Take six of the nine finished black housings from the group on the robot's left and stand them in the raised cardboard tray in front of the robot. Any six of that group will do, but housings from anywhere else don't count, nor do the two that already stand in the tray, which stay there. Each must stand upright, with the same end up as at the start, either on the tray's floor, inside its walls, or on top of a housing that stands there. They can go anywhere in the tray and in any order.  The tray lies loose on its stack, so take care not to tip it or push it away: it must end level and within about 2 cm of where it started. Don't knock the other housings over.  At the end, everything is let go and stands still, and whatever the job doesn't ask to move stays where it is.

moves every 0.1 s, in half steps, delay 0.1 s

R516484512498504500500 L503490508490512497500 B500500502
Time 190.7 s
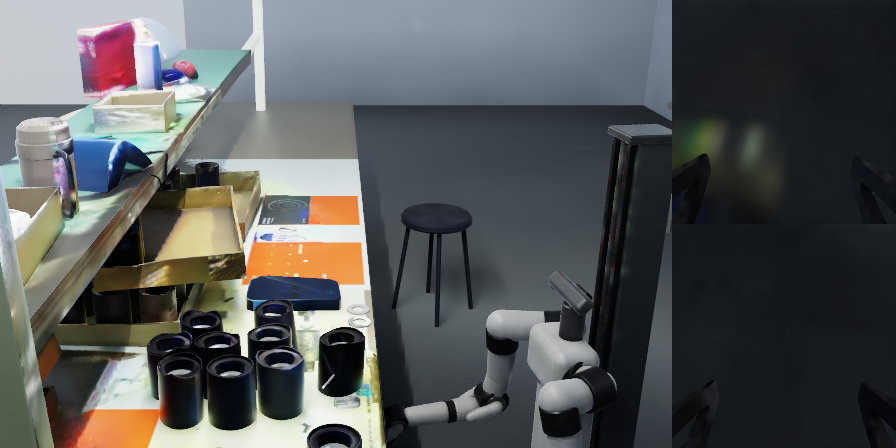C520 R491868743424565503485478596089e611816751 L512867603427564476487521597090e628815630

R532468531498508500500 L502478512478526495500
R543462540498510500500 L504474515473532492500
R548470547498510498500 L507476507473530492500
R549472541497510495500 L505472511473530492500
R547468541498510498500e543516494 L503468510473532492500
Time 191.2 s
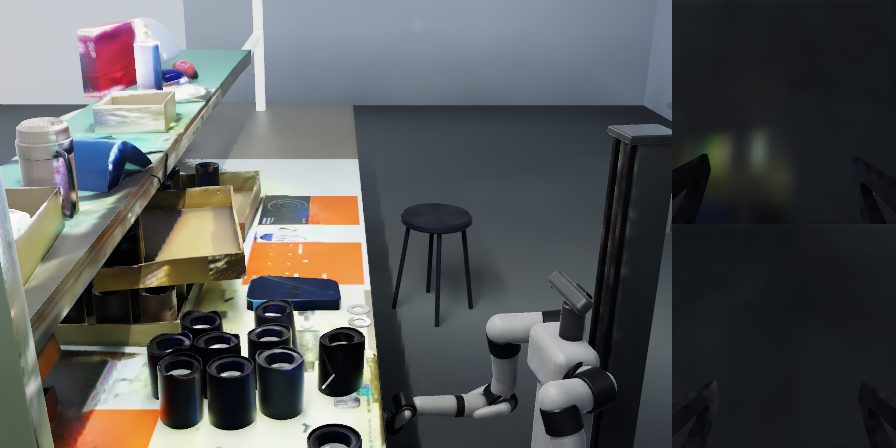C520 R500858749425566504490483598089e618818753 L514863608427566482511539592090e631811622

R545466539498510498500e542514490 L501466510473532494500
R546470535496510497500 L503468508473530494500
R546468533494508497500 L505470511473530492500
R546466535496508497500 L502470512473532492500
R546466535496508497500 L501468508473532494500
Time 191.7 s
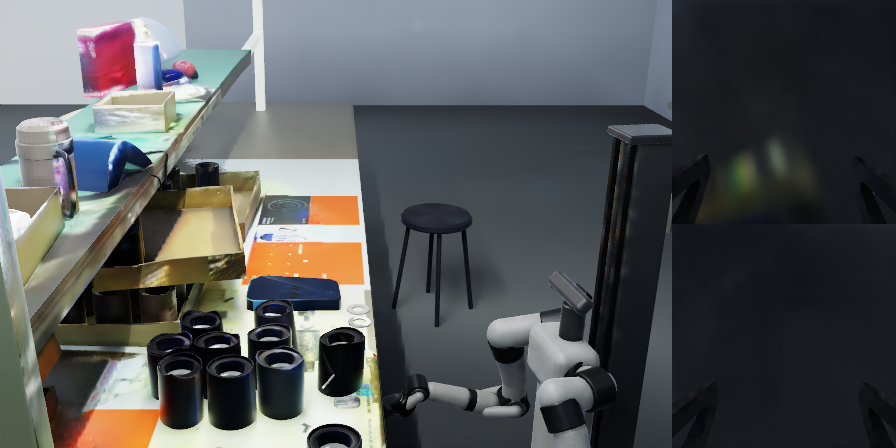C520 R510847758425566509499485599089e627820753 L515858613427567488538555575090e632803611

R546468533496508497500 L501466508473532494500
R546466535496510497500 L503466510473532494500
R544468531496508497500 L500466512475532494500
R544466533496508499500 L501466510475532494500
R544466533494508499500 L503466510473532494500
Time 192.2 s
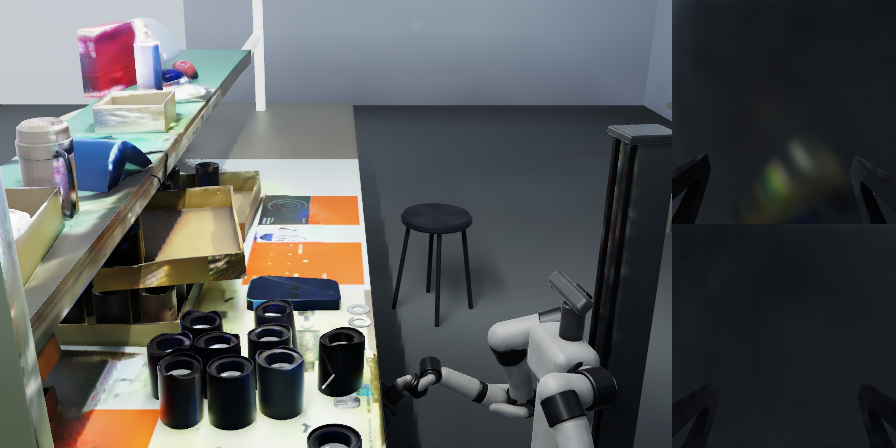C520 R521837766427567512505488599089e633820755 L517852617429570492559564548090e631792602

R544466531494510497500 L502464512473532494500
R542466530496510497500 L500464512473532494500
R542464530496508499500 L501464510473532494500
R546462543500508498500 L501466510475532494500
R543462540500508498500 L503464510475530494500
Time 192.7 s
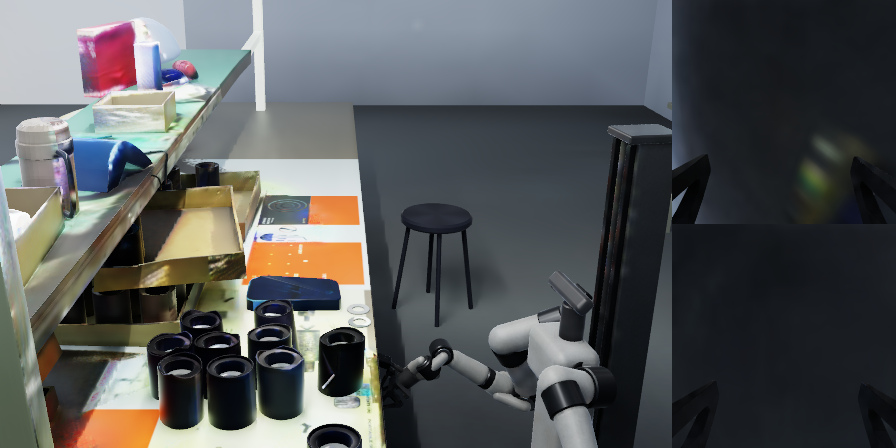C520 R530829772428569511511496599089e638818760 L518846621432573496572567519090e629782597

R542462534500510498500e549430513 L505464511473530494500
R544456533500510500500e554418504 L506458513473530494493
R542446532500510500500e556410506 L505450505472528496493
R544446529500510498500e550410501 L505446507472530496492
R542442528500512500500e547412497 L507450507470530496500
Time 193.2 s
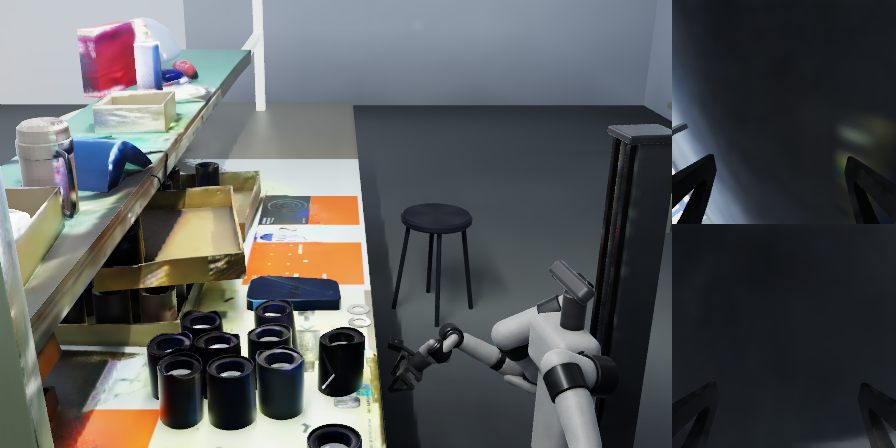C520 R541820782430571513518499598089e648805766 L520838627434575498574564480080e627767596

R538438528500514500500e541414494 L508452503470528496493
R535436525500514500500e534416489 L507450505472530496500
R531430521500512500500e528416490 L507450507472530496494
R533432521500512498500e527416492 L505448505470528496500
R526430518502510498500e521416493 L507450505472528496493e487418506
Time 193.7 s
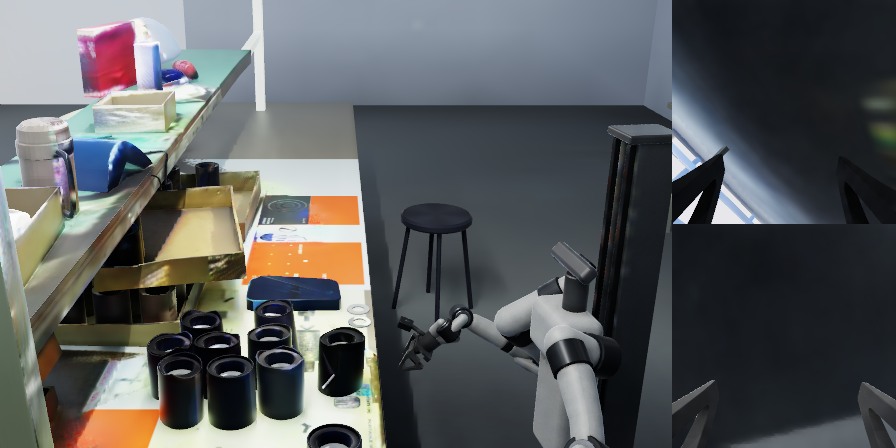C520 R548807788431571516524502597089e653793765 L522830629436577496568554450071e625753596

R522428513504508499500e521414495 L507448509472530496495
R516428514502506498500e515416496 L503446505472530496493
R511450506504508499500e522418489 L498458500482516497500
R508448503504508501500e520420489 L502462500482516497500
R507434507504508501500e511420492 L511462506476526497500
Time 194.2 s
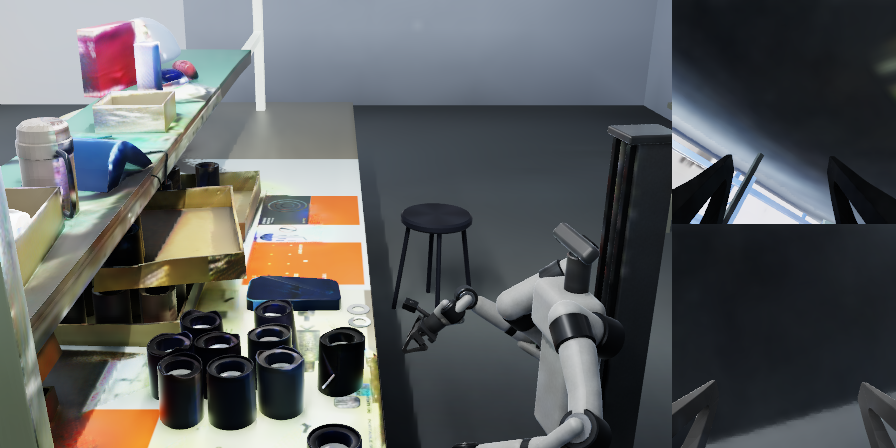C520 R551794791433572517528503596089e654779764 L523821631437577494555539426060e622737597

R507420511504508501500e501422490 L517458508473530494500
R503418510502506500500e497424492 L508448501472528496492
R499442504504506503500e512422490 L500458498482516499492
R499442504504508503500e514422490 L504464499482518497500
R505434505504508499500e506424489 L514462502477526495496
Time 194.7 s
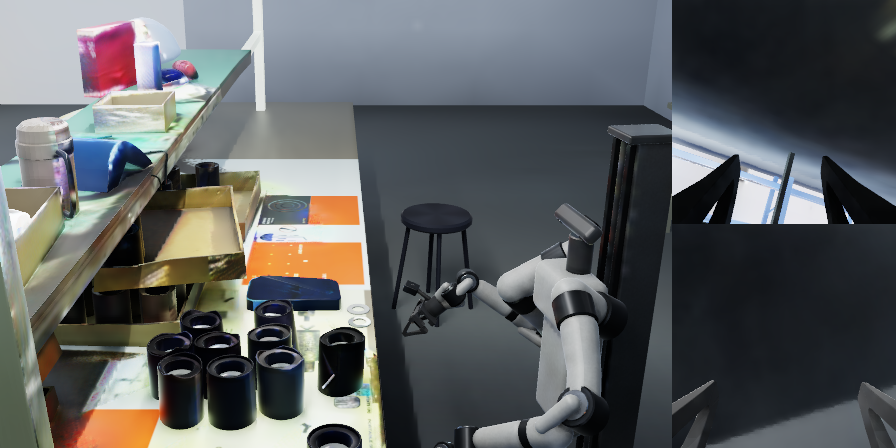C520 R551781792433571520531503595089e653768762 L525814633438578492539522410051e620724598

R505422509504508499500e497424492 L517456507473530494495
R500414512506508503500e495422493 L520422503480522497500
R500416512504506501500e497422492 L532400503488514498500
R503444507506508501500e516420490 L523428497492508499500
R501442506506508503500e516420490 L530430486492506497500
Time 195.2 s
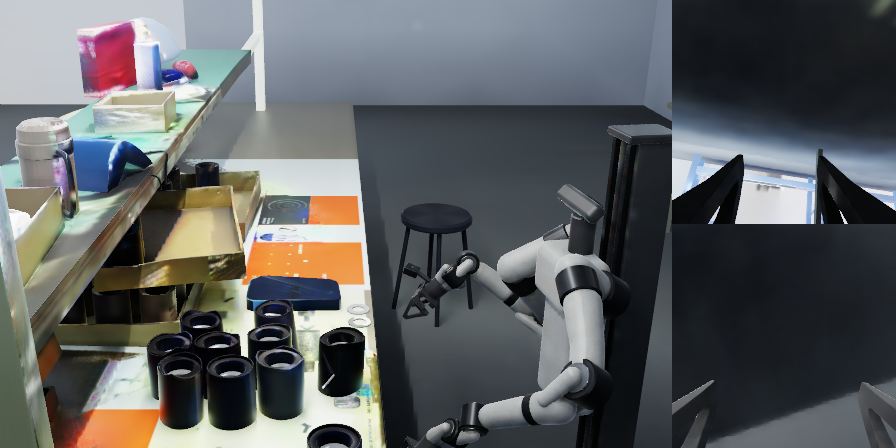C520 R551765795433571522534502594089e650757760 L532800637439579493522509403047e621707597

R505436505504506501500e508422489 L550418489493506495500
R505420509504508499500e495424489 L562398493491508495500
R503414508504508501500e488424488 L549388481490508497500
R498414512502508502500e490424488 L542384474490508497500
R503444507506508501500e516420488 L523424479492504497500
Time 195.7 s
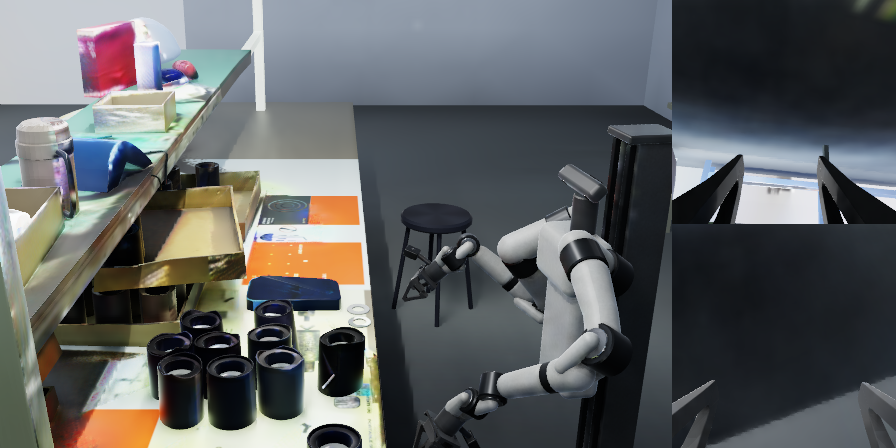C520 R551753796434572523536503593089e647746759 L543783636442581493517504402047e626688593

R503444507506508501500e518420490 L521424481494504497500
R505434505504506499500e509422491 L529408482495504495500
R505422509504508501500e497422492 L529386478497502493500
R501414510506508503500e495422491 L512374473
R505418511504508501500e493422491 L508374471499500496500
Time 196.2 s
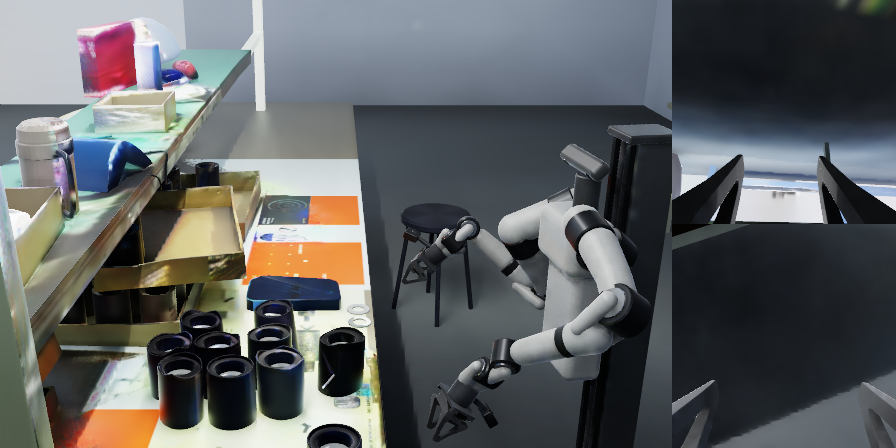C520 R551740797435572525538503592089e645735757 L550762633445583492515501401047e631666591

R502418512502508500500e491422491 L508378475
R503444507506508501500e518422488 L501418482
R503442507506508501500e520420491 L500418484500502498500
R505436505504506499500e509422491 L510406483501502492500
R503422507504508501500e497422492 L506382475499500494500
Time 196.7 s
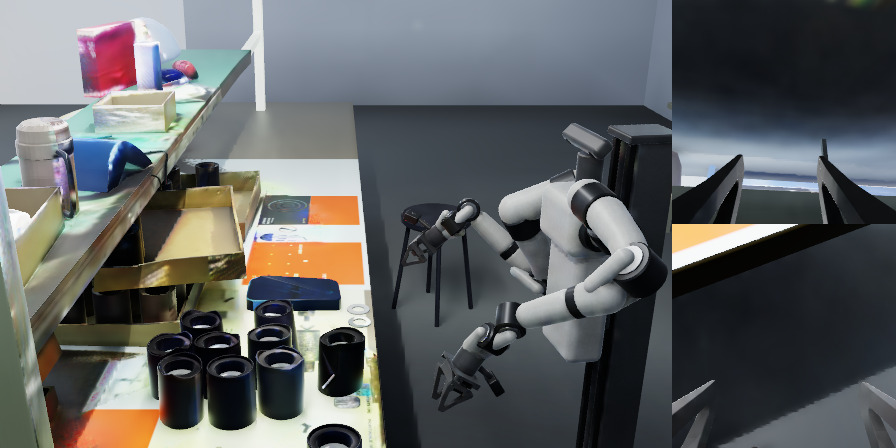C520 R551727798436572527541502591089e642723756 L552741628449586493515501401047e635645591

R501416510504508501500e493420491 L496368473500500498500
R501416508504508501500e491420491 L503376478501502496500
R501416508506508503500e495420493 L508378475501502496500
R501416508506508501500e495420493 L508376475501502496500
R501418508502506498500e493420493 L509376467501498496500
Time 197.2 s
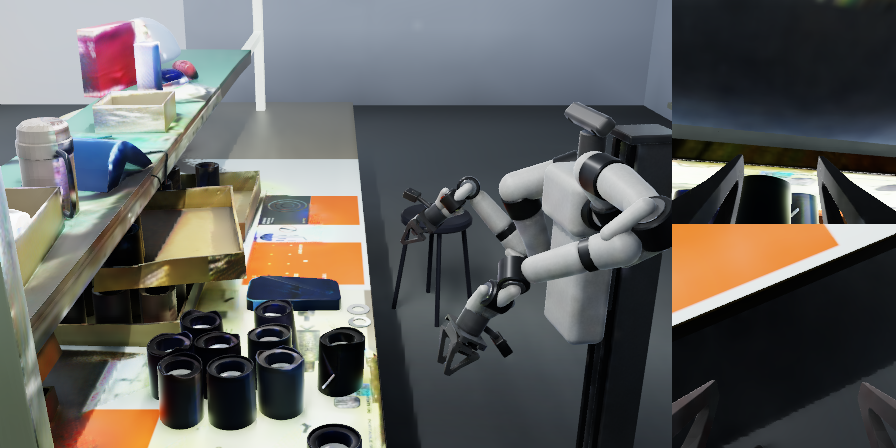C520 R550710800436571529543503590089e637711755 L553715622453588493515500401047e641623592

R504442503504506499500e512422490 L505420479e506416499
R504442503503506496500e506424487 L509422477499500496500e506416499
R500432500502506498500e497422490 L517412466501496490500
R498420502502506498500e491420493 L509382451501490492500
R498418502502506498500e489420492 L513382437501486492500e524400501
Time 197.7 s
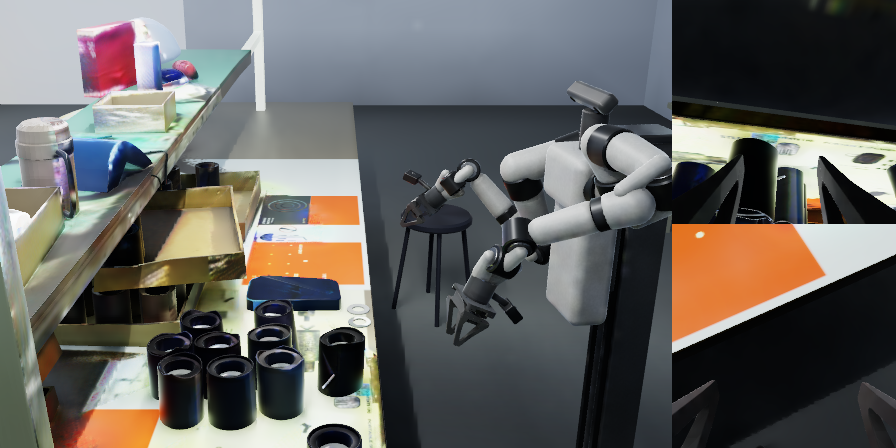C520 R549695800436570530545502589089e636697754 L555691615459591493518501402047e645603593

R497418506502504498500e491420495 L525392439502486488500e522404501
R502440502503506494500e496424485 L516430460501492494500e507424495
R500440500501508494500e492426485 L512430457499492494500e505424495
R498432500501506496500e492424487 L525420453502490488500e509420495
R498418502501506496500e491422493 L525396439502486488500e514412498
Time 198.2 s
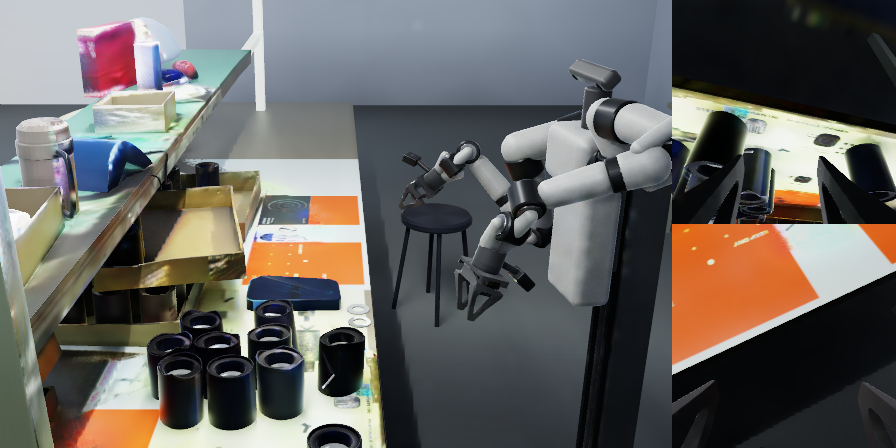C520 R548682801436570532546502589089e634685753 L561674604469595493527501404047e649586595

R497418506502504498500e491420495 L519386436501486490500e514412498
R500440500501506494500e494424487 L517430454499490494500e503424494
R504466501499506492500e496444485 L505468479e499450492
R502482498499504494500e498464488 L509492495e497472492
R504488503 L512498502
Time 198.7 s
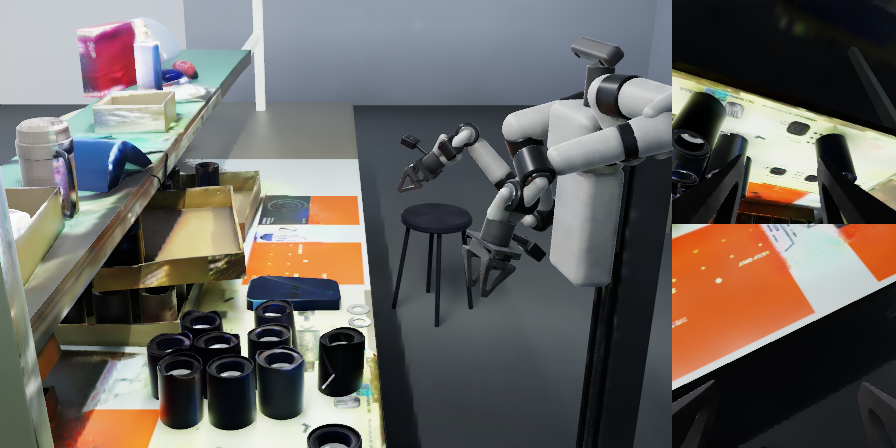C520 R547672801437570533547501588089e633675752 L562660596473596491533501406047e650575595

R505496505 L511498495
R506502503 L505496497
R503502505 L501496496
R503500505 L501498496
R504500503
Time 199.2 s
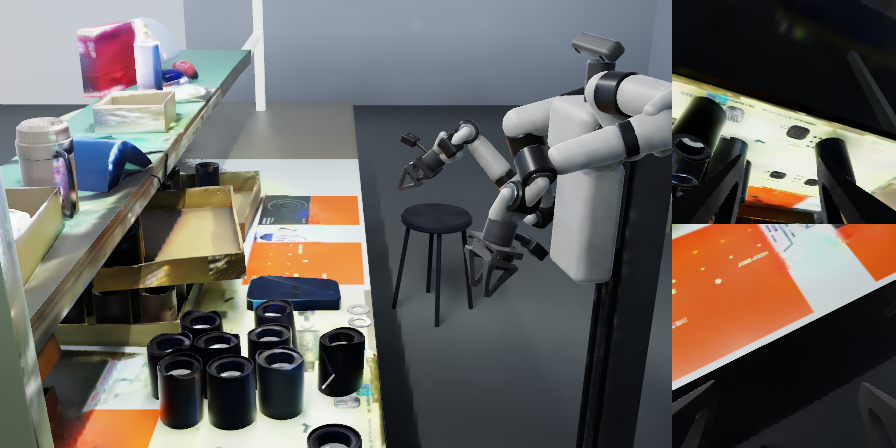C520 R547671801437570534548501588089e633673752 L563660596474596491533500406047e650574594

hold
hold
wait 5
B504498498
B509496497
B513494496
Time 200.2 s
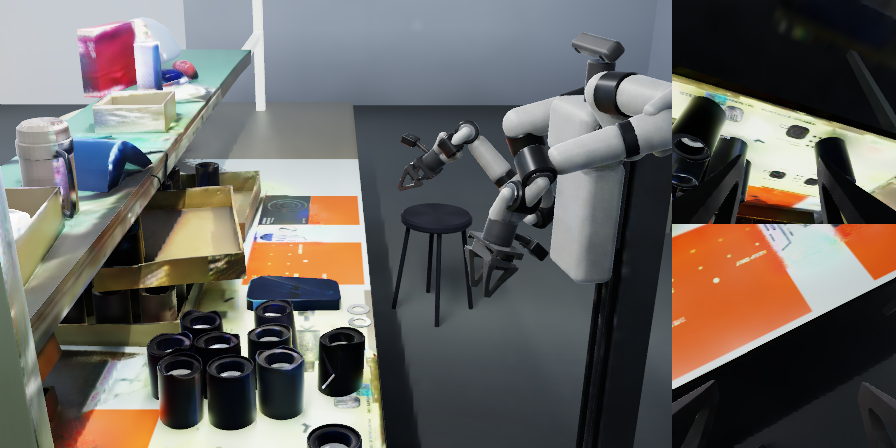C520 R548672801438571534549501587089e633673752 L563660596474596491533500406047e650574594

B516493496
B517492496
B518492495
B518492495
B518492495
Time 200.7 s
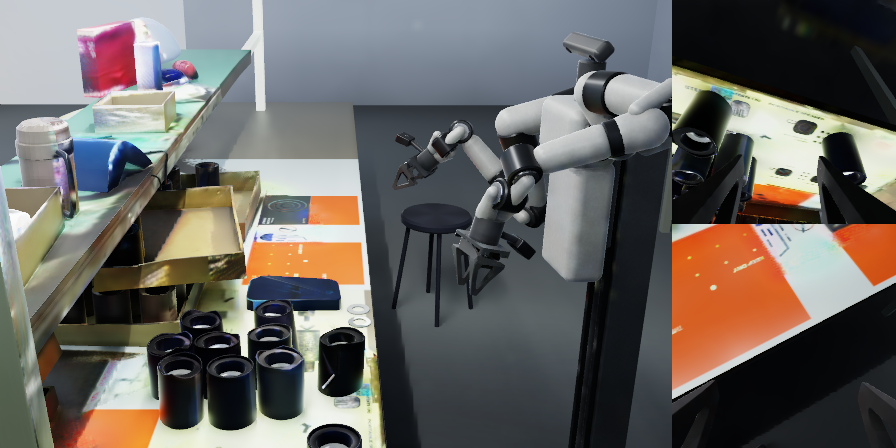C520 R543672804438571535550501587089e628673754 L556660599474596492532500405047e643574596

B518492496
B518492496
B518492496
B518492495
B517493495
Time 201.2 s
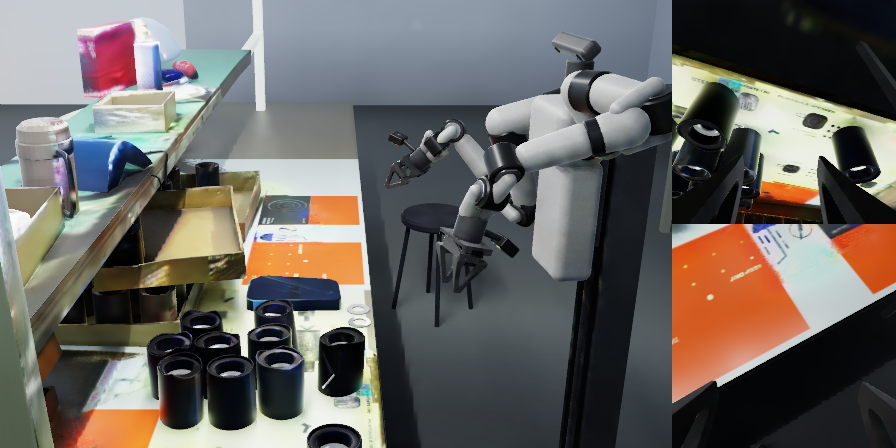C520 R539672807439571535551501586089e623673755 L550660601474596492531500405047e637574597

B517493495
B517493496
B518492496
B518492496
B518492495
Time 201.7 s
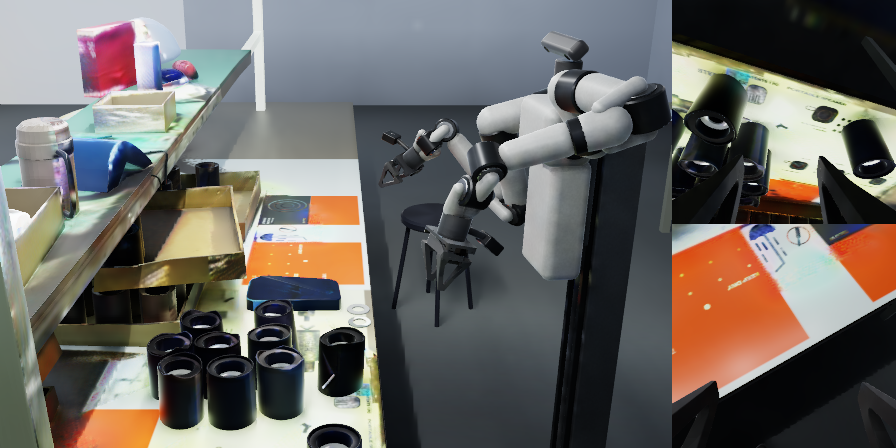C520 R534672810439571536552501586089e617673757 L542660604473596492530500404047e629574599

B518492495
B518492495
B518492495
B518492496
B517492496
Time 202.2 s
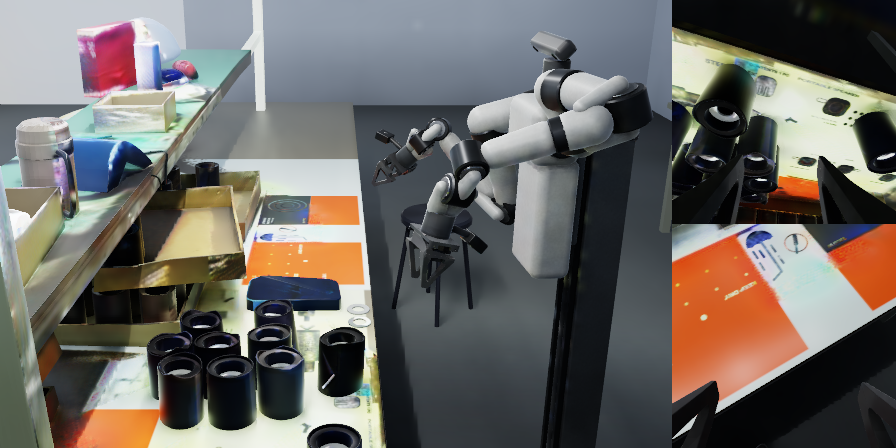C520 R529672813440571537553501585089e612673760 L535660607473596493528500404047e621574601

B517492495
B517492495
B518492495
B518492496
B518492496
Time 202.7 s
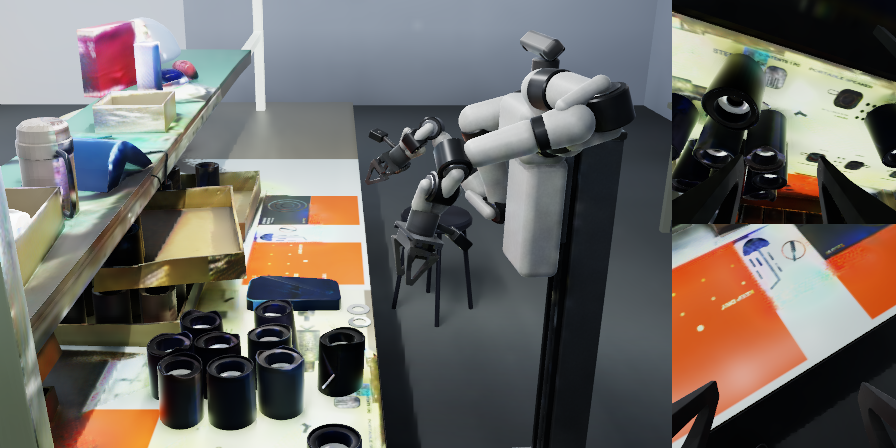C520 R525672816440571538554501584089e607673762 L528660610473596493527500404047e614574603

B518492496
B518492495
B518492495
B518492495
B517492496
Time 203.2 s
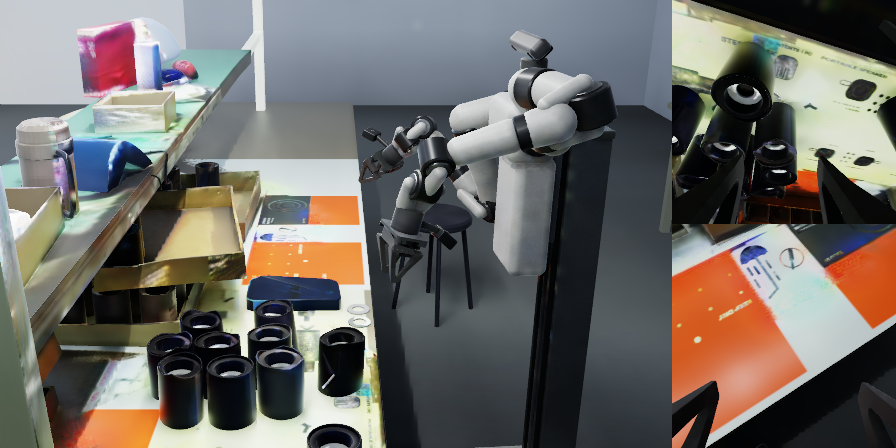C520 R520672819441571539555501583089e602673764 L520660614473596493526500403047e607574605

B517493496
B517493495
B518493495
B518492495
B518492496
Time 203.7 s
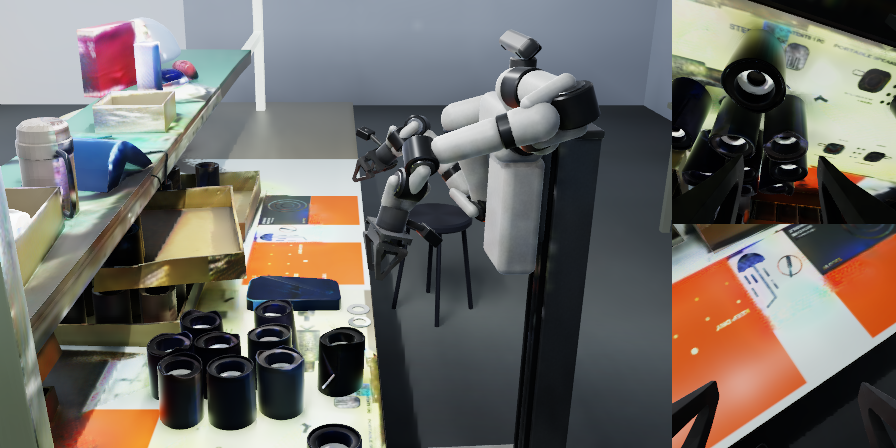C520 R517672822441571539556501583089e597673766 L514660616473596493525500403047e601574607

B518492496
B518492496
B517492495
B517492495
B517492495
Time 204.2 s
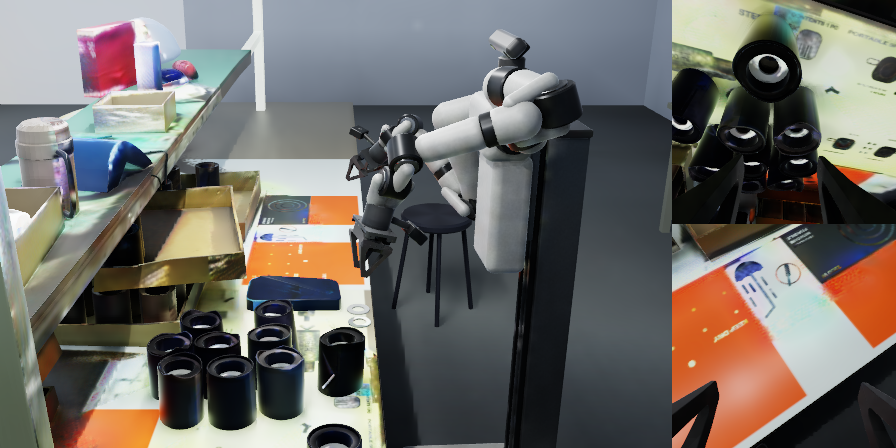C520 R512672826442571540557501582089e592673768 L507660620473596494524500403047e594574610

B518492495
B518492495
B518492496
B518492496
B518493496
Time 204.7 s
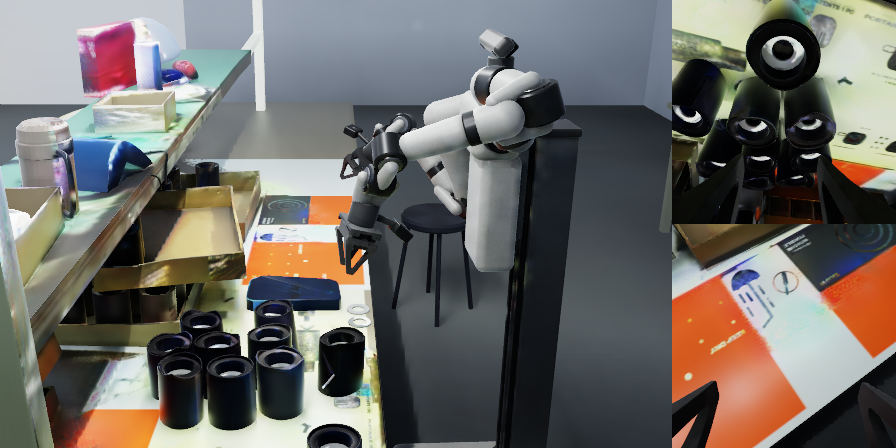C520 R508672829442571541558501581089e587673770 L500660623473596494522500403047e587574612

B518493495
B518493495
B518492495
B517492496
B517492496
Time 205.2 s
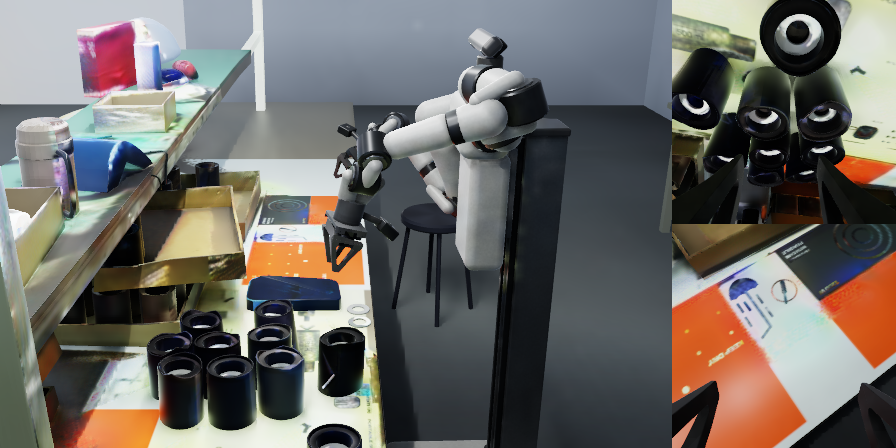C520 R503672833443571542559501581089e582673773 L493660627473596495521500402047e579574614

B517492495
B518492495
B518492495
B518492496
B518492496
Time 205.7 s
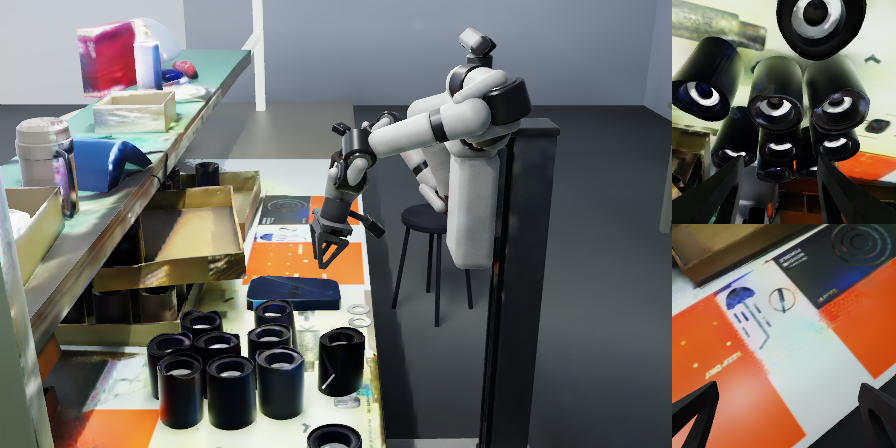C520 R499672836443571542560501580089e577673776 L486660631473596495520500402047e572574617

B518492496
B518493495
B518493495
B518493495
B517492495
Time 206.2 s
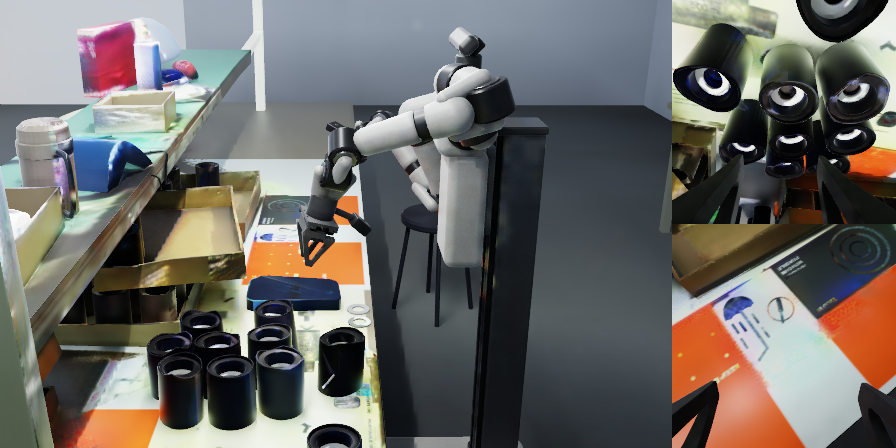C520 R495672839444571543561501579089e572673778 L479660634473596495519500402047e565574620

B517492496
B518492496
B518492496
B518492495
B518492495
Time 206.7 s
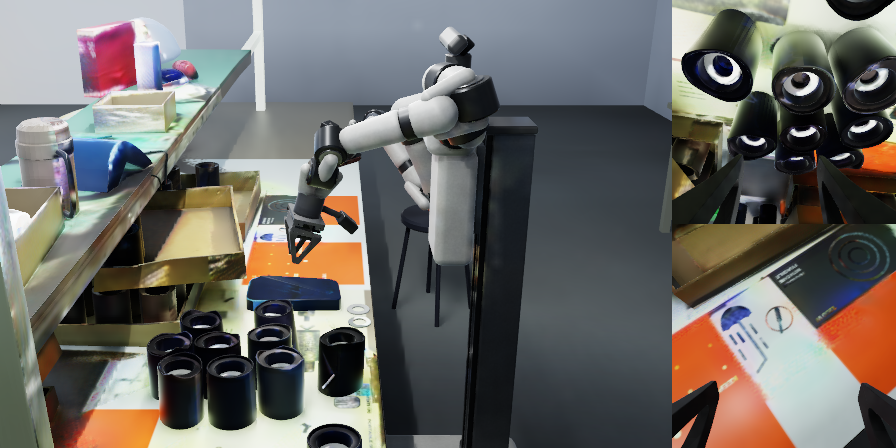C520 R490672843444571544562501578089e567673781 L473660638473596496517500402047e558574622

B518492495
B518492496
B518493496
B518493495
B517493495
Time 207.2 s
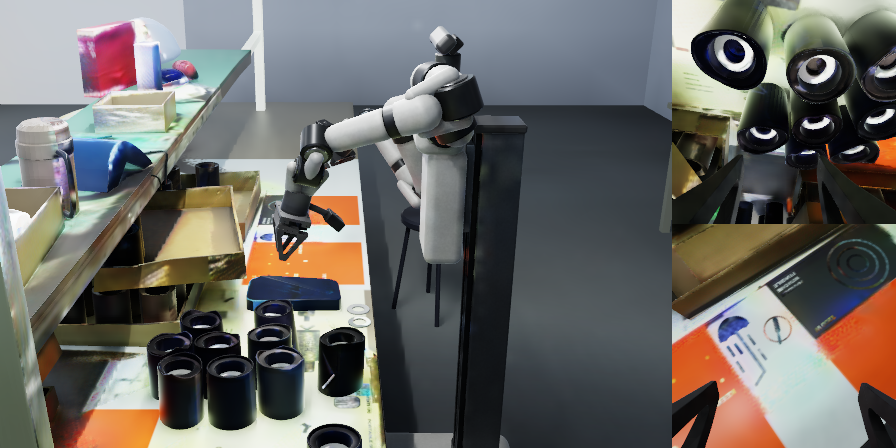C520 R486672847445571544563501578089e562673783 L466660642473596496516500401047e551574625

B517492495
B517492496
B518492496
B518492496
B518492495
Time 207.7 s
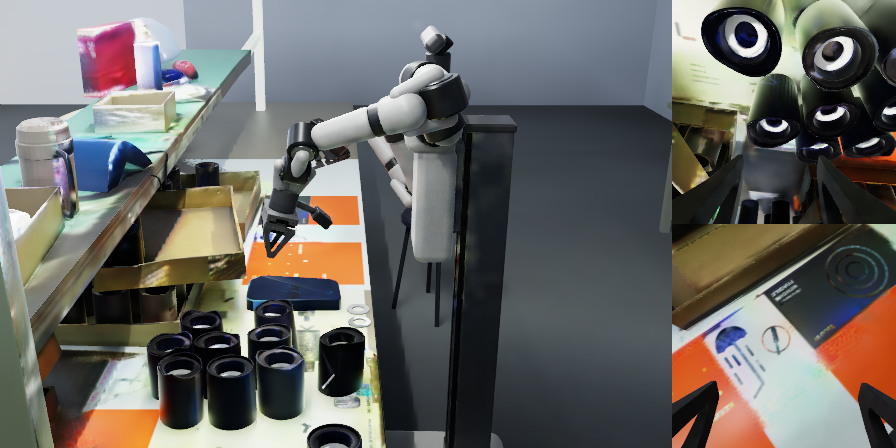C520 R483672850445571545564501577089e558673786 L460660645473596496515500401047e545574628

B513494497
B509496498
hold
hold
hold
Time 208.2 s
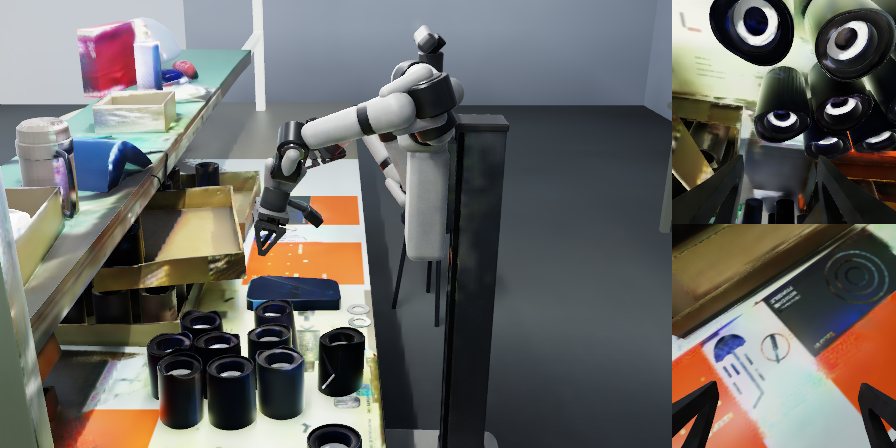C520 R480672852446571545564501576089e554673788 L456660648473596496514500401047e542573630

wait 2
L521508481498500504500
L542518464499500510500
L557524451496500508500
L555522449497498510500
L550518453499498512500
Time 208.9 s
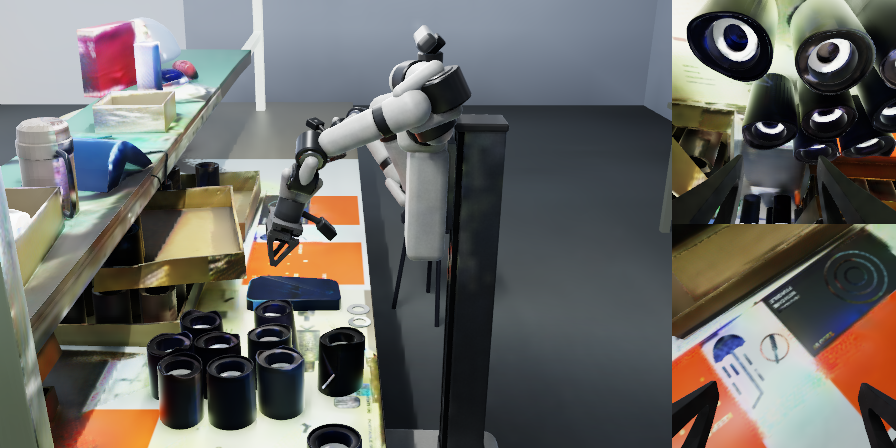C520 R480672853446571545565501576089e554673788 L464665641465594495513500401047e549570631

L556522453499500510500
L554520453497500512500
L554520455497500512500
L554522455499500510500
L552520453499498510500
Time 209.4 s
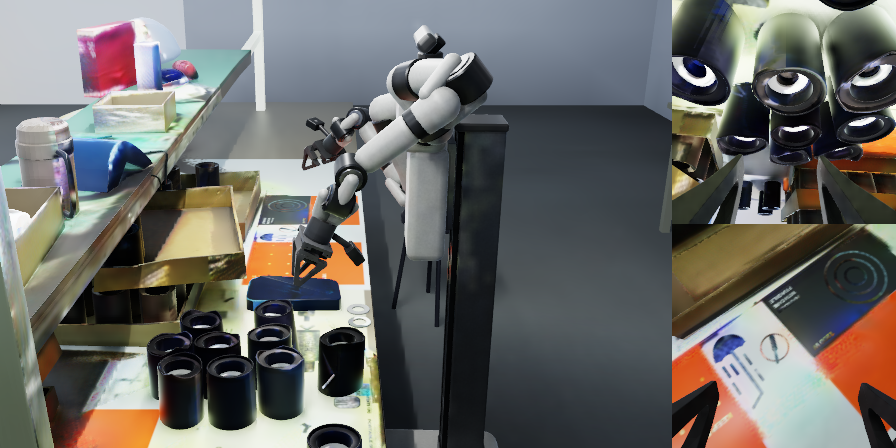C520 R480672853446571545565501576089e554673788 L477671630455589495512501401047e558566634

L553522449497498510500
L553520445497498510500
L534512466498498506500
L528510470496498504500
L527508473496502508500
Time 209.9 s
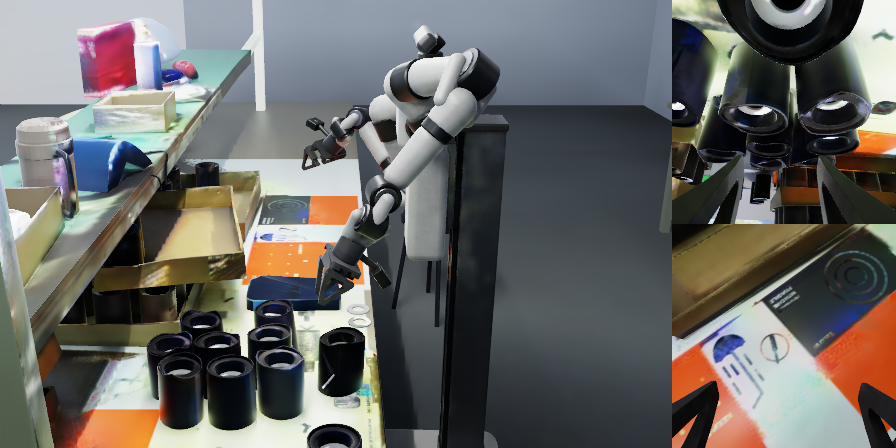C520 R480672852446571545565501576089e554673788 L487676622449586493513500401047e561565636

L536514468
L530510470498498504500
L517504477
L519506483
L515504485498500502500
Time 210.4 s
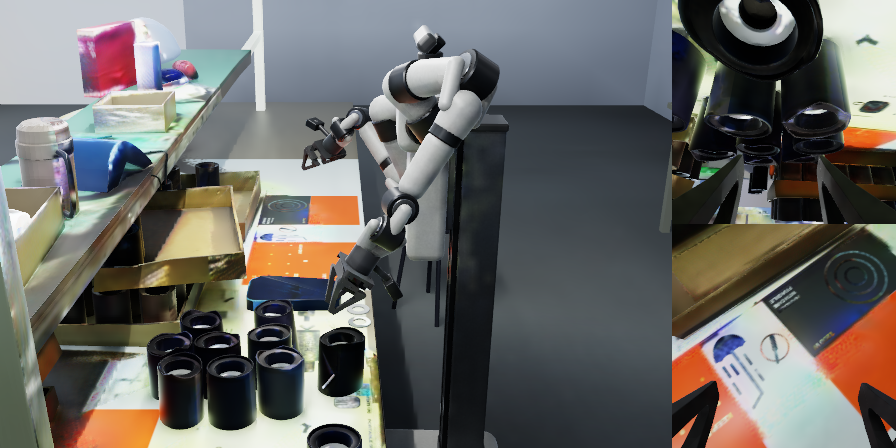C520 R480672852446571545565501576089e554673788 L493679616445583493513500401047e561565636

L511502487
L513504487
L511502487498500502500
L513504487
L512504491500500502500
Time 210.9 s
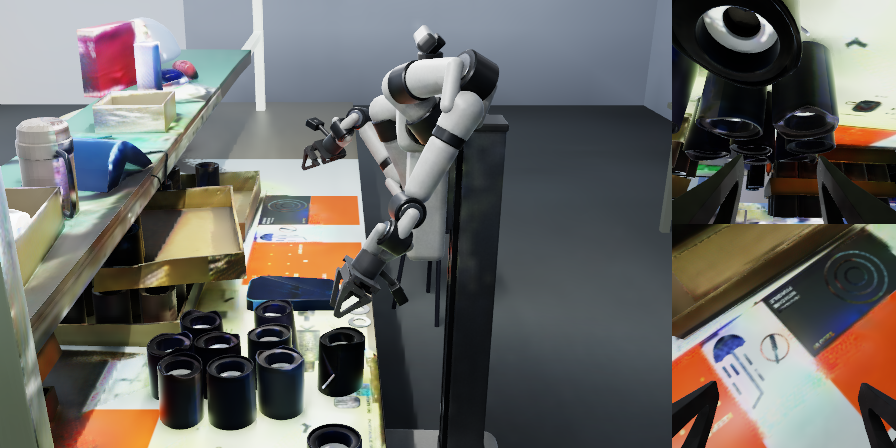C520 R480672852446571545565501576089e554673788 L496680613444582492514500401047e561566636

L504500496
hold
hold
hold
L502530498
L502558498
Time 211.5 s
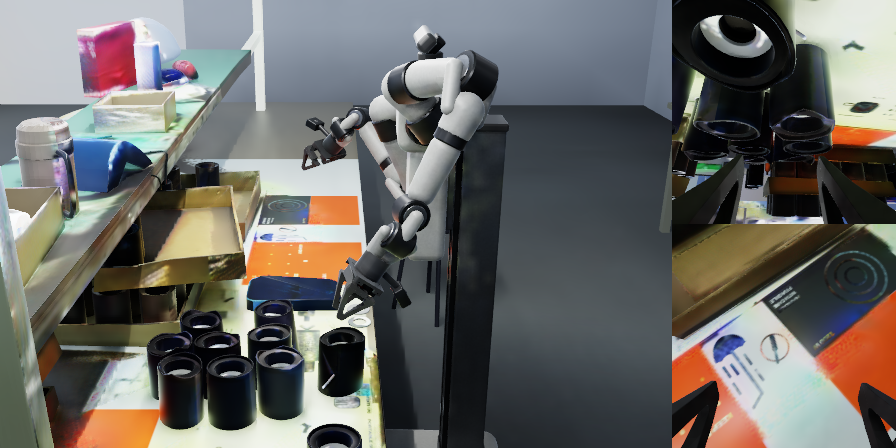C520 R480672852446571545565501576089e554673788 L496680613442581492514500401047e560567635

L506574504
L502570502
L500568498
L502554500
L502540500
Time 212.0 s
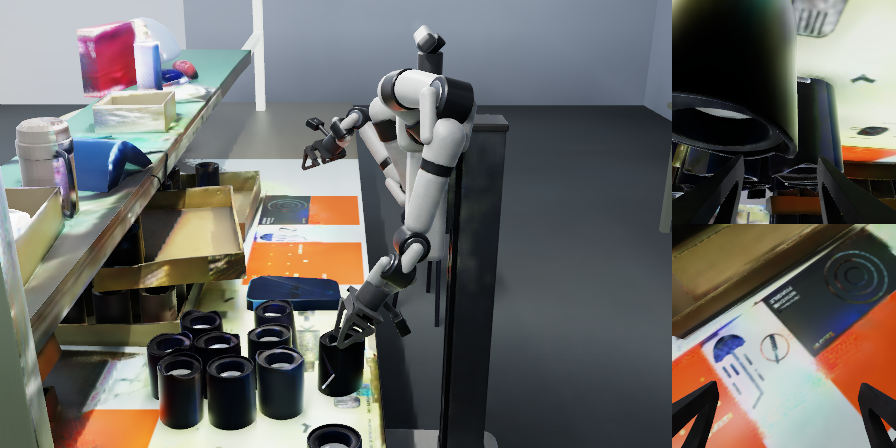C520 R480672852446571545565501576089e554673788 L496698614443582494512501401047e549577630

L502520496
L502510494
L500500492498498500460
L502500492498498498460
L502498492498498500469
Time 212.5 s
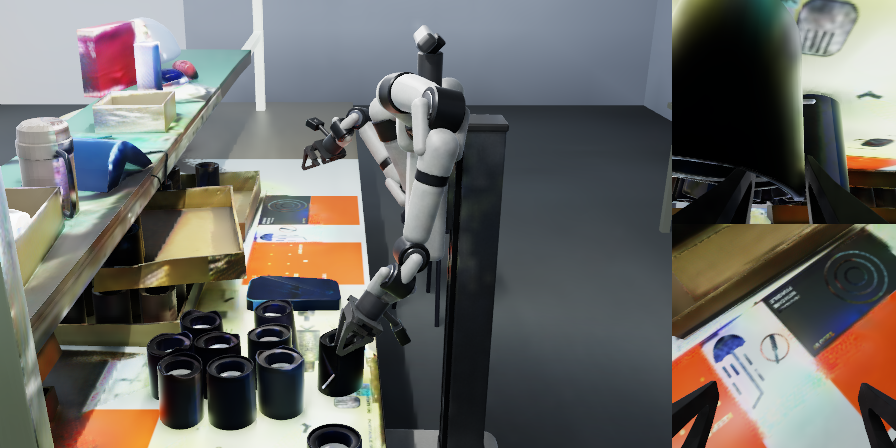C520 R480672852446571545565501576089e554673788 L497701614443582494512501401018e546581629

L500498494498498500483
L500498496498498500485
L500498496498498500485
L500498496498498500485
L500480498
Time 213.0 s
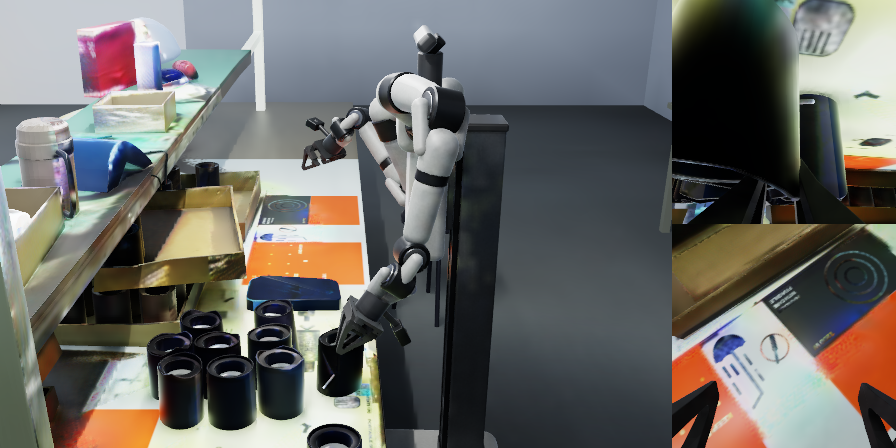C520 R480672853446571545565501576089e554673788 L497701614443582493512500401017e548579630

L500460498
L498416500
L494382500
L490364499
L490362497
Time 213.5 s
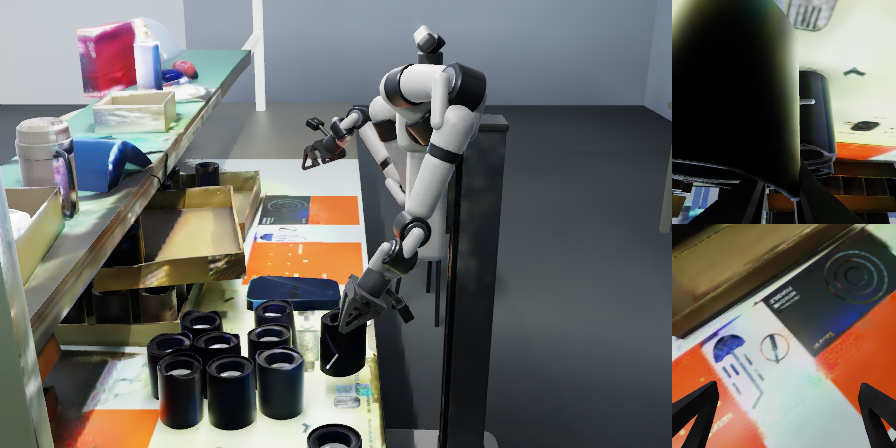C520 R480672853446571545565501576089e554673788 L497683613444583491514499401017e558569635

L496394502
L498422502e538462536
L498460504e511478519
L500484508
L507500510
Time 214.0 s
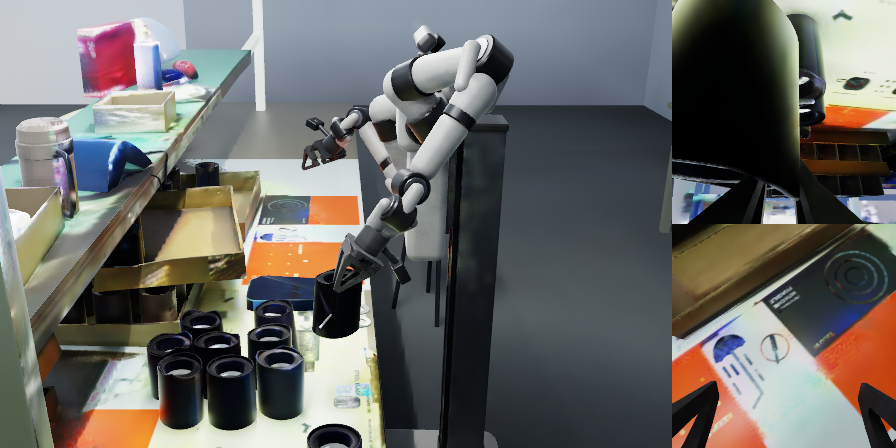C520 R480672852446571545565501576089e554673788 L496666612443581490514498401017e569560642

L503496510
L501496510
L501496510
L500498506
L500498504
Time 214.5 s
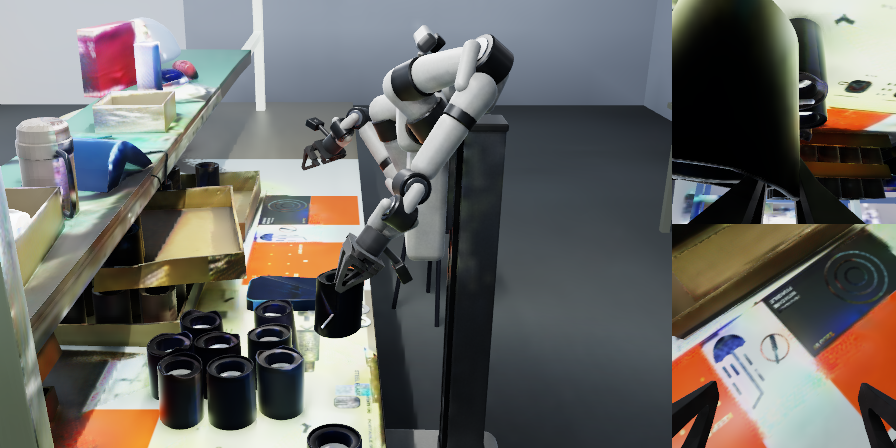C520 R480672852446571545565501576089e554673788 L496666612443581491514499401017e569559642

hold
hold
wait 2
L481488523
L464478544
L449470551
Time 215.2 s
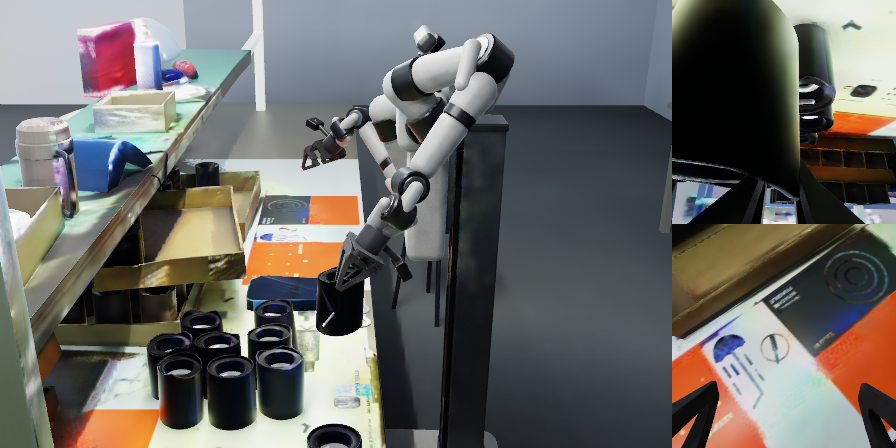C520 R480672852446571545565501576089e554673788 L494666619444583493512501401017e570559643

L448466543
L454470542
L450468547
L450468547
L448468549
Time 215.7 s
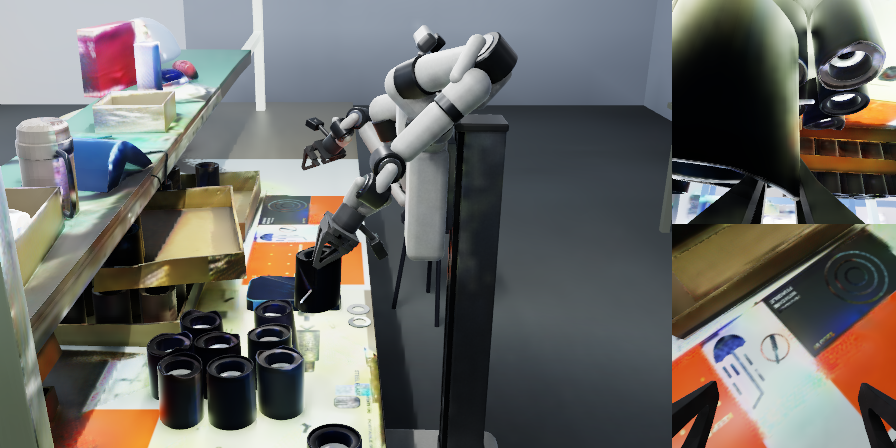C520 R480672852446571545565501576089e554673788 L483659631444582492514500401017e571559643

L451472551
L451472553
L451472551e493522478
L449470553e491524474
L445466553
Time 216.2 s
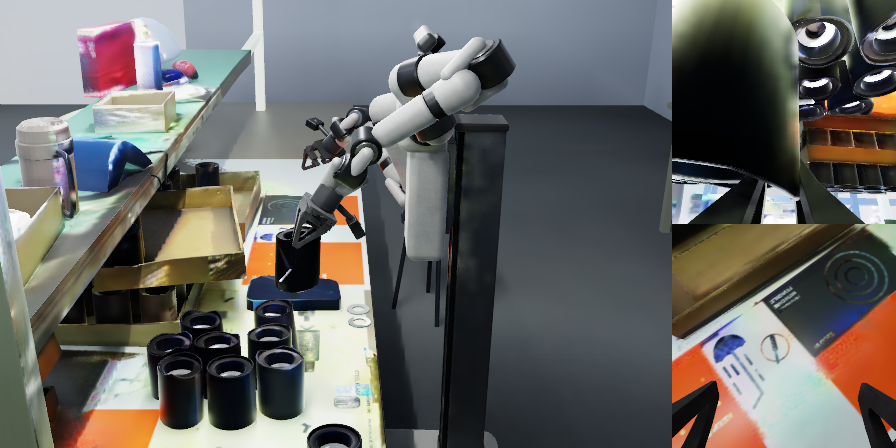C520 R480672852446571545565501576089e554673788 L472653645444583493514501401017e568561640

L445466549
L449470557
L451476559
L449478557500504500490
L451480559
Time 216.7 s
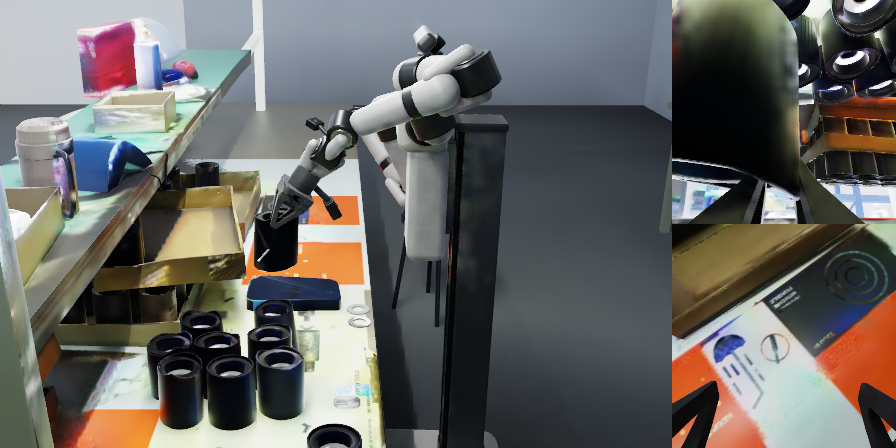C520 R480672852446571545565501576089e554673788 L461648656444582492514500401017e561565635

L449486557498504502490
L449492553
L449496551498504500490
L447498553
L447498553500504502490
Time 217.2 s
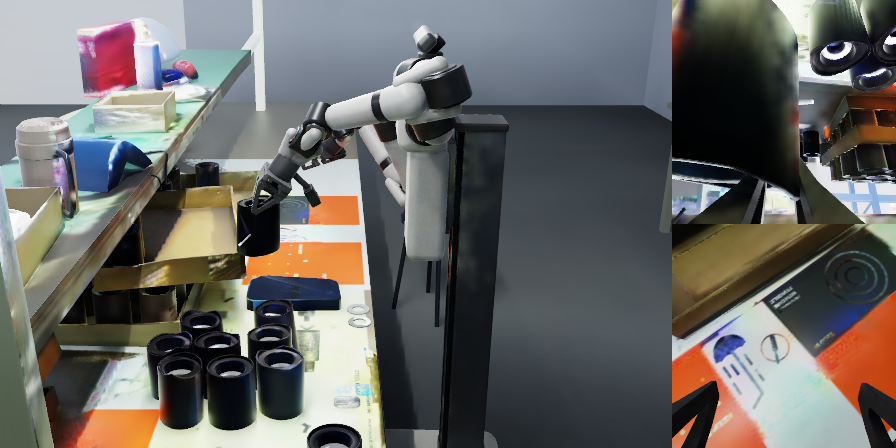C520 R480672852446571545565501576089e554673788 L450646671443582495509500400017e546570631

L449498557e432514510
L449498555500504500490e431512516
L439480557496506504490
L435472563498506506490
L449494557498504502490
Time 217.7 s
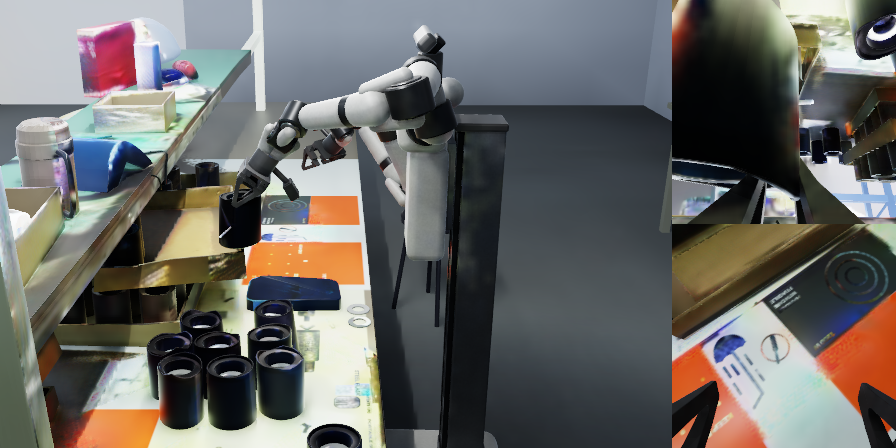C520 R480672852446571545565501576089e554673788 L437646685443582497505500400017e530576633

L451498557498504500490
L449498559500504500490
L468496536
L468496534498502500490
L458496542498502500490
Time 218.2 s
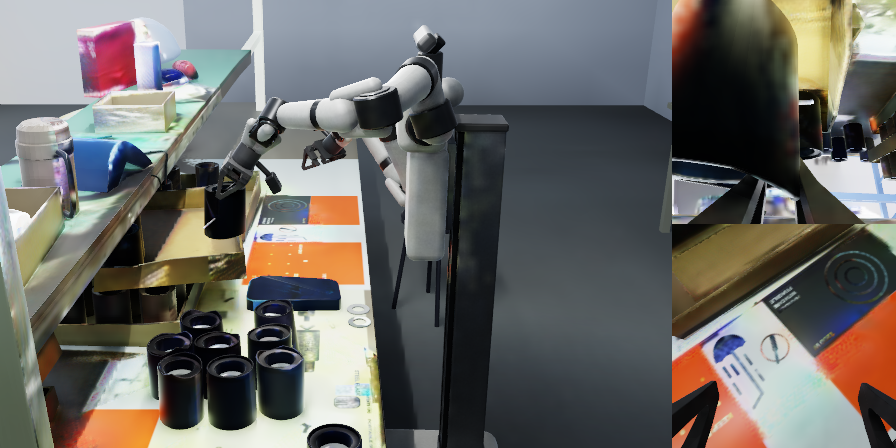C520 R480672852446571545565501576089e554673788 L428646698443582500501501400017e515581637

L447492557500504502490
L449508555
L442520543
L457518526498500500490
L457524516
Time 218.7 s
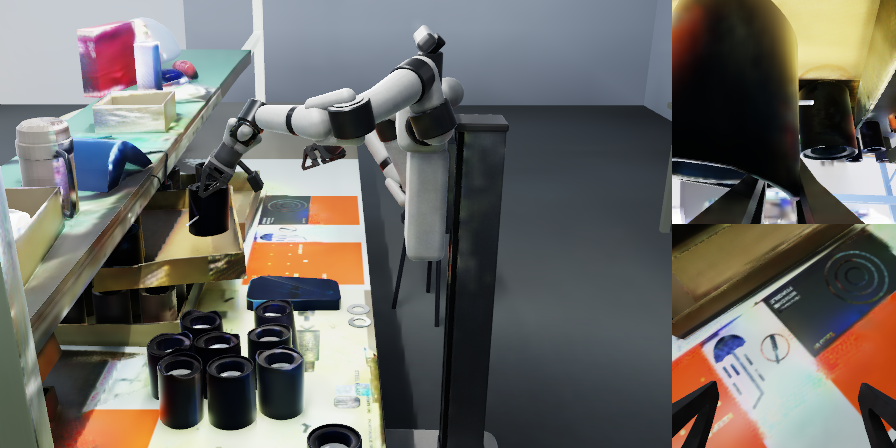C520 R480672852446571545565501576089e554673788 L415650709444583502499501400017e502589646

L448532511
L442540509
L455540516
L465524516
L471514512
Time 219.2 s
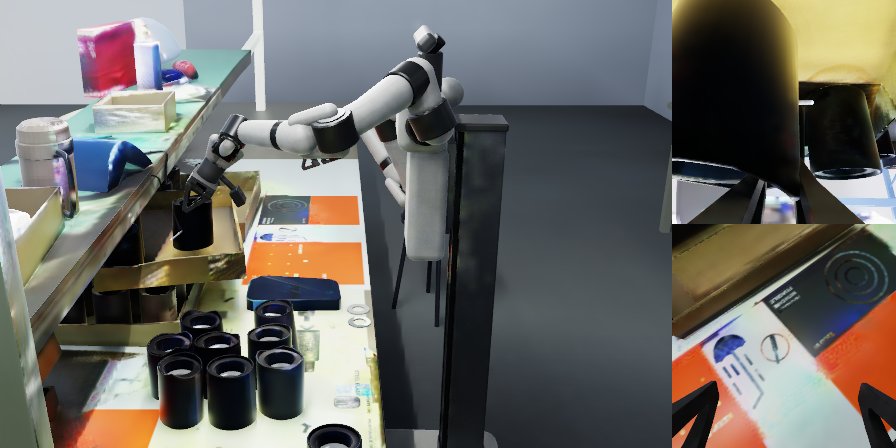C520 R480672852446571545565501576089e554673788 L404660711444583500499500400017e495596652

L470510508
L474512505
L480512503
L482508505
L484502505
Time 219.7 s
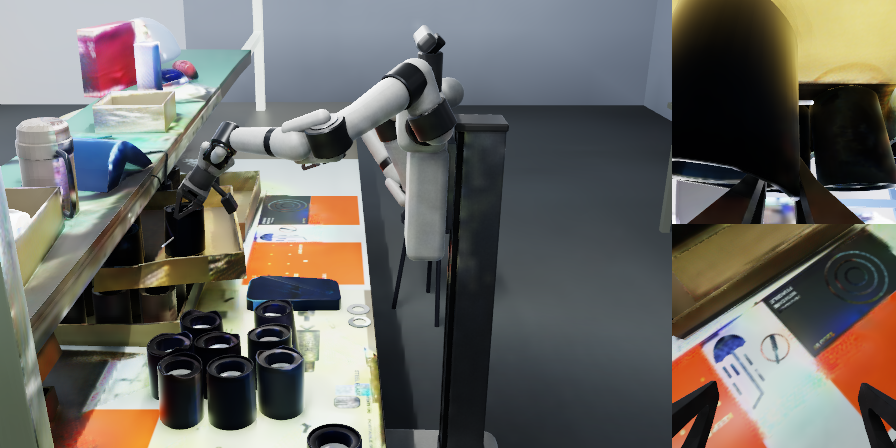C520 R480672852446571545565501576089e554673788 L400664711444583501499500400017e492600656

L484500503
L484502503
L484504501
L488502501
L492498502500500502540
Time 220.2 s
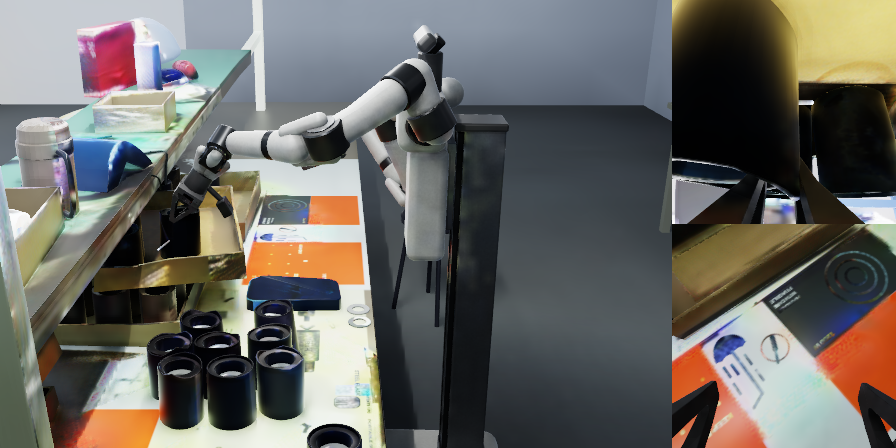C520 R480672852446571545565501576089e554673788 L397666711444583501499500400017e491601658

L494494502500500502540
L496496502500500500537
L498498502500500500517
hold
L498496500
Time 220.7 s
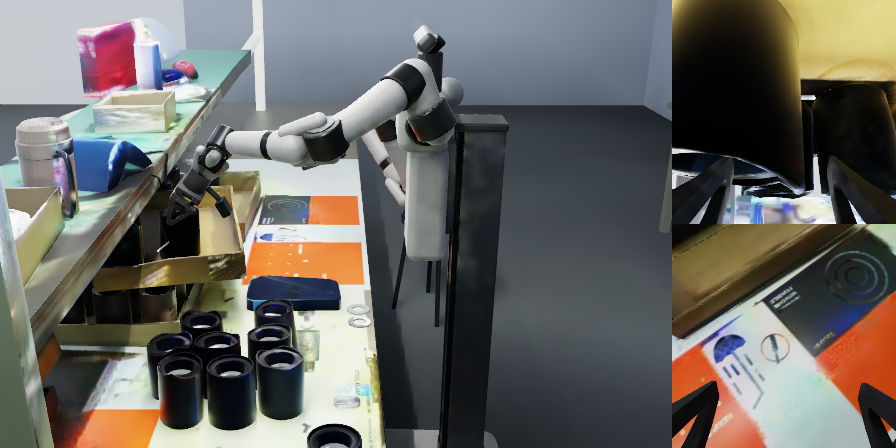C520 R480672852446571545565501576089e554673788 L397665712443582501499500400060e491601657

L498496500
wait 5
L516480499
L532462498
L544444496
L544436490
L549444477
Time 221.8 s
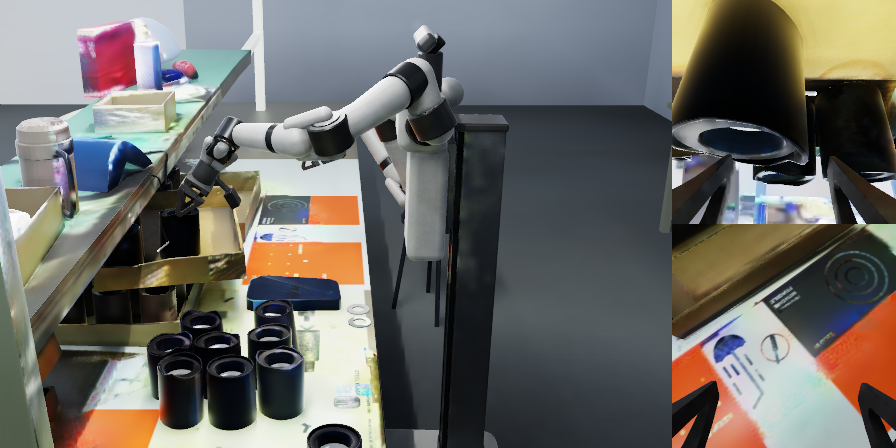C520 R480672852446571545565501576089e554673788 L403658713443582502497501400060e494597653

L552452465
L545474442498492500496
L536492428498490500500
L536502424498490500500
L536506428500492500500
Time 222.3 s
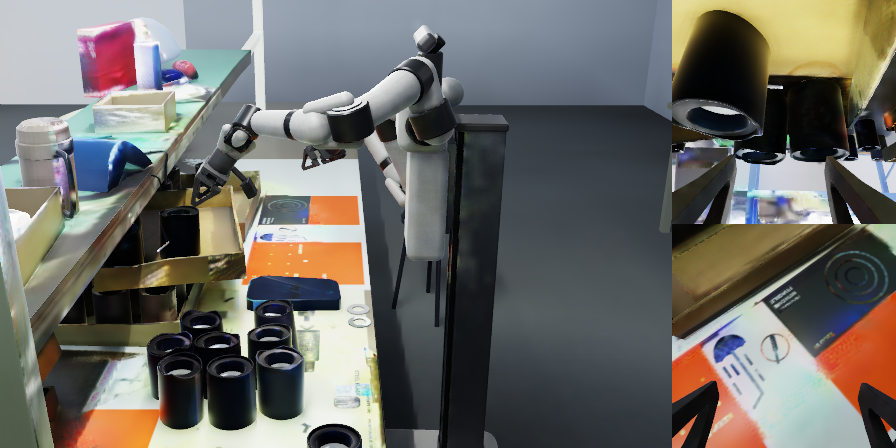C520 R480672852446571545565501576089e554673788 L415651700442582498502499400056e506588643

L534504432500492500500
L534506430500492498500
L536506432500494498494
L534506432500492500494
L534506432500492500500
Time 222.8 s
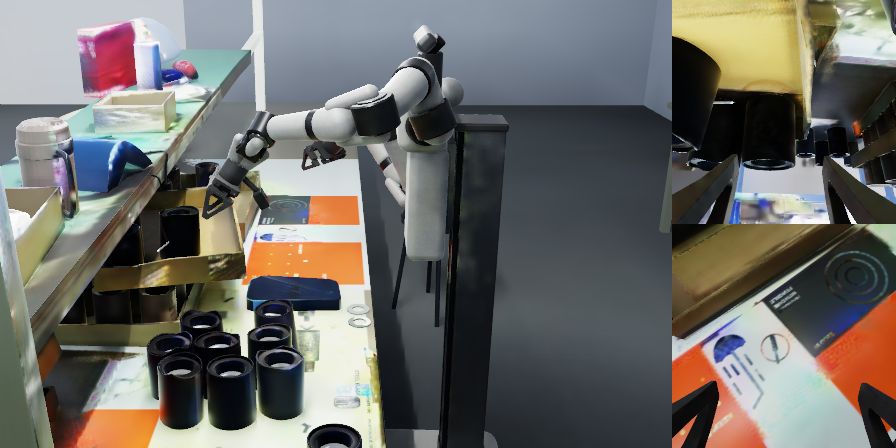C520 R480672852446571545565501576089e554673788 L422653685443582496507500400052e516583636

L535508434500494500500
L534508432500494500500
L534510432500492500500
L534514432
L535516434
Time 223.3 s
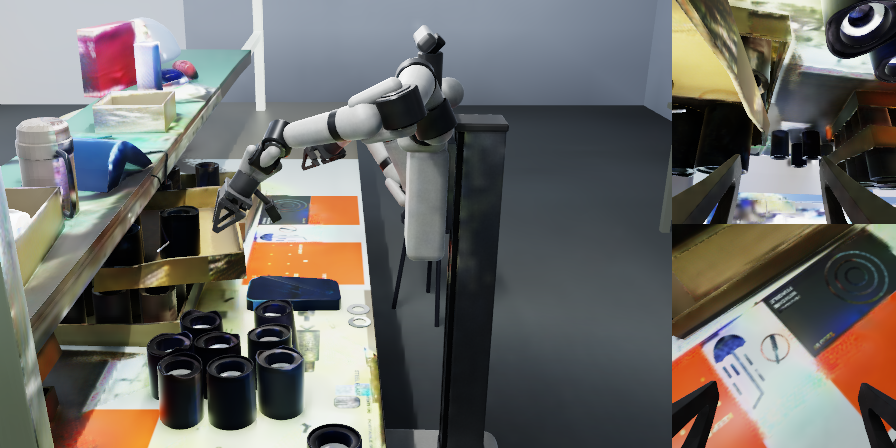C520 R480672852446571545565501576089e554673788 L430656667443582492513500401050e529579631

L537518436
L535518438
L535520438
L535520438
L535520434
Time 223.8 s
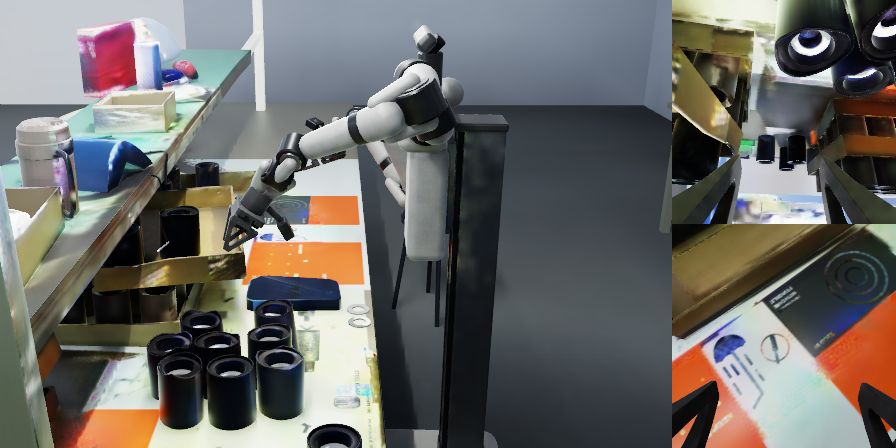C520 R480672852446571545565501576089e554673788 L437660653443582493512500401050e537576630

L532520428
L534522428
L524514455
L524514457
L525514447
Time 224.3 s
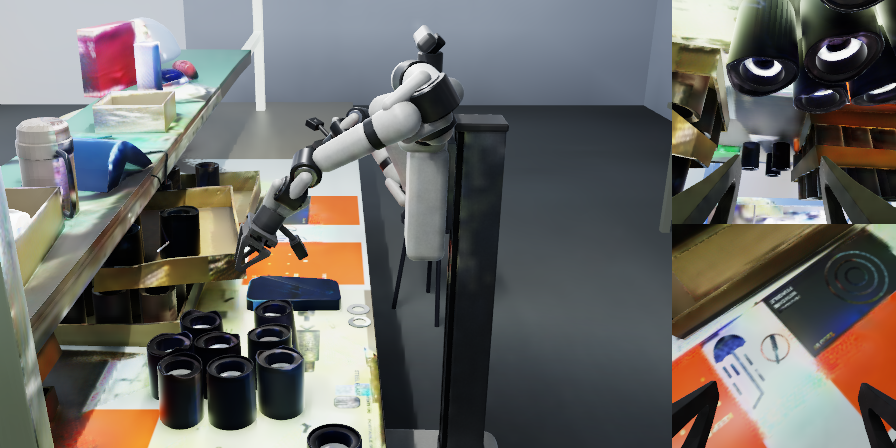C520 R480672852446571545565501576089e554673788 L444665639443582493513500401050e542575630

L534522428
L538524426
L535522434
L535522434
L536522432
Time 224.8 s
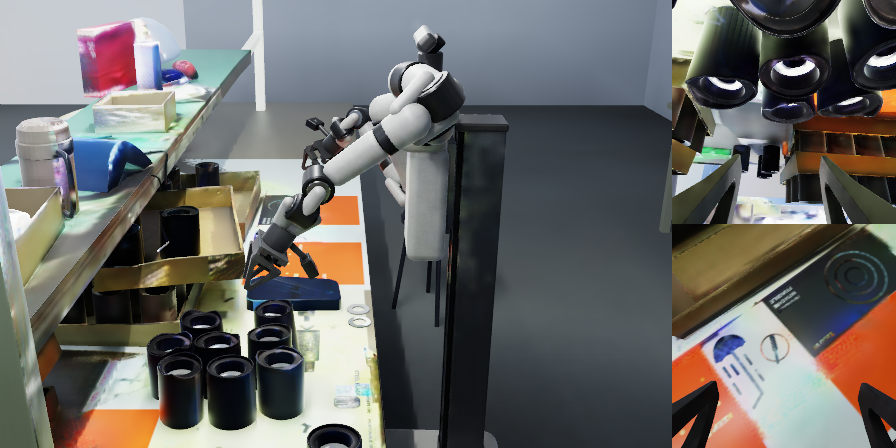C520 R480672852446571545565501576089e554673788 L451670622443582493513500401050e544575630

L536522432
L536522432
L535522434
L535520440
L531518448
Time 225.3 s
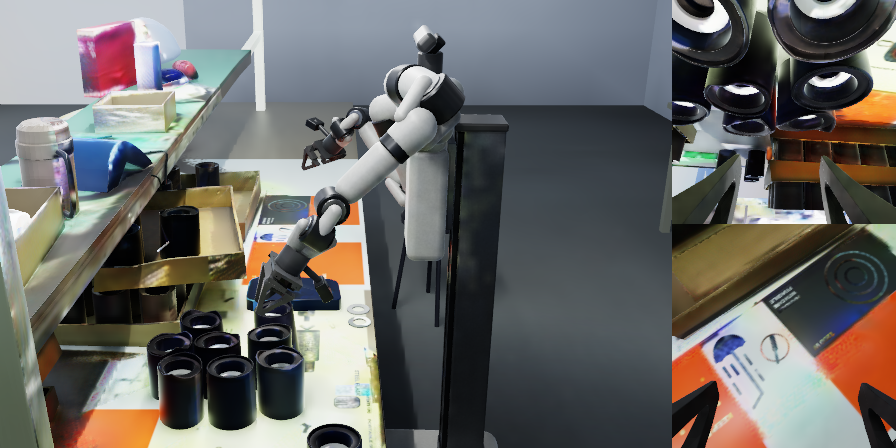C520 R480672852446571545565501576089e554673788 L458675608443582493513500401050e544576629

L524514459
L520510467
L515508473
L513506479
L511506481
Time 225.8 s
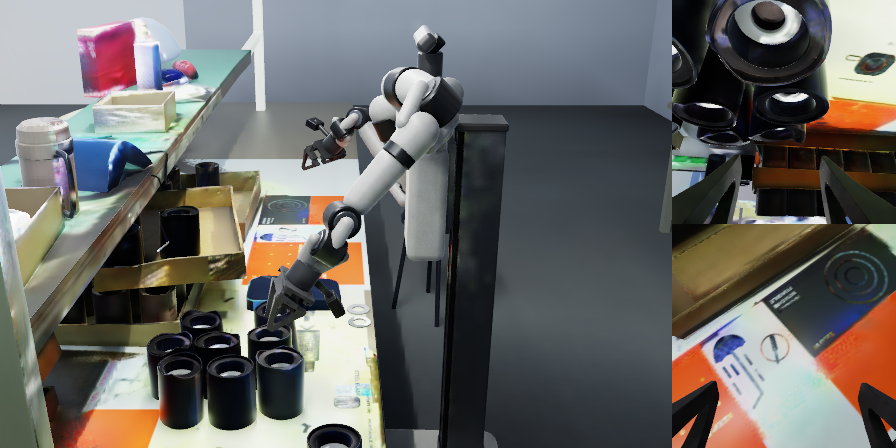C520 R480672852446571545565501576089e554673788 L463678598443582492514500401050e543577629

L507504488
L507504488
L505504490
L503504490
L503502490
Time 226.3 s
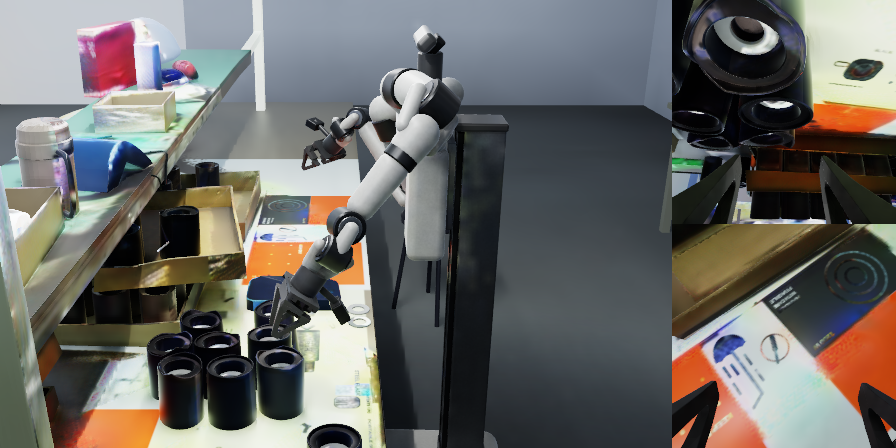C520 R480672852446571545565501576089e554673788 L465680594443582492514500401050e542578628

L500500496
L500498498
hold
hold
L498528498
L498558498
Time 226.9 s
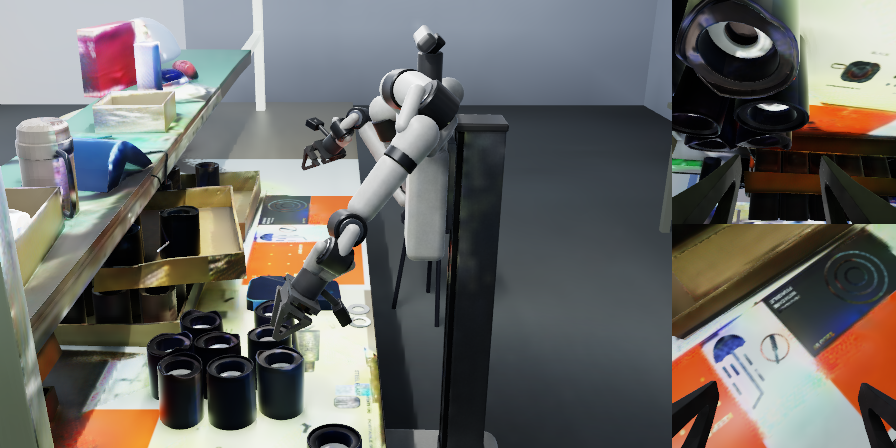C520 R480672852446571545565501576089e554673788 L465681593443582492514500401050e541580628

L504576504
L504574506
L504568502
L502554504
L500538506
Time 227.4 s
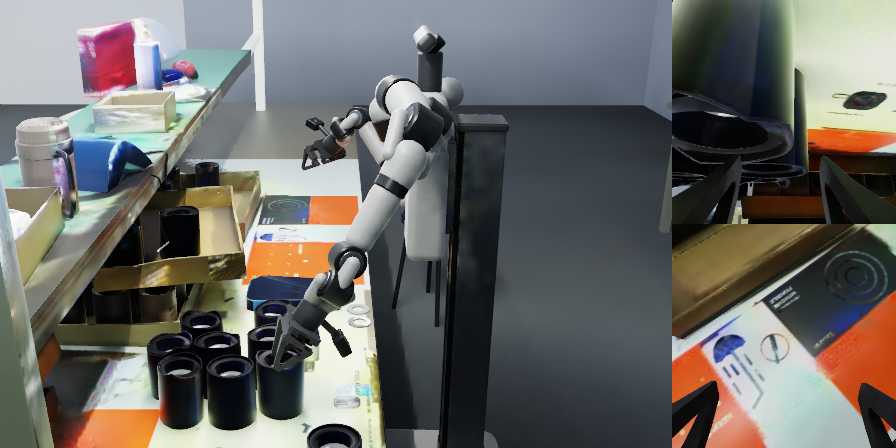C520 R480672852446571545565501576089e554673788 L466697593443582492513499401050e535589627

L498518500
L498506496
L498500498500498500460
L498498500500498500460
L498498500500498502465
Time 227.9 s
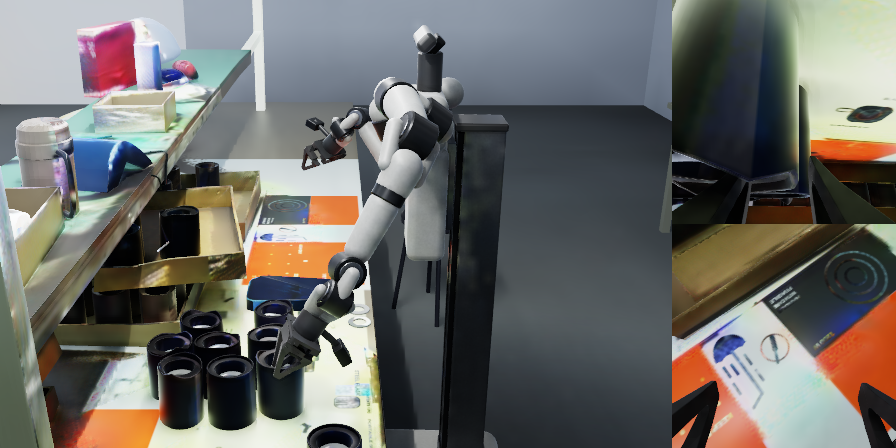C520 R480672852446571545565501576089e554673788 L466701593444582492513499401019e533593626

L498498500500498502482
L500498500500498500484
L500498502500500500484
L500498500500500500484
L504480500
L508462502
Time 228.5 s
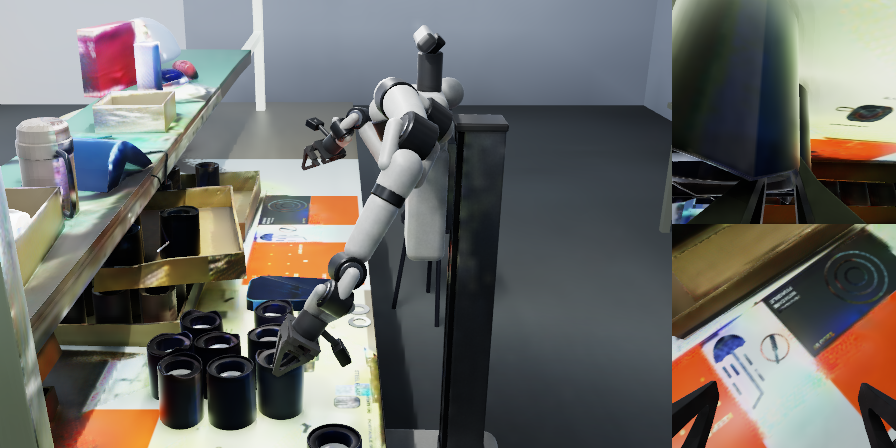C520 R480672852446571545565501576089e554673788 L466701593443582492513500401017e534590627

L504418500
L500382492
L493360486
L495362490
L498392496
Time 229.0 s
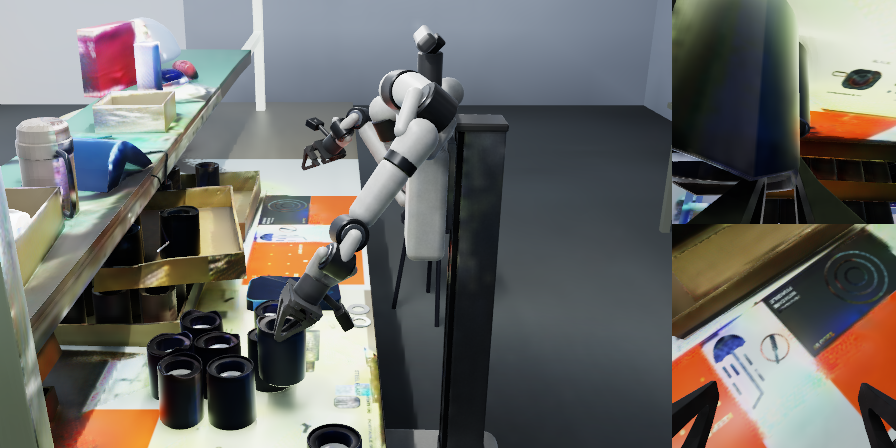C520 R480672852446571545565501576089e554673788 L467677593444583492514500401017e543578628

L494414498
L500454502
L500480502
L500494504
L500494504
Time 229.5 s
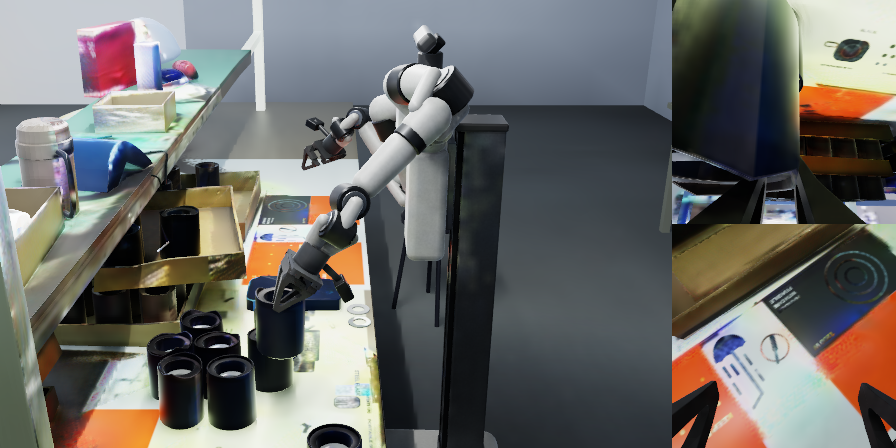C520 R480672852446571545565501576089e554673788 L467667593443582491515499401017e548572630

L498496504
L500496504
L498494504
L498496504
L500494500
L500494498
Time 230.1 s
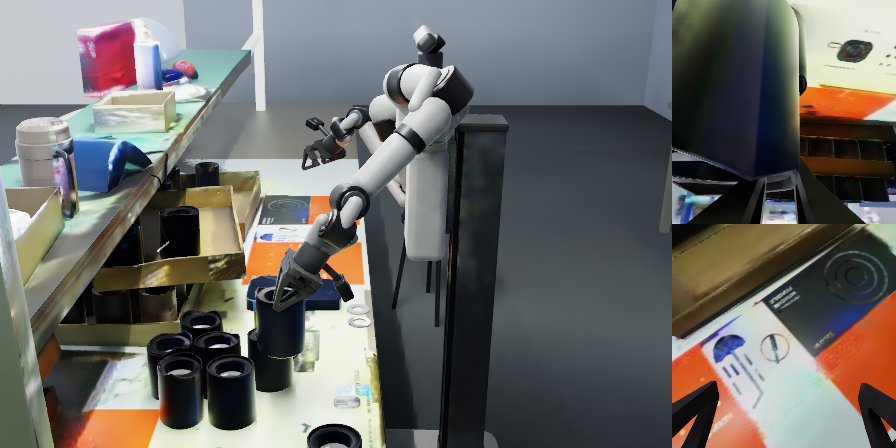C520 R480672852446571545565501576089e554673788 L467667593443582492513500401017e549572630

L498496498
hold
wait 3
L487490525
L473480550
L461472564
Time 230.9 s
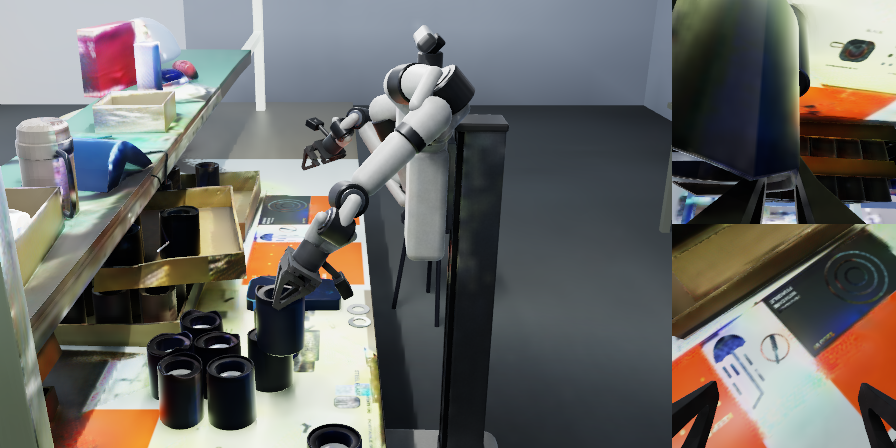C520 R480672852446571545565501576089e554673788 L465666599444582493512500401017e549571631

L463470556
L467472554
L467474558
L463474560
L463474562
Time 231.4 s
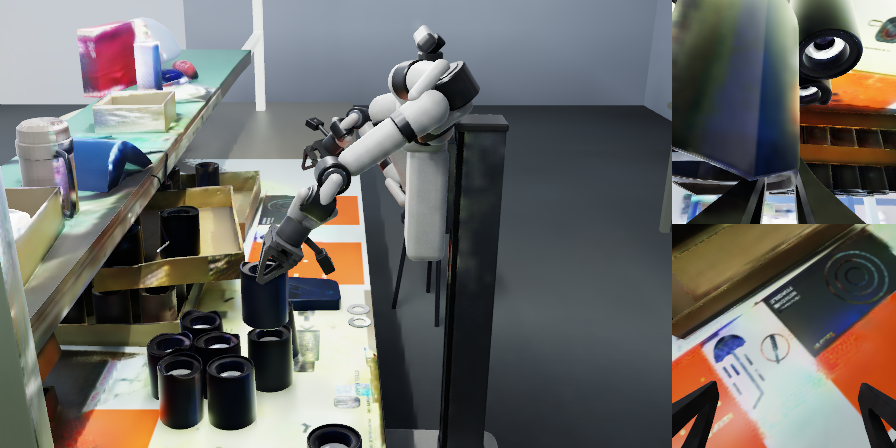C520 R480672852446571545565501576089e554673788 L457660611443582492513499401017e551570631

L463474564
L463474564
L463476562
L463478564
L465478564
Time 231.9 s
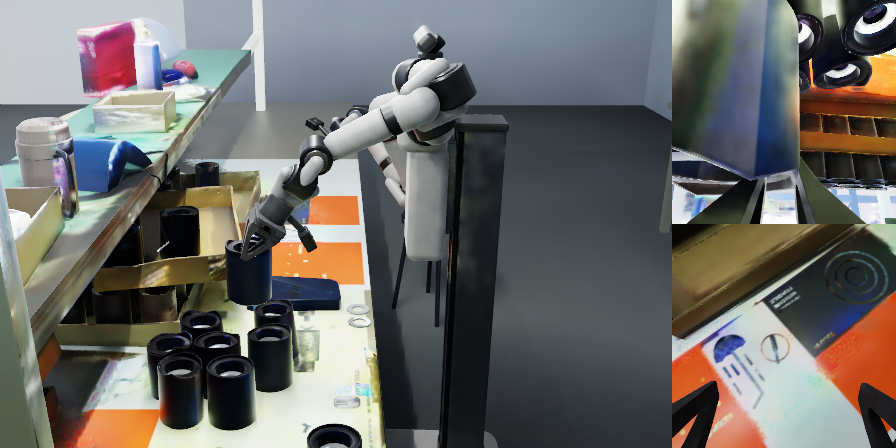C520 R480672852446571545565501576089e554673788 L447653628443582492514499401017e549570631

L465476566
L465474564
L463476566
L463478566
L466480570
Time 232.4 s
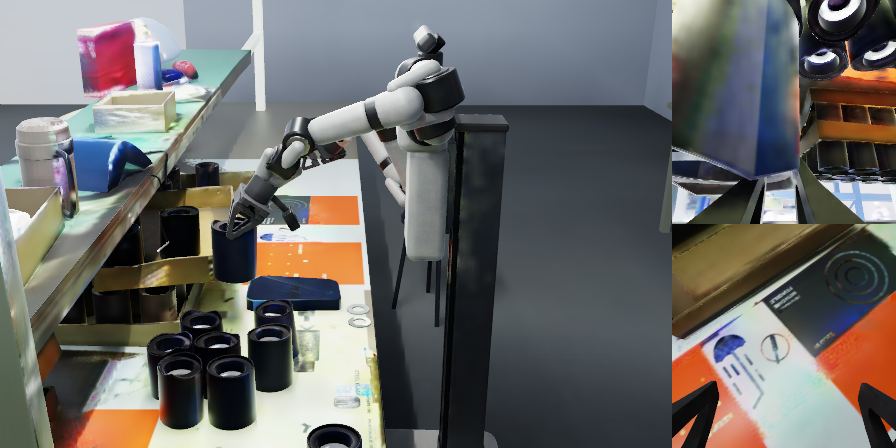C520 R480672852446571545565501576089e554673788 L438648643443582492514500401017e543572631

L466488570500504500490
L466492570500506500490
L466496570500506498490
L466496568500506498490
L463496564500506500490
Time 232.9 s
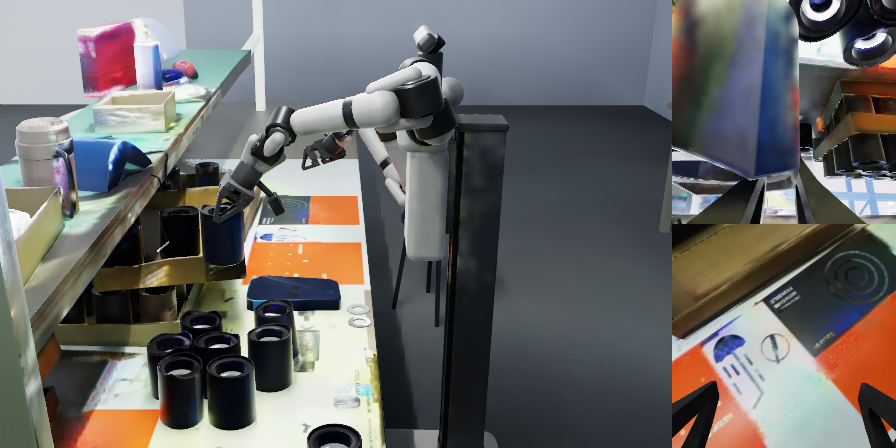C520 R480672852446571545565501576089e554673788 L430646661443582495509500400017e533575631

L465500560500506500490
L465502562500506498490e448532505
L465504564500506498490e446534507
L469512566500506496490
L471520566500508494490
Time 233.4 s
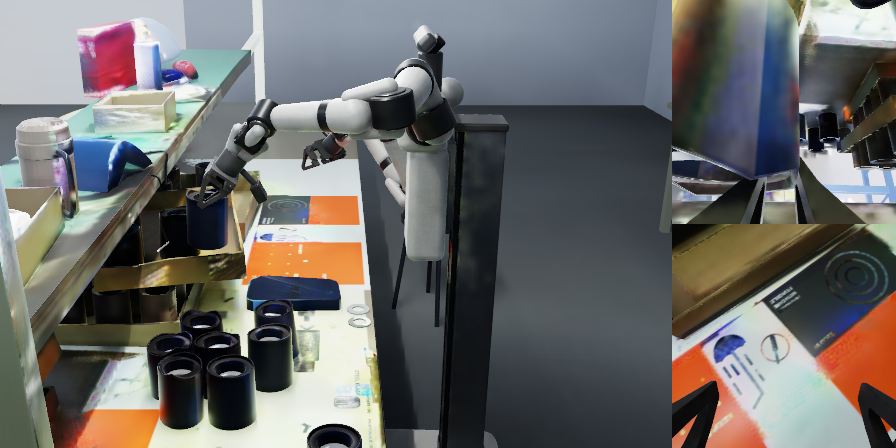C520 R480672852446571545565501576089e554673788 L420645677442581499502500400017e520582633

L461512562500506498490
L461508560500506500490
L458526534
L450544507
L451558489
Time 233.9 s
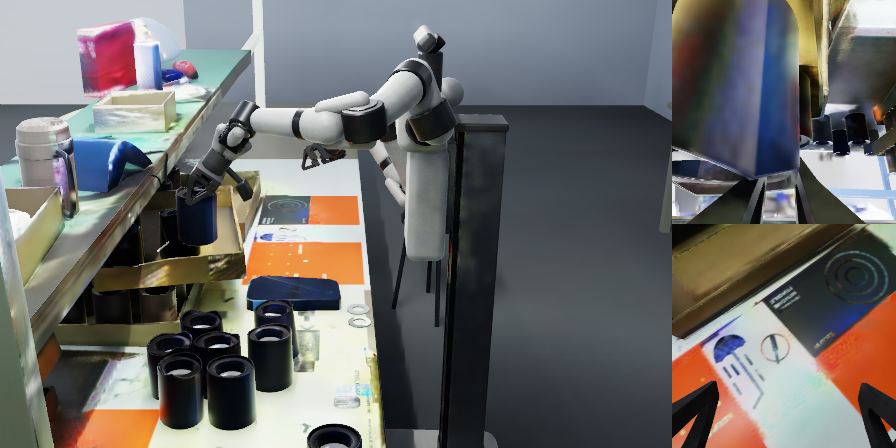C520 R480672852446571545565501576089e554673788 L411648688442581502498501400017e509588638

L457556490
L474534503
L476526503
L472526499
L474528493
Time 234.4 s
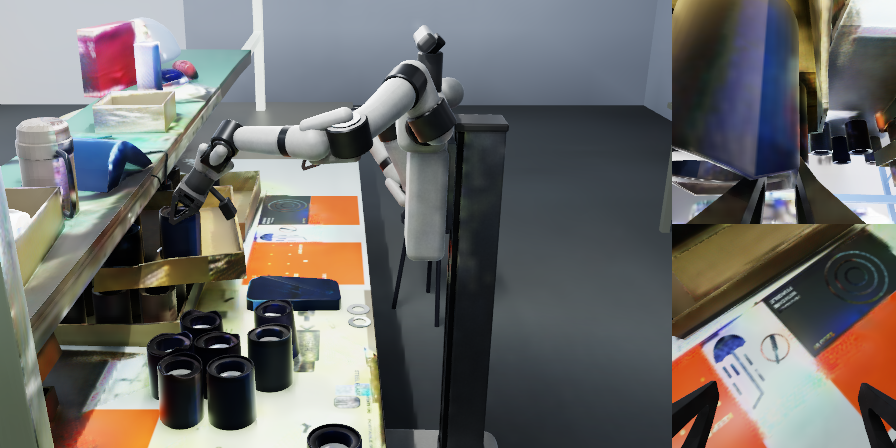C520 R480672852446571545565501576089e554673788 L401657685442581501498500400017e502596643

L486530499
L486522501
L486516501
L488512501
L492514502
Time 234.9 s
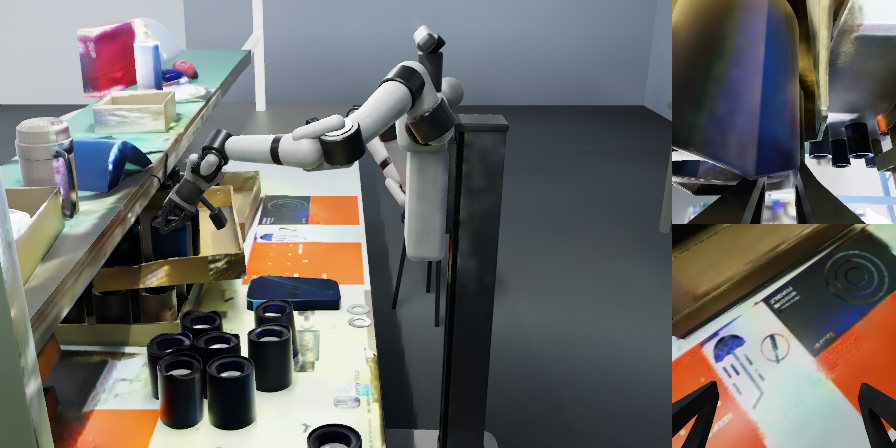C520 R480672852446571545565501576089e554673788 L396663684442582501499500400017e499600646

L492512500
L492514498
L492512498
L496508502500500498540
L500504504500500498540
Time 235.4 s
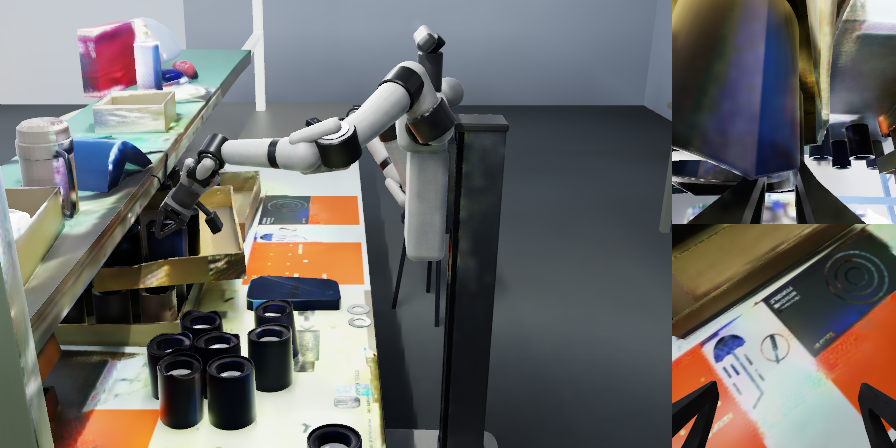C520 R480672852446571545565501576089e554673788 L394665684443582501499500400024e497602648

L500502502500500500536
L502504498498500498516
L502504500
hold
hold
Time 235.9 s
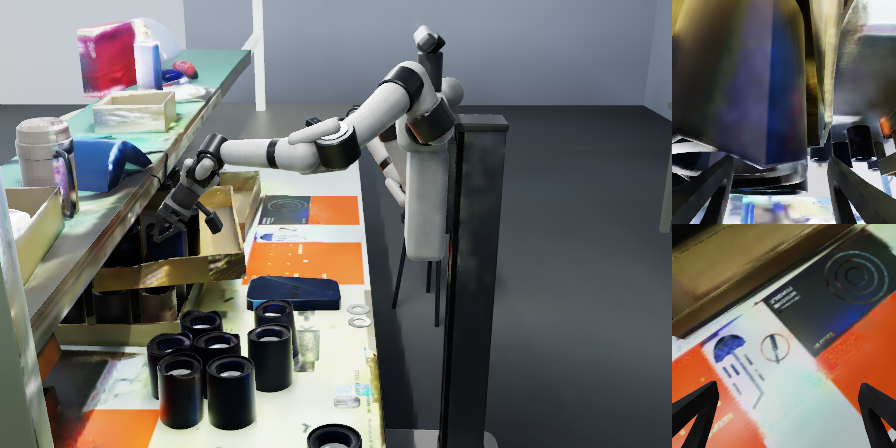C520 R480672852446571545565501576089e554673788 L394665685443582501498500400060e497602648

hold
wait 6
L518480497
L534460498
L544442500
L544438494
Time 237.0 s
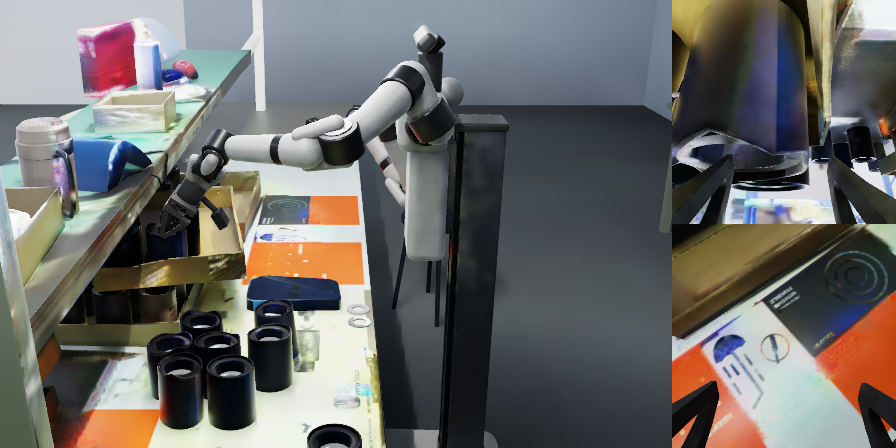C520 R480672852446571545565501576089e554673788 L399662685444583501497499400060e500599645

L551446483502496502500
L559456473502494502500
L555480451500490500492
L549500439498486500492
L549510439500484500500
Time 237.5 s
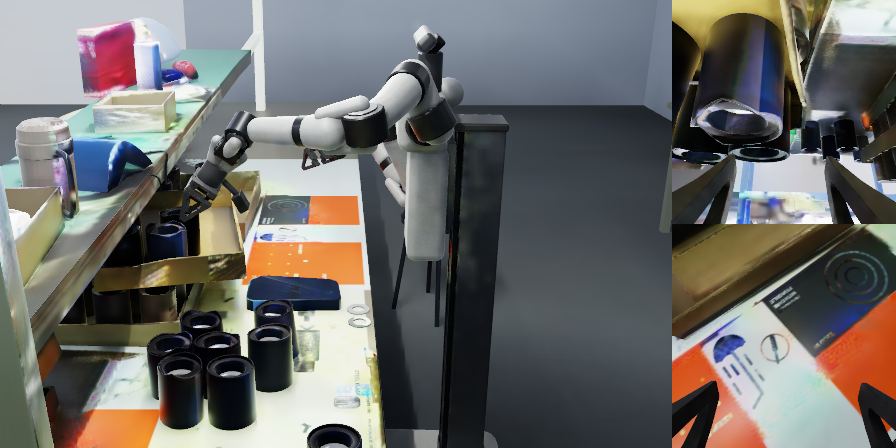C520 R480672852446571545565501576089e554673788 L412652677442582497503499400051e513588636

L551516445502486500495
L549520443502486500495
L549522443502488498500
L549524447502494498500
L545524450
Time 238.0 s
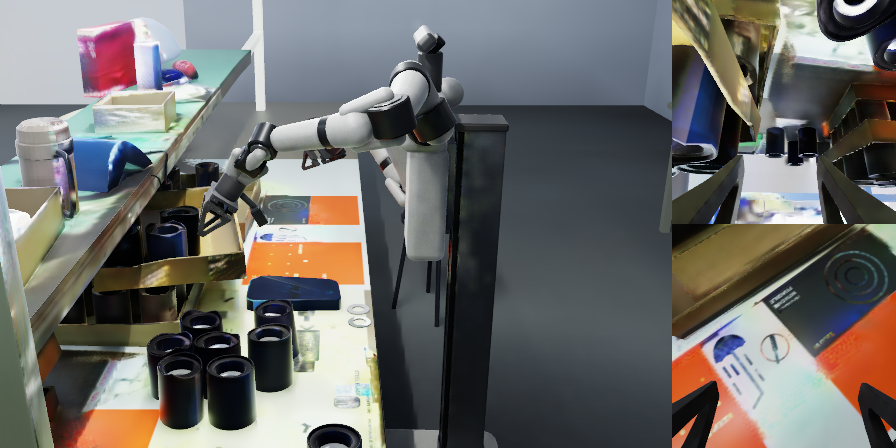C520 R480672852446571545565501576089e554673788 L424656663443582491514499401046e525583631

L545528450
L545528450
L547528449
L545528452
L548528453
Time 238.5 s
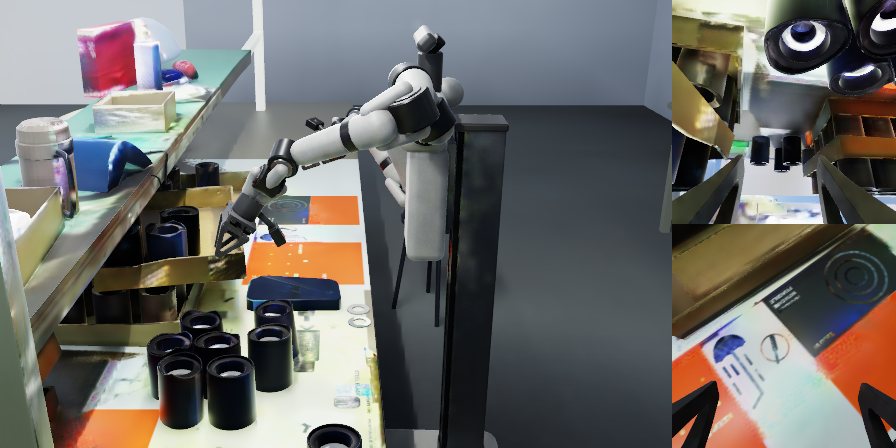C520 R480672852446571545565501576089e554673788 L434664649443582491514499401046e534580629

L546528454
L547528451
L529516472
L530516470
L534520462
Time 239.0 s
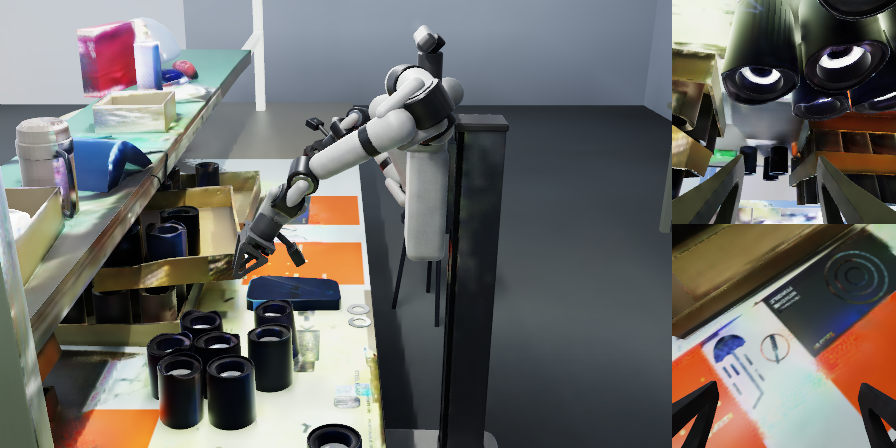C520 R480672852446571545565501576089e554673788 L443669639443582492514499401046e540577629

L549532445
L549532441
L541524452
L534520460
L528518468
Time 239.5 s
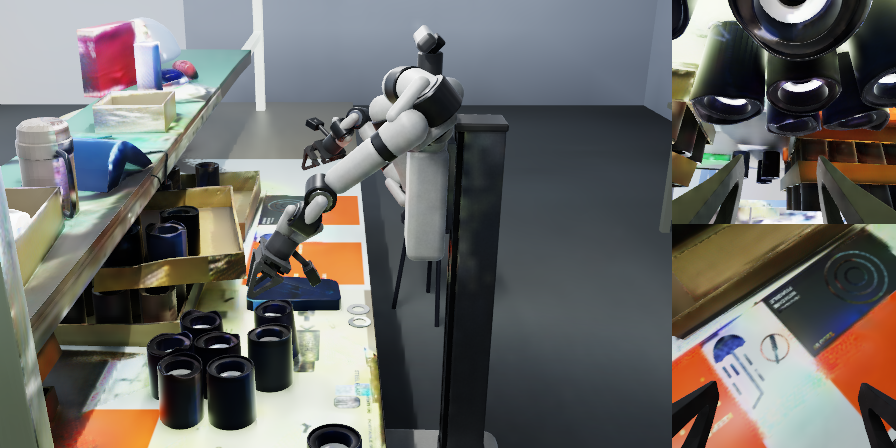C520 R480672852446571545565501576089e554673788 L453676627443582491514499401046e543576629

L519510481
L517508485
L515506485
L517508481
L515506487
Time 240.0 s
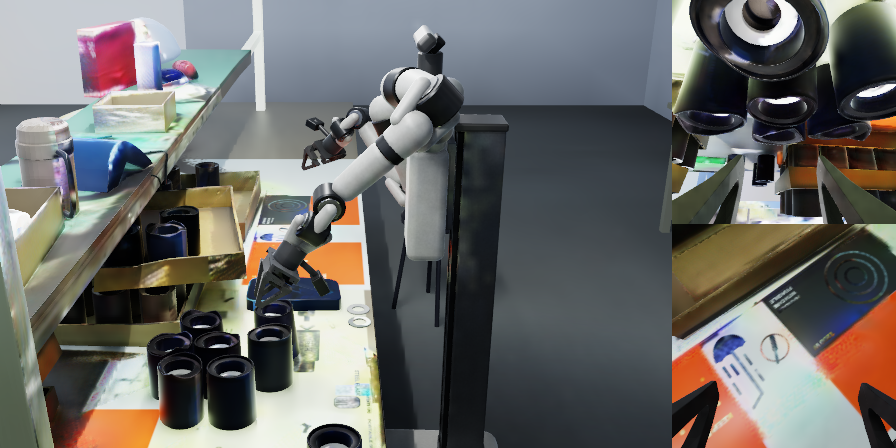C520 R480672852446571545565501576089e554673788 L456678622443582491514499401046e544576629

L513506489
L513506489
L513506487
L511504489
L510502493
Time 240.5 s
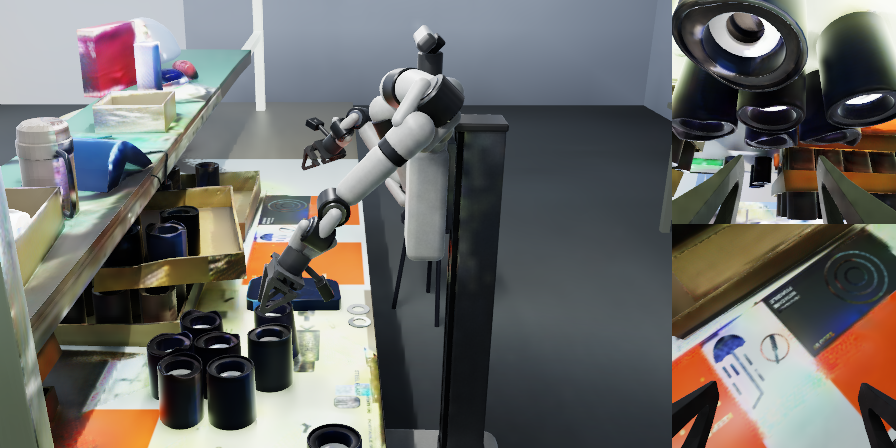C520 R480672852446571545565501576089e554673788 L458680620443582491514499401046e544576629

L506500500
L504500502
L504500502
L504500502
L504500502
hold
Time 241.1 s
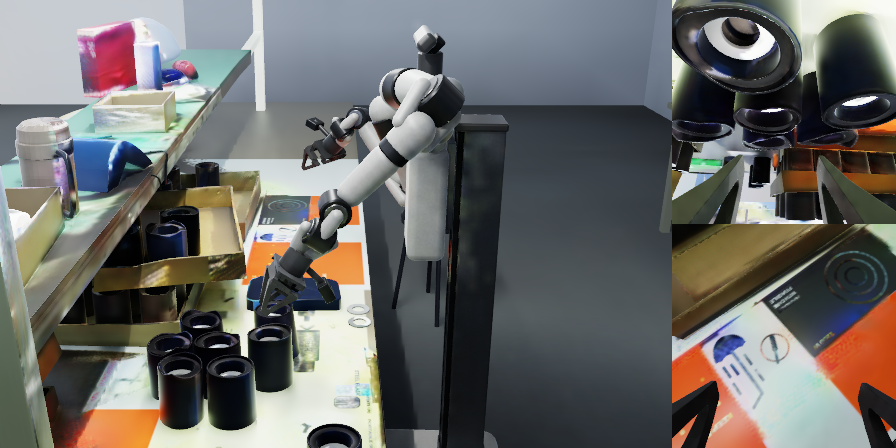C520 R480672852446571545565501576089e554673788 L459680619443582491514499401046e544577629

hold
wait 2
L500528500
L500558498
L506576500
L504574506
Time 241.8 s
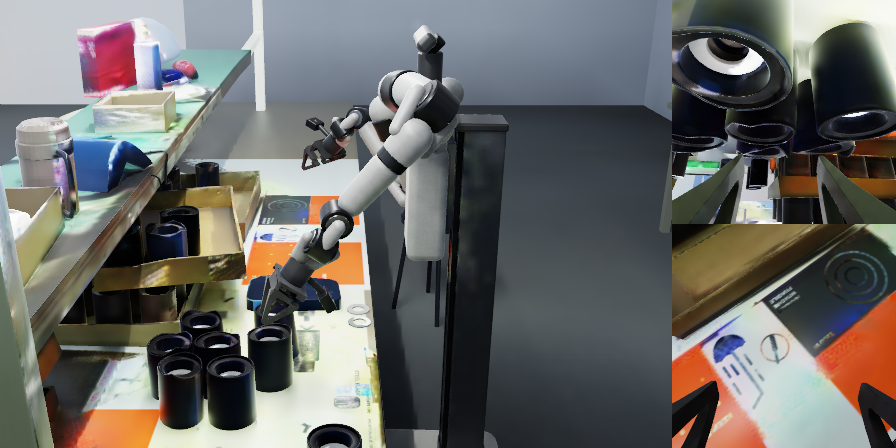C520 R480672852446571545565501576089e554673788 L459689618443582491514499401046e541581628

L498568502
L498554504
L498540506
L494518502
L492506498
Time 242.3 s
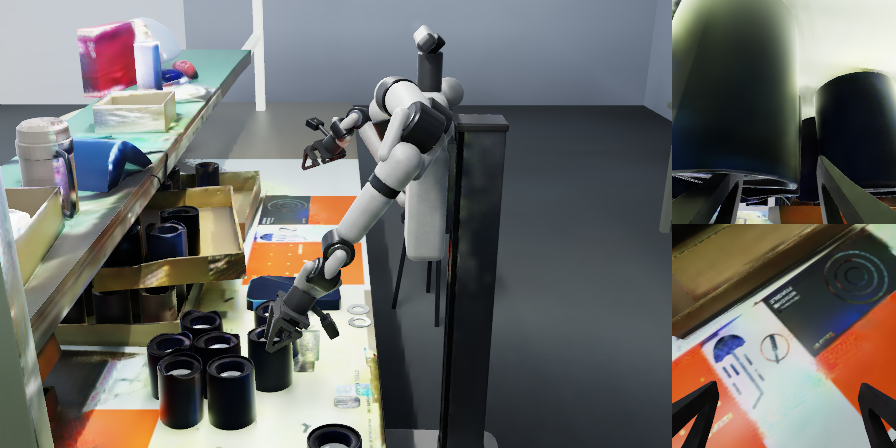C520 R480672852446571545565501576089e554673788 L460701618444582492514500401046e536589627

L494500500500500502460
L494498500500500502460
L494498500500500500469
L496498500500500500483
L494498500500500500483
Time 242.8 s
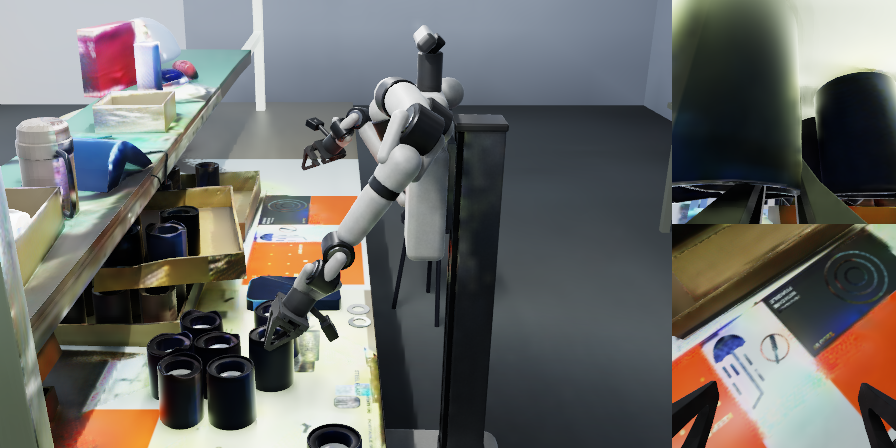C520 R480672852446571545565501576089e554673788 L460701618443582492514500401018e535589626

L496498500500500500484
L496478500
L498460500
L498416500
L496380498
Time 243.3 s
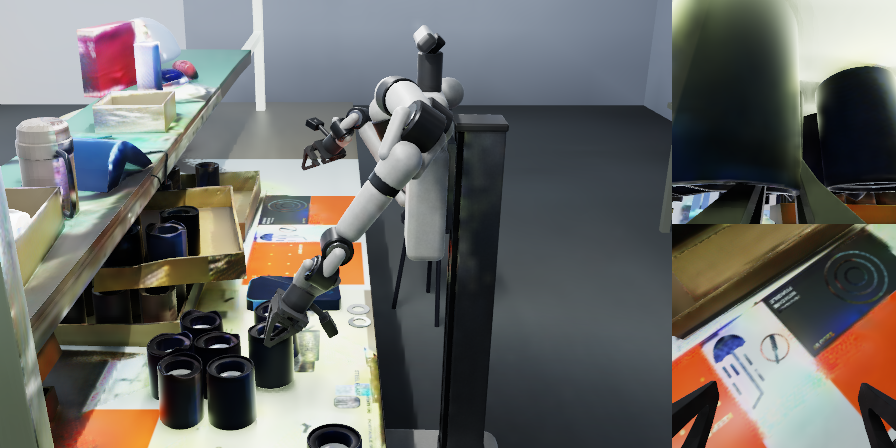C520 R480672852446571545565501576089e554673788 L460698619444583492513500401017e537586627

L494362494
L494364494
L496392498
L496418500
L500460502
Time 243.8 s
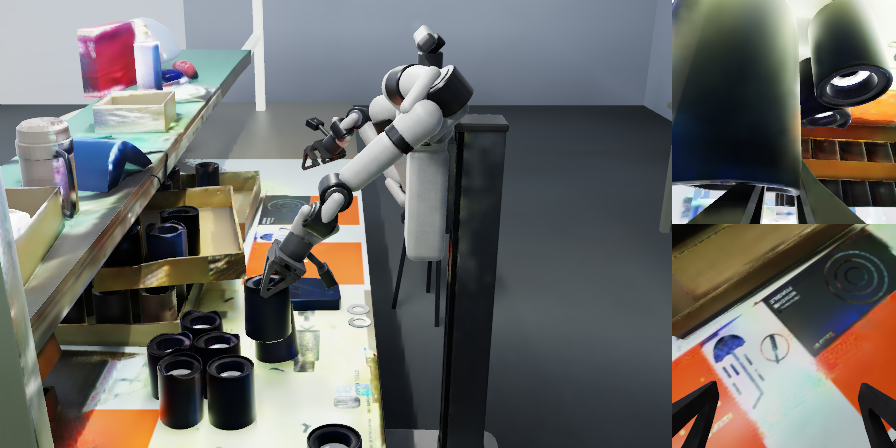C520 R480672852446571545565501576089e554673788 L459669618444582491514499401017e549572630

L500482504
L502494506
L502494506
L502494506
L500494506
L500494504
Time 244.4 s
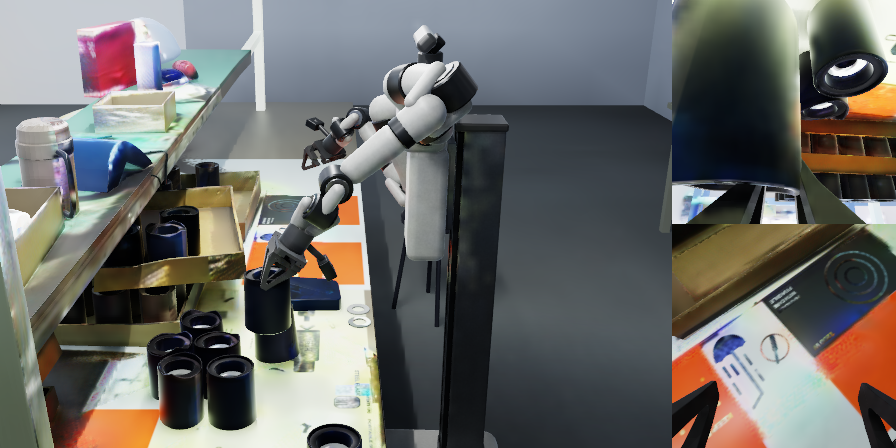C520 R480672852446571545565501576089e554673788 L459667618443582491514499401017e550570631

L500496502
hold
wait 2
L493484526
L485468551
L475458559
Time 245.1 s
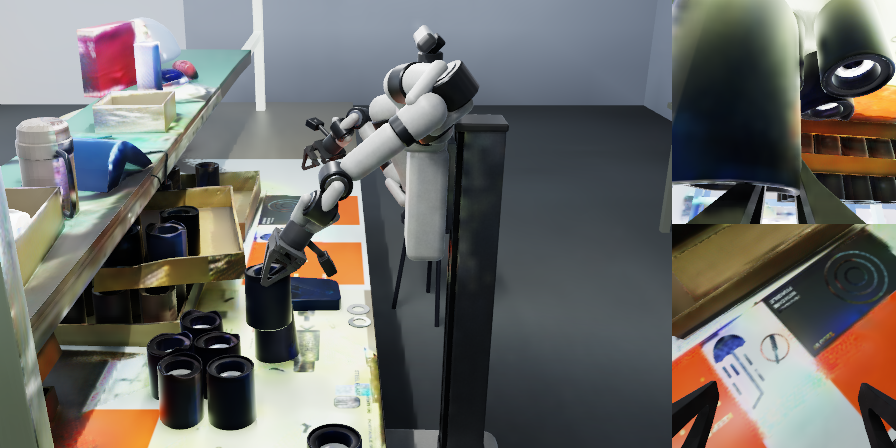C520 R480672852446571545565501576089e554673788 L458665624444583493513501401017e551569631

L473456552
L475458551
L477460555
L475460557
L473460560
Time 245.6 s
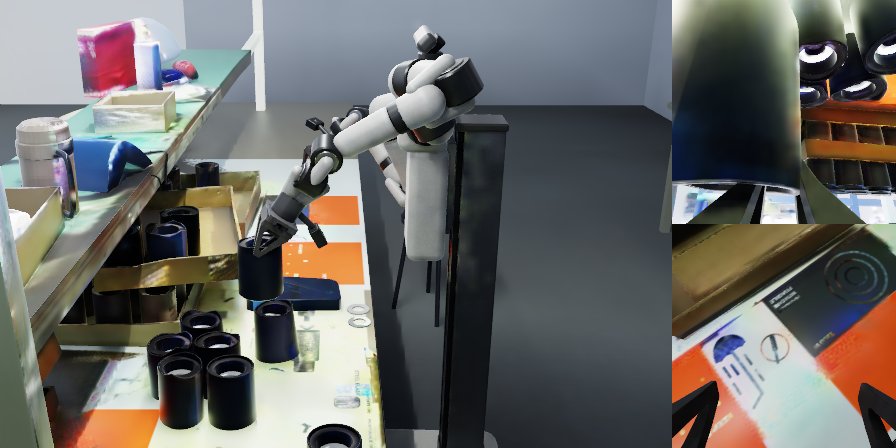C520 R480672852446571545565501576089e554673788 L453655638444582492514500401017e553568632

L473460560
L473464564
L473470564
L473472566498504500490
L474482568
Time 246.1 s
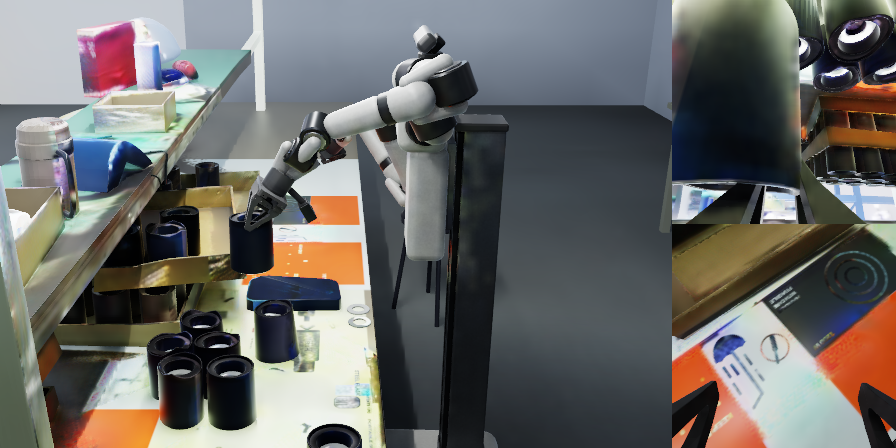C520 R480672852446571545565501576089e554673788 L448647654444582493514500401017e549569631

L474490570498506502490
L474496573498508502490
L472494572498506502490
L470494572500504502490
L472498574500506502490
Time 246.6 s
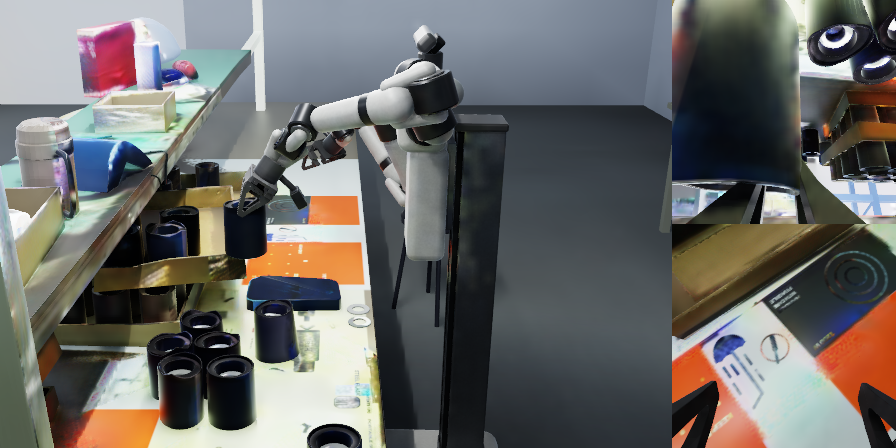C520 R480672852446571545565501576089e554673788 L442646671444583495509500400017e539573630

L472498574500506502490
L472498572500504500490
L472498572500504500490
L470500568498504500490
L469502566498504500490
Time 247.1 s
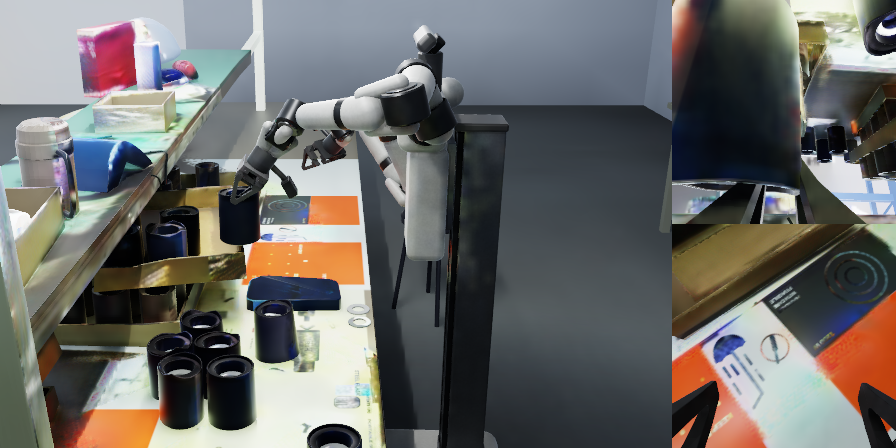C520 R480672852446571545565501576089e554673788 L437645690443582498503500400017e526579632

L472500568
L472500568500504502490e443518525
L472500570e443518529
L470496568500504502490
L470492572500504502490
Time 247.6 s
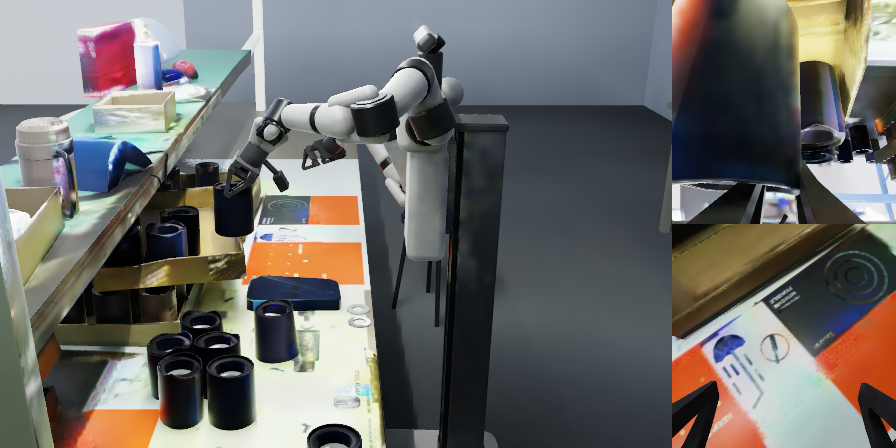C520 R480672852446571545565501576089e554673788 L431647707443582501498500400017e512585638

L470494570498504500490
L474498570498504500490
L472496572
L470496570500502502490
L470496572
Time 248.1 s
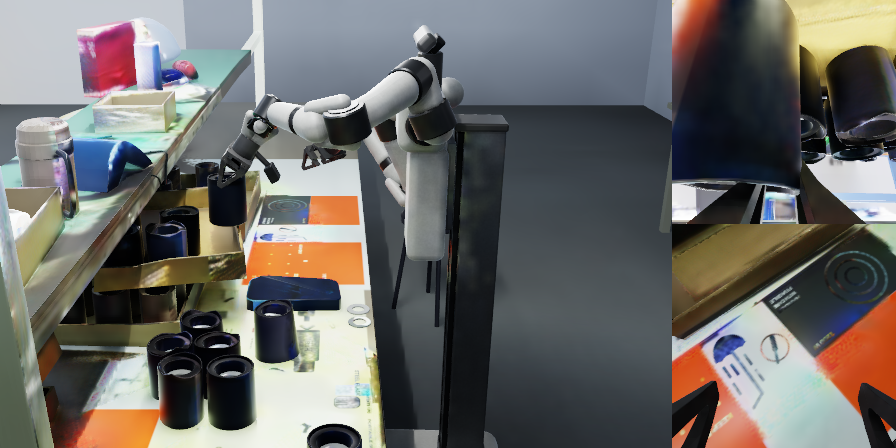C520 R480672852446571545565501576089e554673788 L425646725443582503495500400017e500591648

L470496570
L472500572
L470498570
L470498570
L470496570
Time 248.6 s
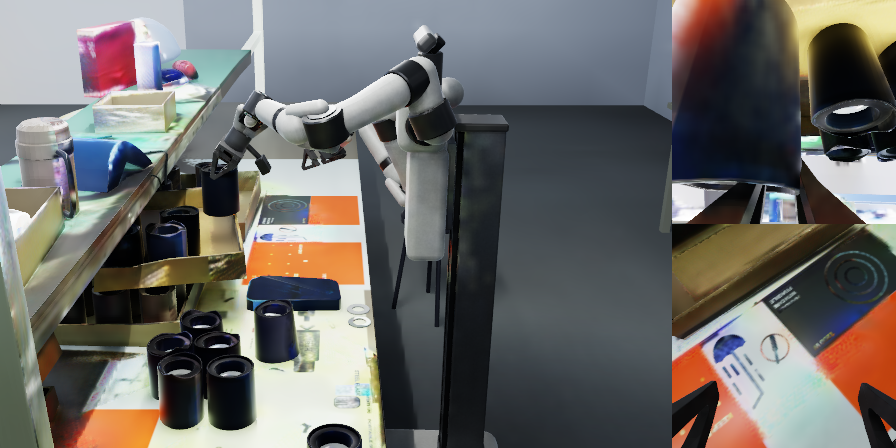C520 R480672852446571545565501576089e554673788 L418646742444582504495501400017e490596662

L472498570
L472498572
L472498572
L474496571
L476500571
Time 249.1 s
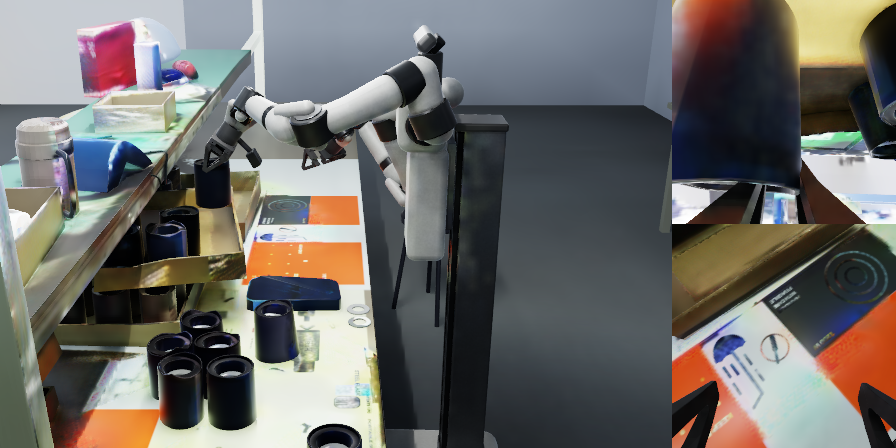C520 R480672852446571545565501576089e554673788 L411647759444583504495501400017e484599679

L476502571
L478504569
L481520565
L487538561
L496530538
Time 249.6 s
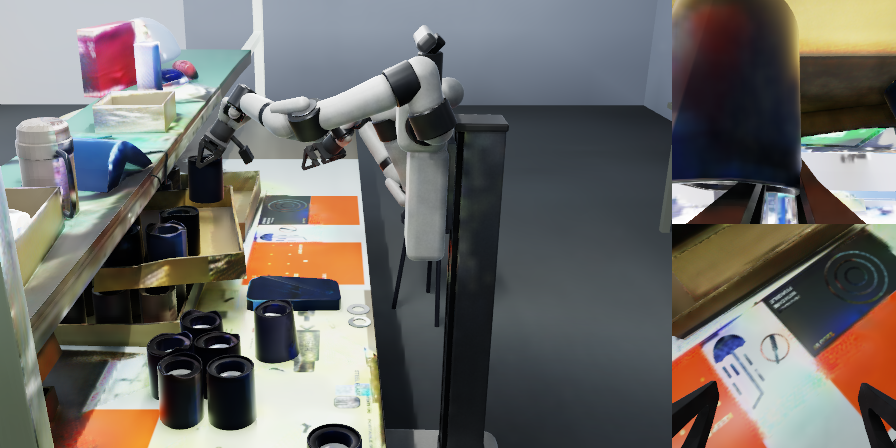C520 R480672852446571545565501576089e554673788 L404651774442582502496500400017e482600697

L498530530
L492528528
L494532530
L501522526
L501518516
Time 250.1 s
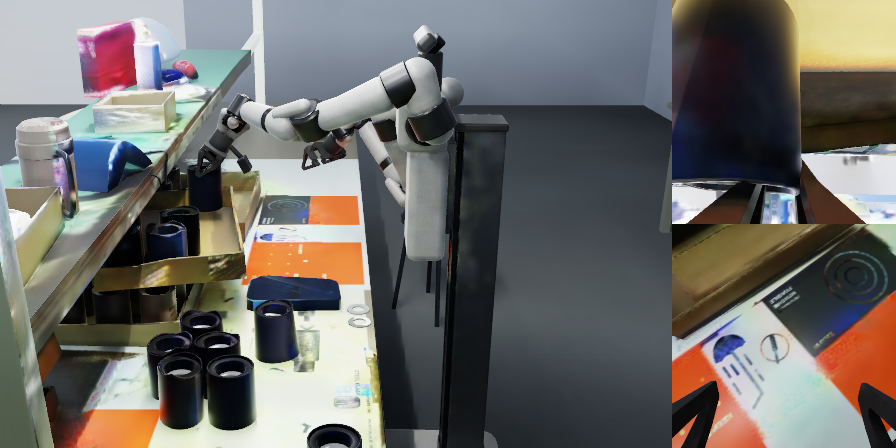C520 R480672852446571545565501576089e554673788 L403658780443582503495500400017e483603706

L499518510
L498520508
L498518506
L498514508
L498514508
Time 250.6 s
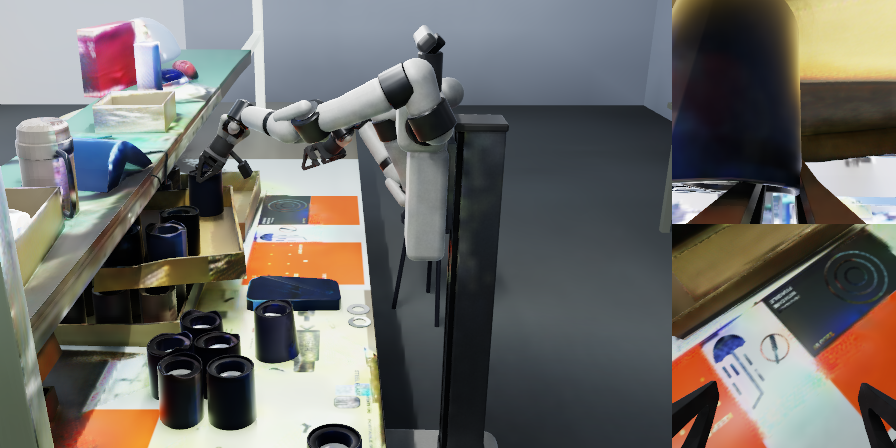C520 R480672852446571545565501576089e554673788 L403662782443582503495500400017e484604710

L500514508
L502510506
L500508504
L498506502
L500502502500500500540
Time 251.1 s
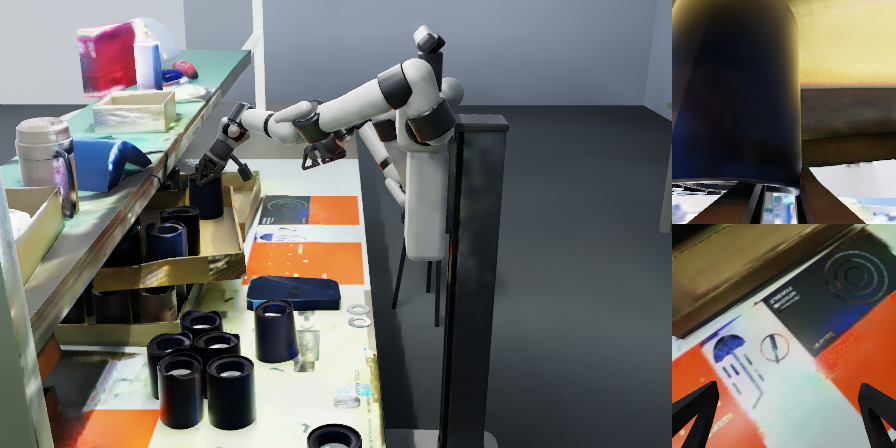C520 R480672852446571545565501576089e554673788 L403664782443582503495500400017e484604711

L502502504500500500540
L500502502500500500536
L500502500500500500516
hold
hold
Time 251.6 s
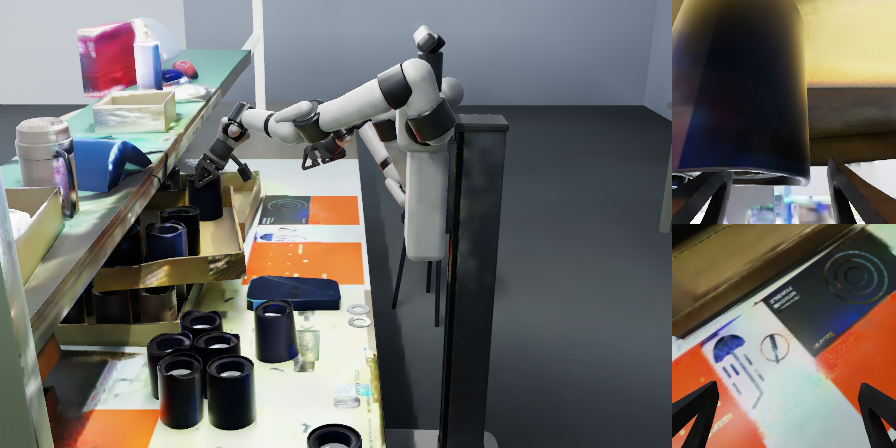C520 R480672852446571545565501576089e554673788 L403664783443582503494500400060e484605711

hold
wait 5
L516480499
L534462498
L544446496
L539440488
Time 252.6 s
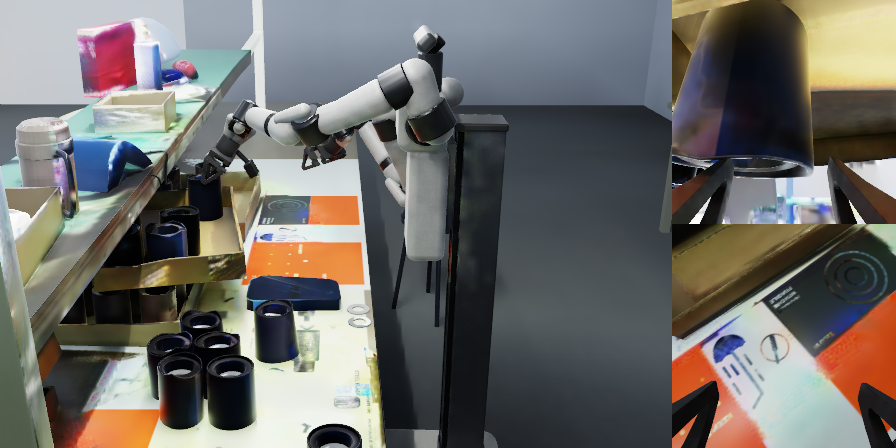C520 R480672852446571545565501576089e554673788 L409659784443582505493501400060e483605705

L541446474
L546452463498498500500
L535472440498494500500
L522490427498494500500
L518502419496494498500
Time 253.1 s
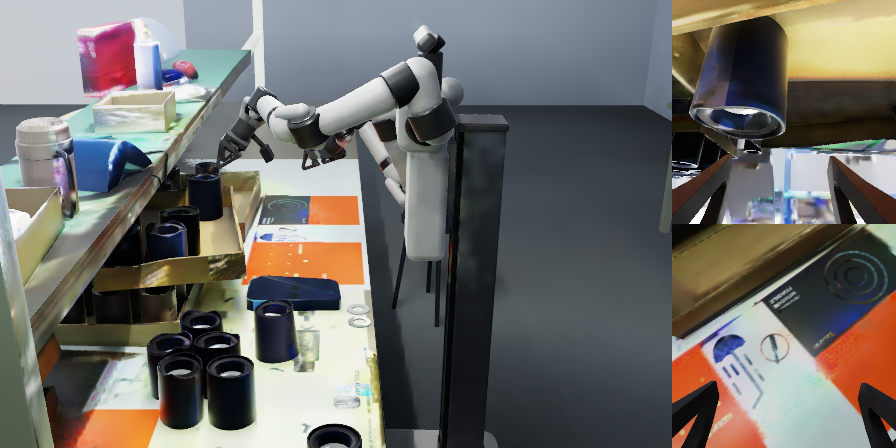C520 R480672852446571545565501576089e554673788 L420649775443582504495501400060e483603689

L520504419496494498500e510476427
L522502425498494500500e514472429
L520496425
L520494429502496502496
L522500427500496500500
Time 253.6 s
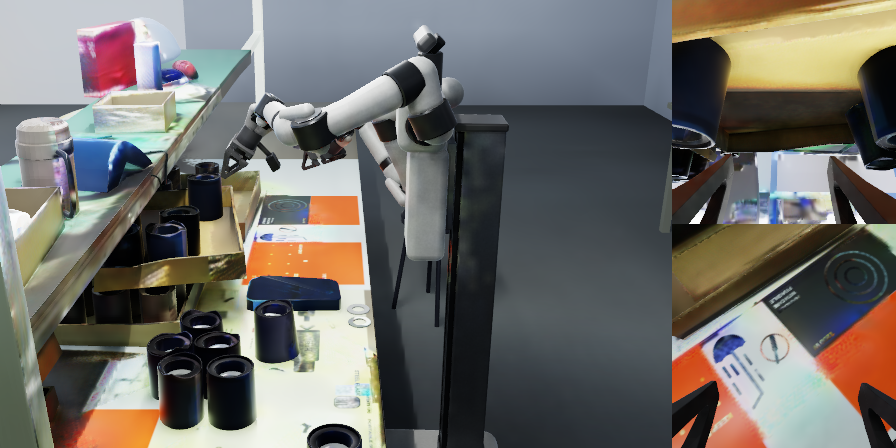C520 R480672852446571545565501576089e554673788 L425650756442582500499500400059e486599671

L524504427500496498500
L522500427
L524502427500496498500e535468442
L524502427500494498500e537468444
L522496429
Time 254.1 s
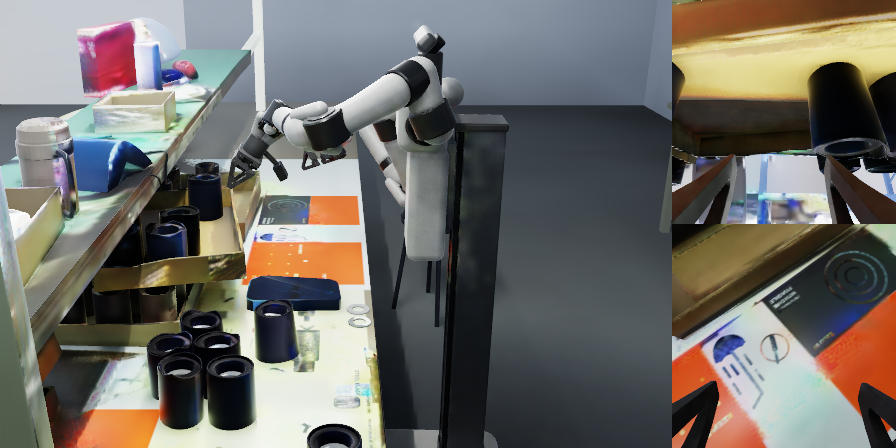C520 R480672852446571545565501576089e554673788 L431653738443582498502499400056e494595656

L522496431502496500500
L522500427
L522500427500496500500
L524500427500494500500
L524498429
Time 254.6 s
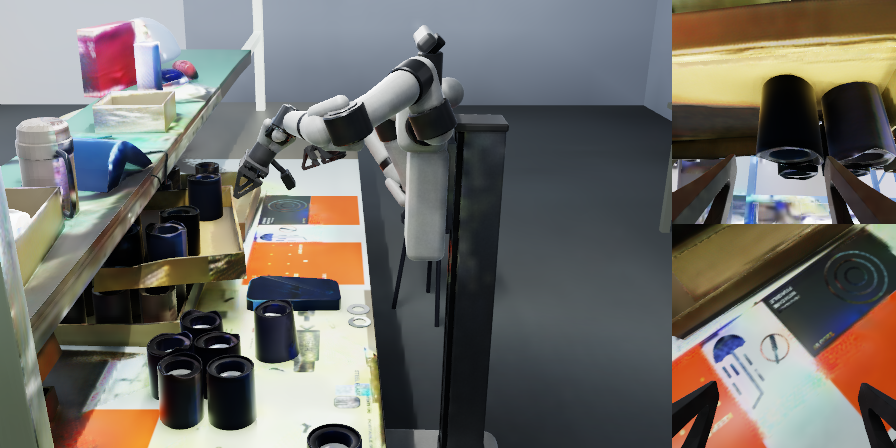C520 R480672853446571545565501576089e554673788 L437653721444583497505500400056e505589644

L522496429500496502495
L520496427500496502495
L524500431500496500500
L522498429
L524496431498498500500
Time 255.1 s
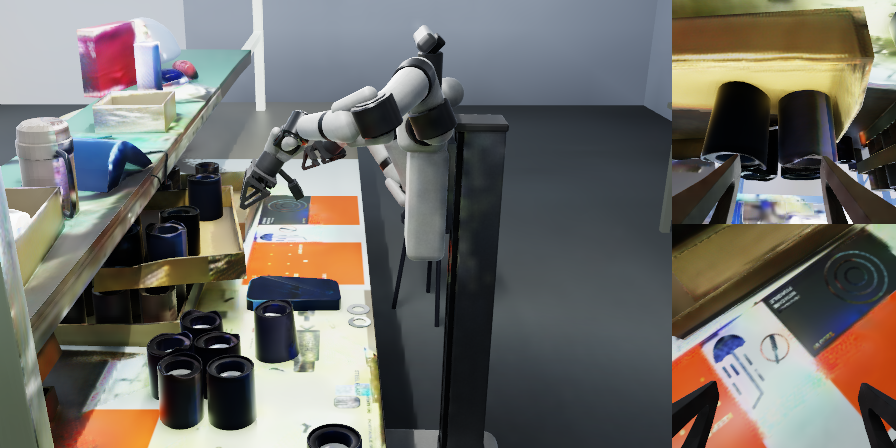C520 R480672853446571545565501576089e554673788 L442654703444583495509500400051e519583635

L524496429498496502500
L524498431500496502500
L526498430e564460495
L524496429500496500500e562462499
L516496427
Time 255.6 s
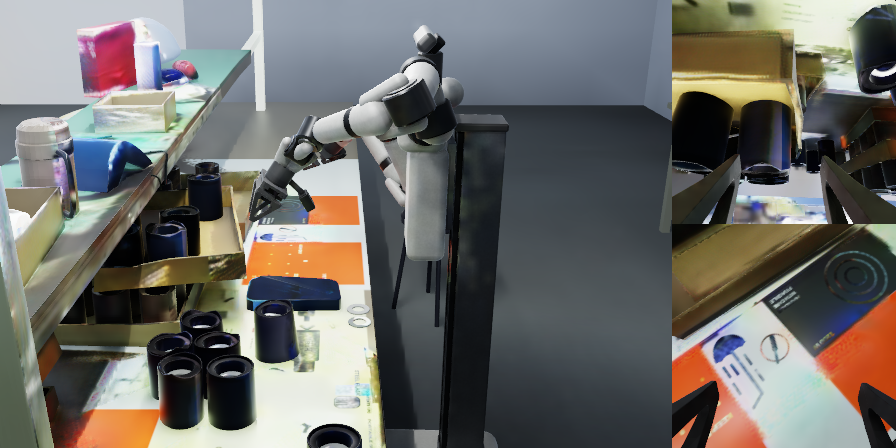C520 R480672853446571545565501576089e554673788 L448656688444583494511501401051e532577632

L514502423498494502500
L524518425498494498500
L514510453
L514520459
L518532453
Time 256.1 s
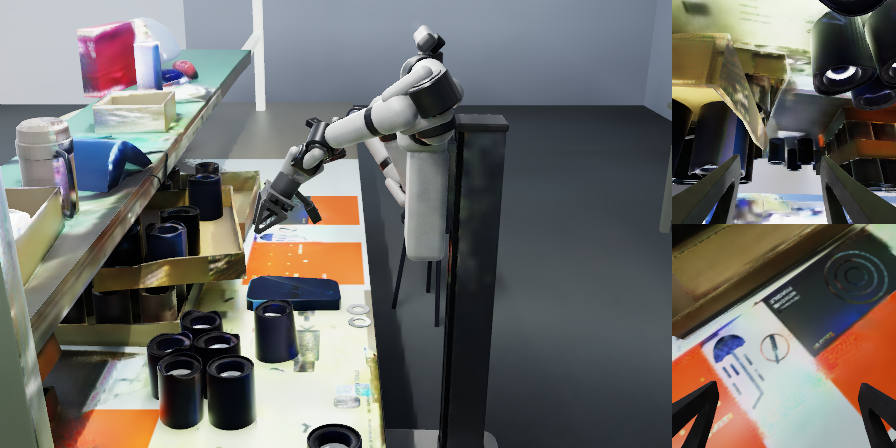C520 R480672852446571545565501576089e554673788 L451657673442581492513500401051e543573631

L523544435
L521544437
L517546447
L519548449
L512530467
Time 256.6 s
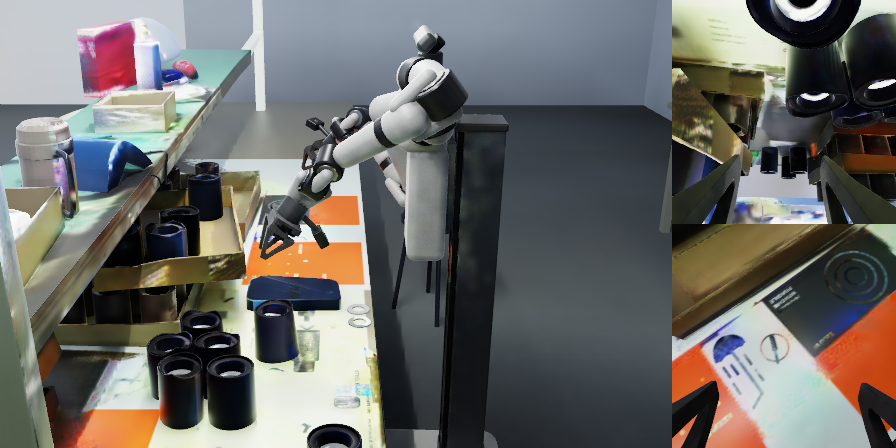C520 R480672853446571545565501576089e554673788 L456670659444582492513499401051e546574631

L508522472
L507524474
L512530467
L513524475
L507514482
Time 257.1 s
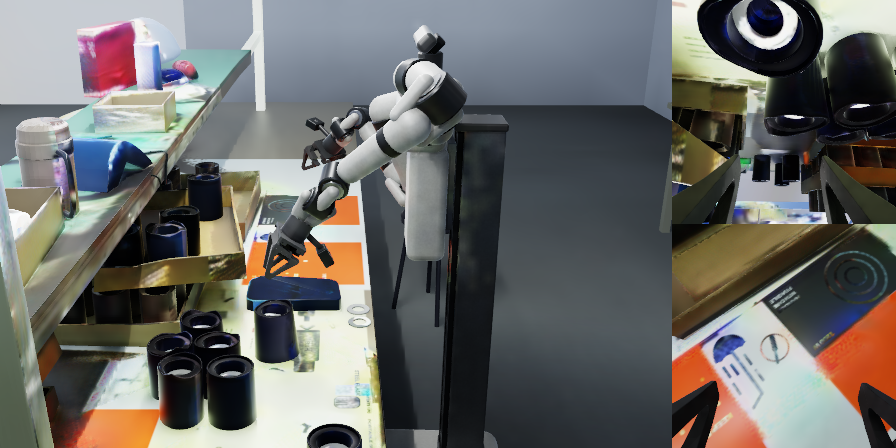C520 R480672853446571545565501576089e554673788 L458676653444582492513499401051e545575630

L505512484
L505510486
L505508488
L503508488
L505510486
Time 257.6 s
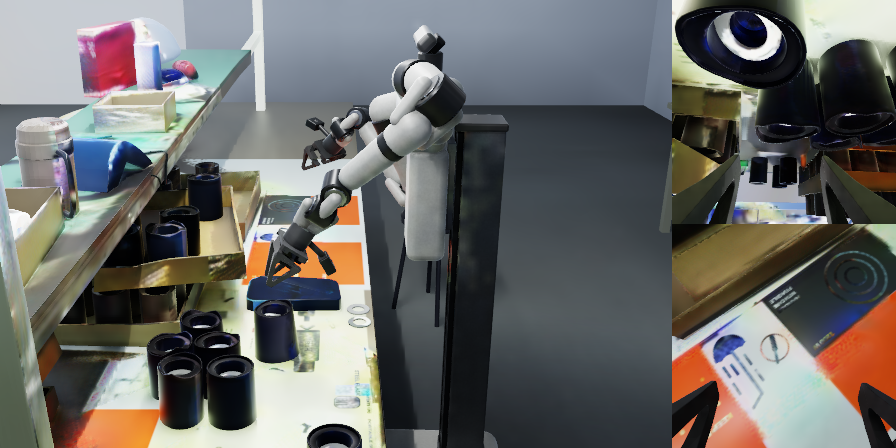C520 R480672853446571545565501576089e554673788 L459679650444582492513499401051e545576630

L505508488
L504504496
hold
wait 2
L500528496
L502560496
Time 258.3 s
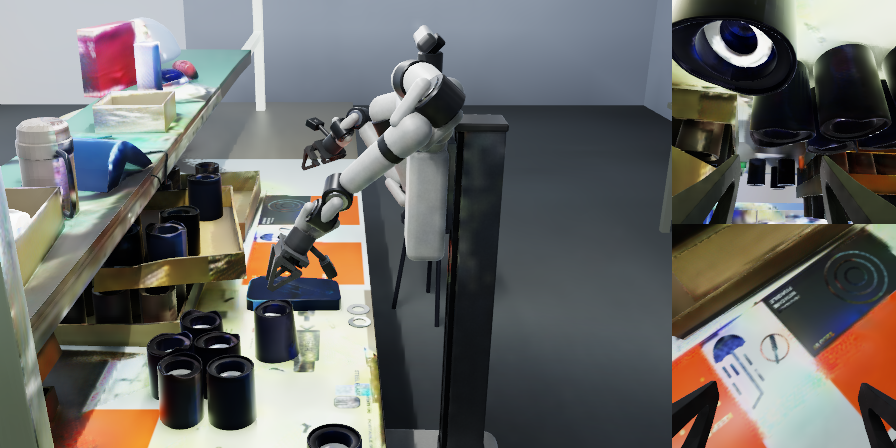C520 R480672853446571545565501576089e554673788 L459681647443581491514499401051e543578630

L508576502
L507572512
L498566508
L500552506
L500538508
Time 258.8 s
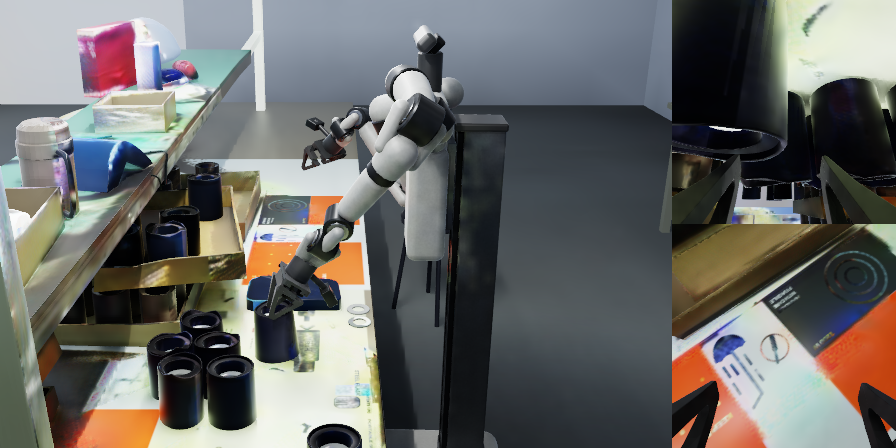C520 R480672853446571545565501576089e554673788 L461699647444582491515499401051e535586629

L498518506
L496506504
L496500502502500502460
L496498500502500502460
L496498500500500500464
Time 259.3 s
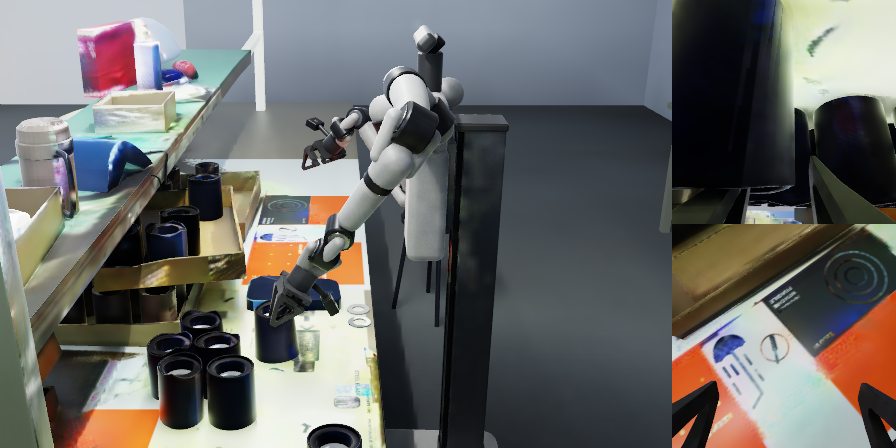C520 R480672853446571545565501576089e554673788 L460702647443582492514500401019e533589628

L498498500500500500482
L498498500500500500483
L498498500500500500483
L498498500500500500483
L498478500
L498460500
L496414502
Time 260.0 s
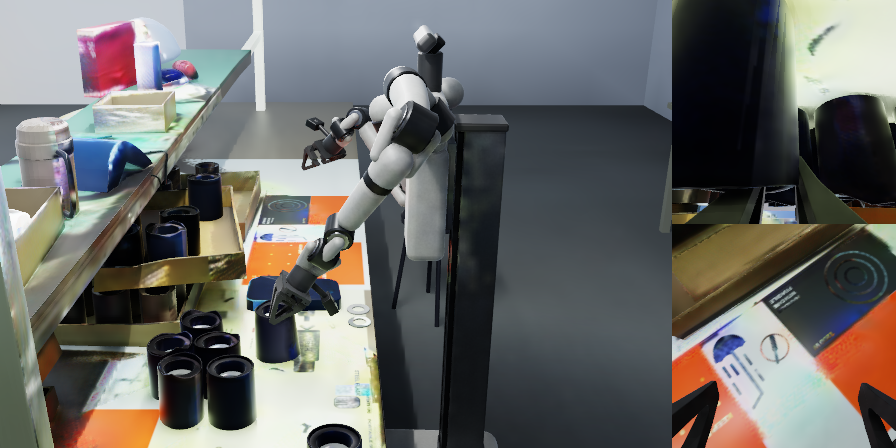C520 R480672853446571545565501576089e554673788 L460699647444582492513499401018e536586629

L496380500
L494364496
L494366494
L494392498
L494418500
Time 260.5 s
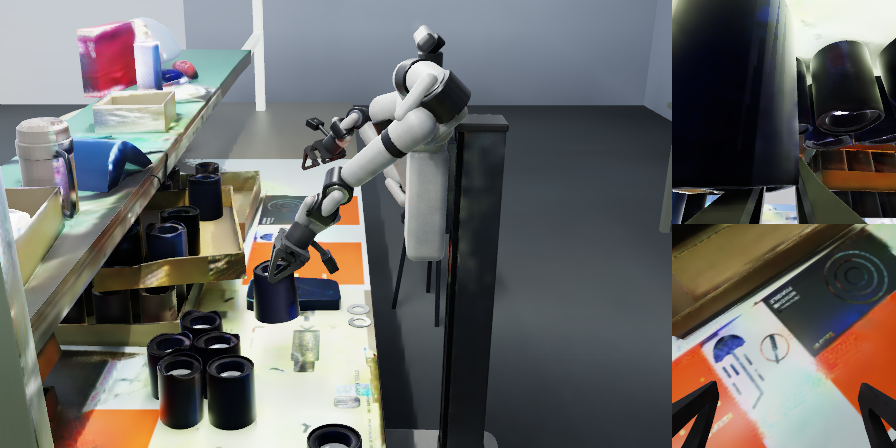C520 R480672853446571545565501576089e554673788 L460671647443582492513499401018e548574631

L500458502
L500482504
L500492506
L500494506
L500494506
L500494506
L500494504
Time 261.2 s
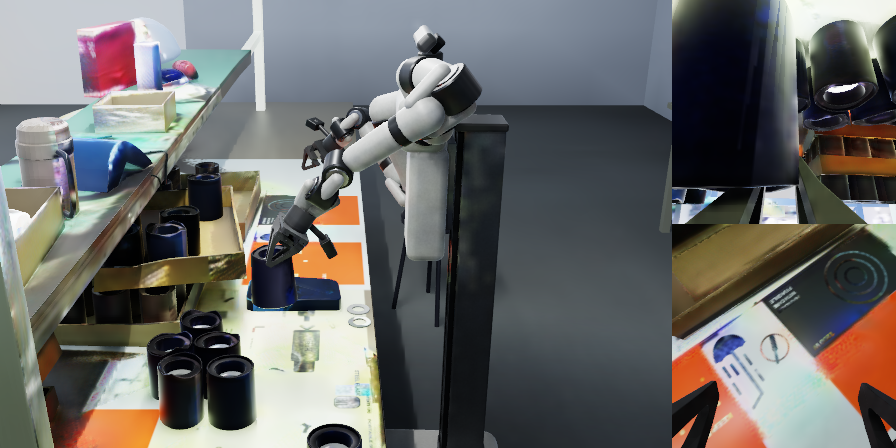C520 R480672853446571545565501576089e554673788 L460667647443582492514500401018e553571632

L500494502
L500494500
hold
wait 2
L493458514
L486416529
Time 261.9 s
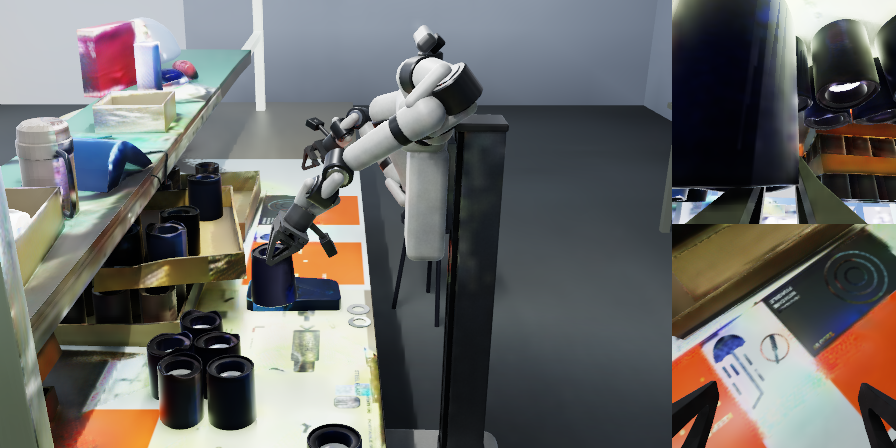C520 R480672853446571545565501576089e554673788 L460666648444583492514500401018e553571632

L470392544
L471402548
L473446560500504500490
L467474566498506500490
L470492572500508498490
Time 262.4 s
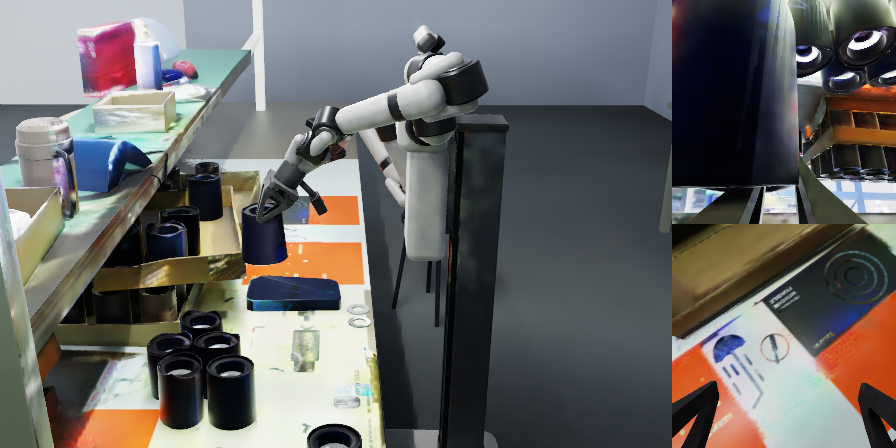C520 R480672853446571545565501576089e554673788 L453646661443582492513499401018e553568633

L470496574502508500490
L468500570500508500490
L468502570500506500490
L466502570502506500490
L466502568502506500490
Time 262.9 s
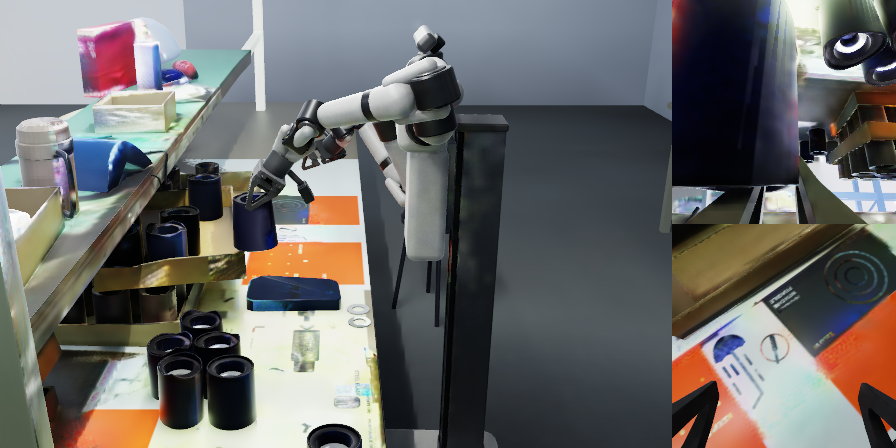C520 R480672853446571545565501576089e554673788 L447645677443582495507499400018e541571632

L463504564500504500490
L463504566500504500490
L466502570500506500490
L466502568e435510524
L463502566502504500490e437512525
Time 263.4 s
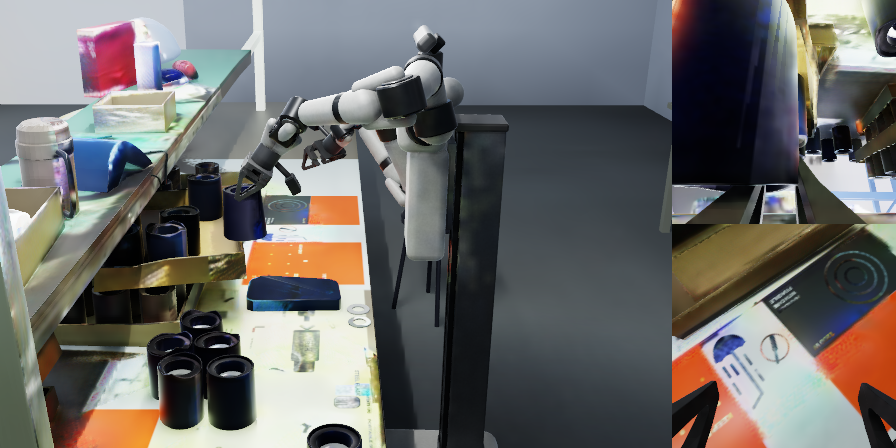C520 R480672853446571545565501576089e554673788 L439646694443582498503499400018e526575635

L464498568500506502490
L464496568500506502490
L468502568500506500490
L466504568
L466502570502504498490
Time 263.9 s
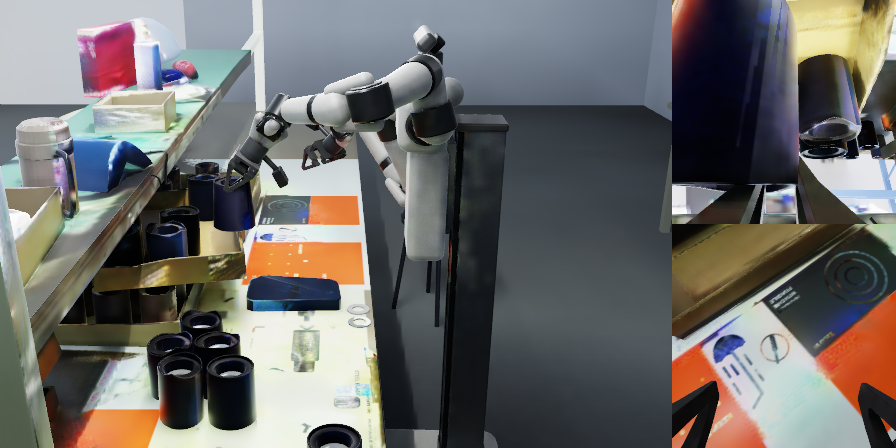C520 R480672853446571545565501576089e554673788 L430645712442582500498499400017e510580643

L466504570502506498490
L461502566
L461504566
L459502566
L457502564
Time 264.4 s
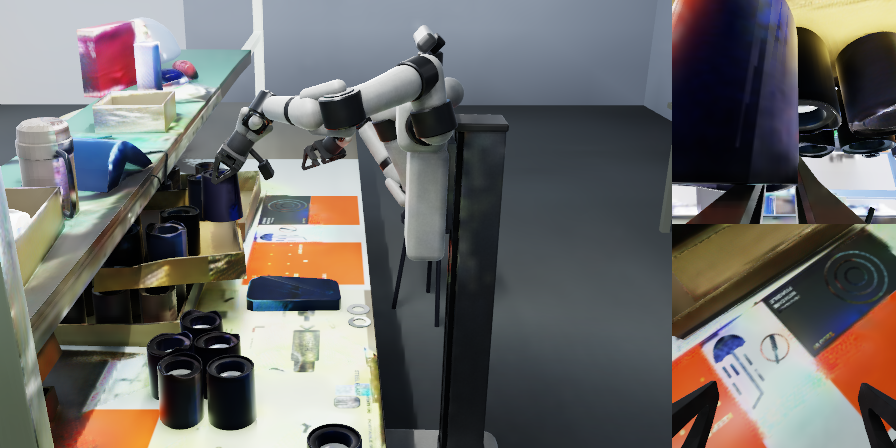C520 R480672852446571545565501576089e554673788 L420645728442582502496500400017e497585654

L457504564
L457508564
L457510564
L459510558
L465526552
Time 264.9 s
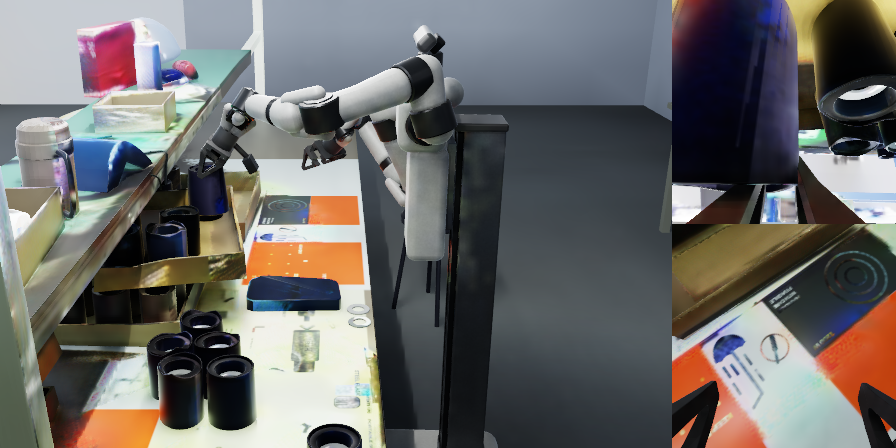C520 R480672852446571545565501576089e554673788 L409647743443582503496500400017e488591668

L469544548
L474554543
L480546541
L484532537
L488526529
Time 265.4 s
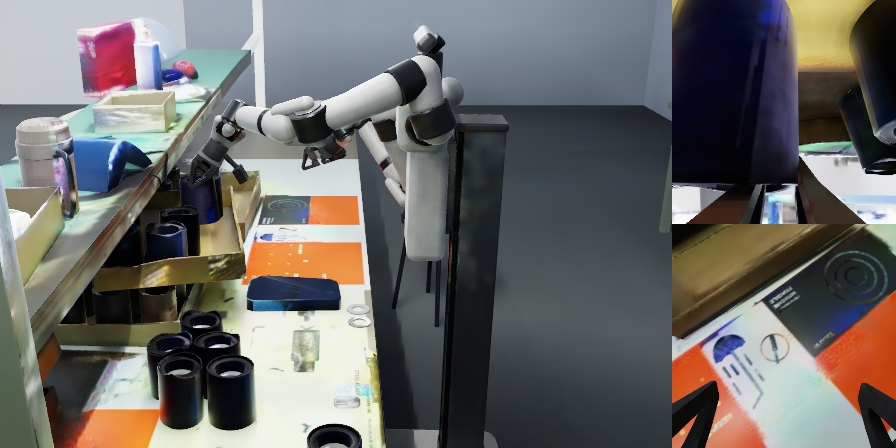C520 R480672852446571545565501576089e554673788 L403657751443582501496499400017e484598680

L493526520
L495524512
L496520508
L496518508
L497518510
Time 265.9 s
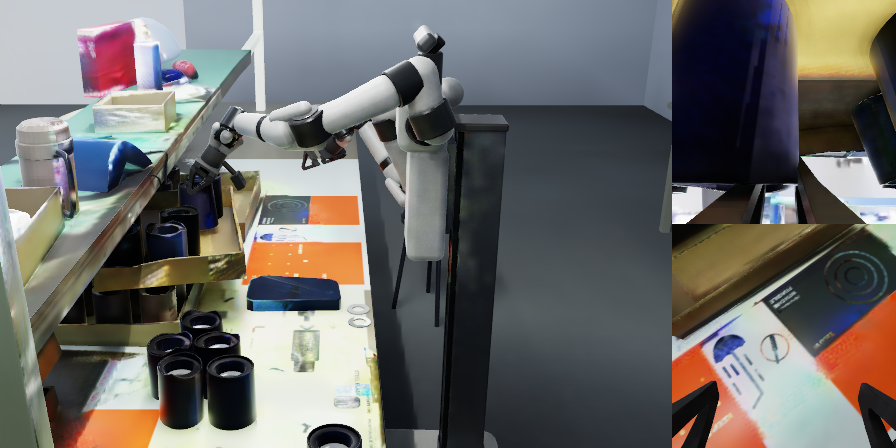C520 R480672852446571545565501576089e554673788 L401661753443582502496499400017e483601683

L497514510
L498514508
L498516506
L498512504500502500540
L500506504500502500540
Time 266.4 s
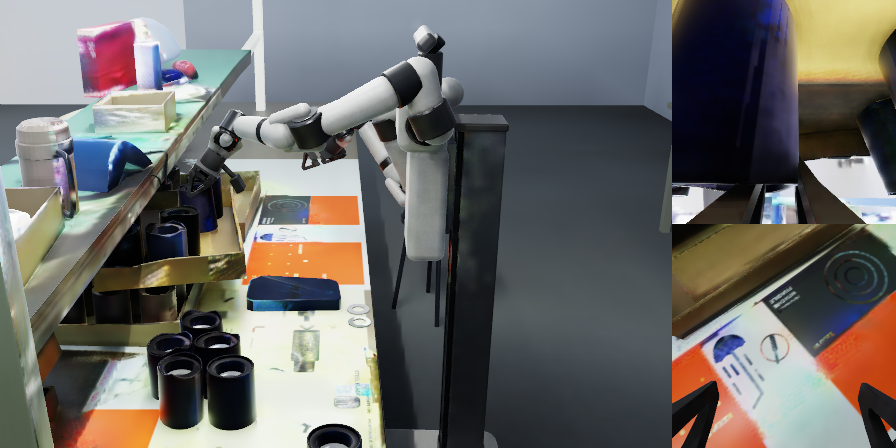C520 R480672852446571545565501576089e554673788 L401664755443582502496500400024e483602685

L500504504502502500536
L500504504502500500516
L500504502
hold
hold
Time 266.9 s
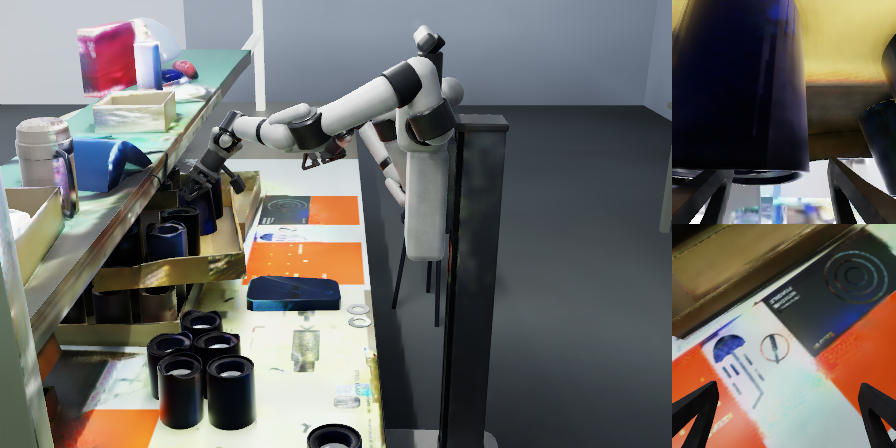C520 R480672852446571545565501576089e554673788 L401664755443582503495500400060e483602685

hold
hold
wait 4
L516480499
L534460498
L546444496
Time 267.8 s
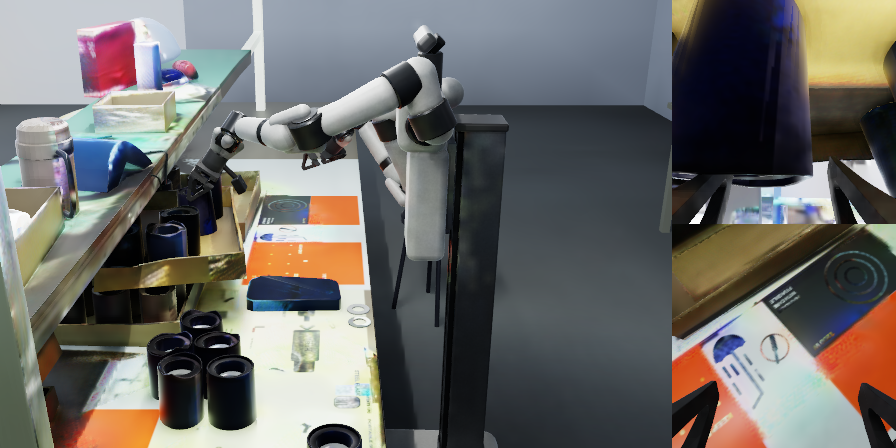C520 R480672852446571545565501576089e554673788 L403664756444583504495501400060e483602684

L540434490
L543442472
L544448458
L531470434496496500500
L514488419496492502500
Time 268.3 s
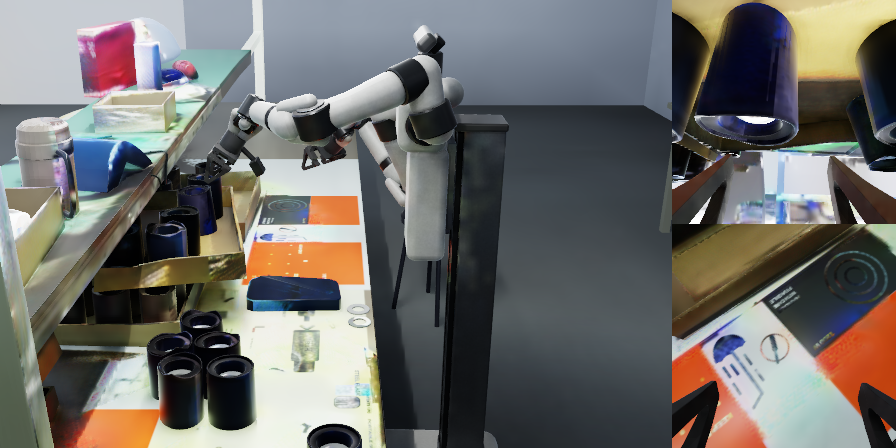C520 R480672852446571545565501576089e554673788 L415650751443582504494501400060e486594671

L511498413498492500500
L509498447
L507496452500496500500
L515498445
L516500425500496500500
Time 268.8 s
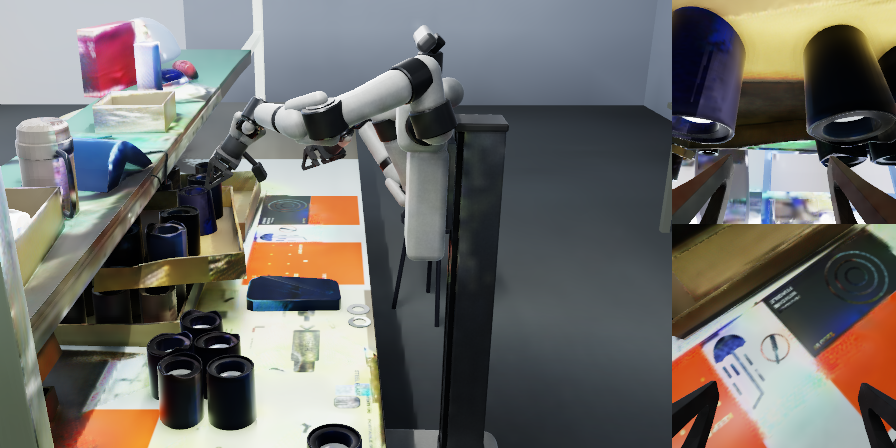C520 R480672852446571545565501576089e554673788 L418651735443582501498500400060e492591659

L510498417498492500495
L512496423500494500495
L512494429
L512496425500496500500
L514496425498494500500
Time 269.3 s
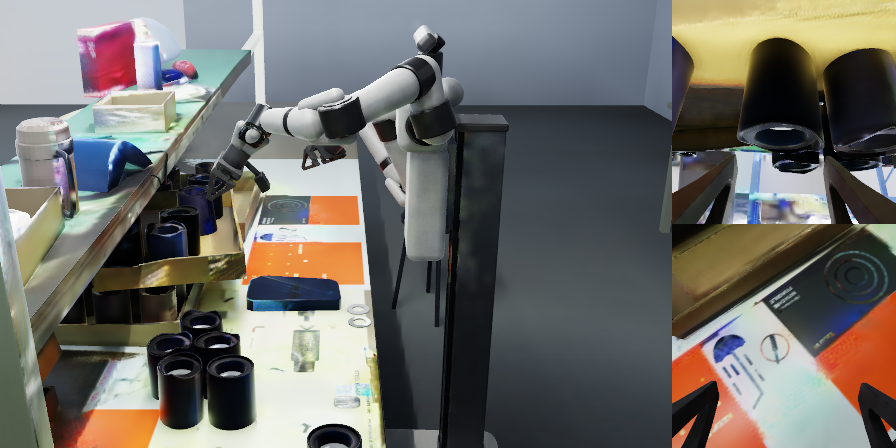C520 R480672852446571545565501576089e554673788 L420653716443582499503501400055e501587648

L516498425
L510494455
L509494451498496500500
L513494445
L514498425500496502500
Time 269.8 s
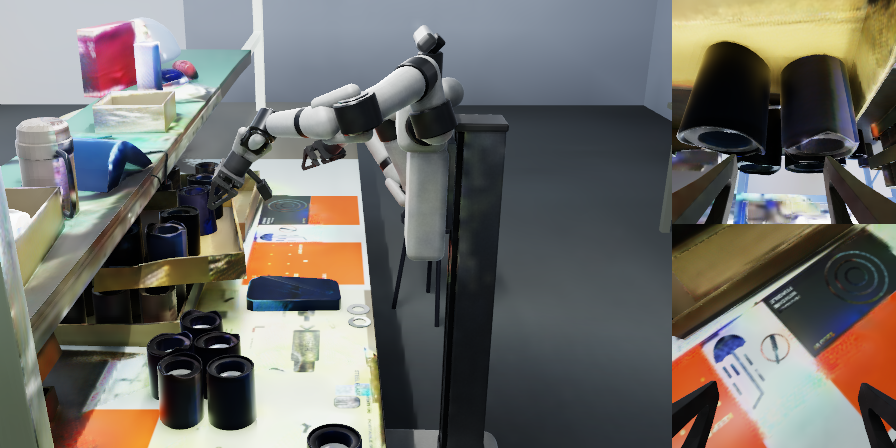C520 R480672852446571545565501576089e554673788 L422653704444582497506500400055e508584642

L514498421498494502495
L516498427500496500495
L516498429500498500500
L512496453
L514498455498498498500
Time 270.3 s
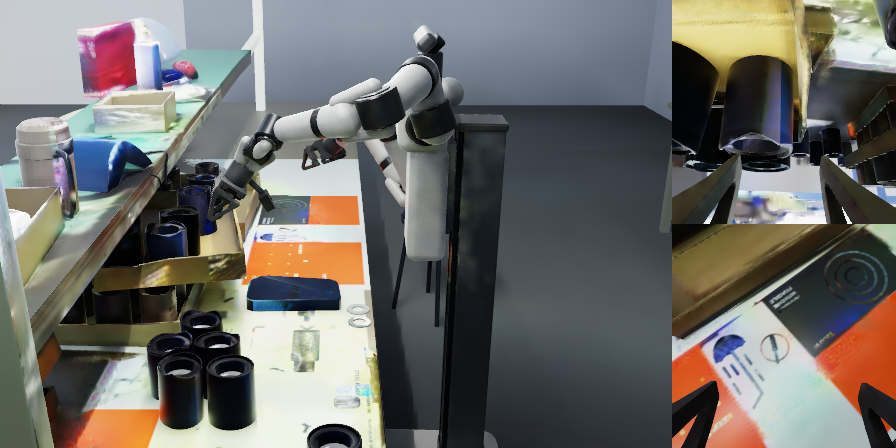C520 R480672852446571545565501576089e554673788 L425654683443582493511500401050e519580636

L513498447500498500500
L514500425
L516504423498496498500
L516508425500496498500
L516510421500494498500
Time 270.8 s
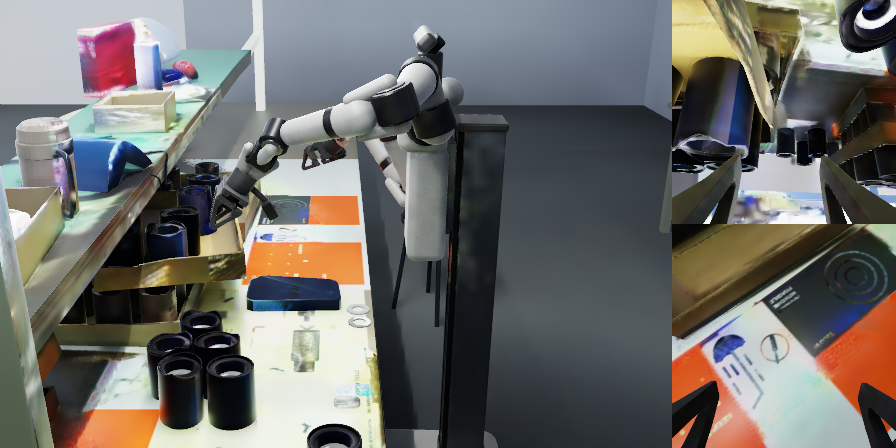C520 R480672853446571545565501576089e554673788 L427655670442582494512501401050e526578633

L518514419
L516516423
L518520423
L513512451
L512512453
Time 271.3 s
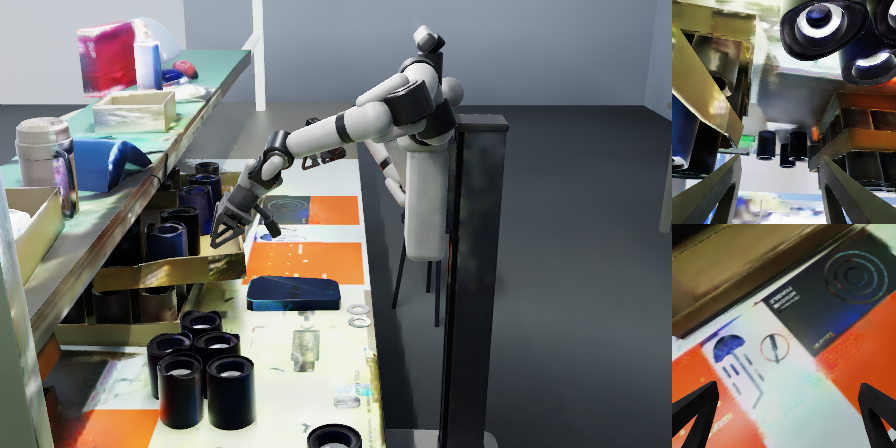C520 R480672853446571545565501576089e554673788 L430659652443582492514500401050e531577631

L511514445
L516520425
L518520421
L518522425
L518522427
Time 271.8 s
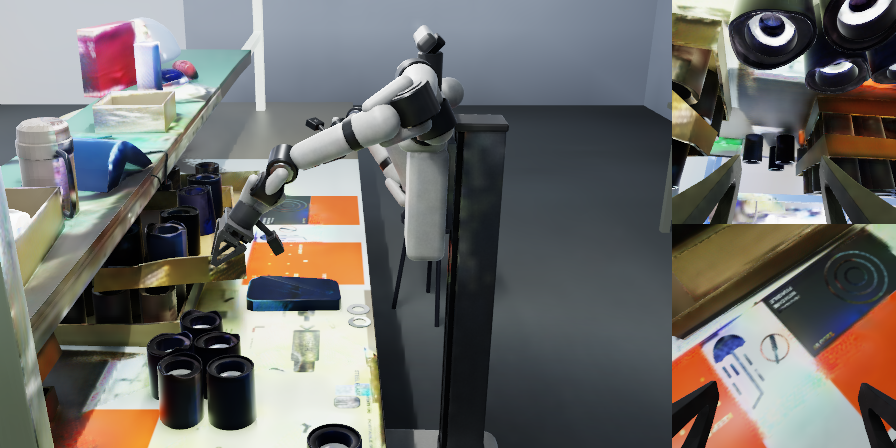C520 R480672853446571545565501576089e554673788 L432663639443582493513501401050e533578631

L512510453
L510510453
L509512443
L512518425
L514518427
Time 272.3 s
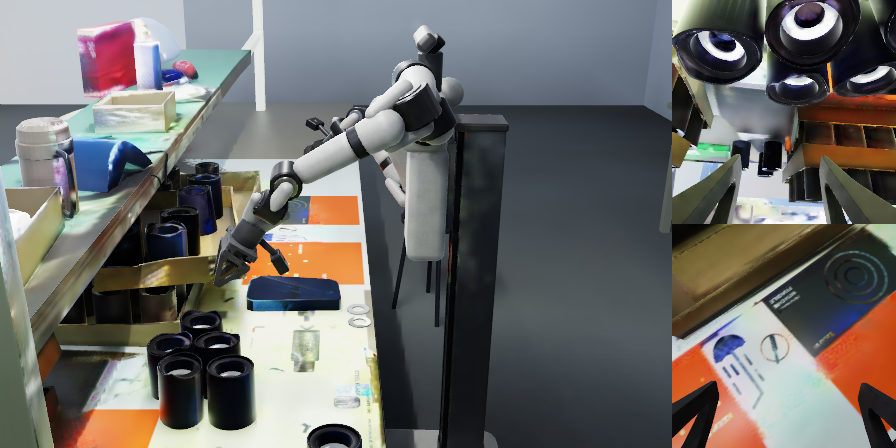C520 R480672853446571545565501576089e554673788 L435668625444582493513500401050e533580630

L512516427
L512516429
L512518431
L510518431e493522490
L509518435e491526488
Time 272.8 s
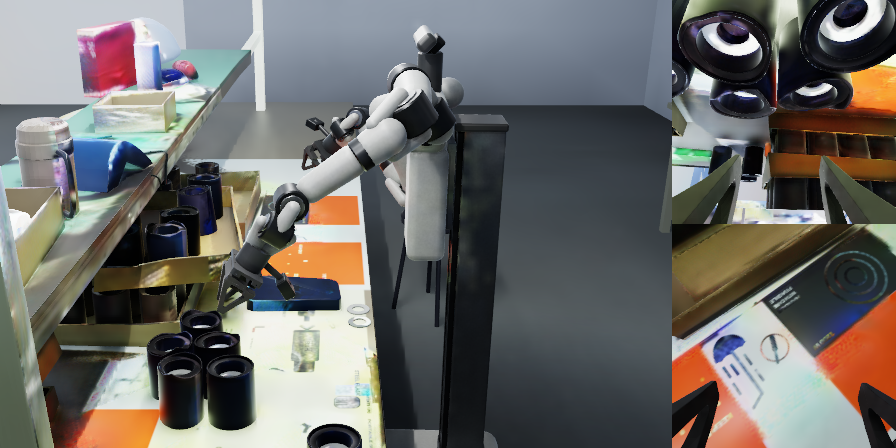C520 R480672852446571545565501576089e554673788 L438673606443582492514500401050e532583629

L521528437
L527528436
L509512451
L496504472
L497504478
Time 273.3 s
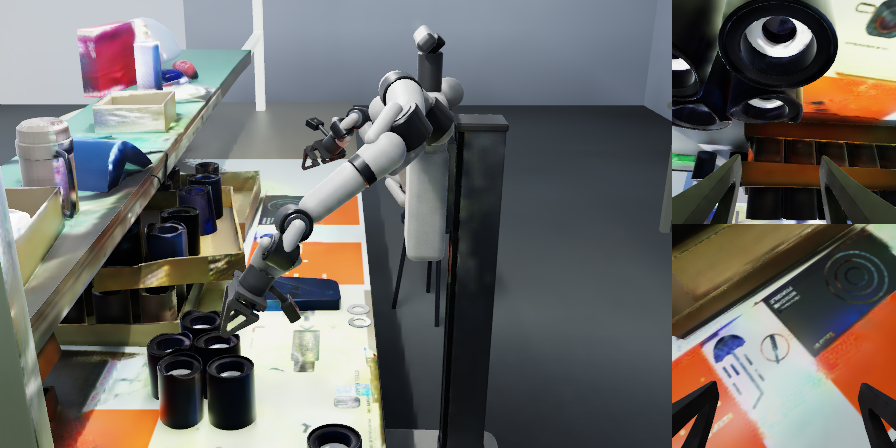C520 R480672852446571545565501576089e554673788 L441678591443582492514500401050e529589627

L503506482
L501502486
L497500488
L497500486
L499500488
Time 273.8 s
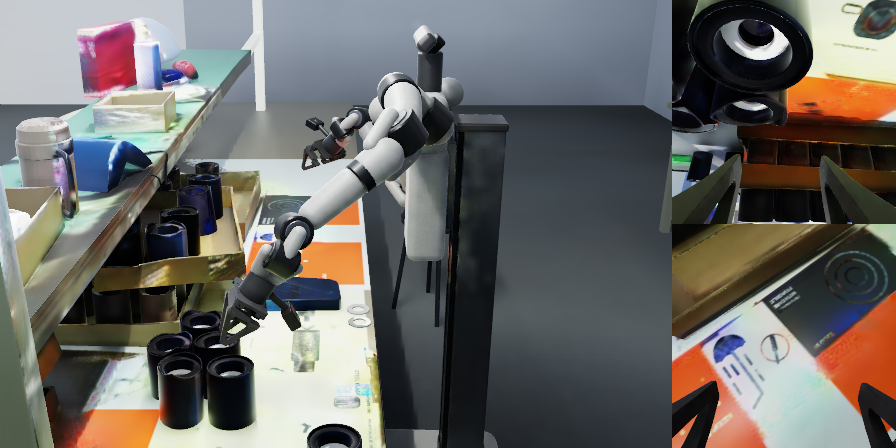C520 R480672852446571545565501576089e554673788 L442680587444582492514500401050e527592627

L499500488
L499500488
L498498492
L496496498e506502494
L494494502e508500494
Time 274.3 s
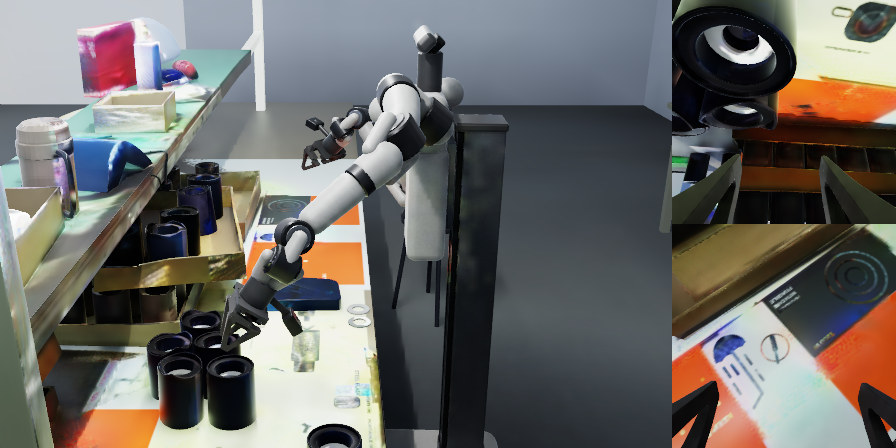C520 R480672852446571545565501576089e554673788 L442680584443582492514500401050e526594627

L506502502
L512504495
L504498498
L498492498
L498492498
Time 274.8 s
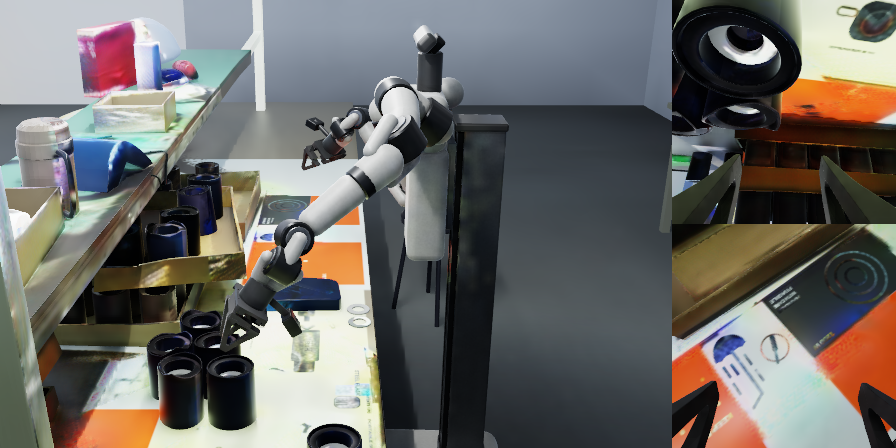C520 R480672852446571545565501576089e554673788 L442681585443582493513501401050e527595627

L498496500
hold
hold
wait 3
L500528498
L500558496
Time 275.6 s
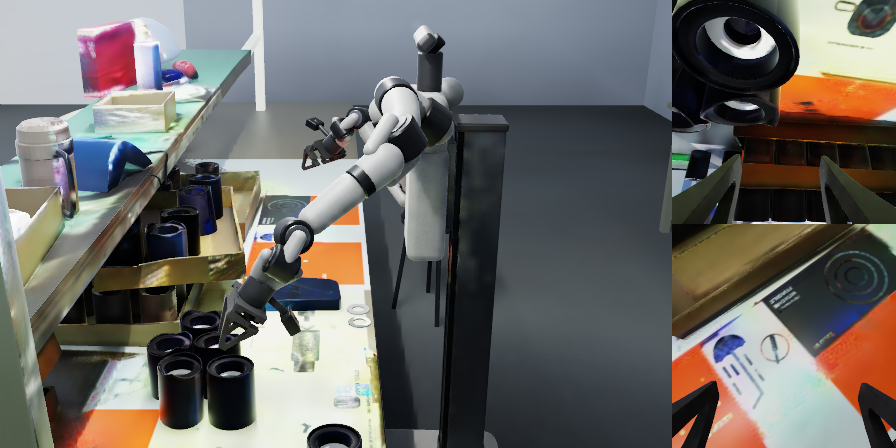C520 R480672852446571545565501576089e554673788 L441681584443582492514500401050e526596627

L506578498
L508580504
L502572504
L500554502
L504542506
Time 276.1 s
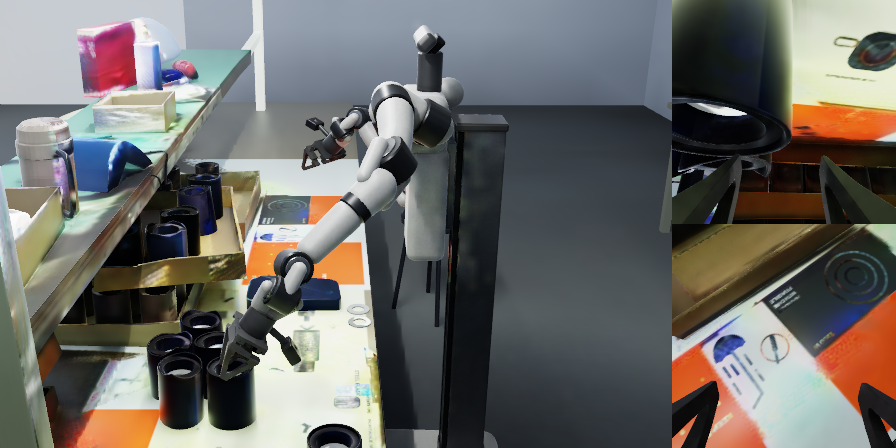C520 R480672852446571545565501576089e554673788 L442698583444582491515499401050e522607628

L500522504e506522496
L500508500e510514493
L508508502500502498460
L514508499500500498460
L506502500500500500466
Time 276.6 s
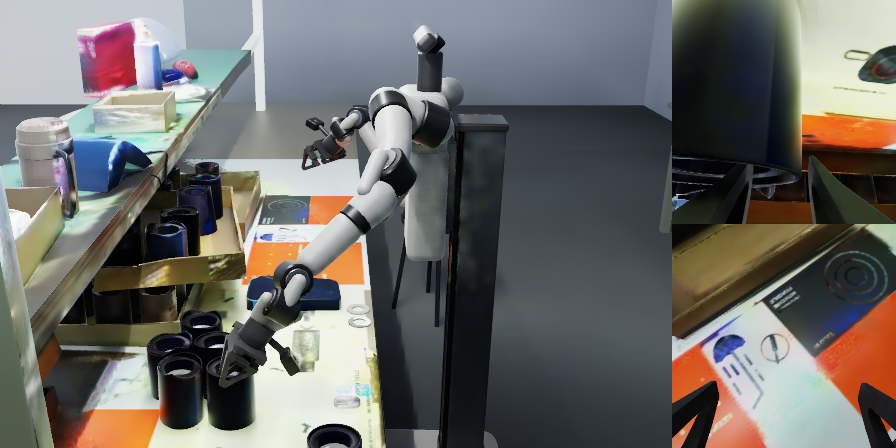C520 R480672852446571545565501576089e554673788 L441701584443581492514500401027e522611628

L504500498500500500483
L506502498500500498485
L504502500500500498485
L502498500500500500485
L506482498
L512466497
L504418496
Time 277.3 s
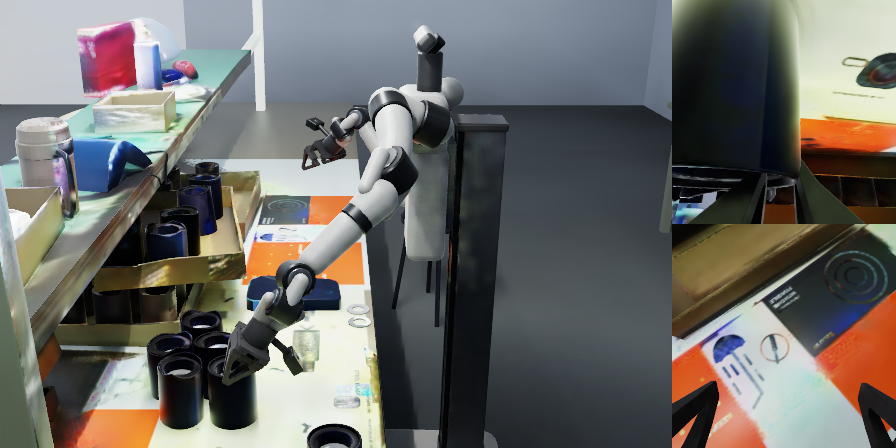C520 R480672853446571545565501576089e554673788 L444701585444583493513500401016e524608627

L492374494
L483346487496500506490
L489350485496500506490
L496388494
L498418502
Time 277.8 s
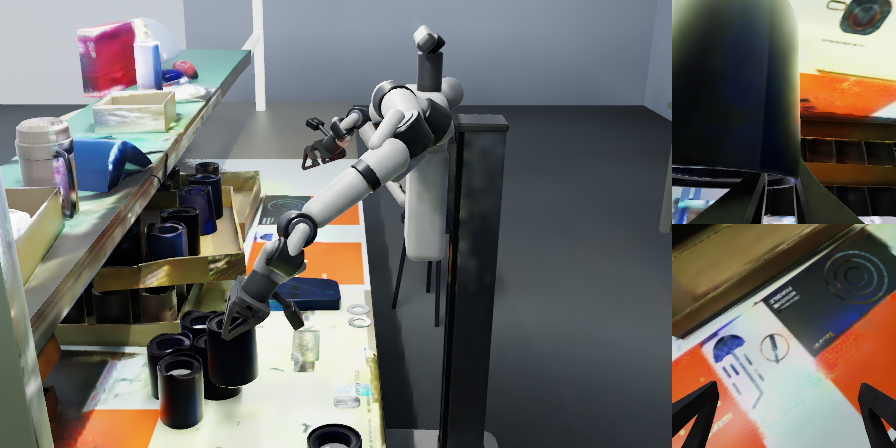C520 R480672853446571545565501576089e554673788 L444672583443582491514499401016e530591626

L498456506
L496480506
L496492506
L496492506
L494492506
L496492506
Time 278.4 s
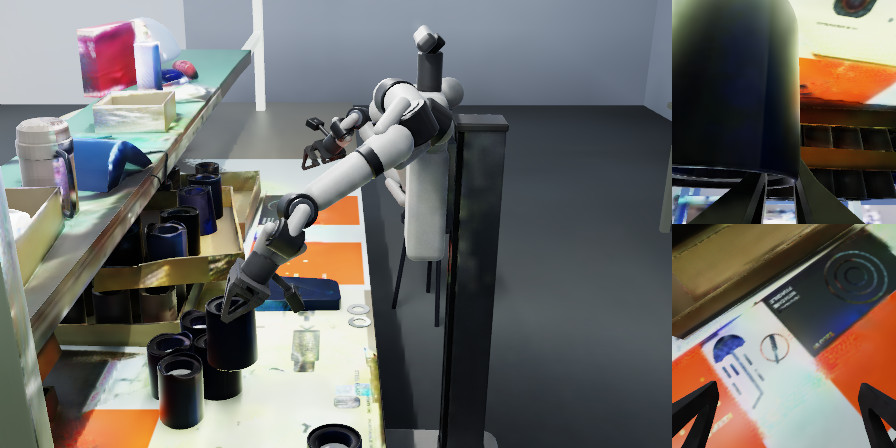C520 R480672853446571545565501576089e554673788 L444667583443582492513499401016e532587626

L496492504
L496492504
L498494502
L498496502
hold
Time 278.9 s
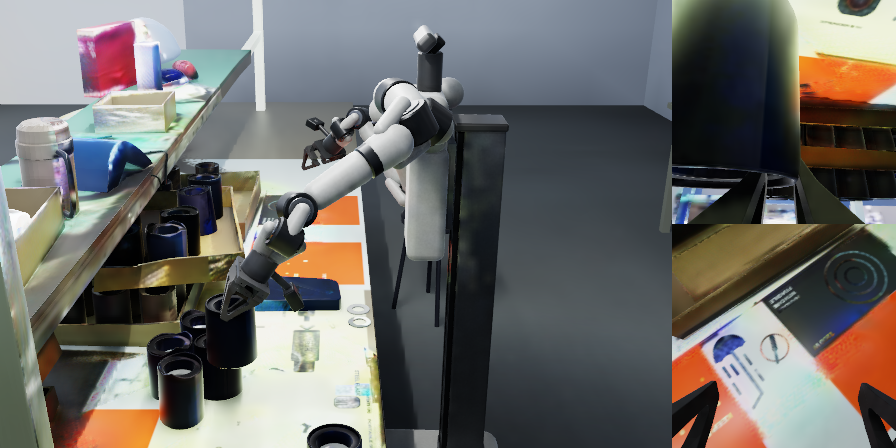C520 R480672853446571545565501576089e554673788 L443667584443582492513500401016e532586626

hold
L496488528
L493480556
L487472565
L489468557
L491468555
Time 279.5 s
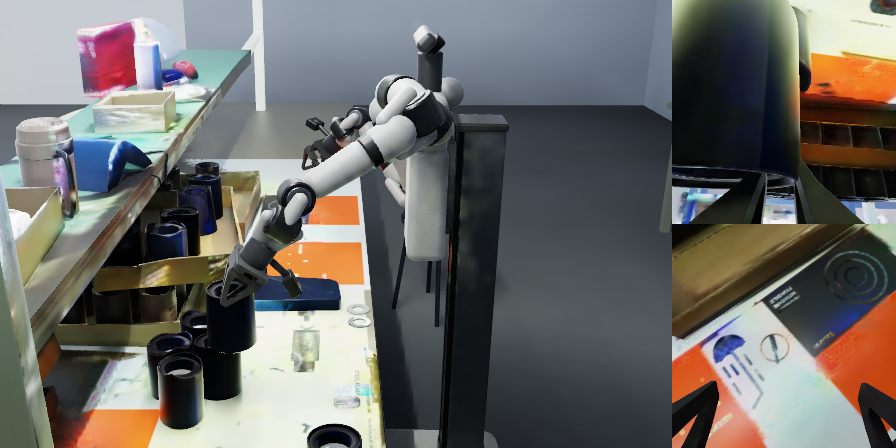C520 R480672853446571545565501576089e554673788 L442663598443582494512501401016e536581627

L491470559
L493472558
L491472561
L491472559
L491474561
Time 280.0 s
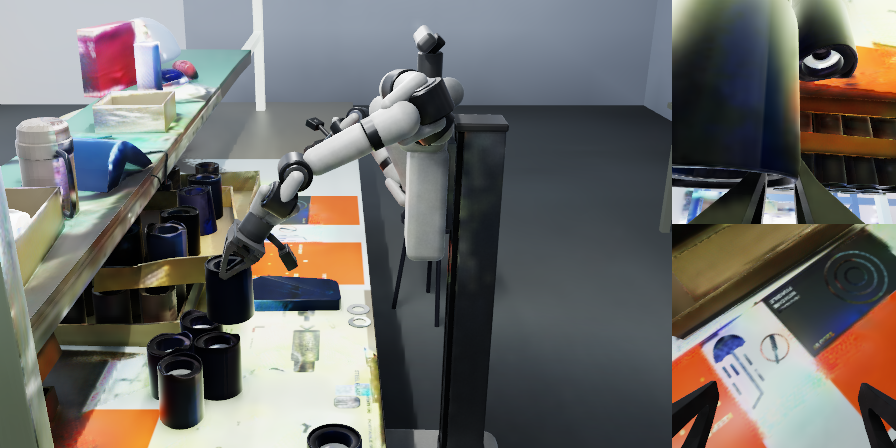C520 R480672853446571545565501576089e554673788 L439657615443582494512501401016e540576628

L491474559
L491474561
L489474563
L489474565
L489476565
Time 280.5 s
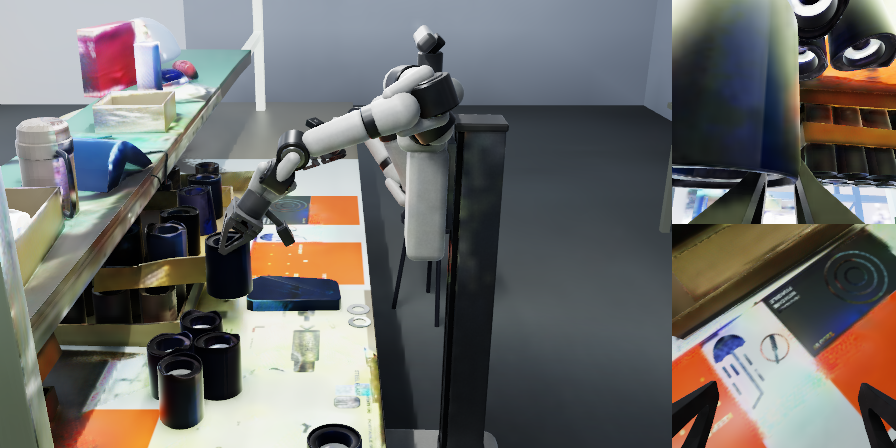C520 R480672853446571545565501576089e554673788 L438651631443582493513501401016e541573629

L488478567
L490480569
L490480569
L488484571
L488490573
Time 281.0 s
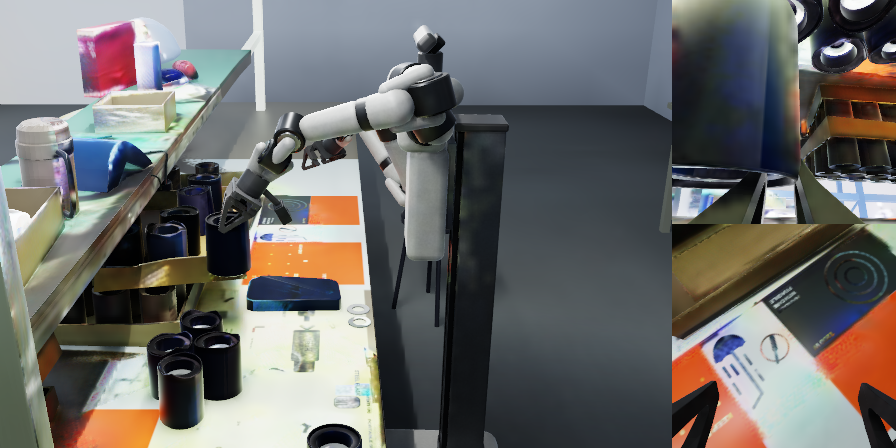C520 R480672853446571545565501576089e554673788 L436647649443582493513500401016e540574629

L488492573
L486492573
L486496573
L486498575
L490498547
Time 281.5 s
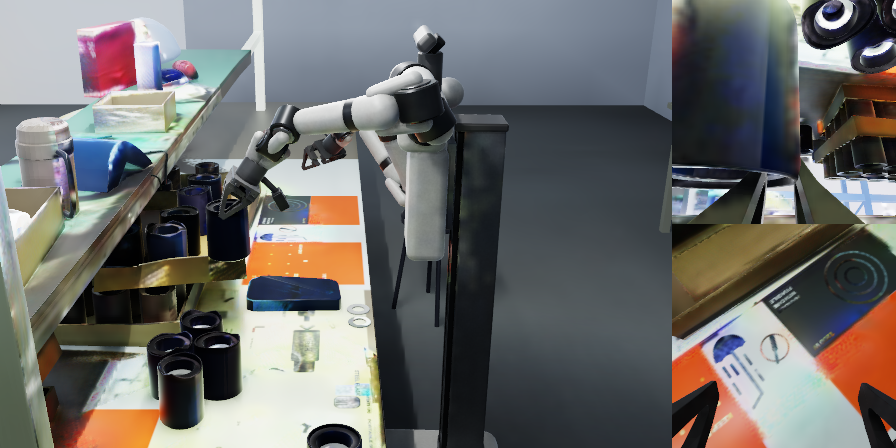C520 R480672853446571545565501576089e554673788 L433646667444582493513500401016e534577629

L492498546
L489496555
L488496579500502500490
L488498581
L488498575e452536509
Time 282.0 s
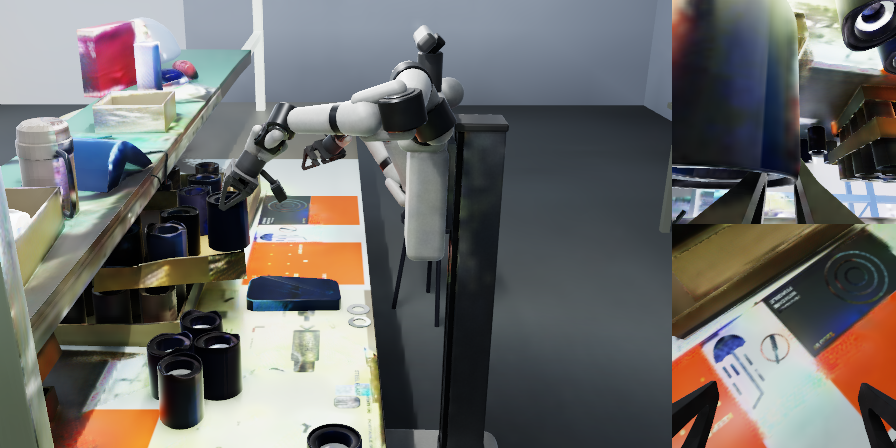C520 R480672852446571545565501576089e554673788 L431646682444582493513500401016e525582631

L488498577e450536511
L490502579
L494506576
L488500573500502500490
L484498571
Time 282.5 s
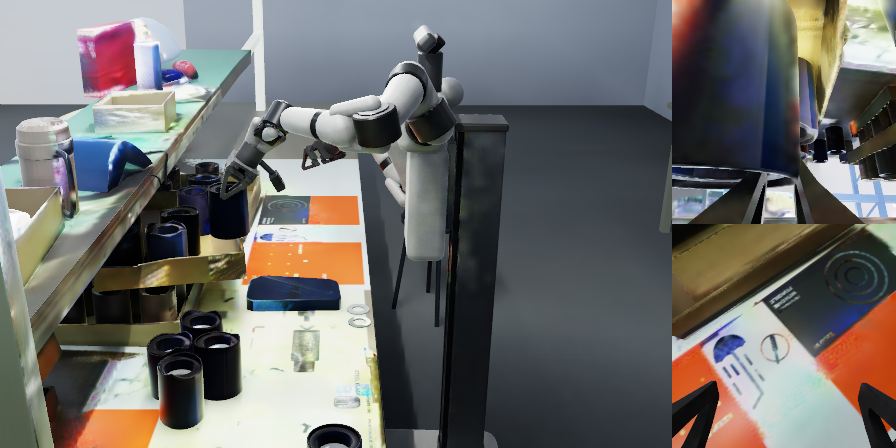C520 R480672852446571545565501576089e554673788 L430646701444582494510500401016e513590635

L482498569
L484498571
L472498568
L461498562
L455496558
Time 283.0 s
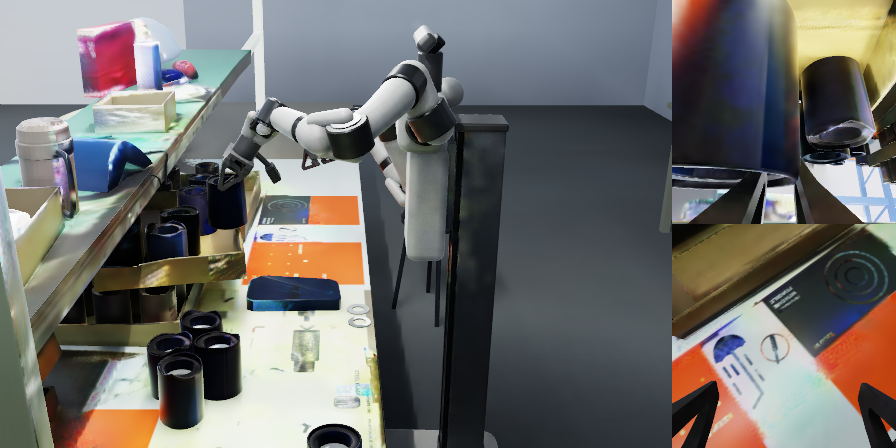C520 R480672852446571545565501576089e554673788 L425647718445583494511500401016e501597645

L451500557
L447506555
L454510544
L475530525
L490546507e493514514
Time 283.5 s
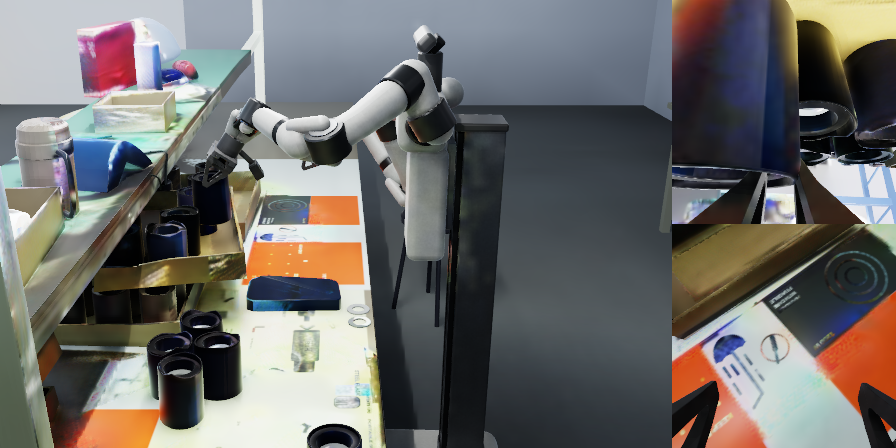C520 R480672852446571545565501576089e554673788 L414649730443582494510501401017e492603656

L498550498e498510506
L494540494
L490524501
L496528502
L500530500
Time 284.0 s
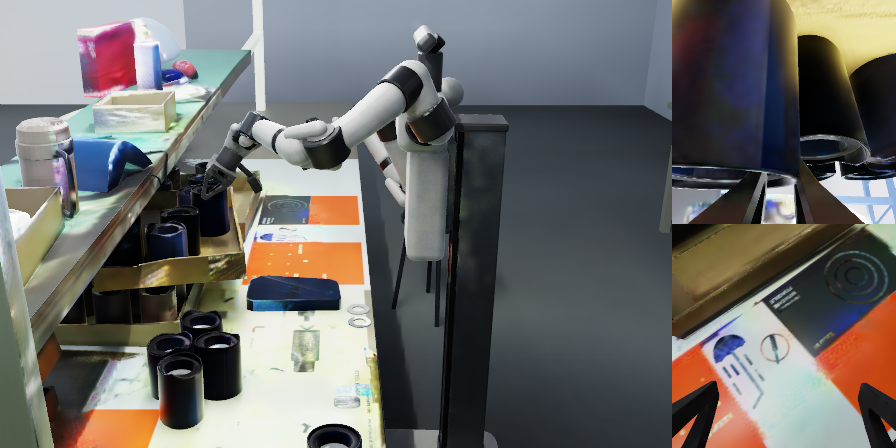C520 R480672852446571545565501576089e554673788 L414659730443582494510500401017e491606657

L498524498
L494514498
L494512500
L496514500
L496518498
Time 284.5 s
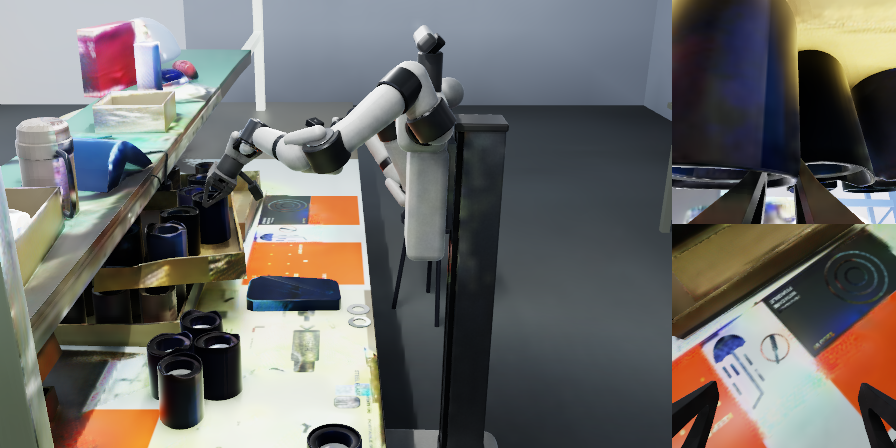C520 R480672852446571545565501576089e554673788 L414662730444582494510500401017e491608657

L496518498
L496510498500498500540
L496504500500498502540
L496502500500498502537
L498502500500500500517
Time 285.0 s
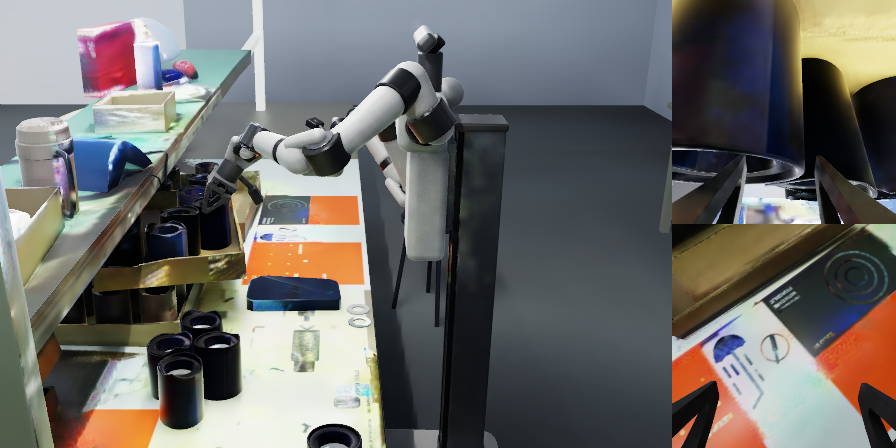C520 R480672852446571545565501576089e554673788 L414665730444582493511500401056e491609658

hold
hold
hold
hold
hold
hold
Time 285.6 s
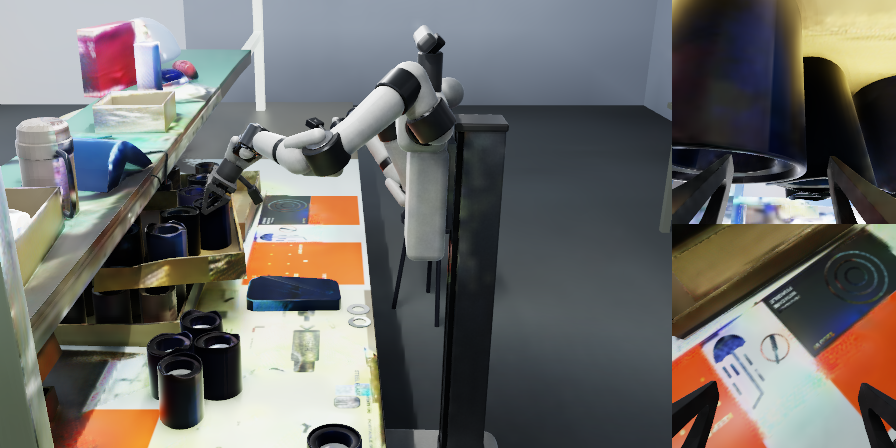C520 R480672852446571545565501576089e554673788 L414665730443582494511500401060e492608657

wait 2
L516480503
L534462504
L548446505
L546440500
L545444480
L546450462
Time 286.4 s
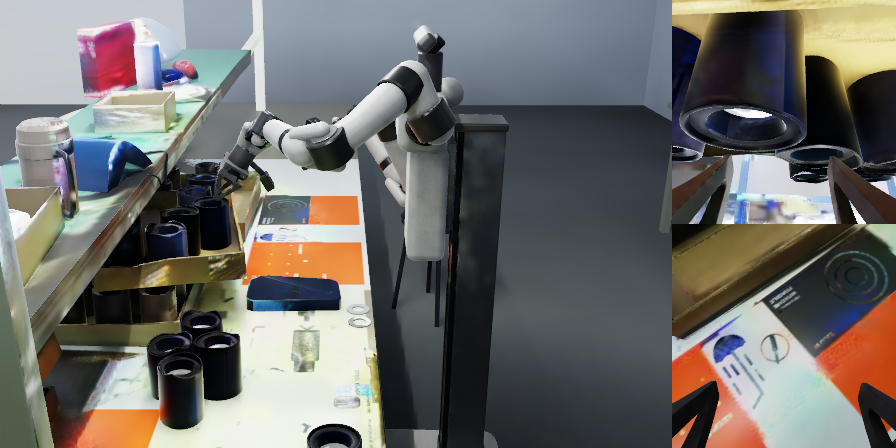C520 R480672852446571545565501576089e554673788 L423655732443582495510501400060e494604653

L529474434
L512492421
L506500418e546462456
L508502421500498500494e546462459
L510500423498498500494
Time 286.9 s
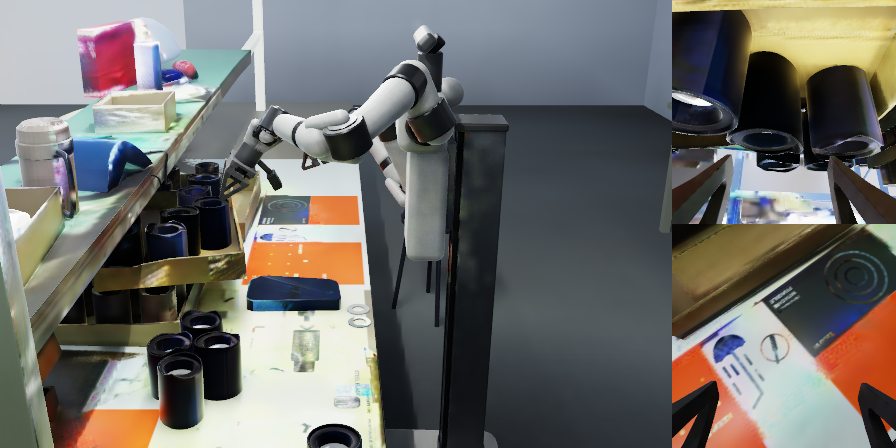C520 R480672852446571545565501576089e554673788 L427652714443582494512501401058e504596642

L508500425
L508500425
L508502425
L506500424
L508502423
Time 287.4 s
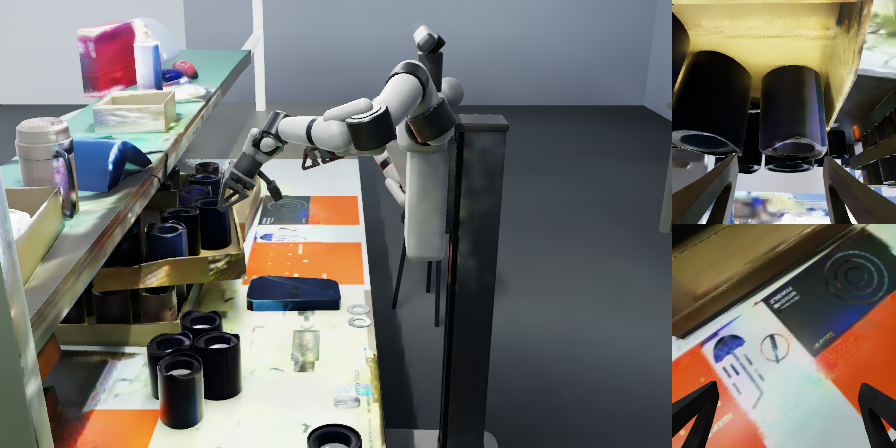C520 R480672852446571545565501576089e554673788 L428653696443582493512500401054e515589635

L508502423
L508502423500498500500
L506500454
L503500452498498500493
L505502442498500500493
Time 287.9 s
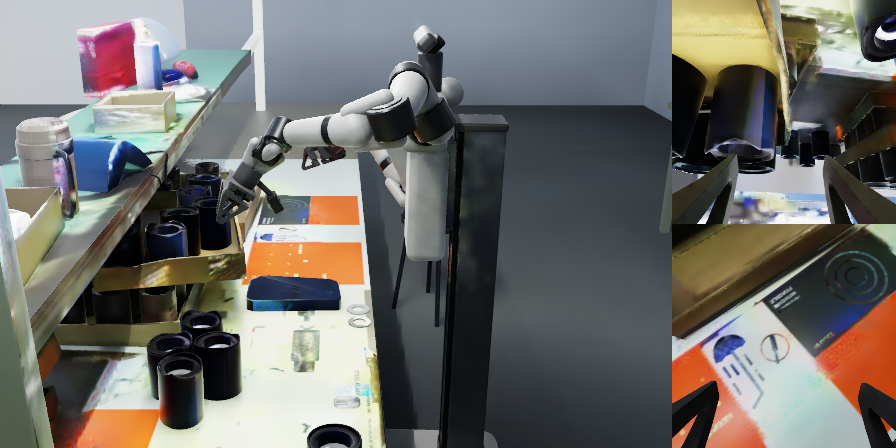C520 R480672852446571545565501576089e554673788 L430654682443582494512501401051e524584631

L504506418
L504510416
L506514422
L508516421
L508522421
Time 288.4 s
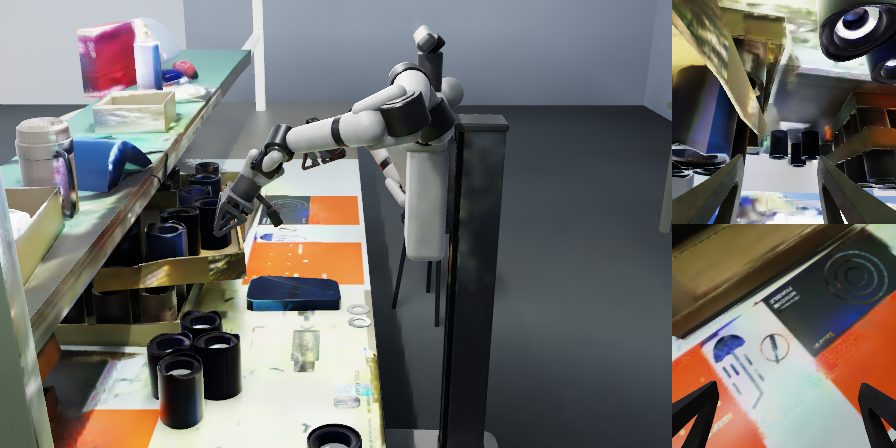C520 R480672853446571545565501576089e554673788 L430657664442581493512501401047e529582629

L506526424
L508528427
L508528427
L506528428
L506528428
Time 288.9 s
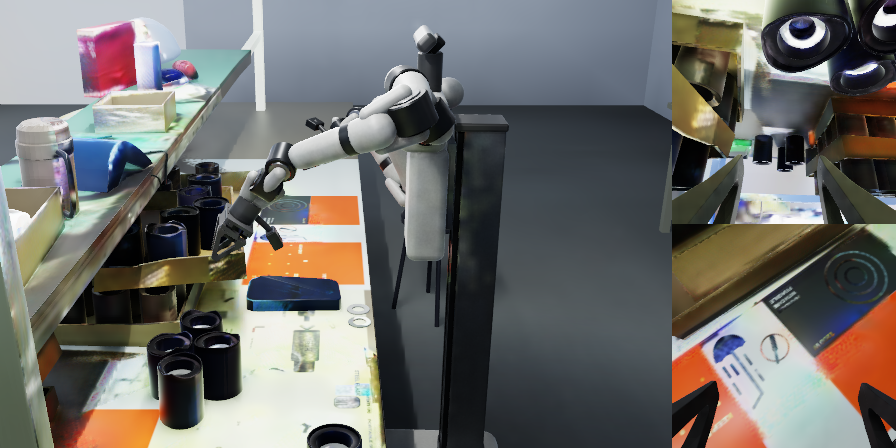C520 R480672853446571545565501576089e554673788 L431664648443582493512500401047e532582628

L506528430
L506528430
L504526428
L504526430
L504524434
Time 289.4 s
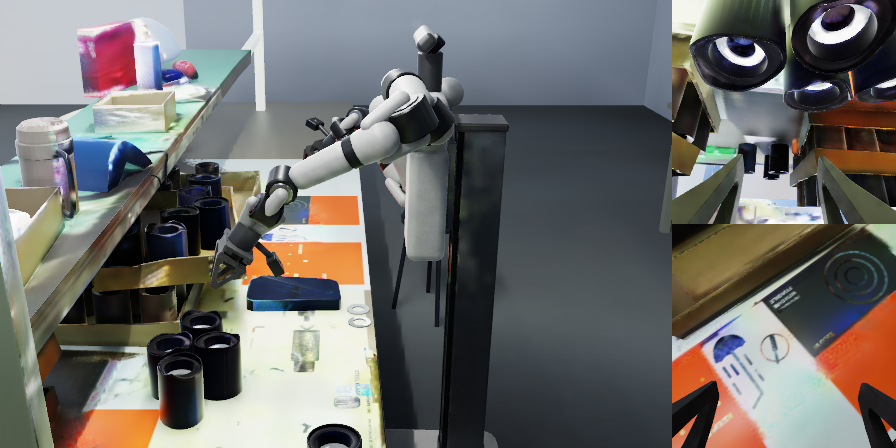C520 R480672853446571545565501576089e554673788 L432673629443582493512500401047e532585627

L505524442
L502516460
L498512470
L497508476
L499508474
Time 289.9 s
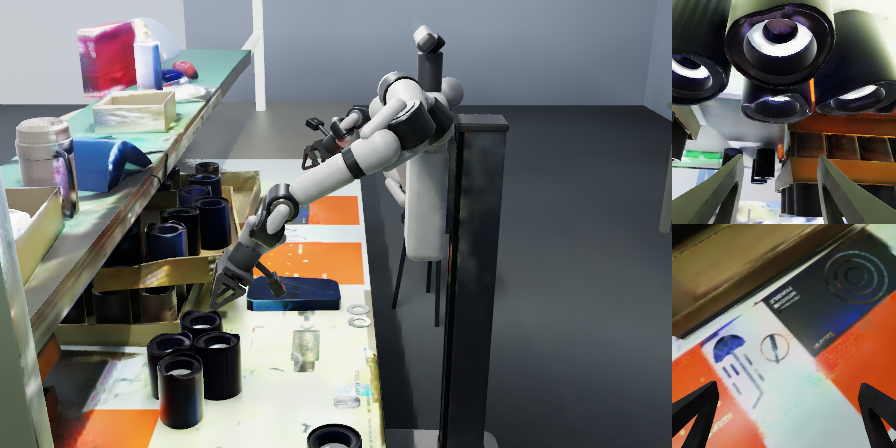C520 R480672853446571545565501576089e554673788 L433677618443582492513499401047e530588627

L501508480
L499504486
L497502486
L497502486
L497502486
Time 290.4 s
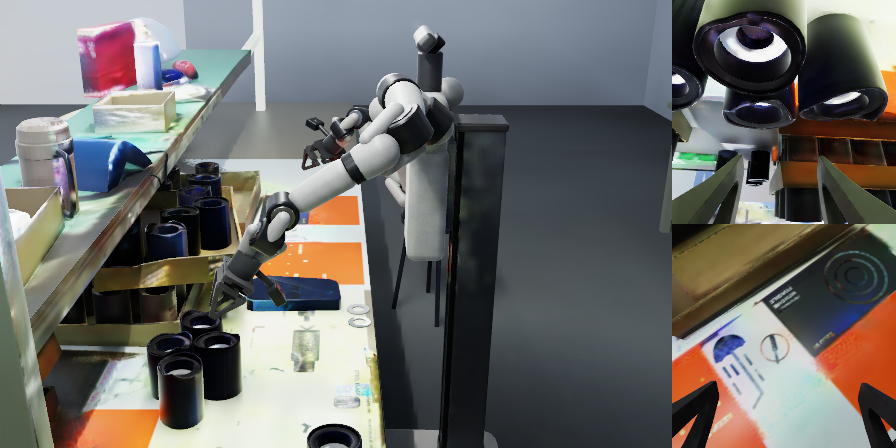C520 R480672853446571545565501576089e554673788 L433679613443582492513499401047e529589627

L499504488
L498500492
hold
L496496500
L496496500
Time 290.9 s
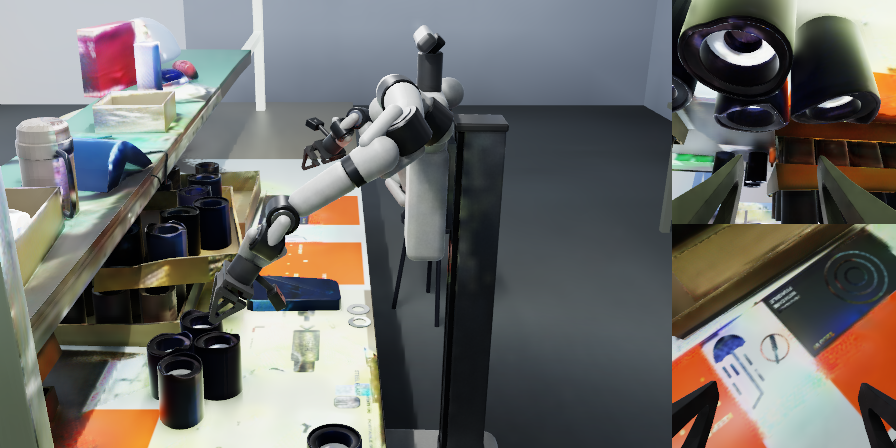C520 R480672853446571545565501576089e554673788 L433680612443582492513500401047e528591627

L498496498
L500496498
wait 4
L500528498
L498558496
L504578498
L506578508
L500568506
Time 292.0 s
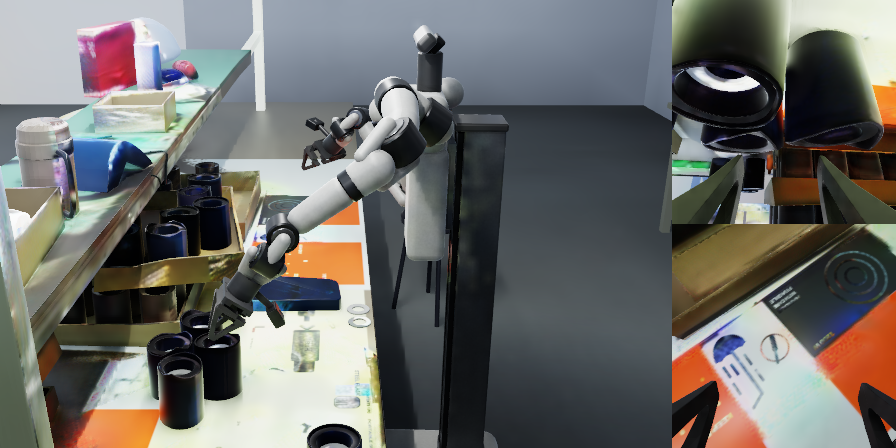C520 R480672853446571545565501576089e554673788 L433693610443582492513499401047e526597627

L498552504
L502540504
L500520504
L498508500
L498500502500500500460
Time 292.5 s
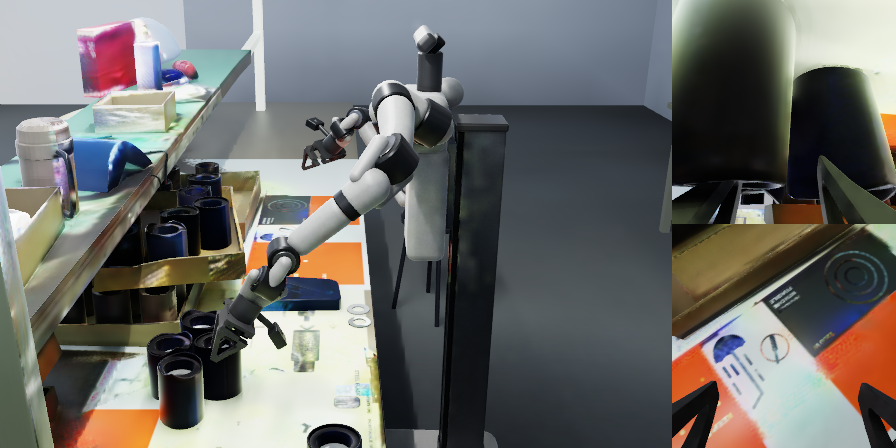C520 R480672853446571545565501576089e554673788 L433701610443582492513499401047e523604628

L500500502500500500460
L500500502500500498469
L502500502500500498484
L500500502500500500484
L500500502500500500484
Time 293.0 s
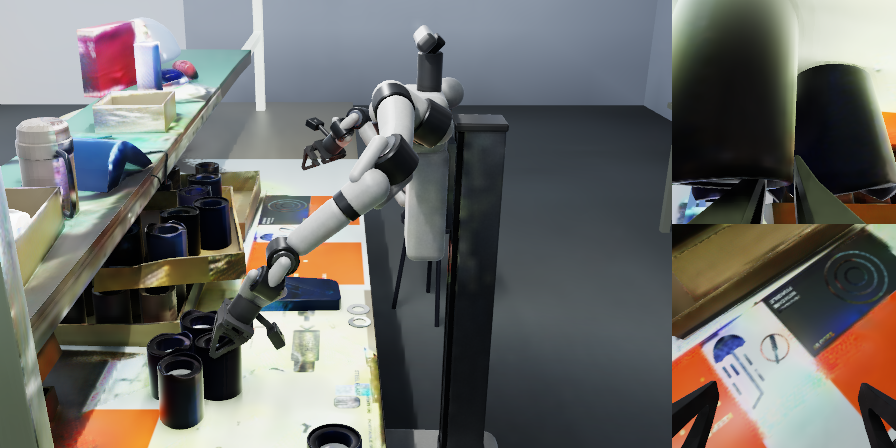C520 R480672853446571545565501576089e554673788 L433701610443582492513499401017e524603627

L506484500
L510466499
L508422498
L498376492
L489352487496498504490
L493356486
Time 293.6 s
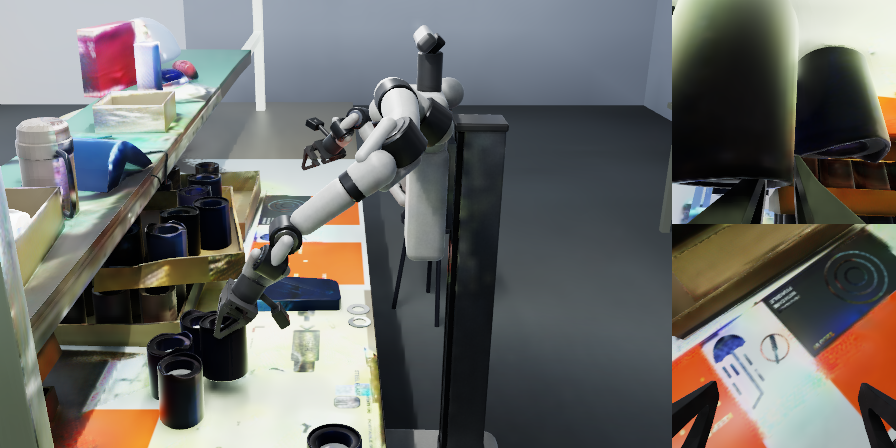C520 R480672853446571545565501576089e554673788 L435683611444582493512500401017e528593627

L500390492
L500416496
L500454498
L498478498
L500492500
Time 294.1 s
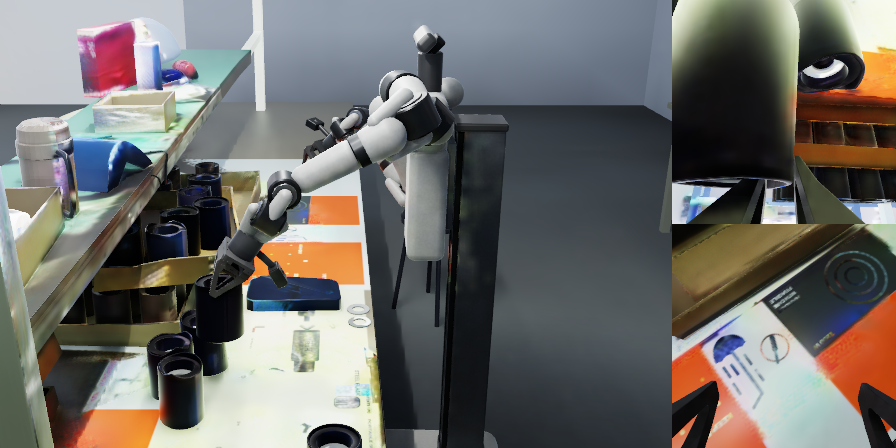C520 R480672853446571545565501576089e554673788 L435667610443582492512499401017e533583627

L500494500
L500494500
L500494500
L500494500
L500494498
L498494498
L498494500
L498496500
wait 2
L497482526
L497468552
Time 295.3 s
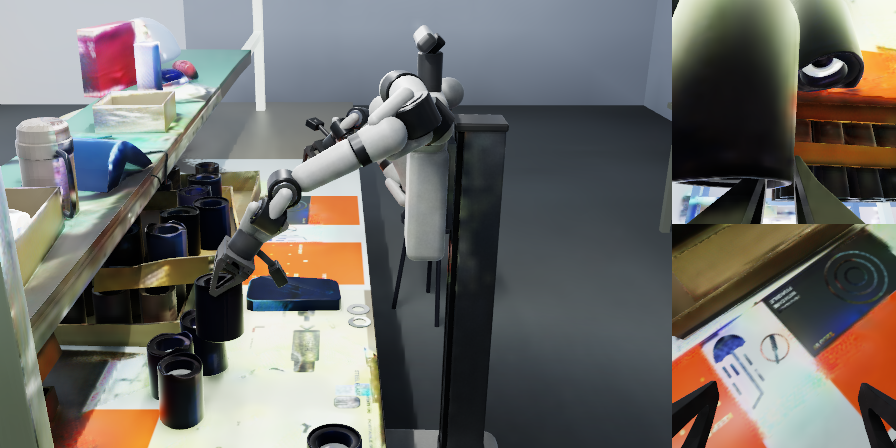C520 R480672853446571545565501576089e554673788 L435666611444582491513499401017e534582627

L496460568
L497462560
L501464558
L501464562
L499462562
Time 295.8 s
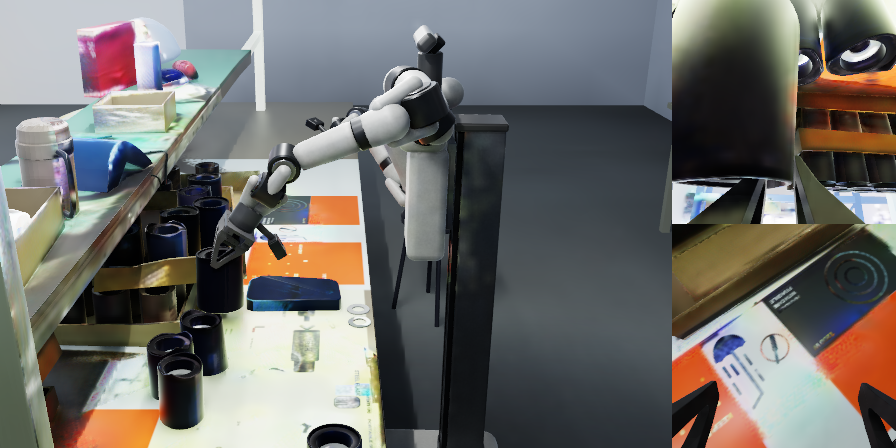C520 R480672853446571545565501576089e554673788 L434658627443582492513499401017e537578628

L499464562
L499466562
L500470566
L498472568
L496474572
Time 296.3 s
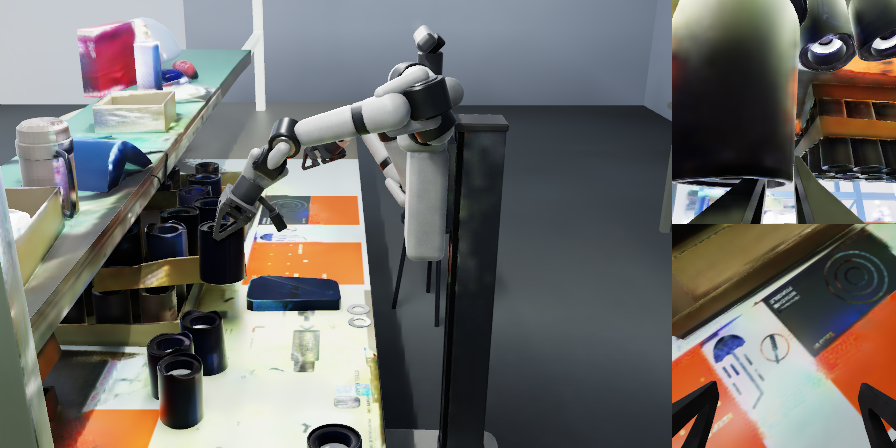C520 R480672853446571545565501576089e554673788 L433648642443582491514499401017e538575629

L496486576
L498494578
L498500582
L496498580
L494498578502504502490
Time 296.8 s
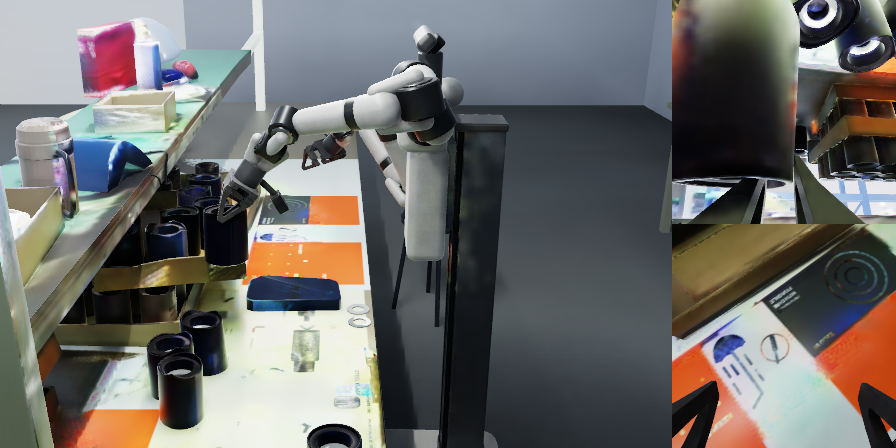C520 R480672853446571545565501576089e554673788 L433646662444582491514498401017e534576630

L494498580
L492502579
L486502581
L482502579
L470500574
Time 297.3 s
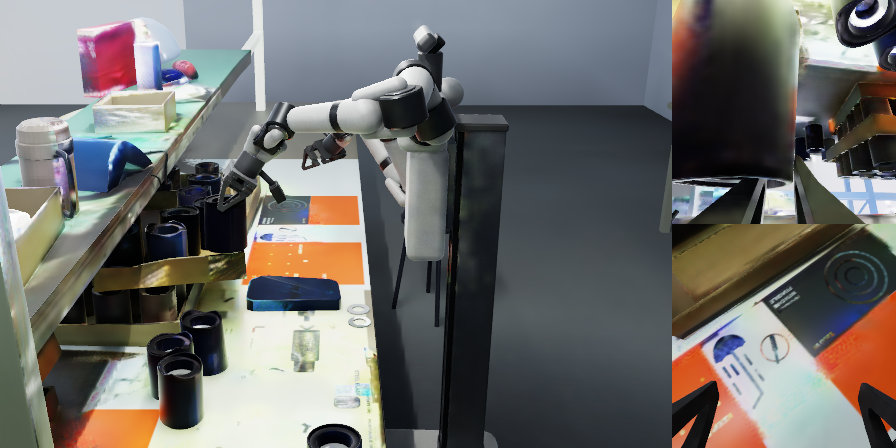C520 R480672852446571545565501576089e554673788 L431646680444582492512499401017e525581632

L455498564
L445498557e433546520
L453522551e439554521
L463550548
L483548525
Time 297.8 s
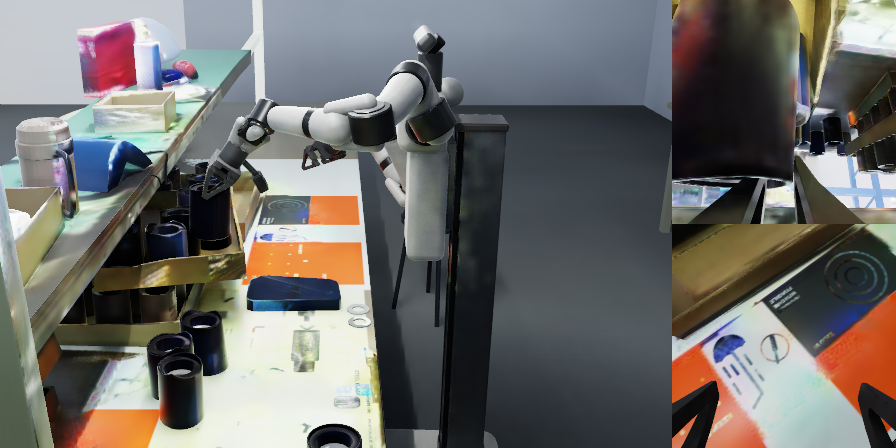C520 R480672852446571545565501576089e554673788 L419648694442581493512500401017e513589635

L495544510
L496542500
L498548500
L502538504
L498526504
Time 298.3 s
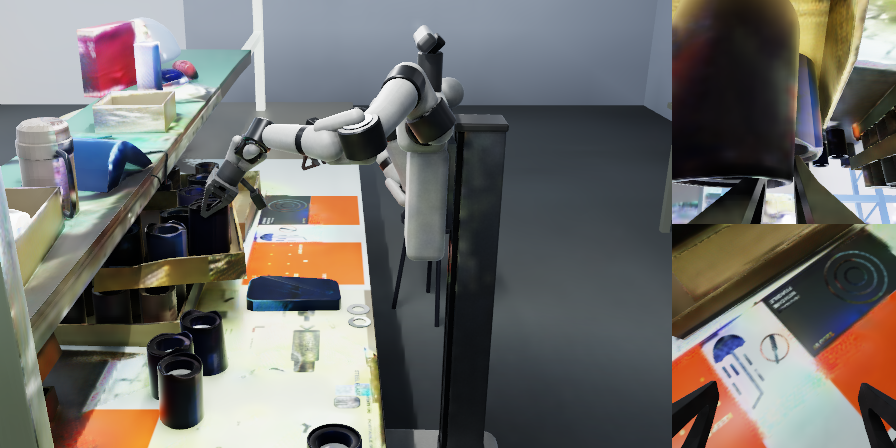C520 R480672853446571545565501576089e554673788 L420658695444583492512498401017e509596637

L494520504
L498526504
L500528502
L500522504
L498520504
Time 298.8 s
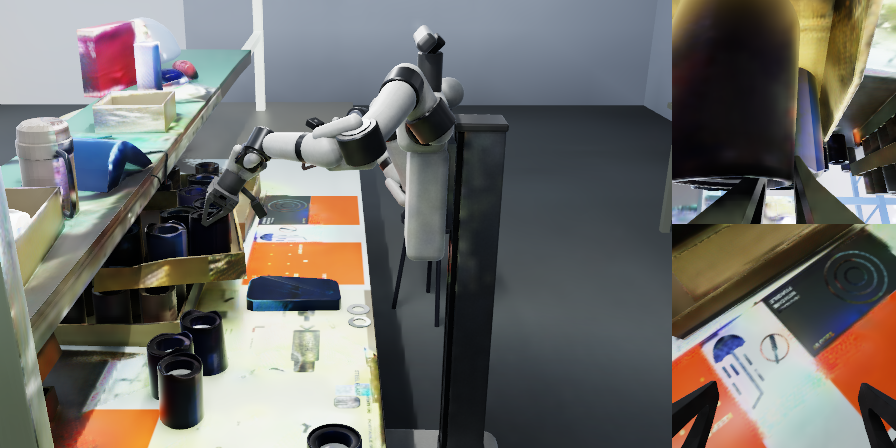C520 R480672853446571545565501576089e554673788 L419663695444582492512499401017e508598637

L498518504
L498516504
L498516504
L498512504502502500540
L498508504502502500540
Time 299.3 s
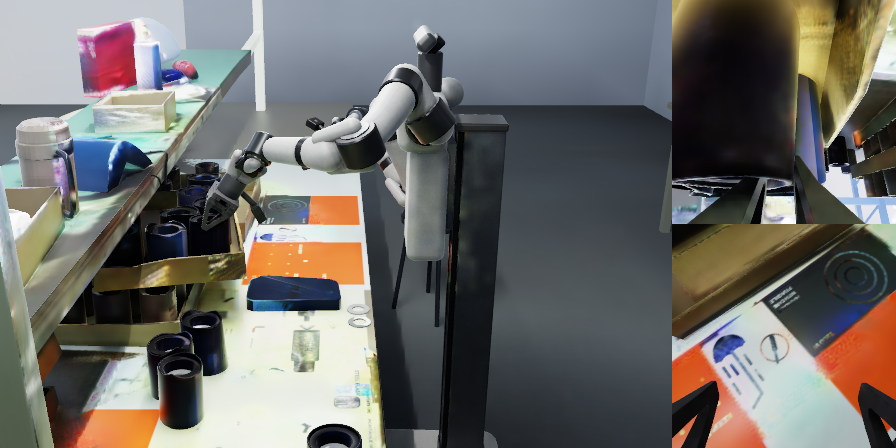C520 R480672853446571545565501576089e554673788 L419665695443582493512499401023e508600637

L498506502502502500537
L500506502502502500517
L500506500
L500504500
L500504500
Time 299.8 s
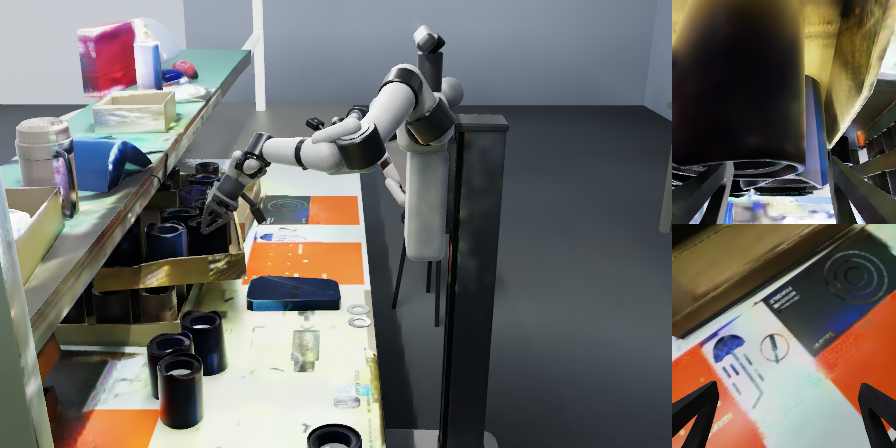C520 R480672853446571545565501576089e554673788 L418665695443582494511500401060e508600637

hold
hold
hold
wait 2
L518480501
L534462502
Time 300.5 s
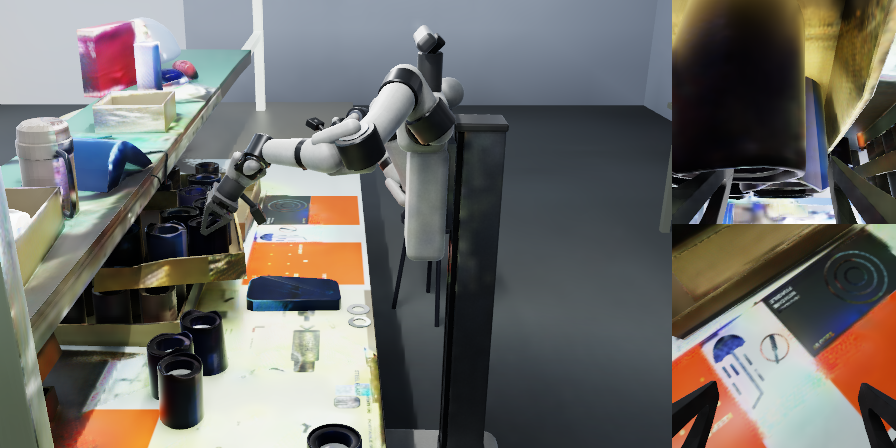C520 R480672853446571545565501576089e554673788 L419665696443582494510500401060e509598637

L546444504
L542434498
L550438497
L558444497
L562458495496498500507
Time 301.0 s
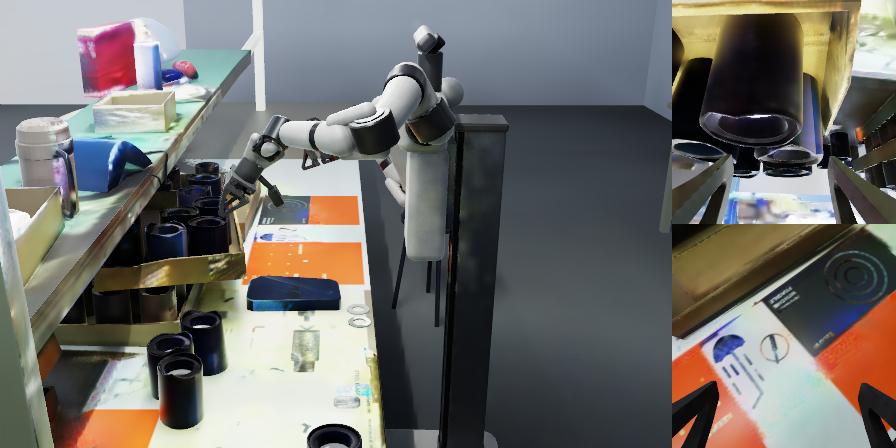C520 R480672853446571545565501576089e554673788 L431654697443582495509501400060e516591633

L556470493496496500507
L548482491
L540484494
L532484494e530462502
L528486494e526464505
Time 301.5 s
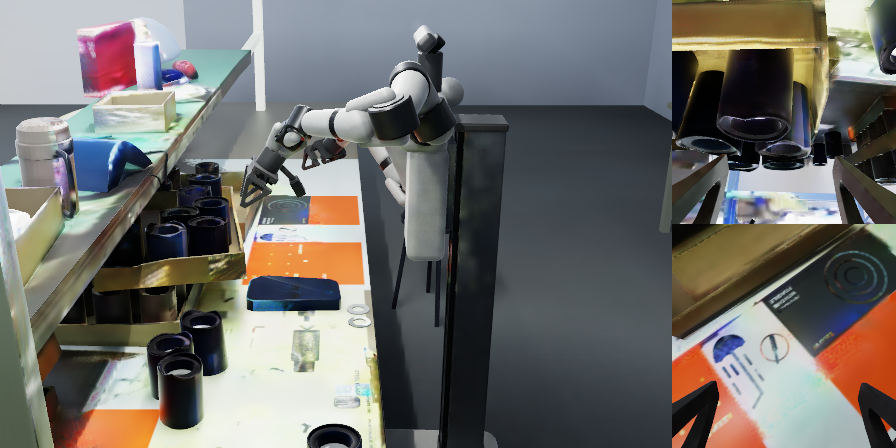C520 R480672853446571545565501576089e554673788 L444650697444583493511499401067e525583631

L514478497
L510480497
L516488503
L518490501
L516488499e519470509
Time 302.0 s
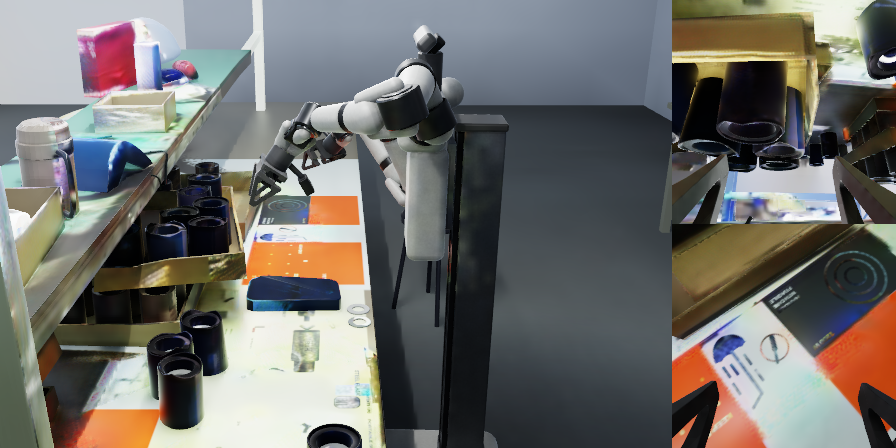C520 R480672853446571545565501576089e554673788 L448648696444582492511499401067e528578632

L514488503e519468511
L496480500
L492482502
L498494502
L500496500
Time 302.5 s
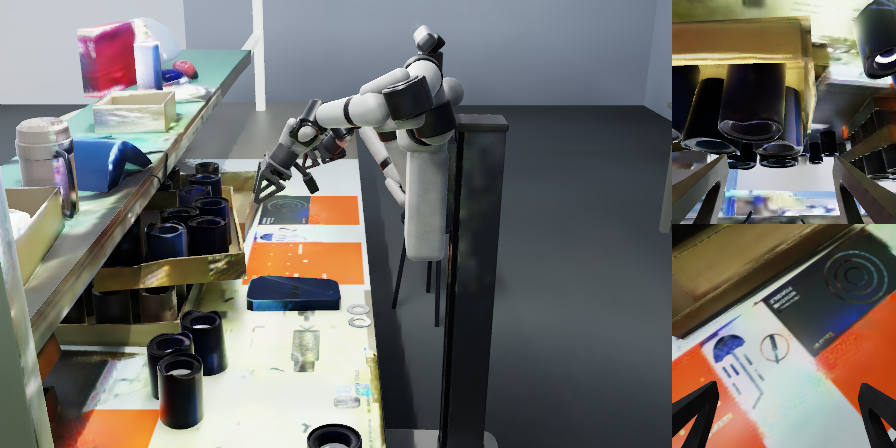C520 R480672853446571545565501576089e554673788 L450647696443582492511498401067e531575633

L500496500
L500496500
hold
hold
hold
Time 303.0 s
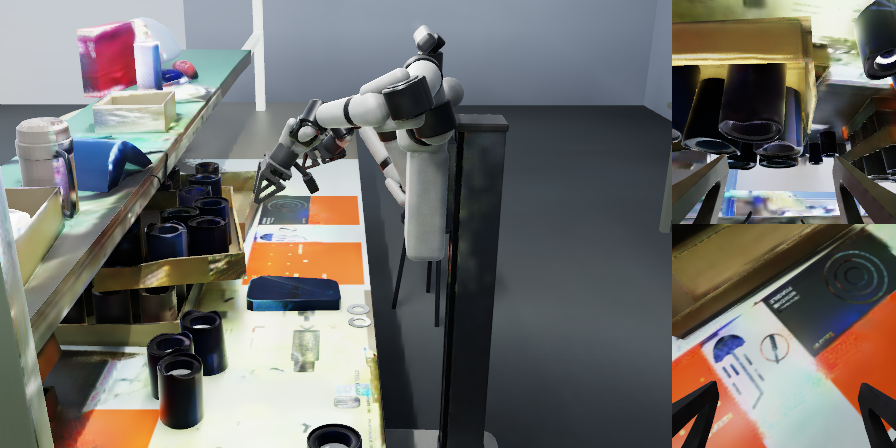C520 R480672853446571545565501576089e554673788 L450647696443582493511499401067e531575633

hold
hold
hold
hold
hold
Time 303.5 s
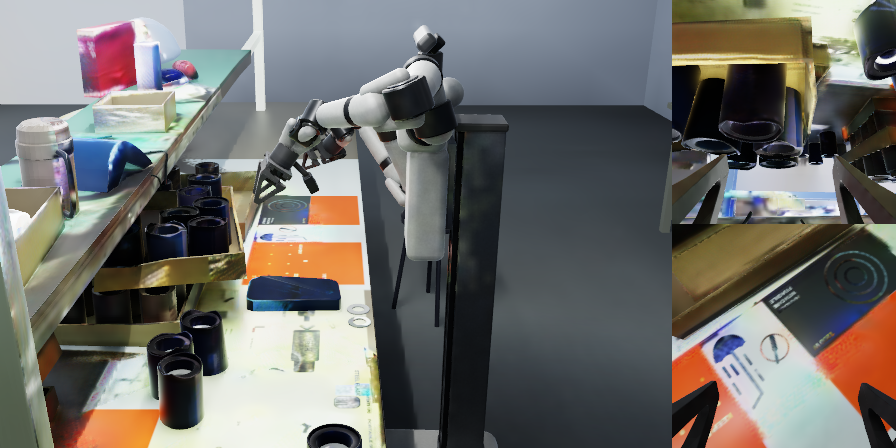C520 R480672853446571545565501576089e554673788 L450647696443582493511499401067e531575633

done
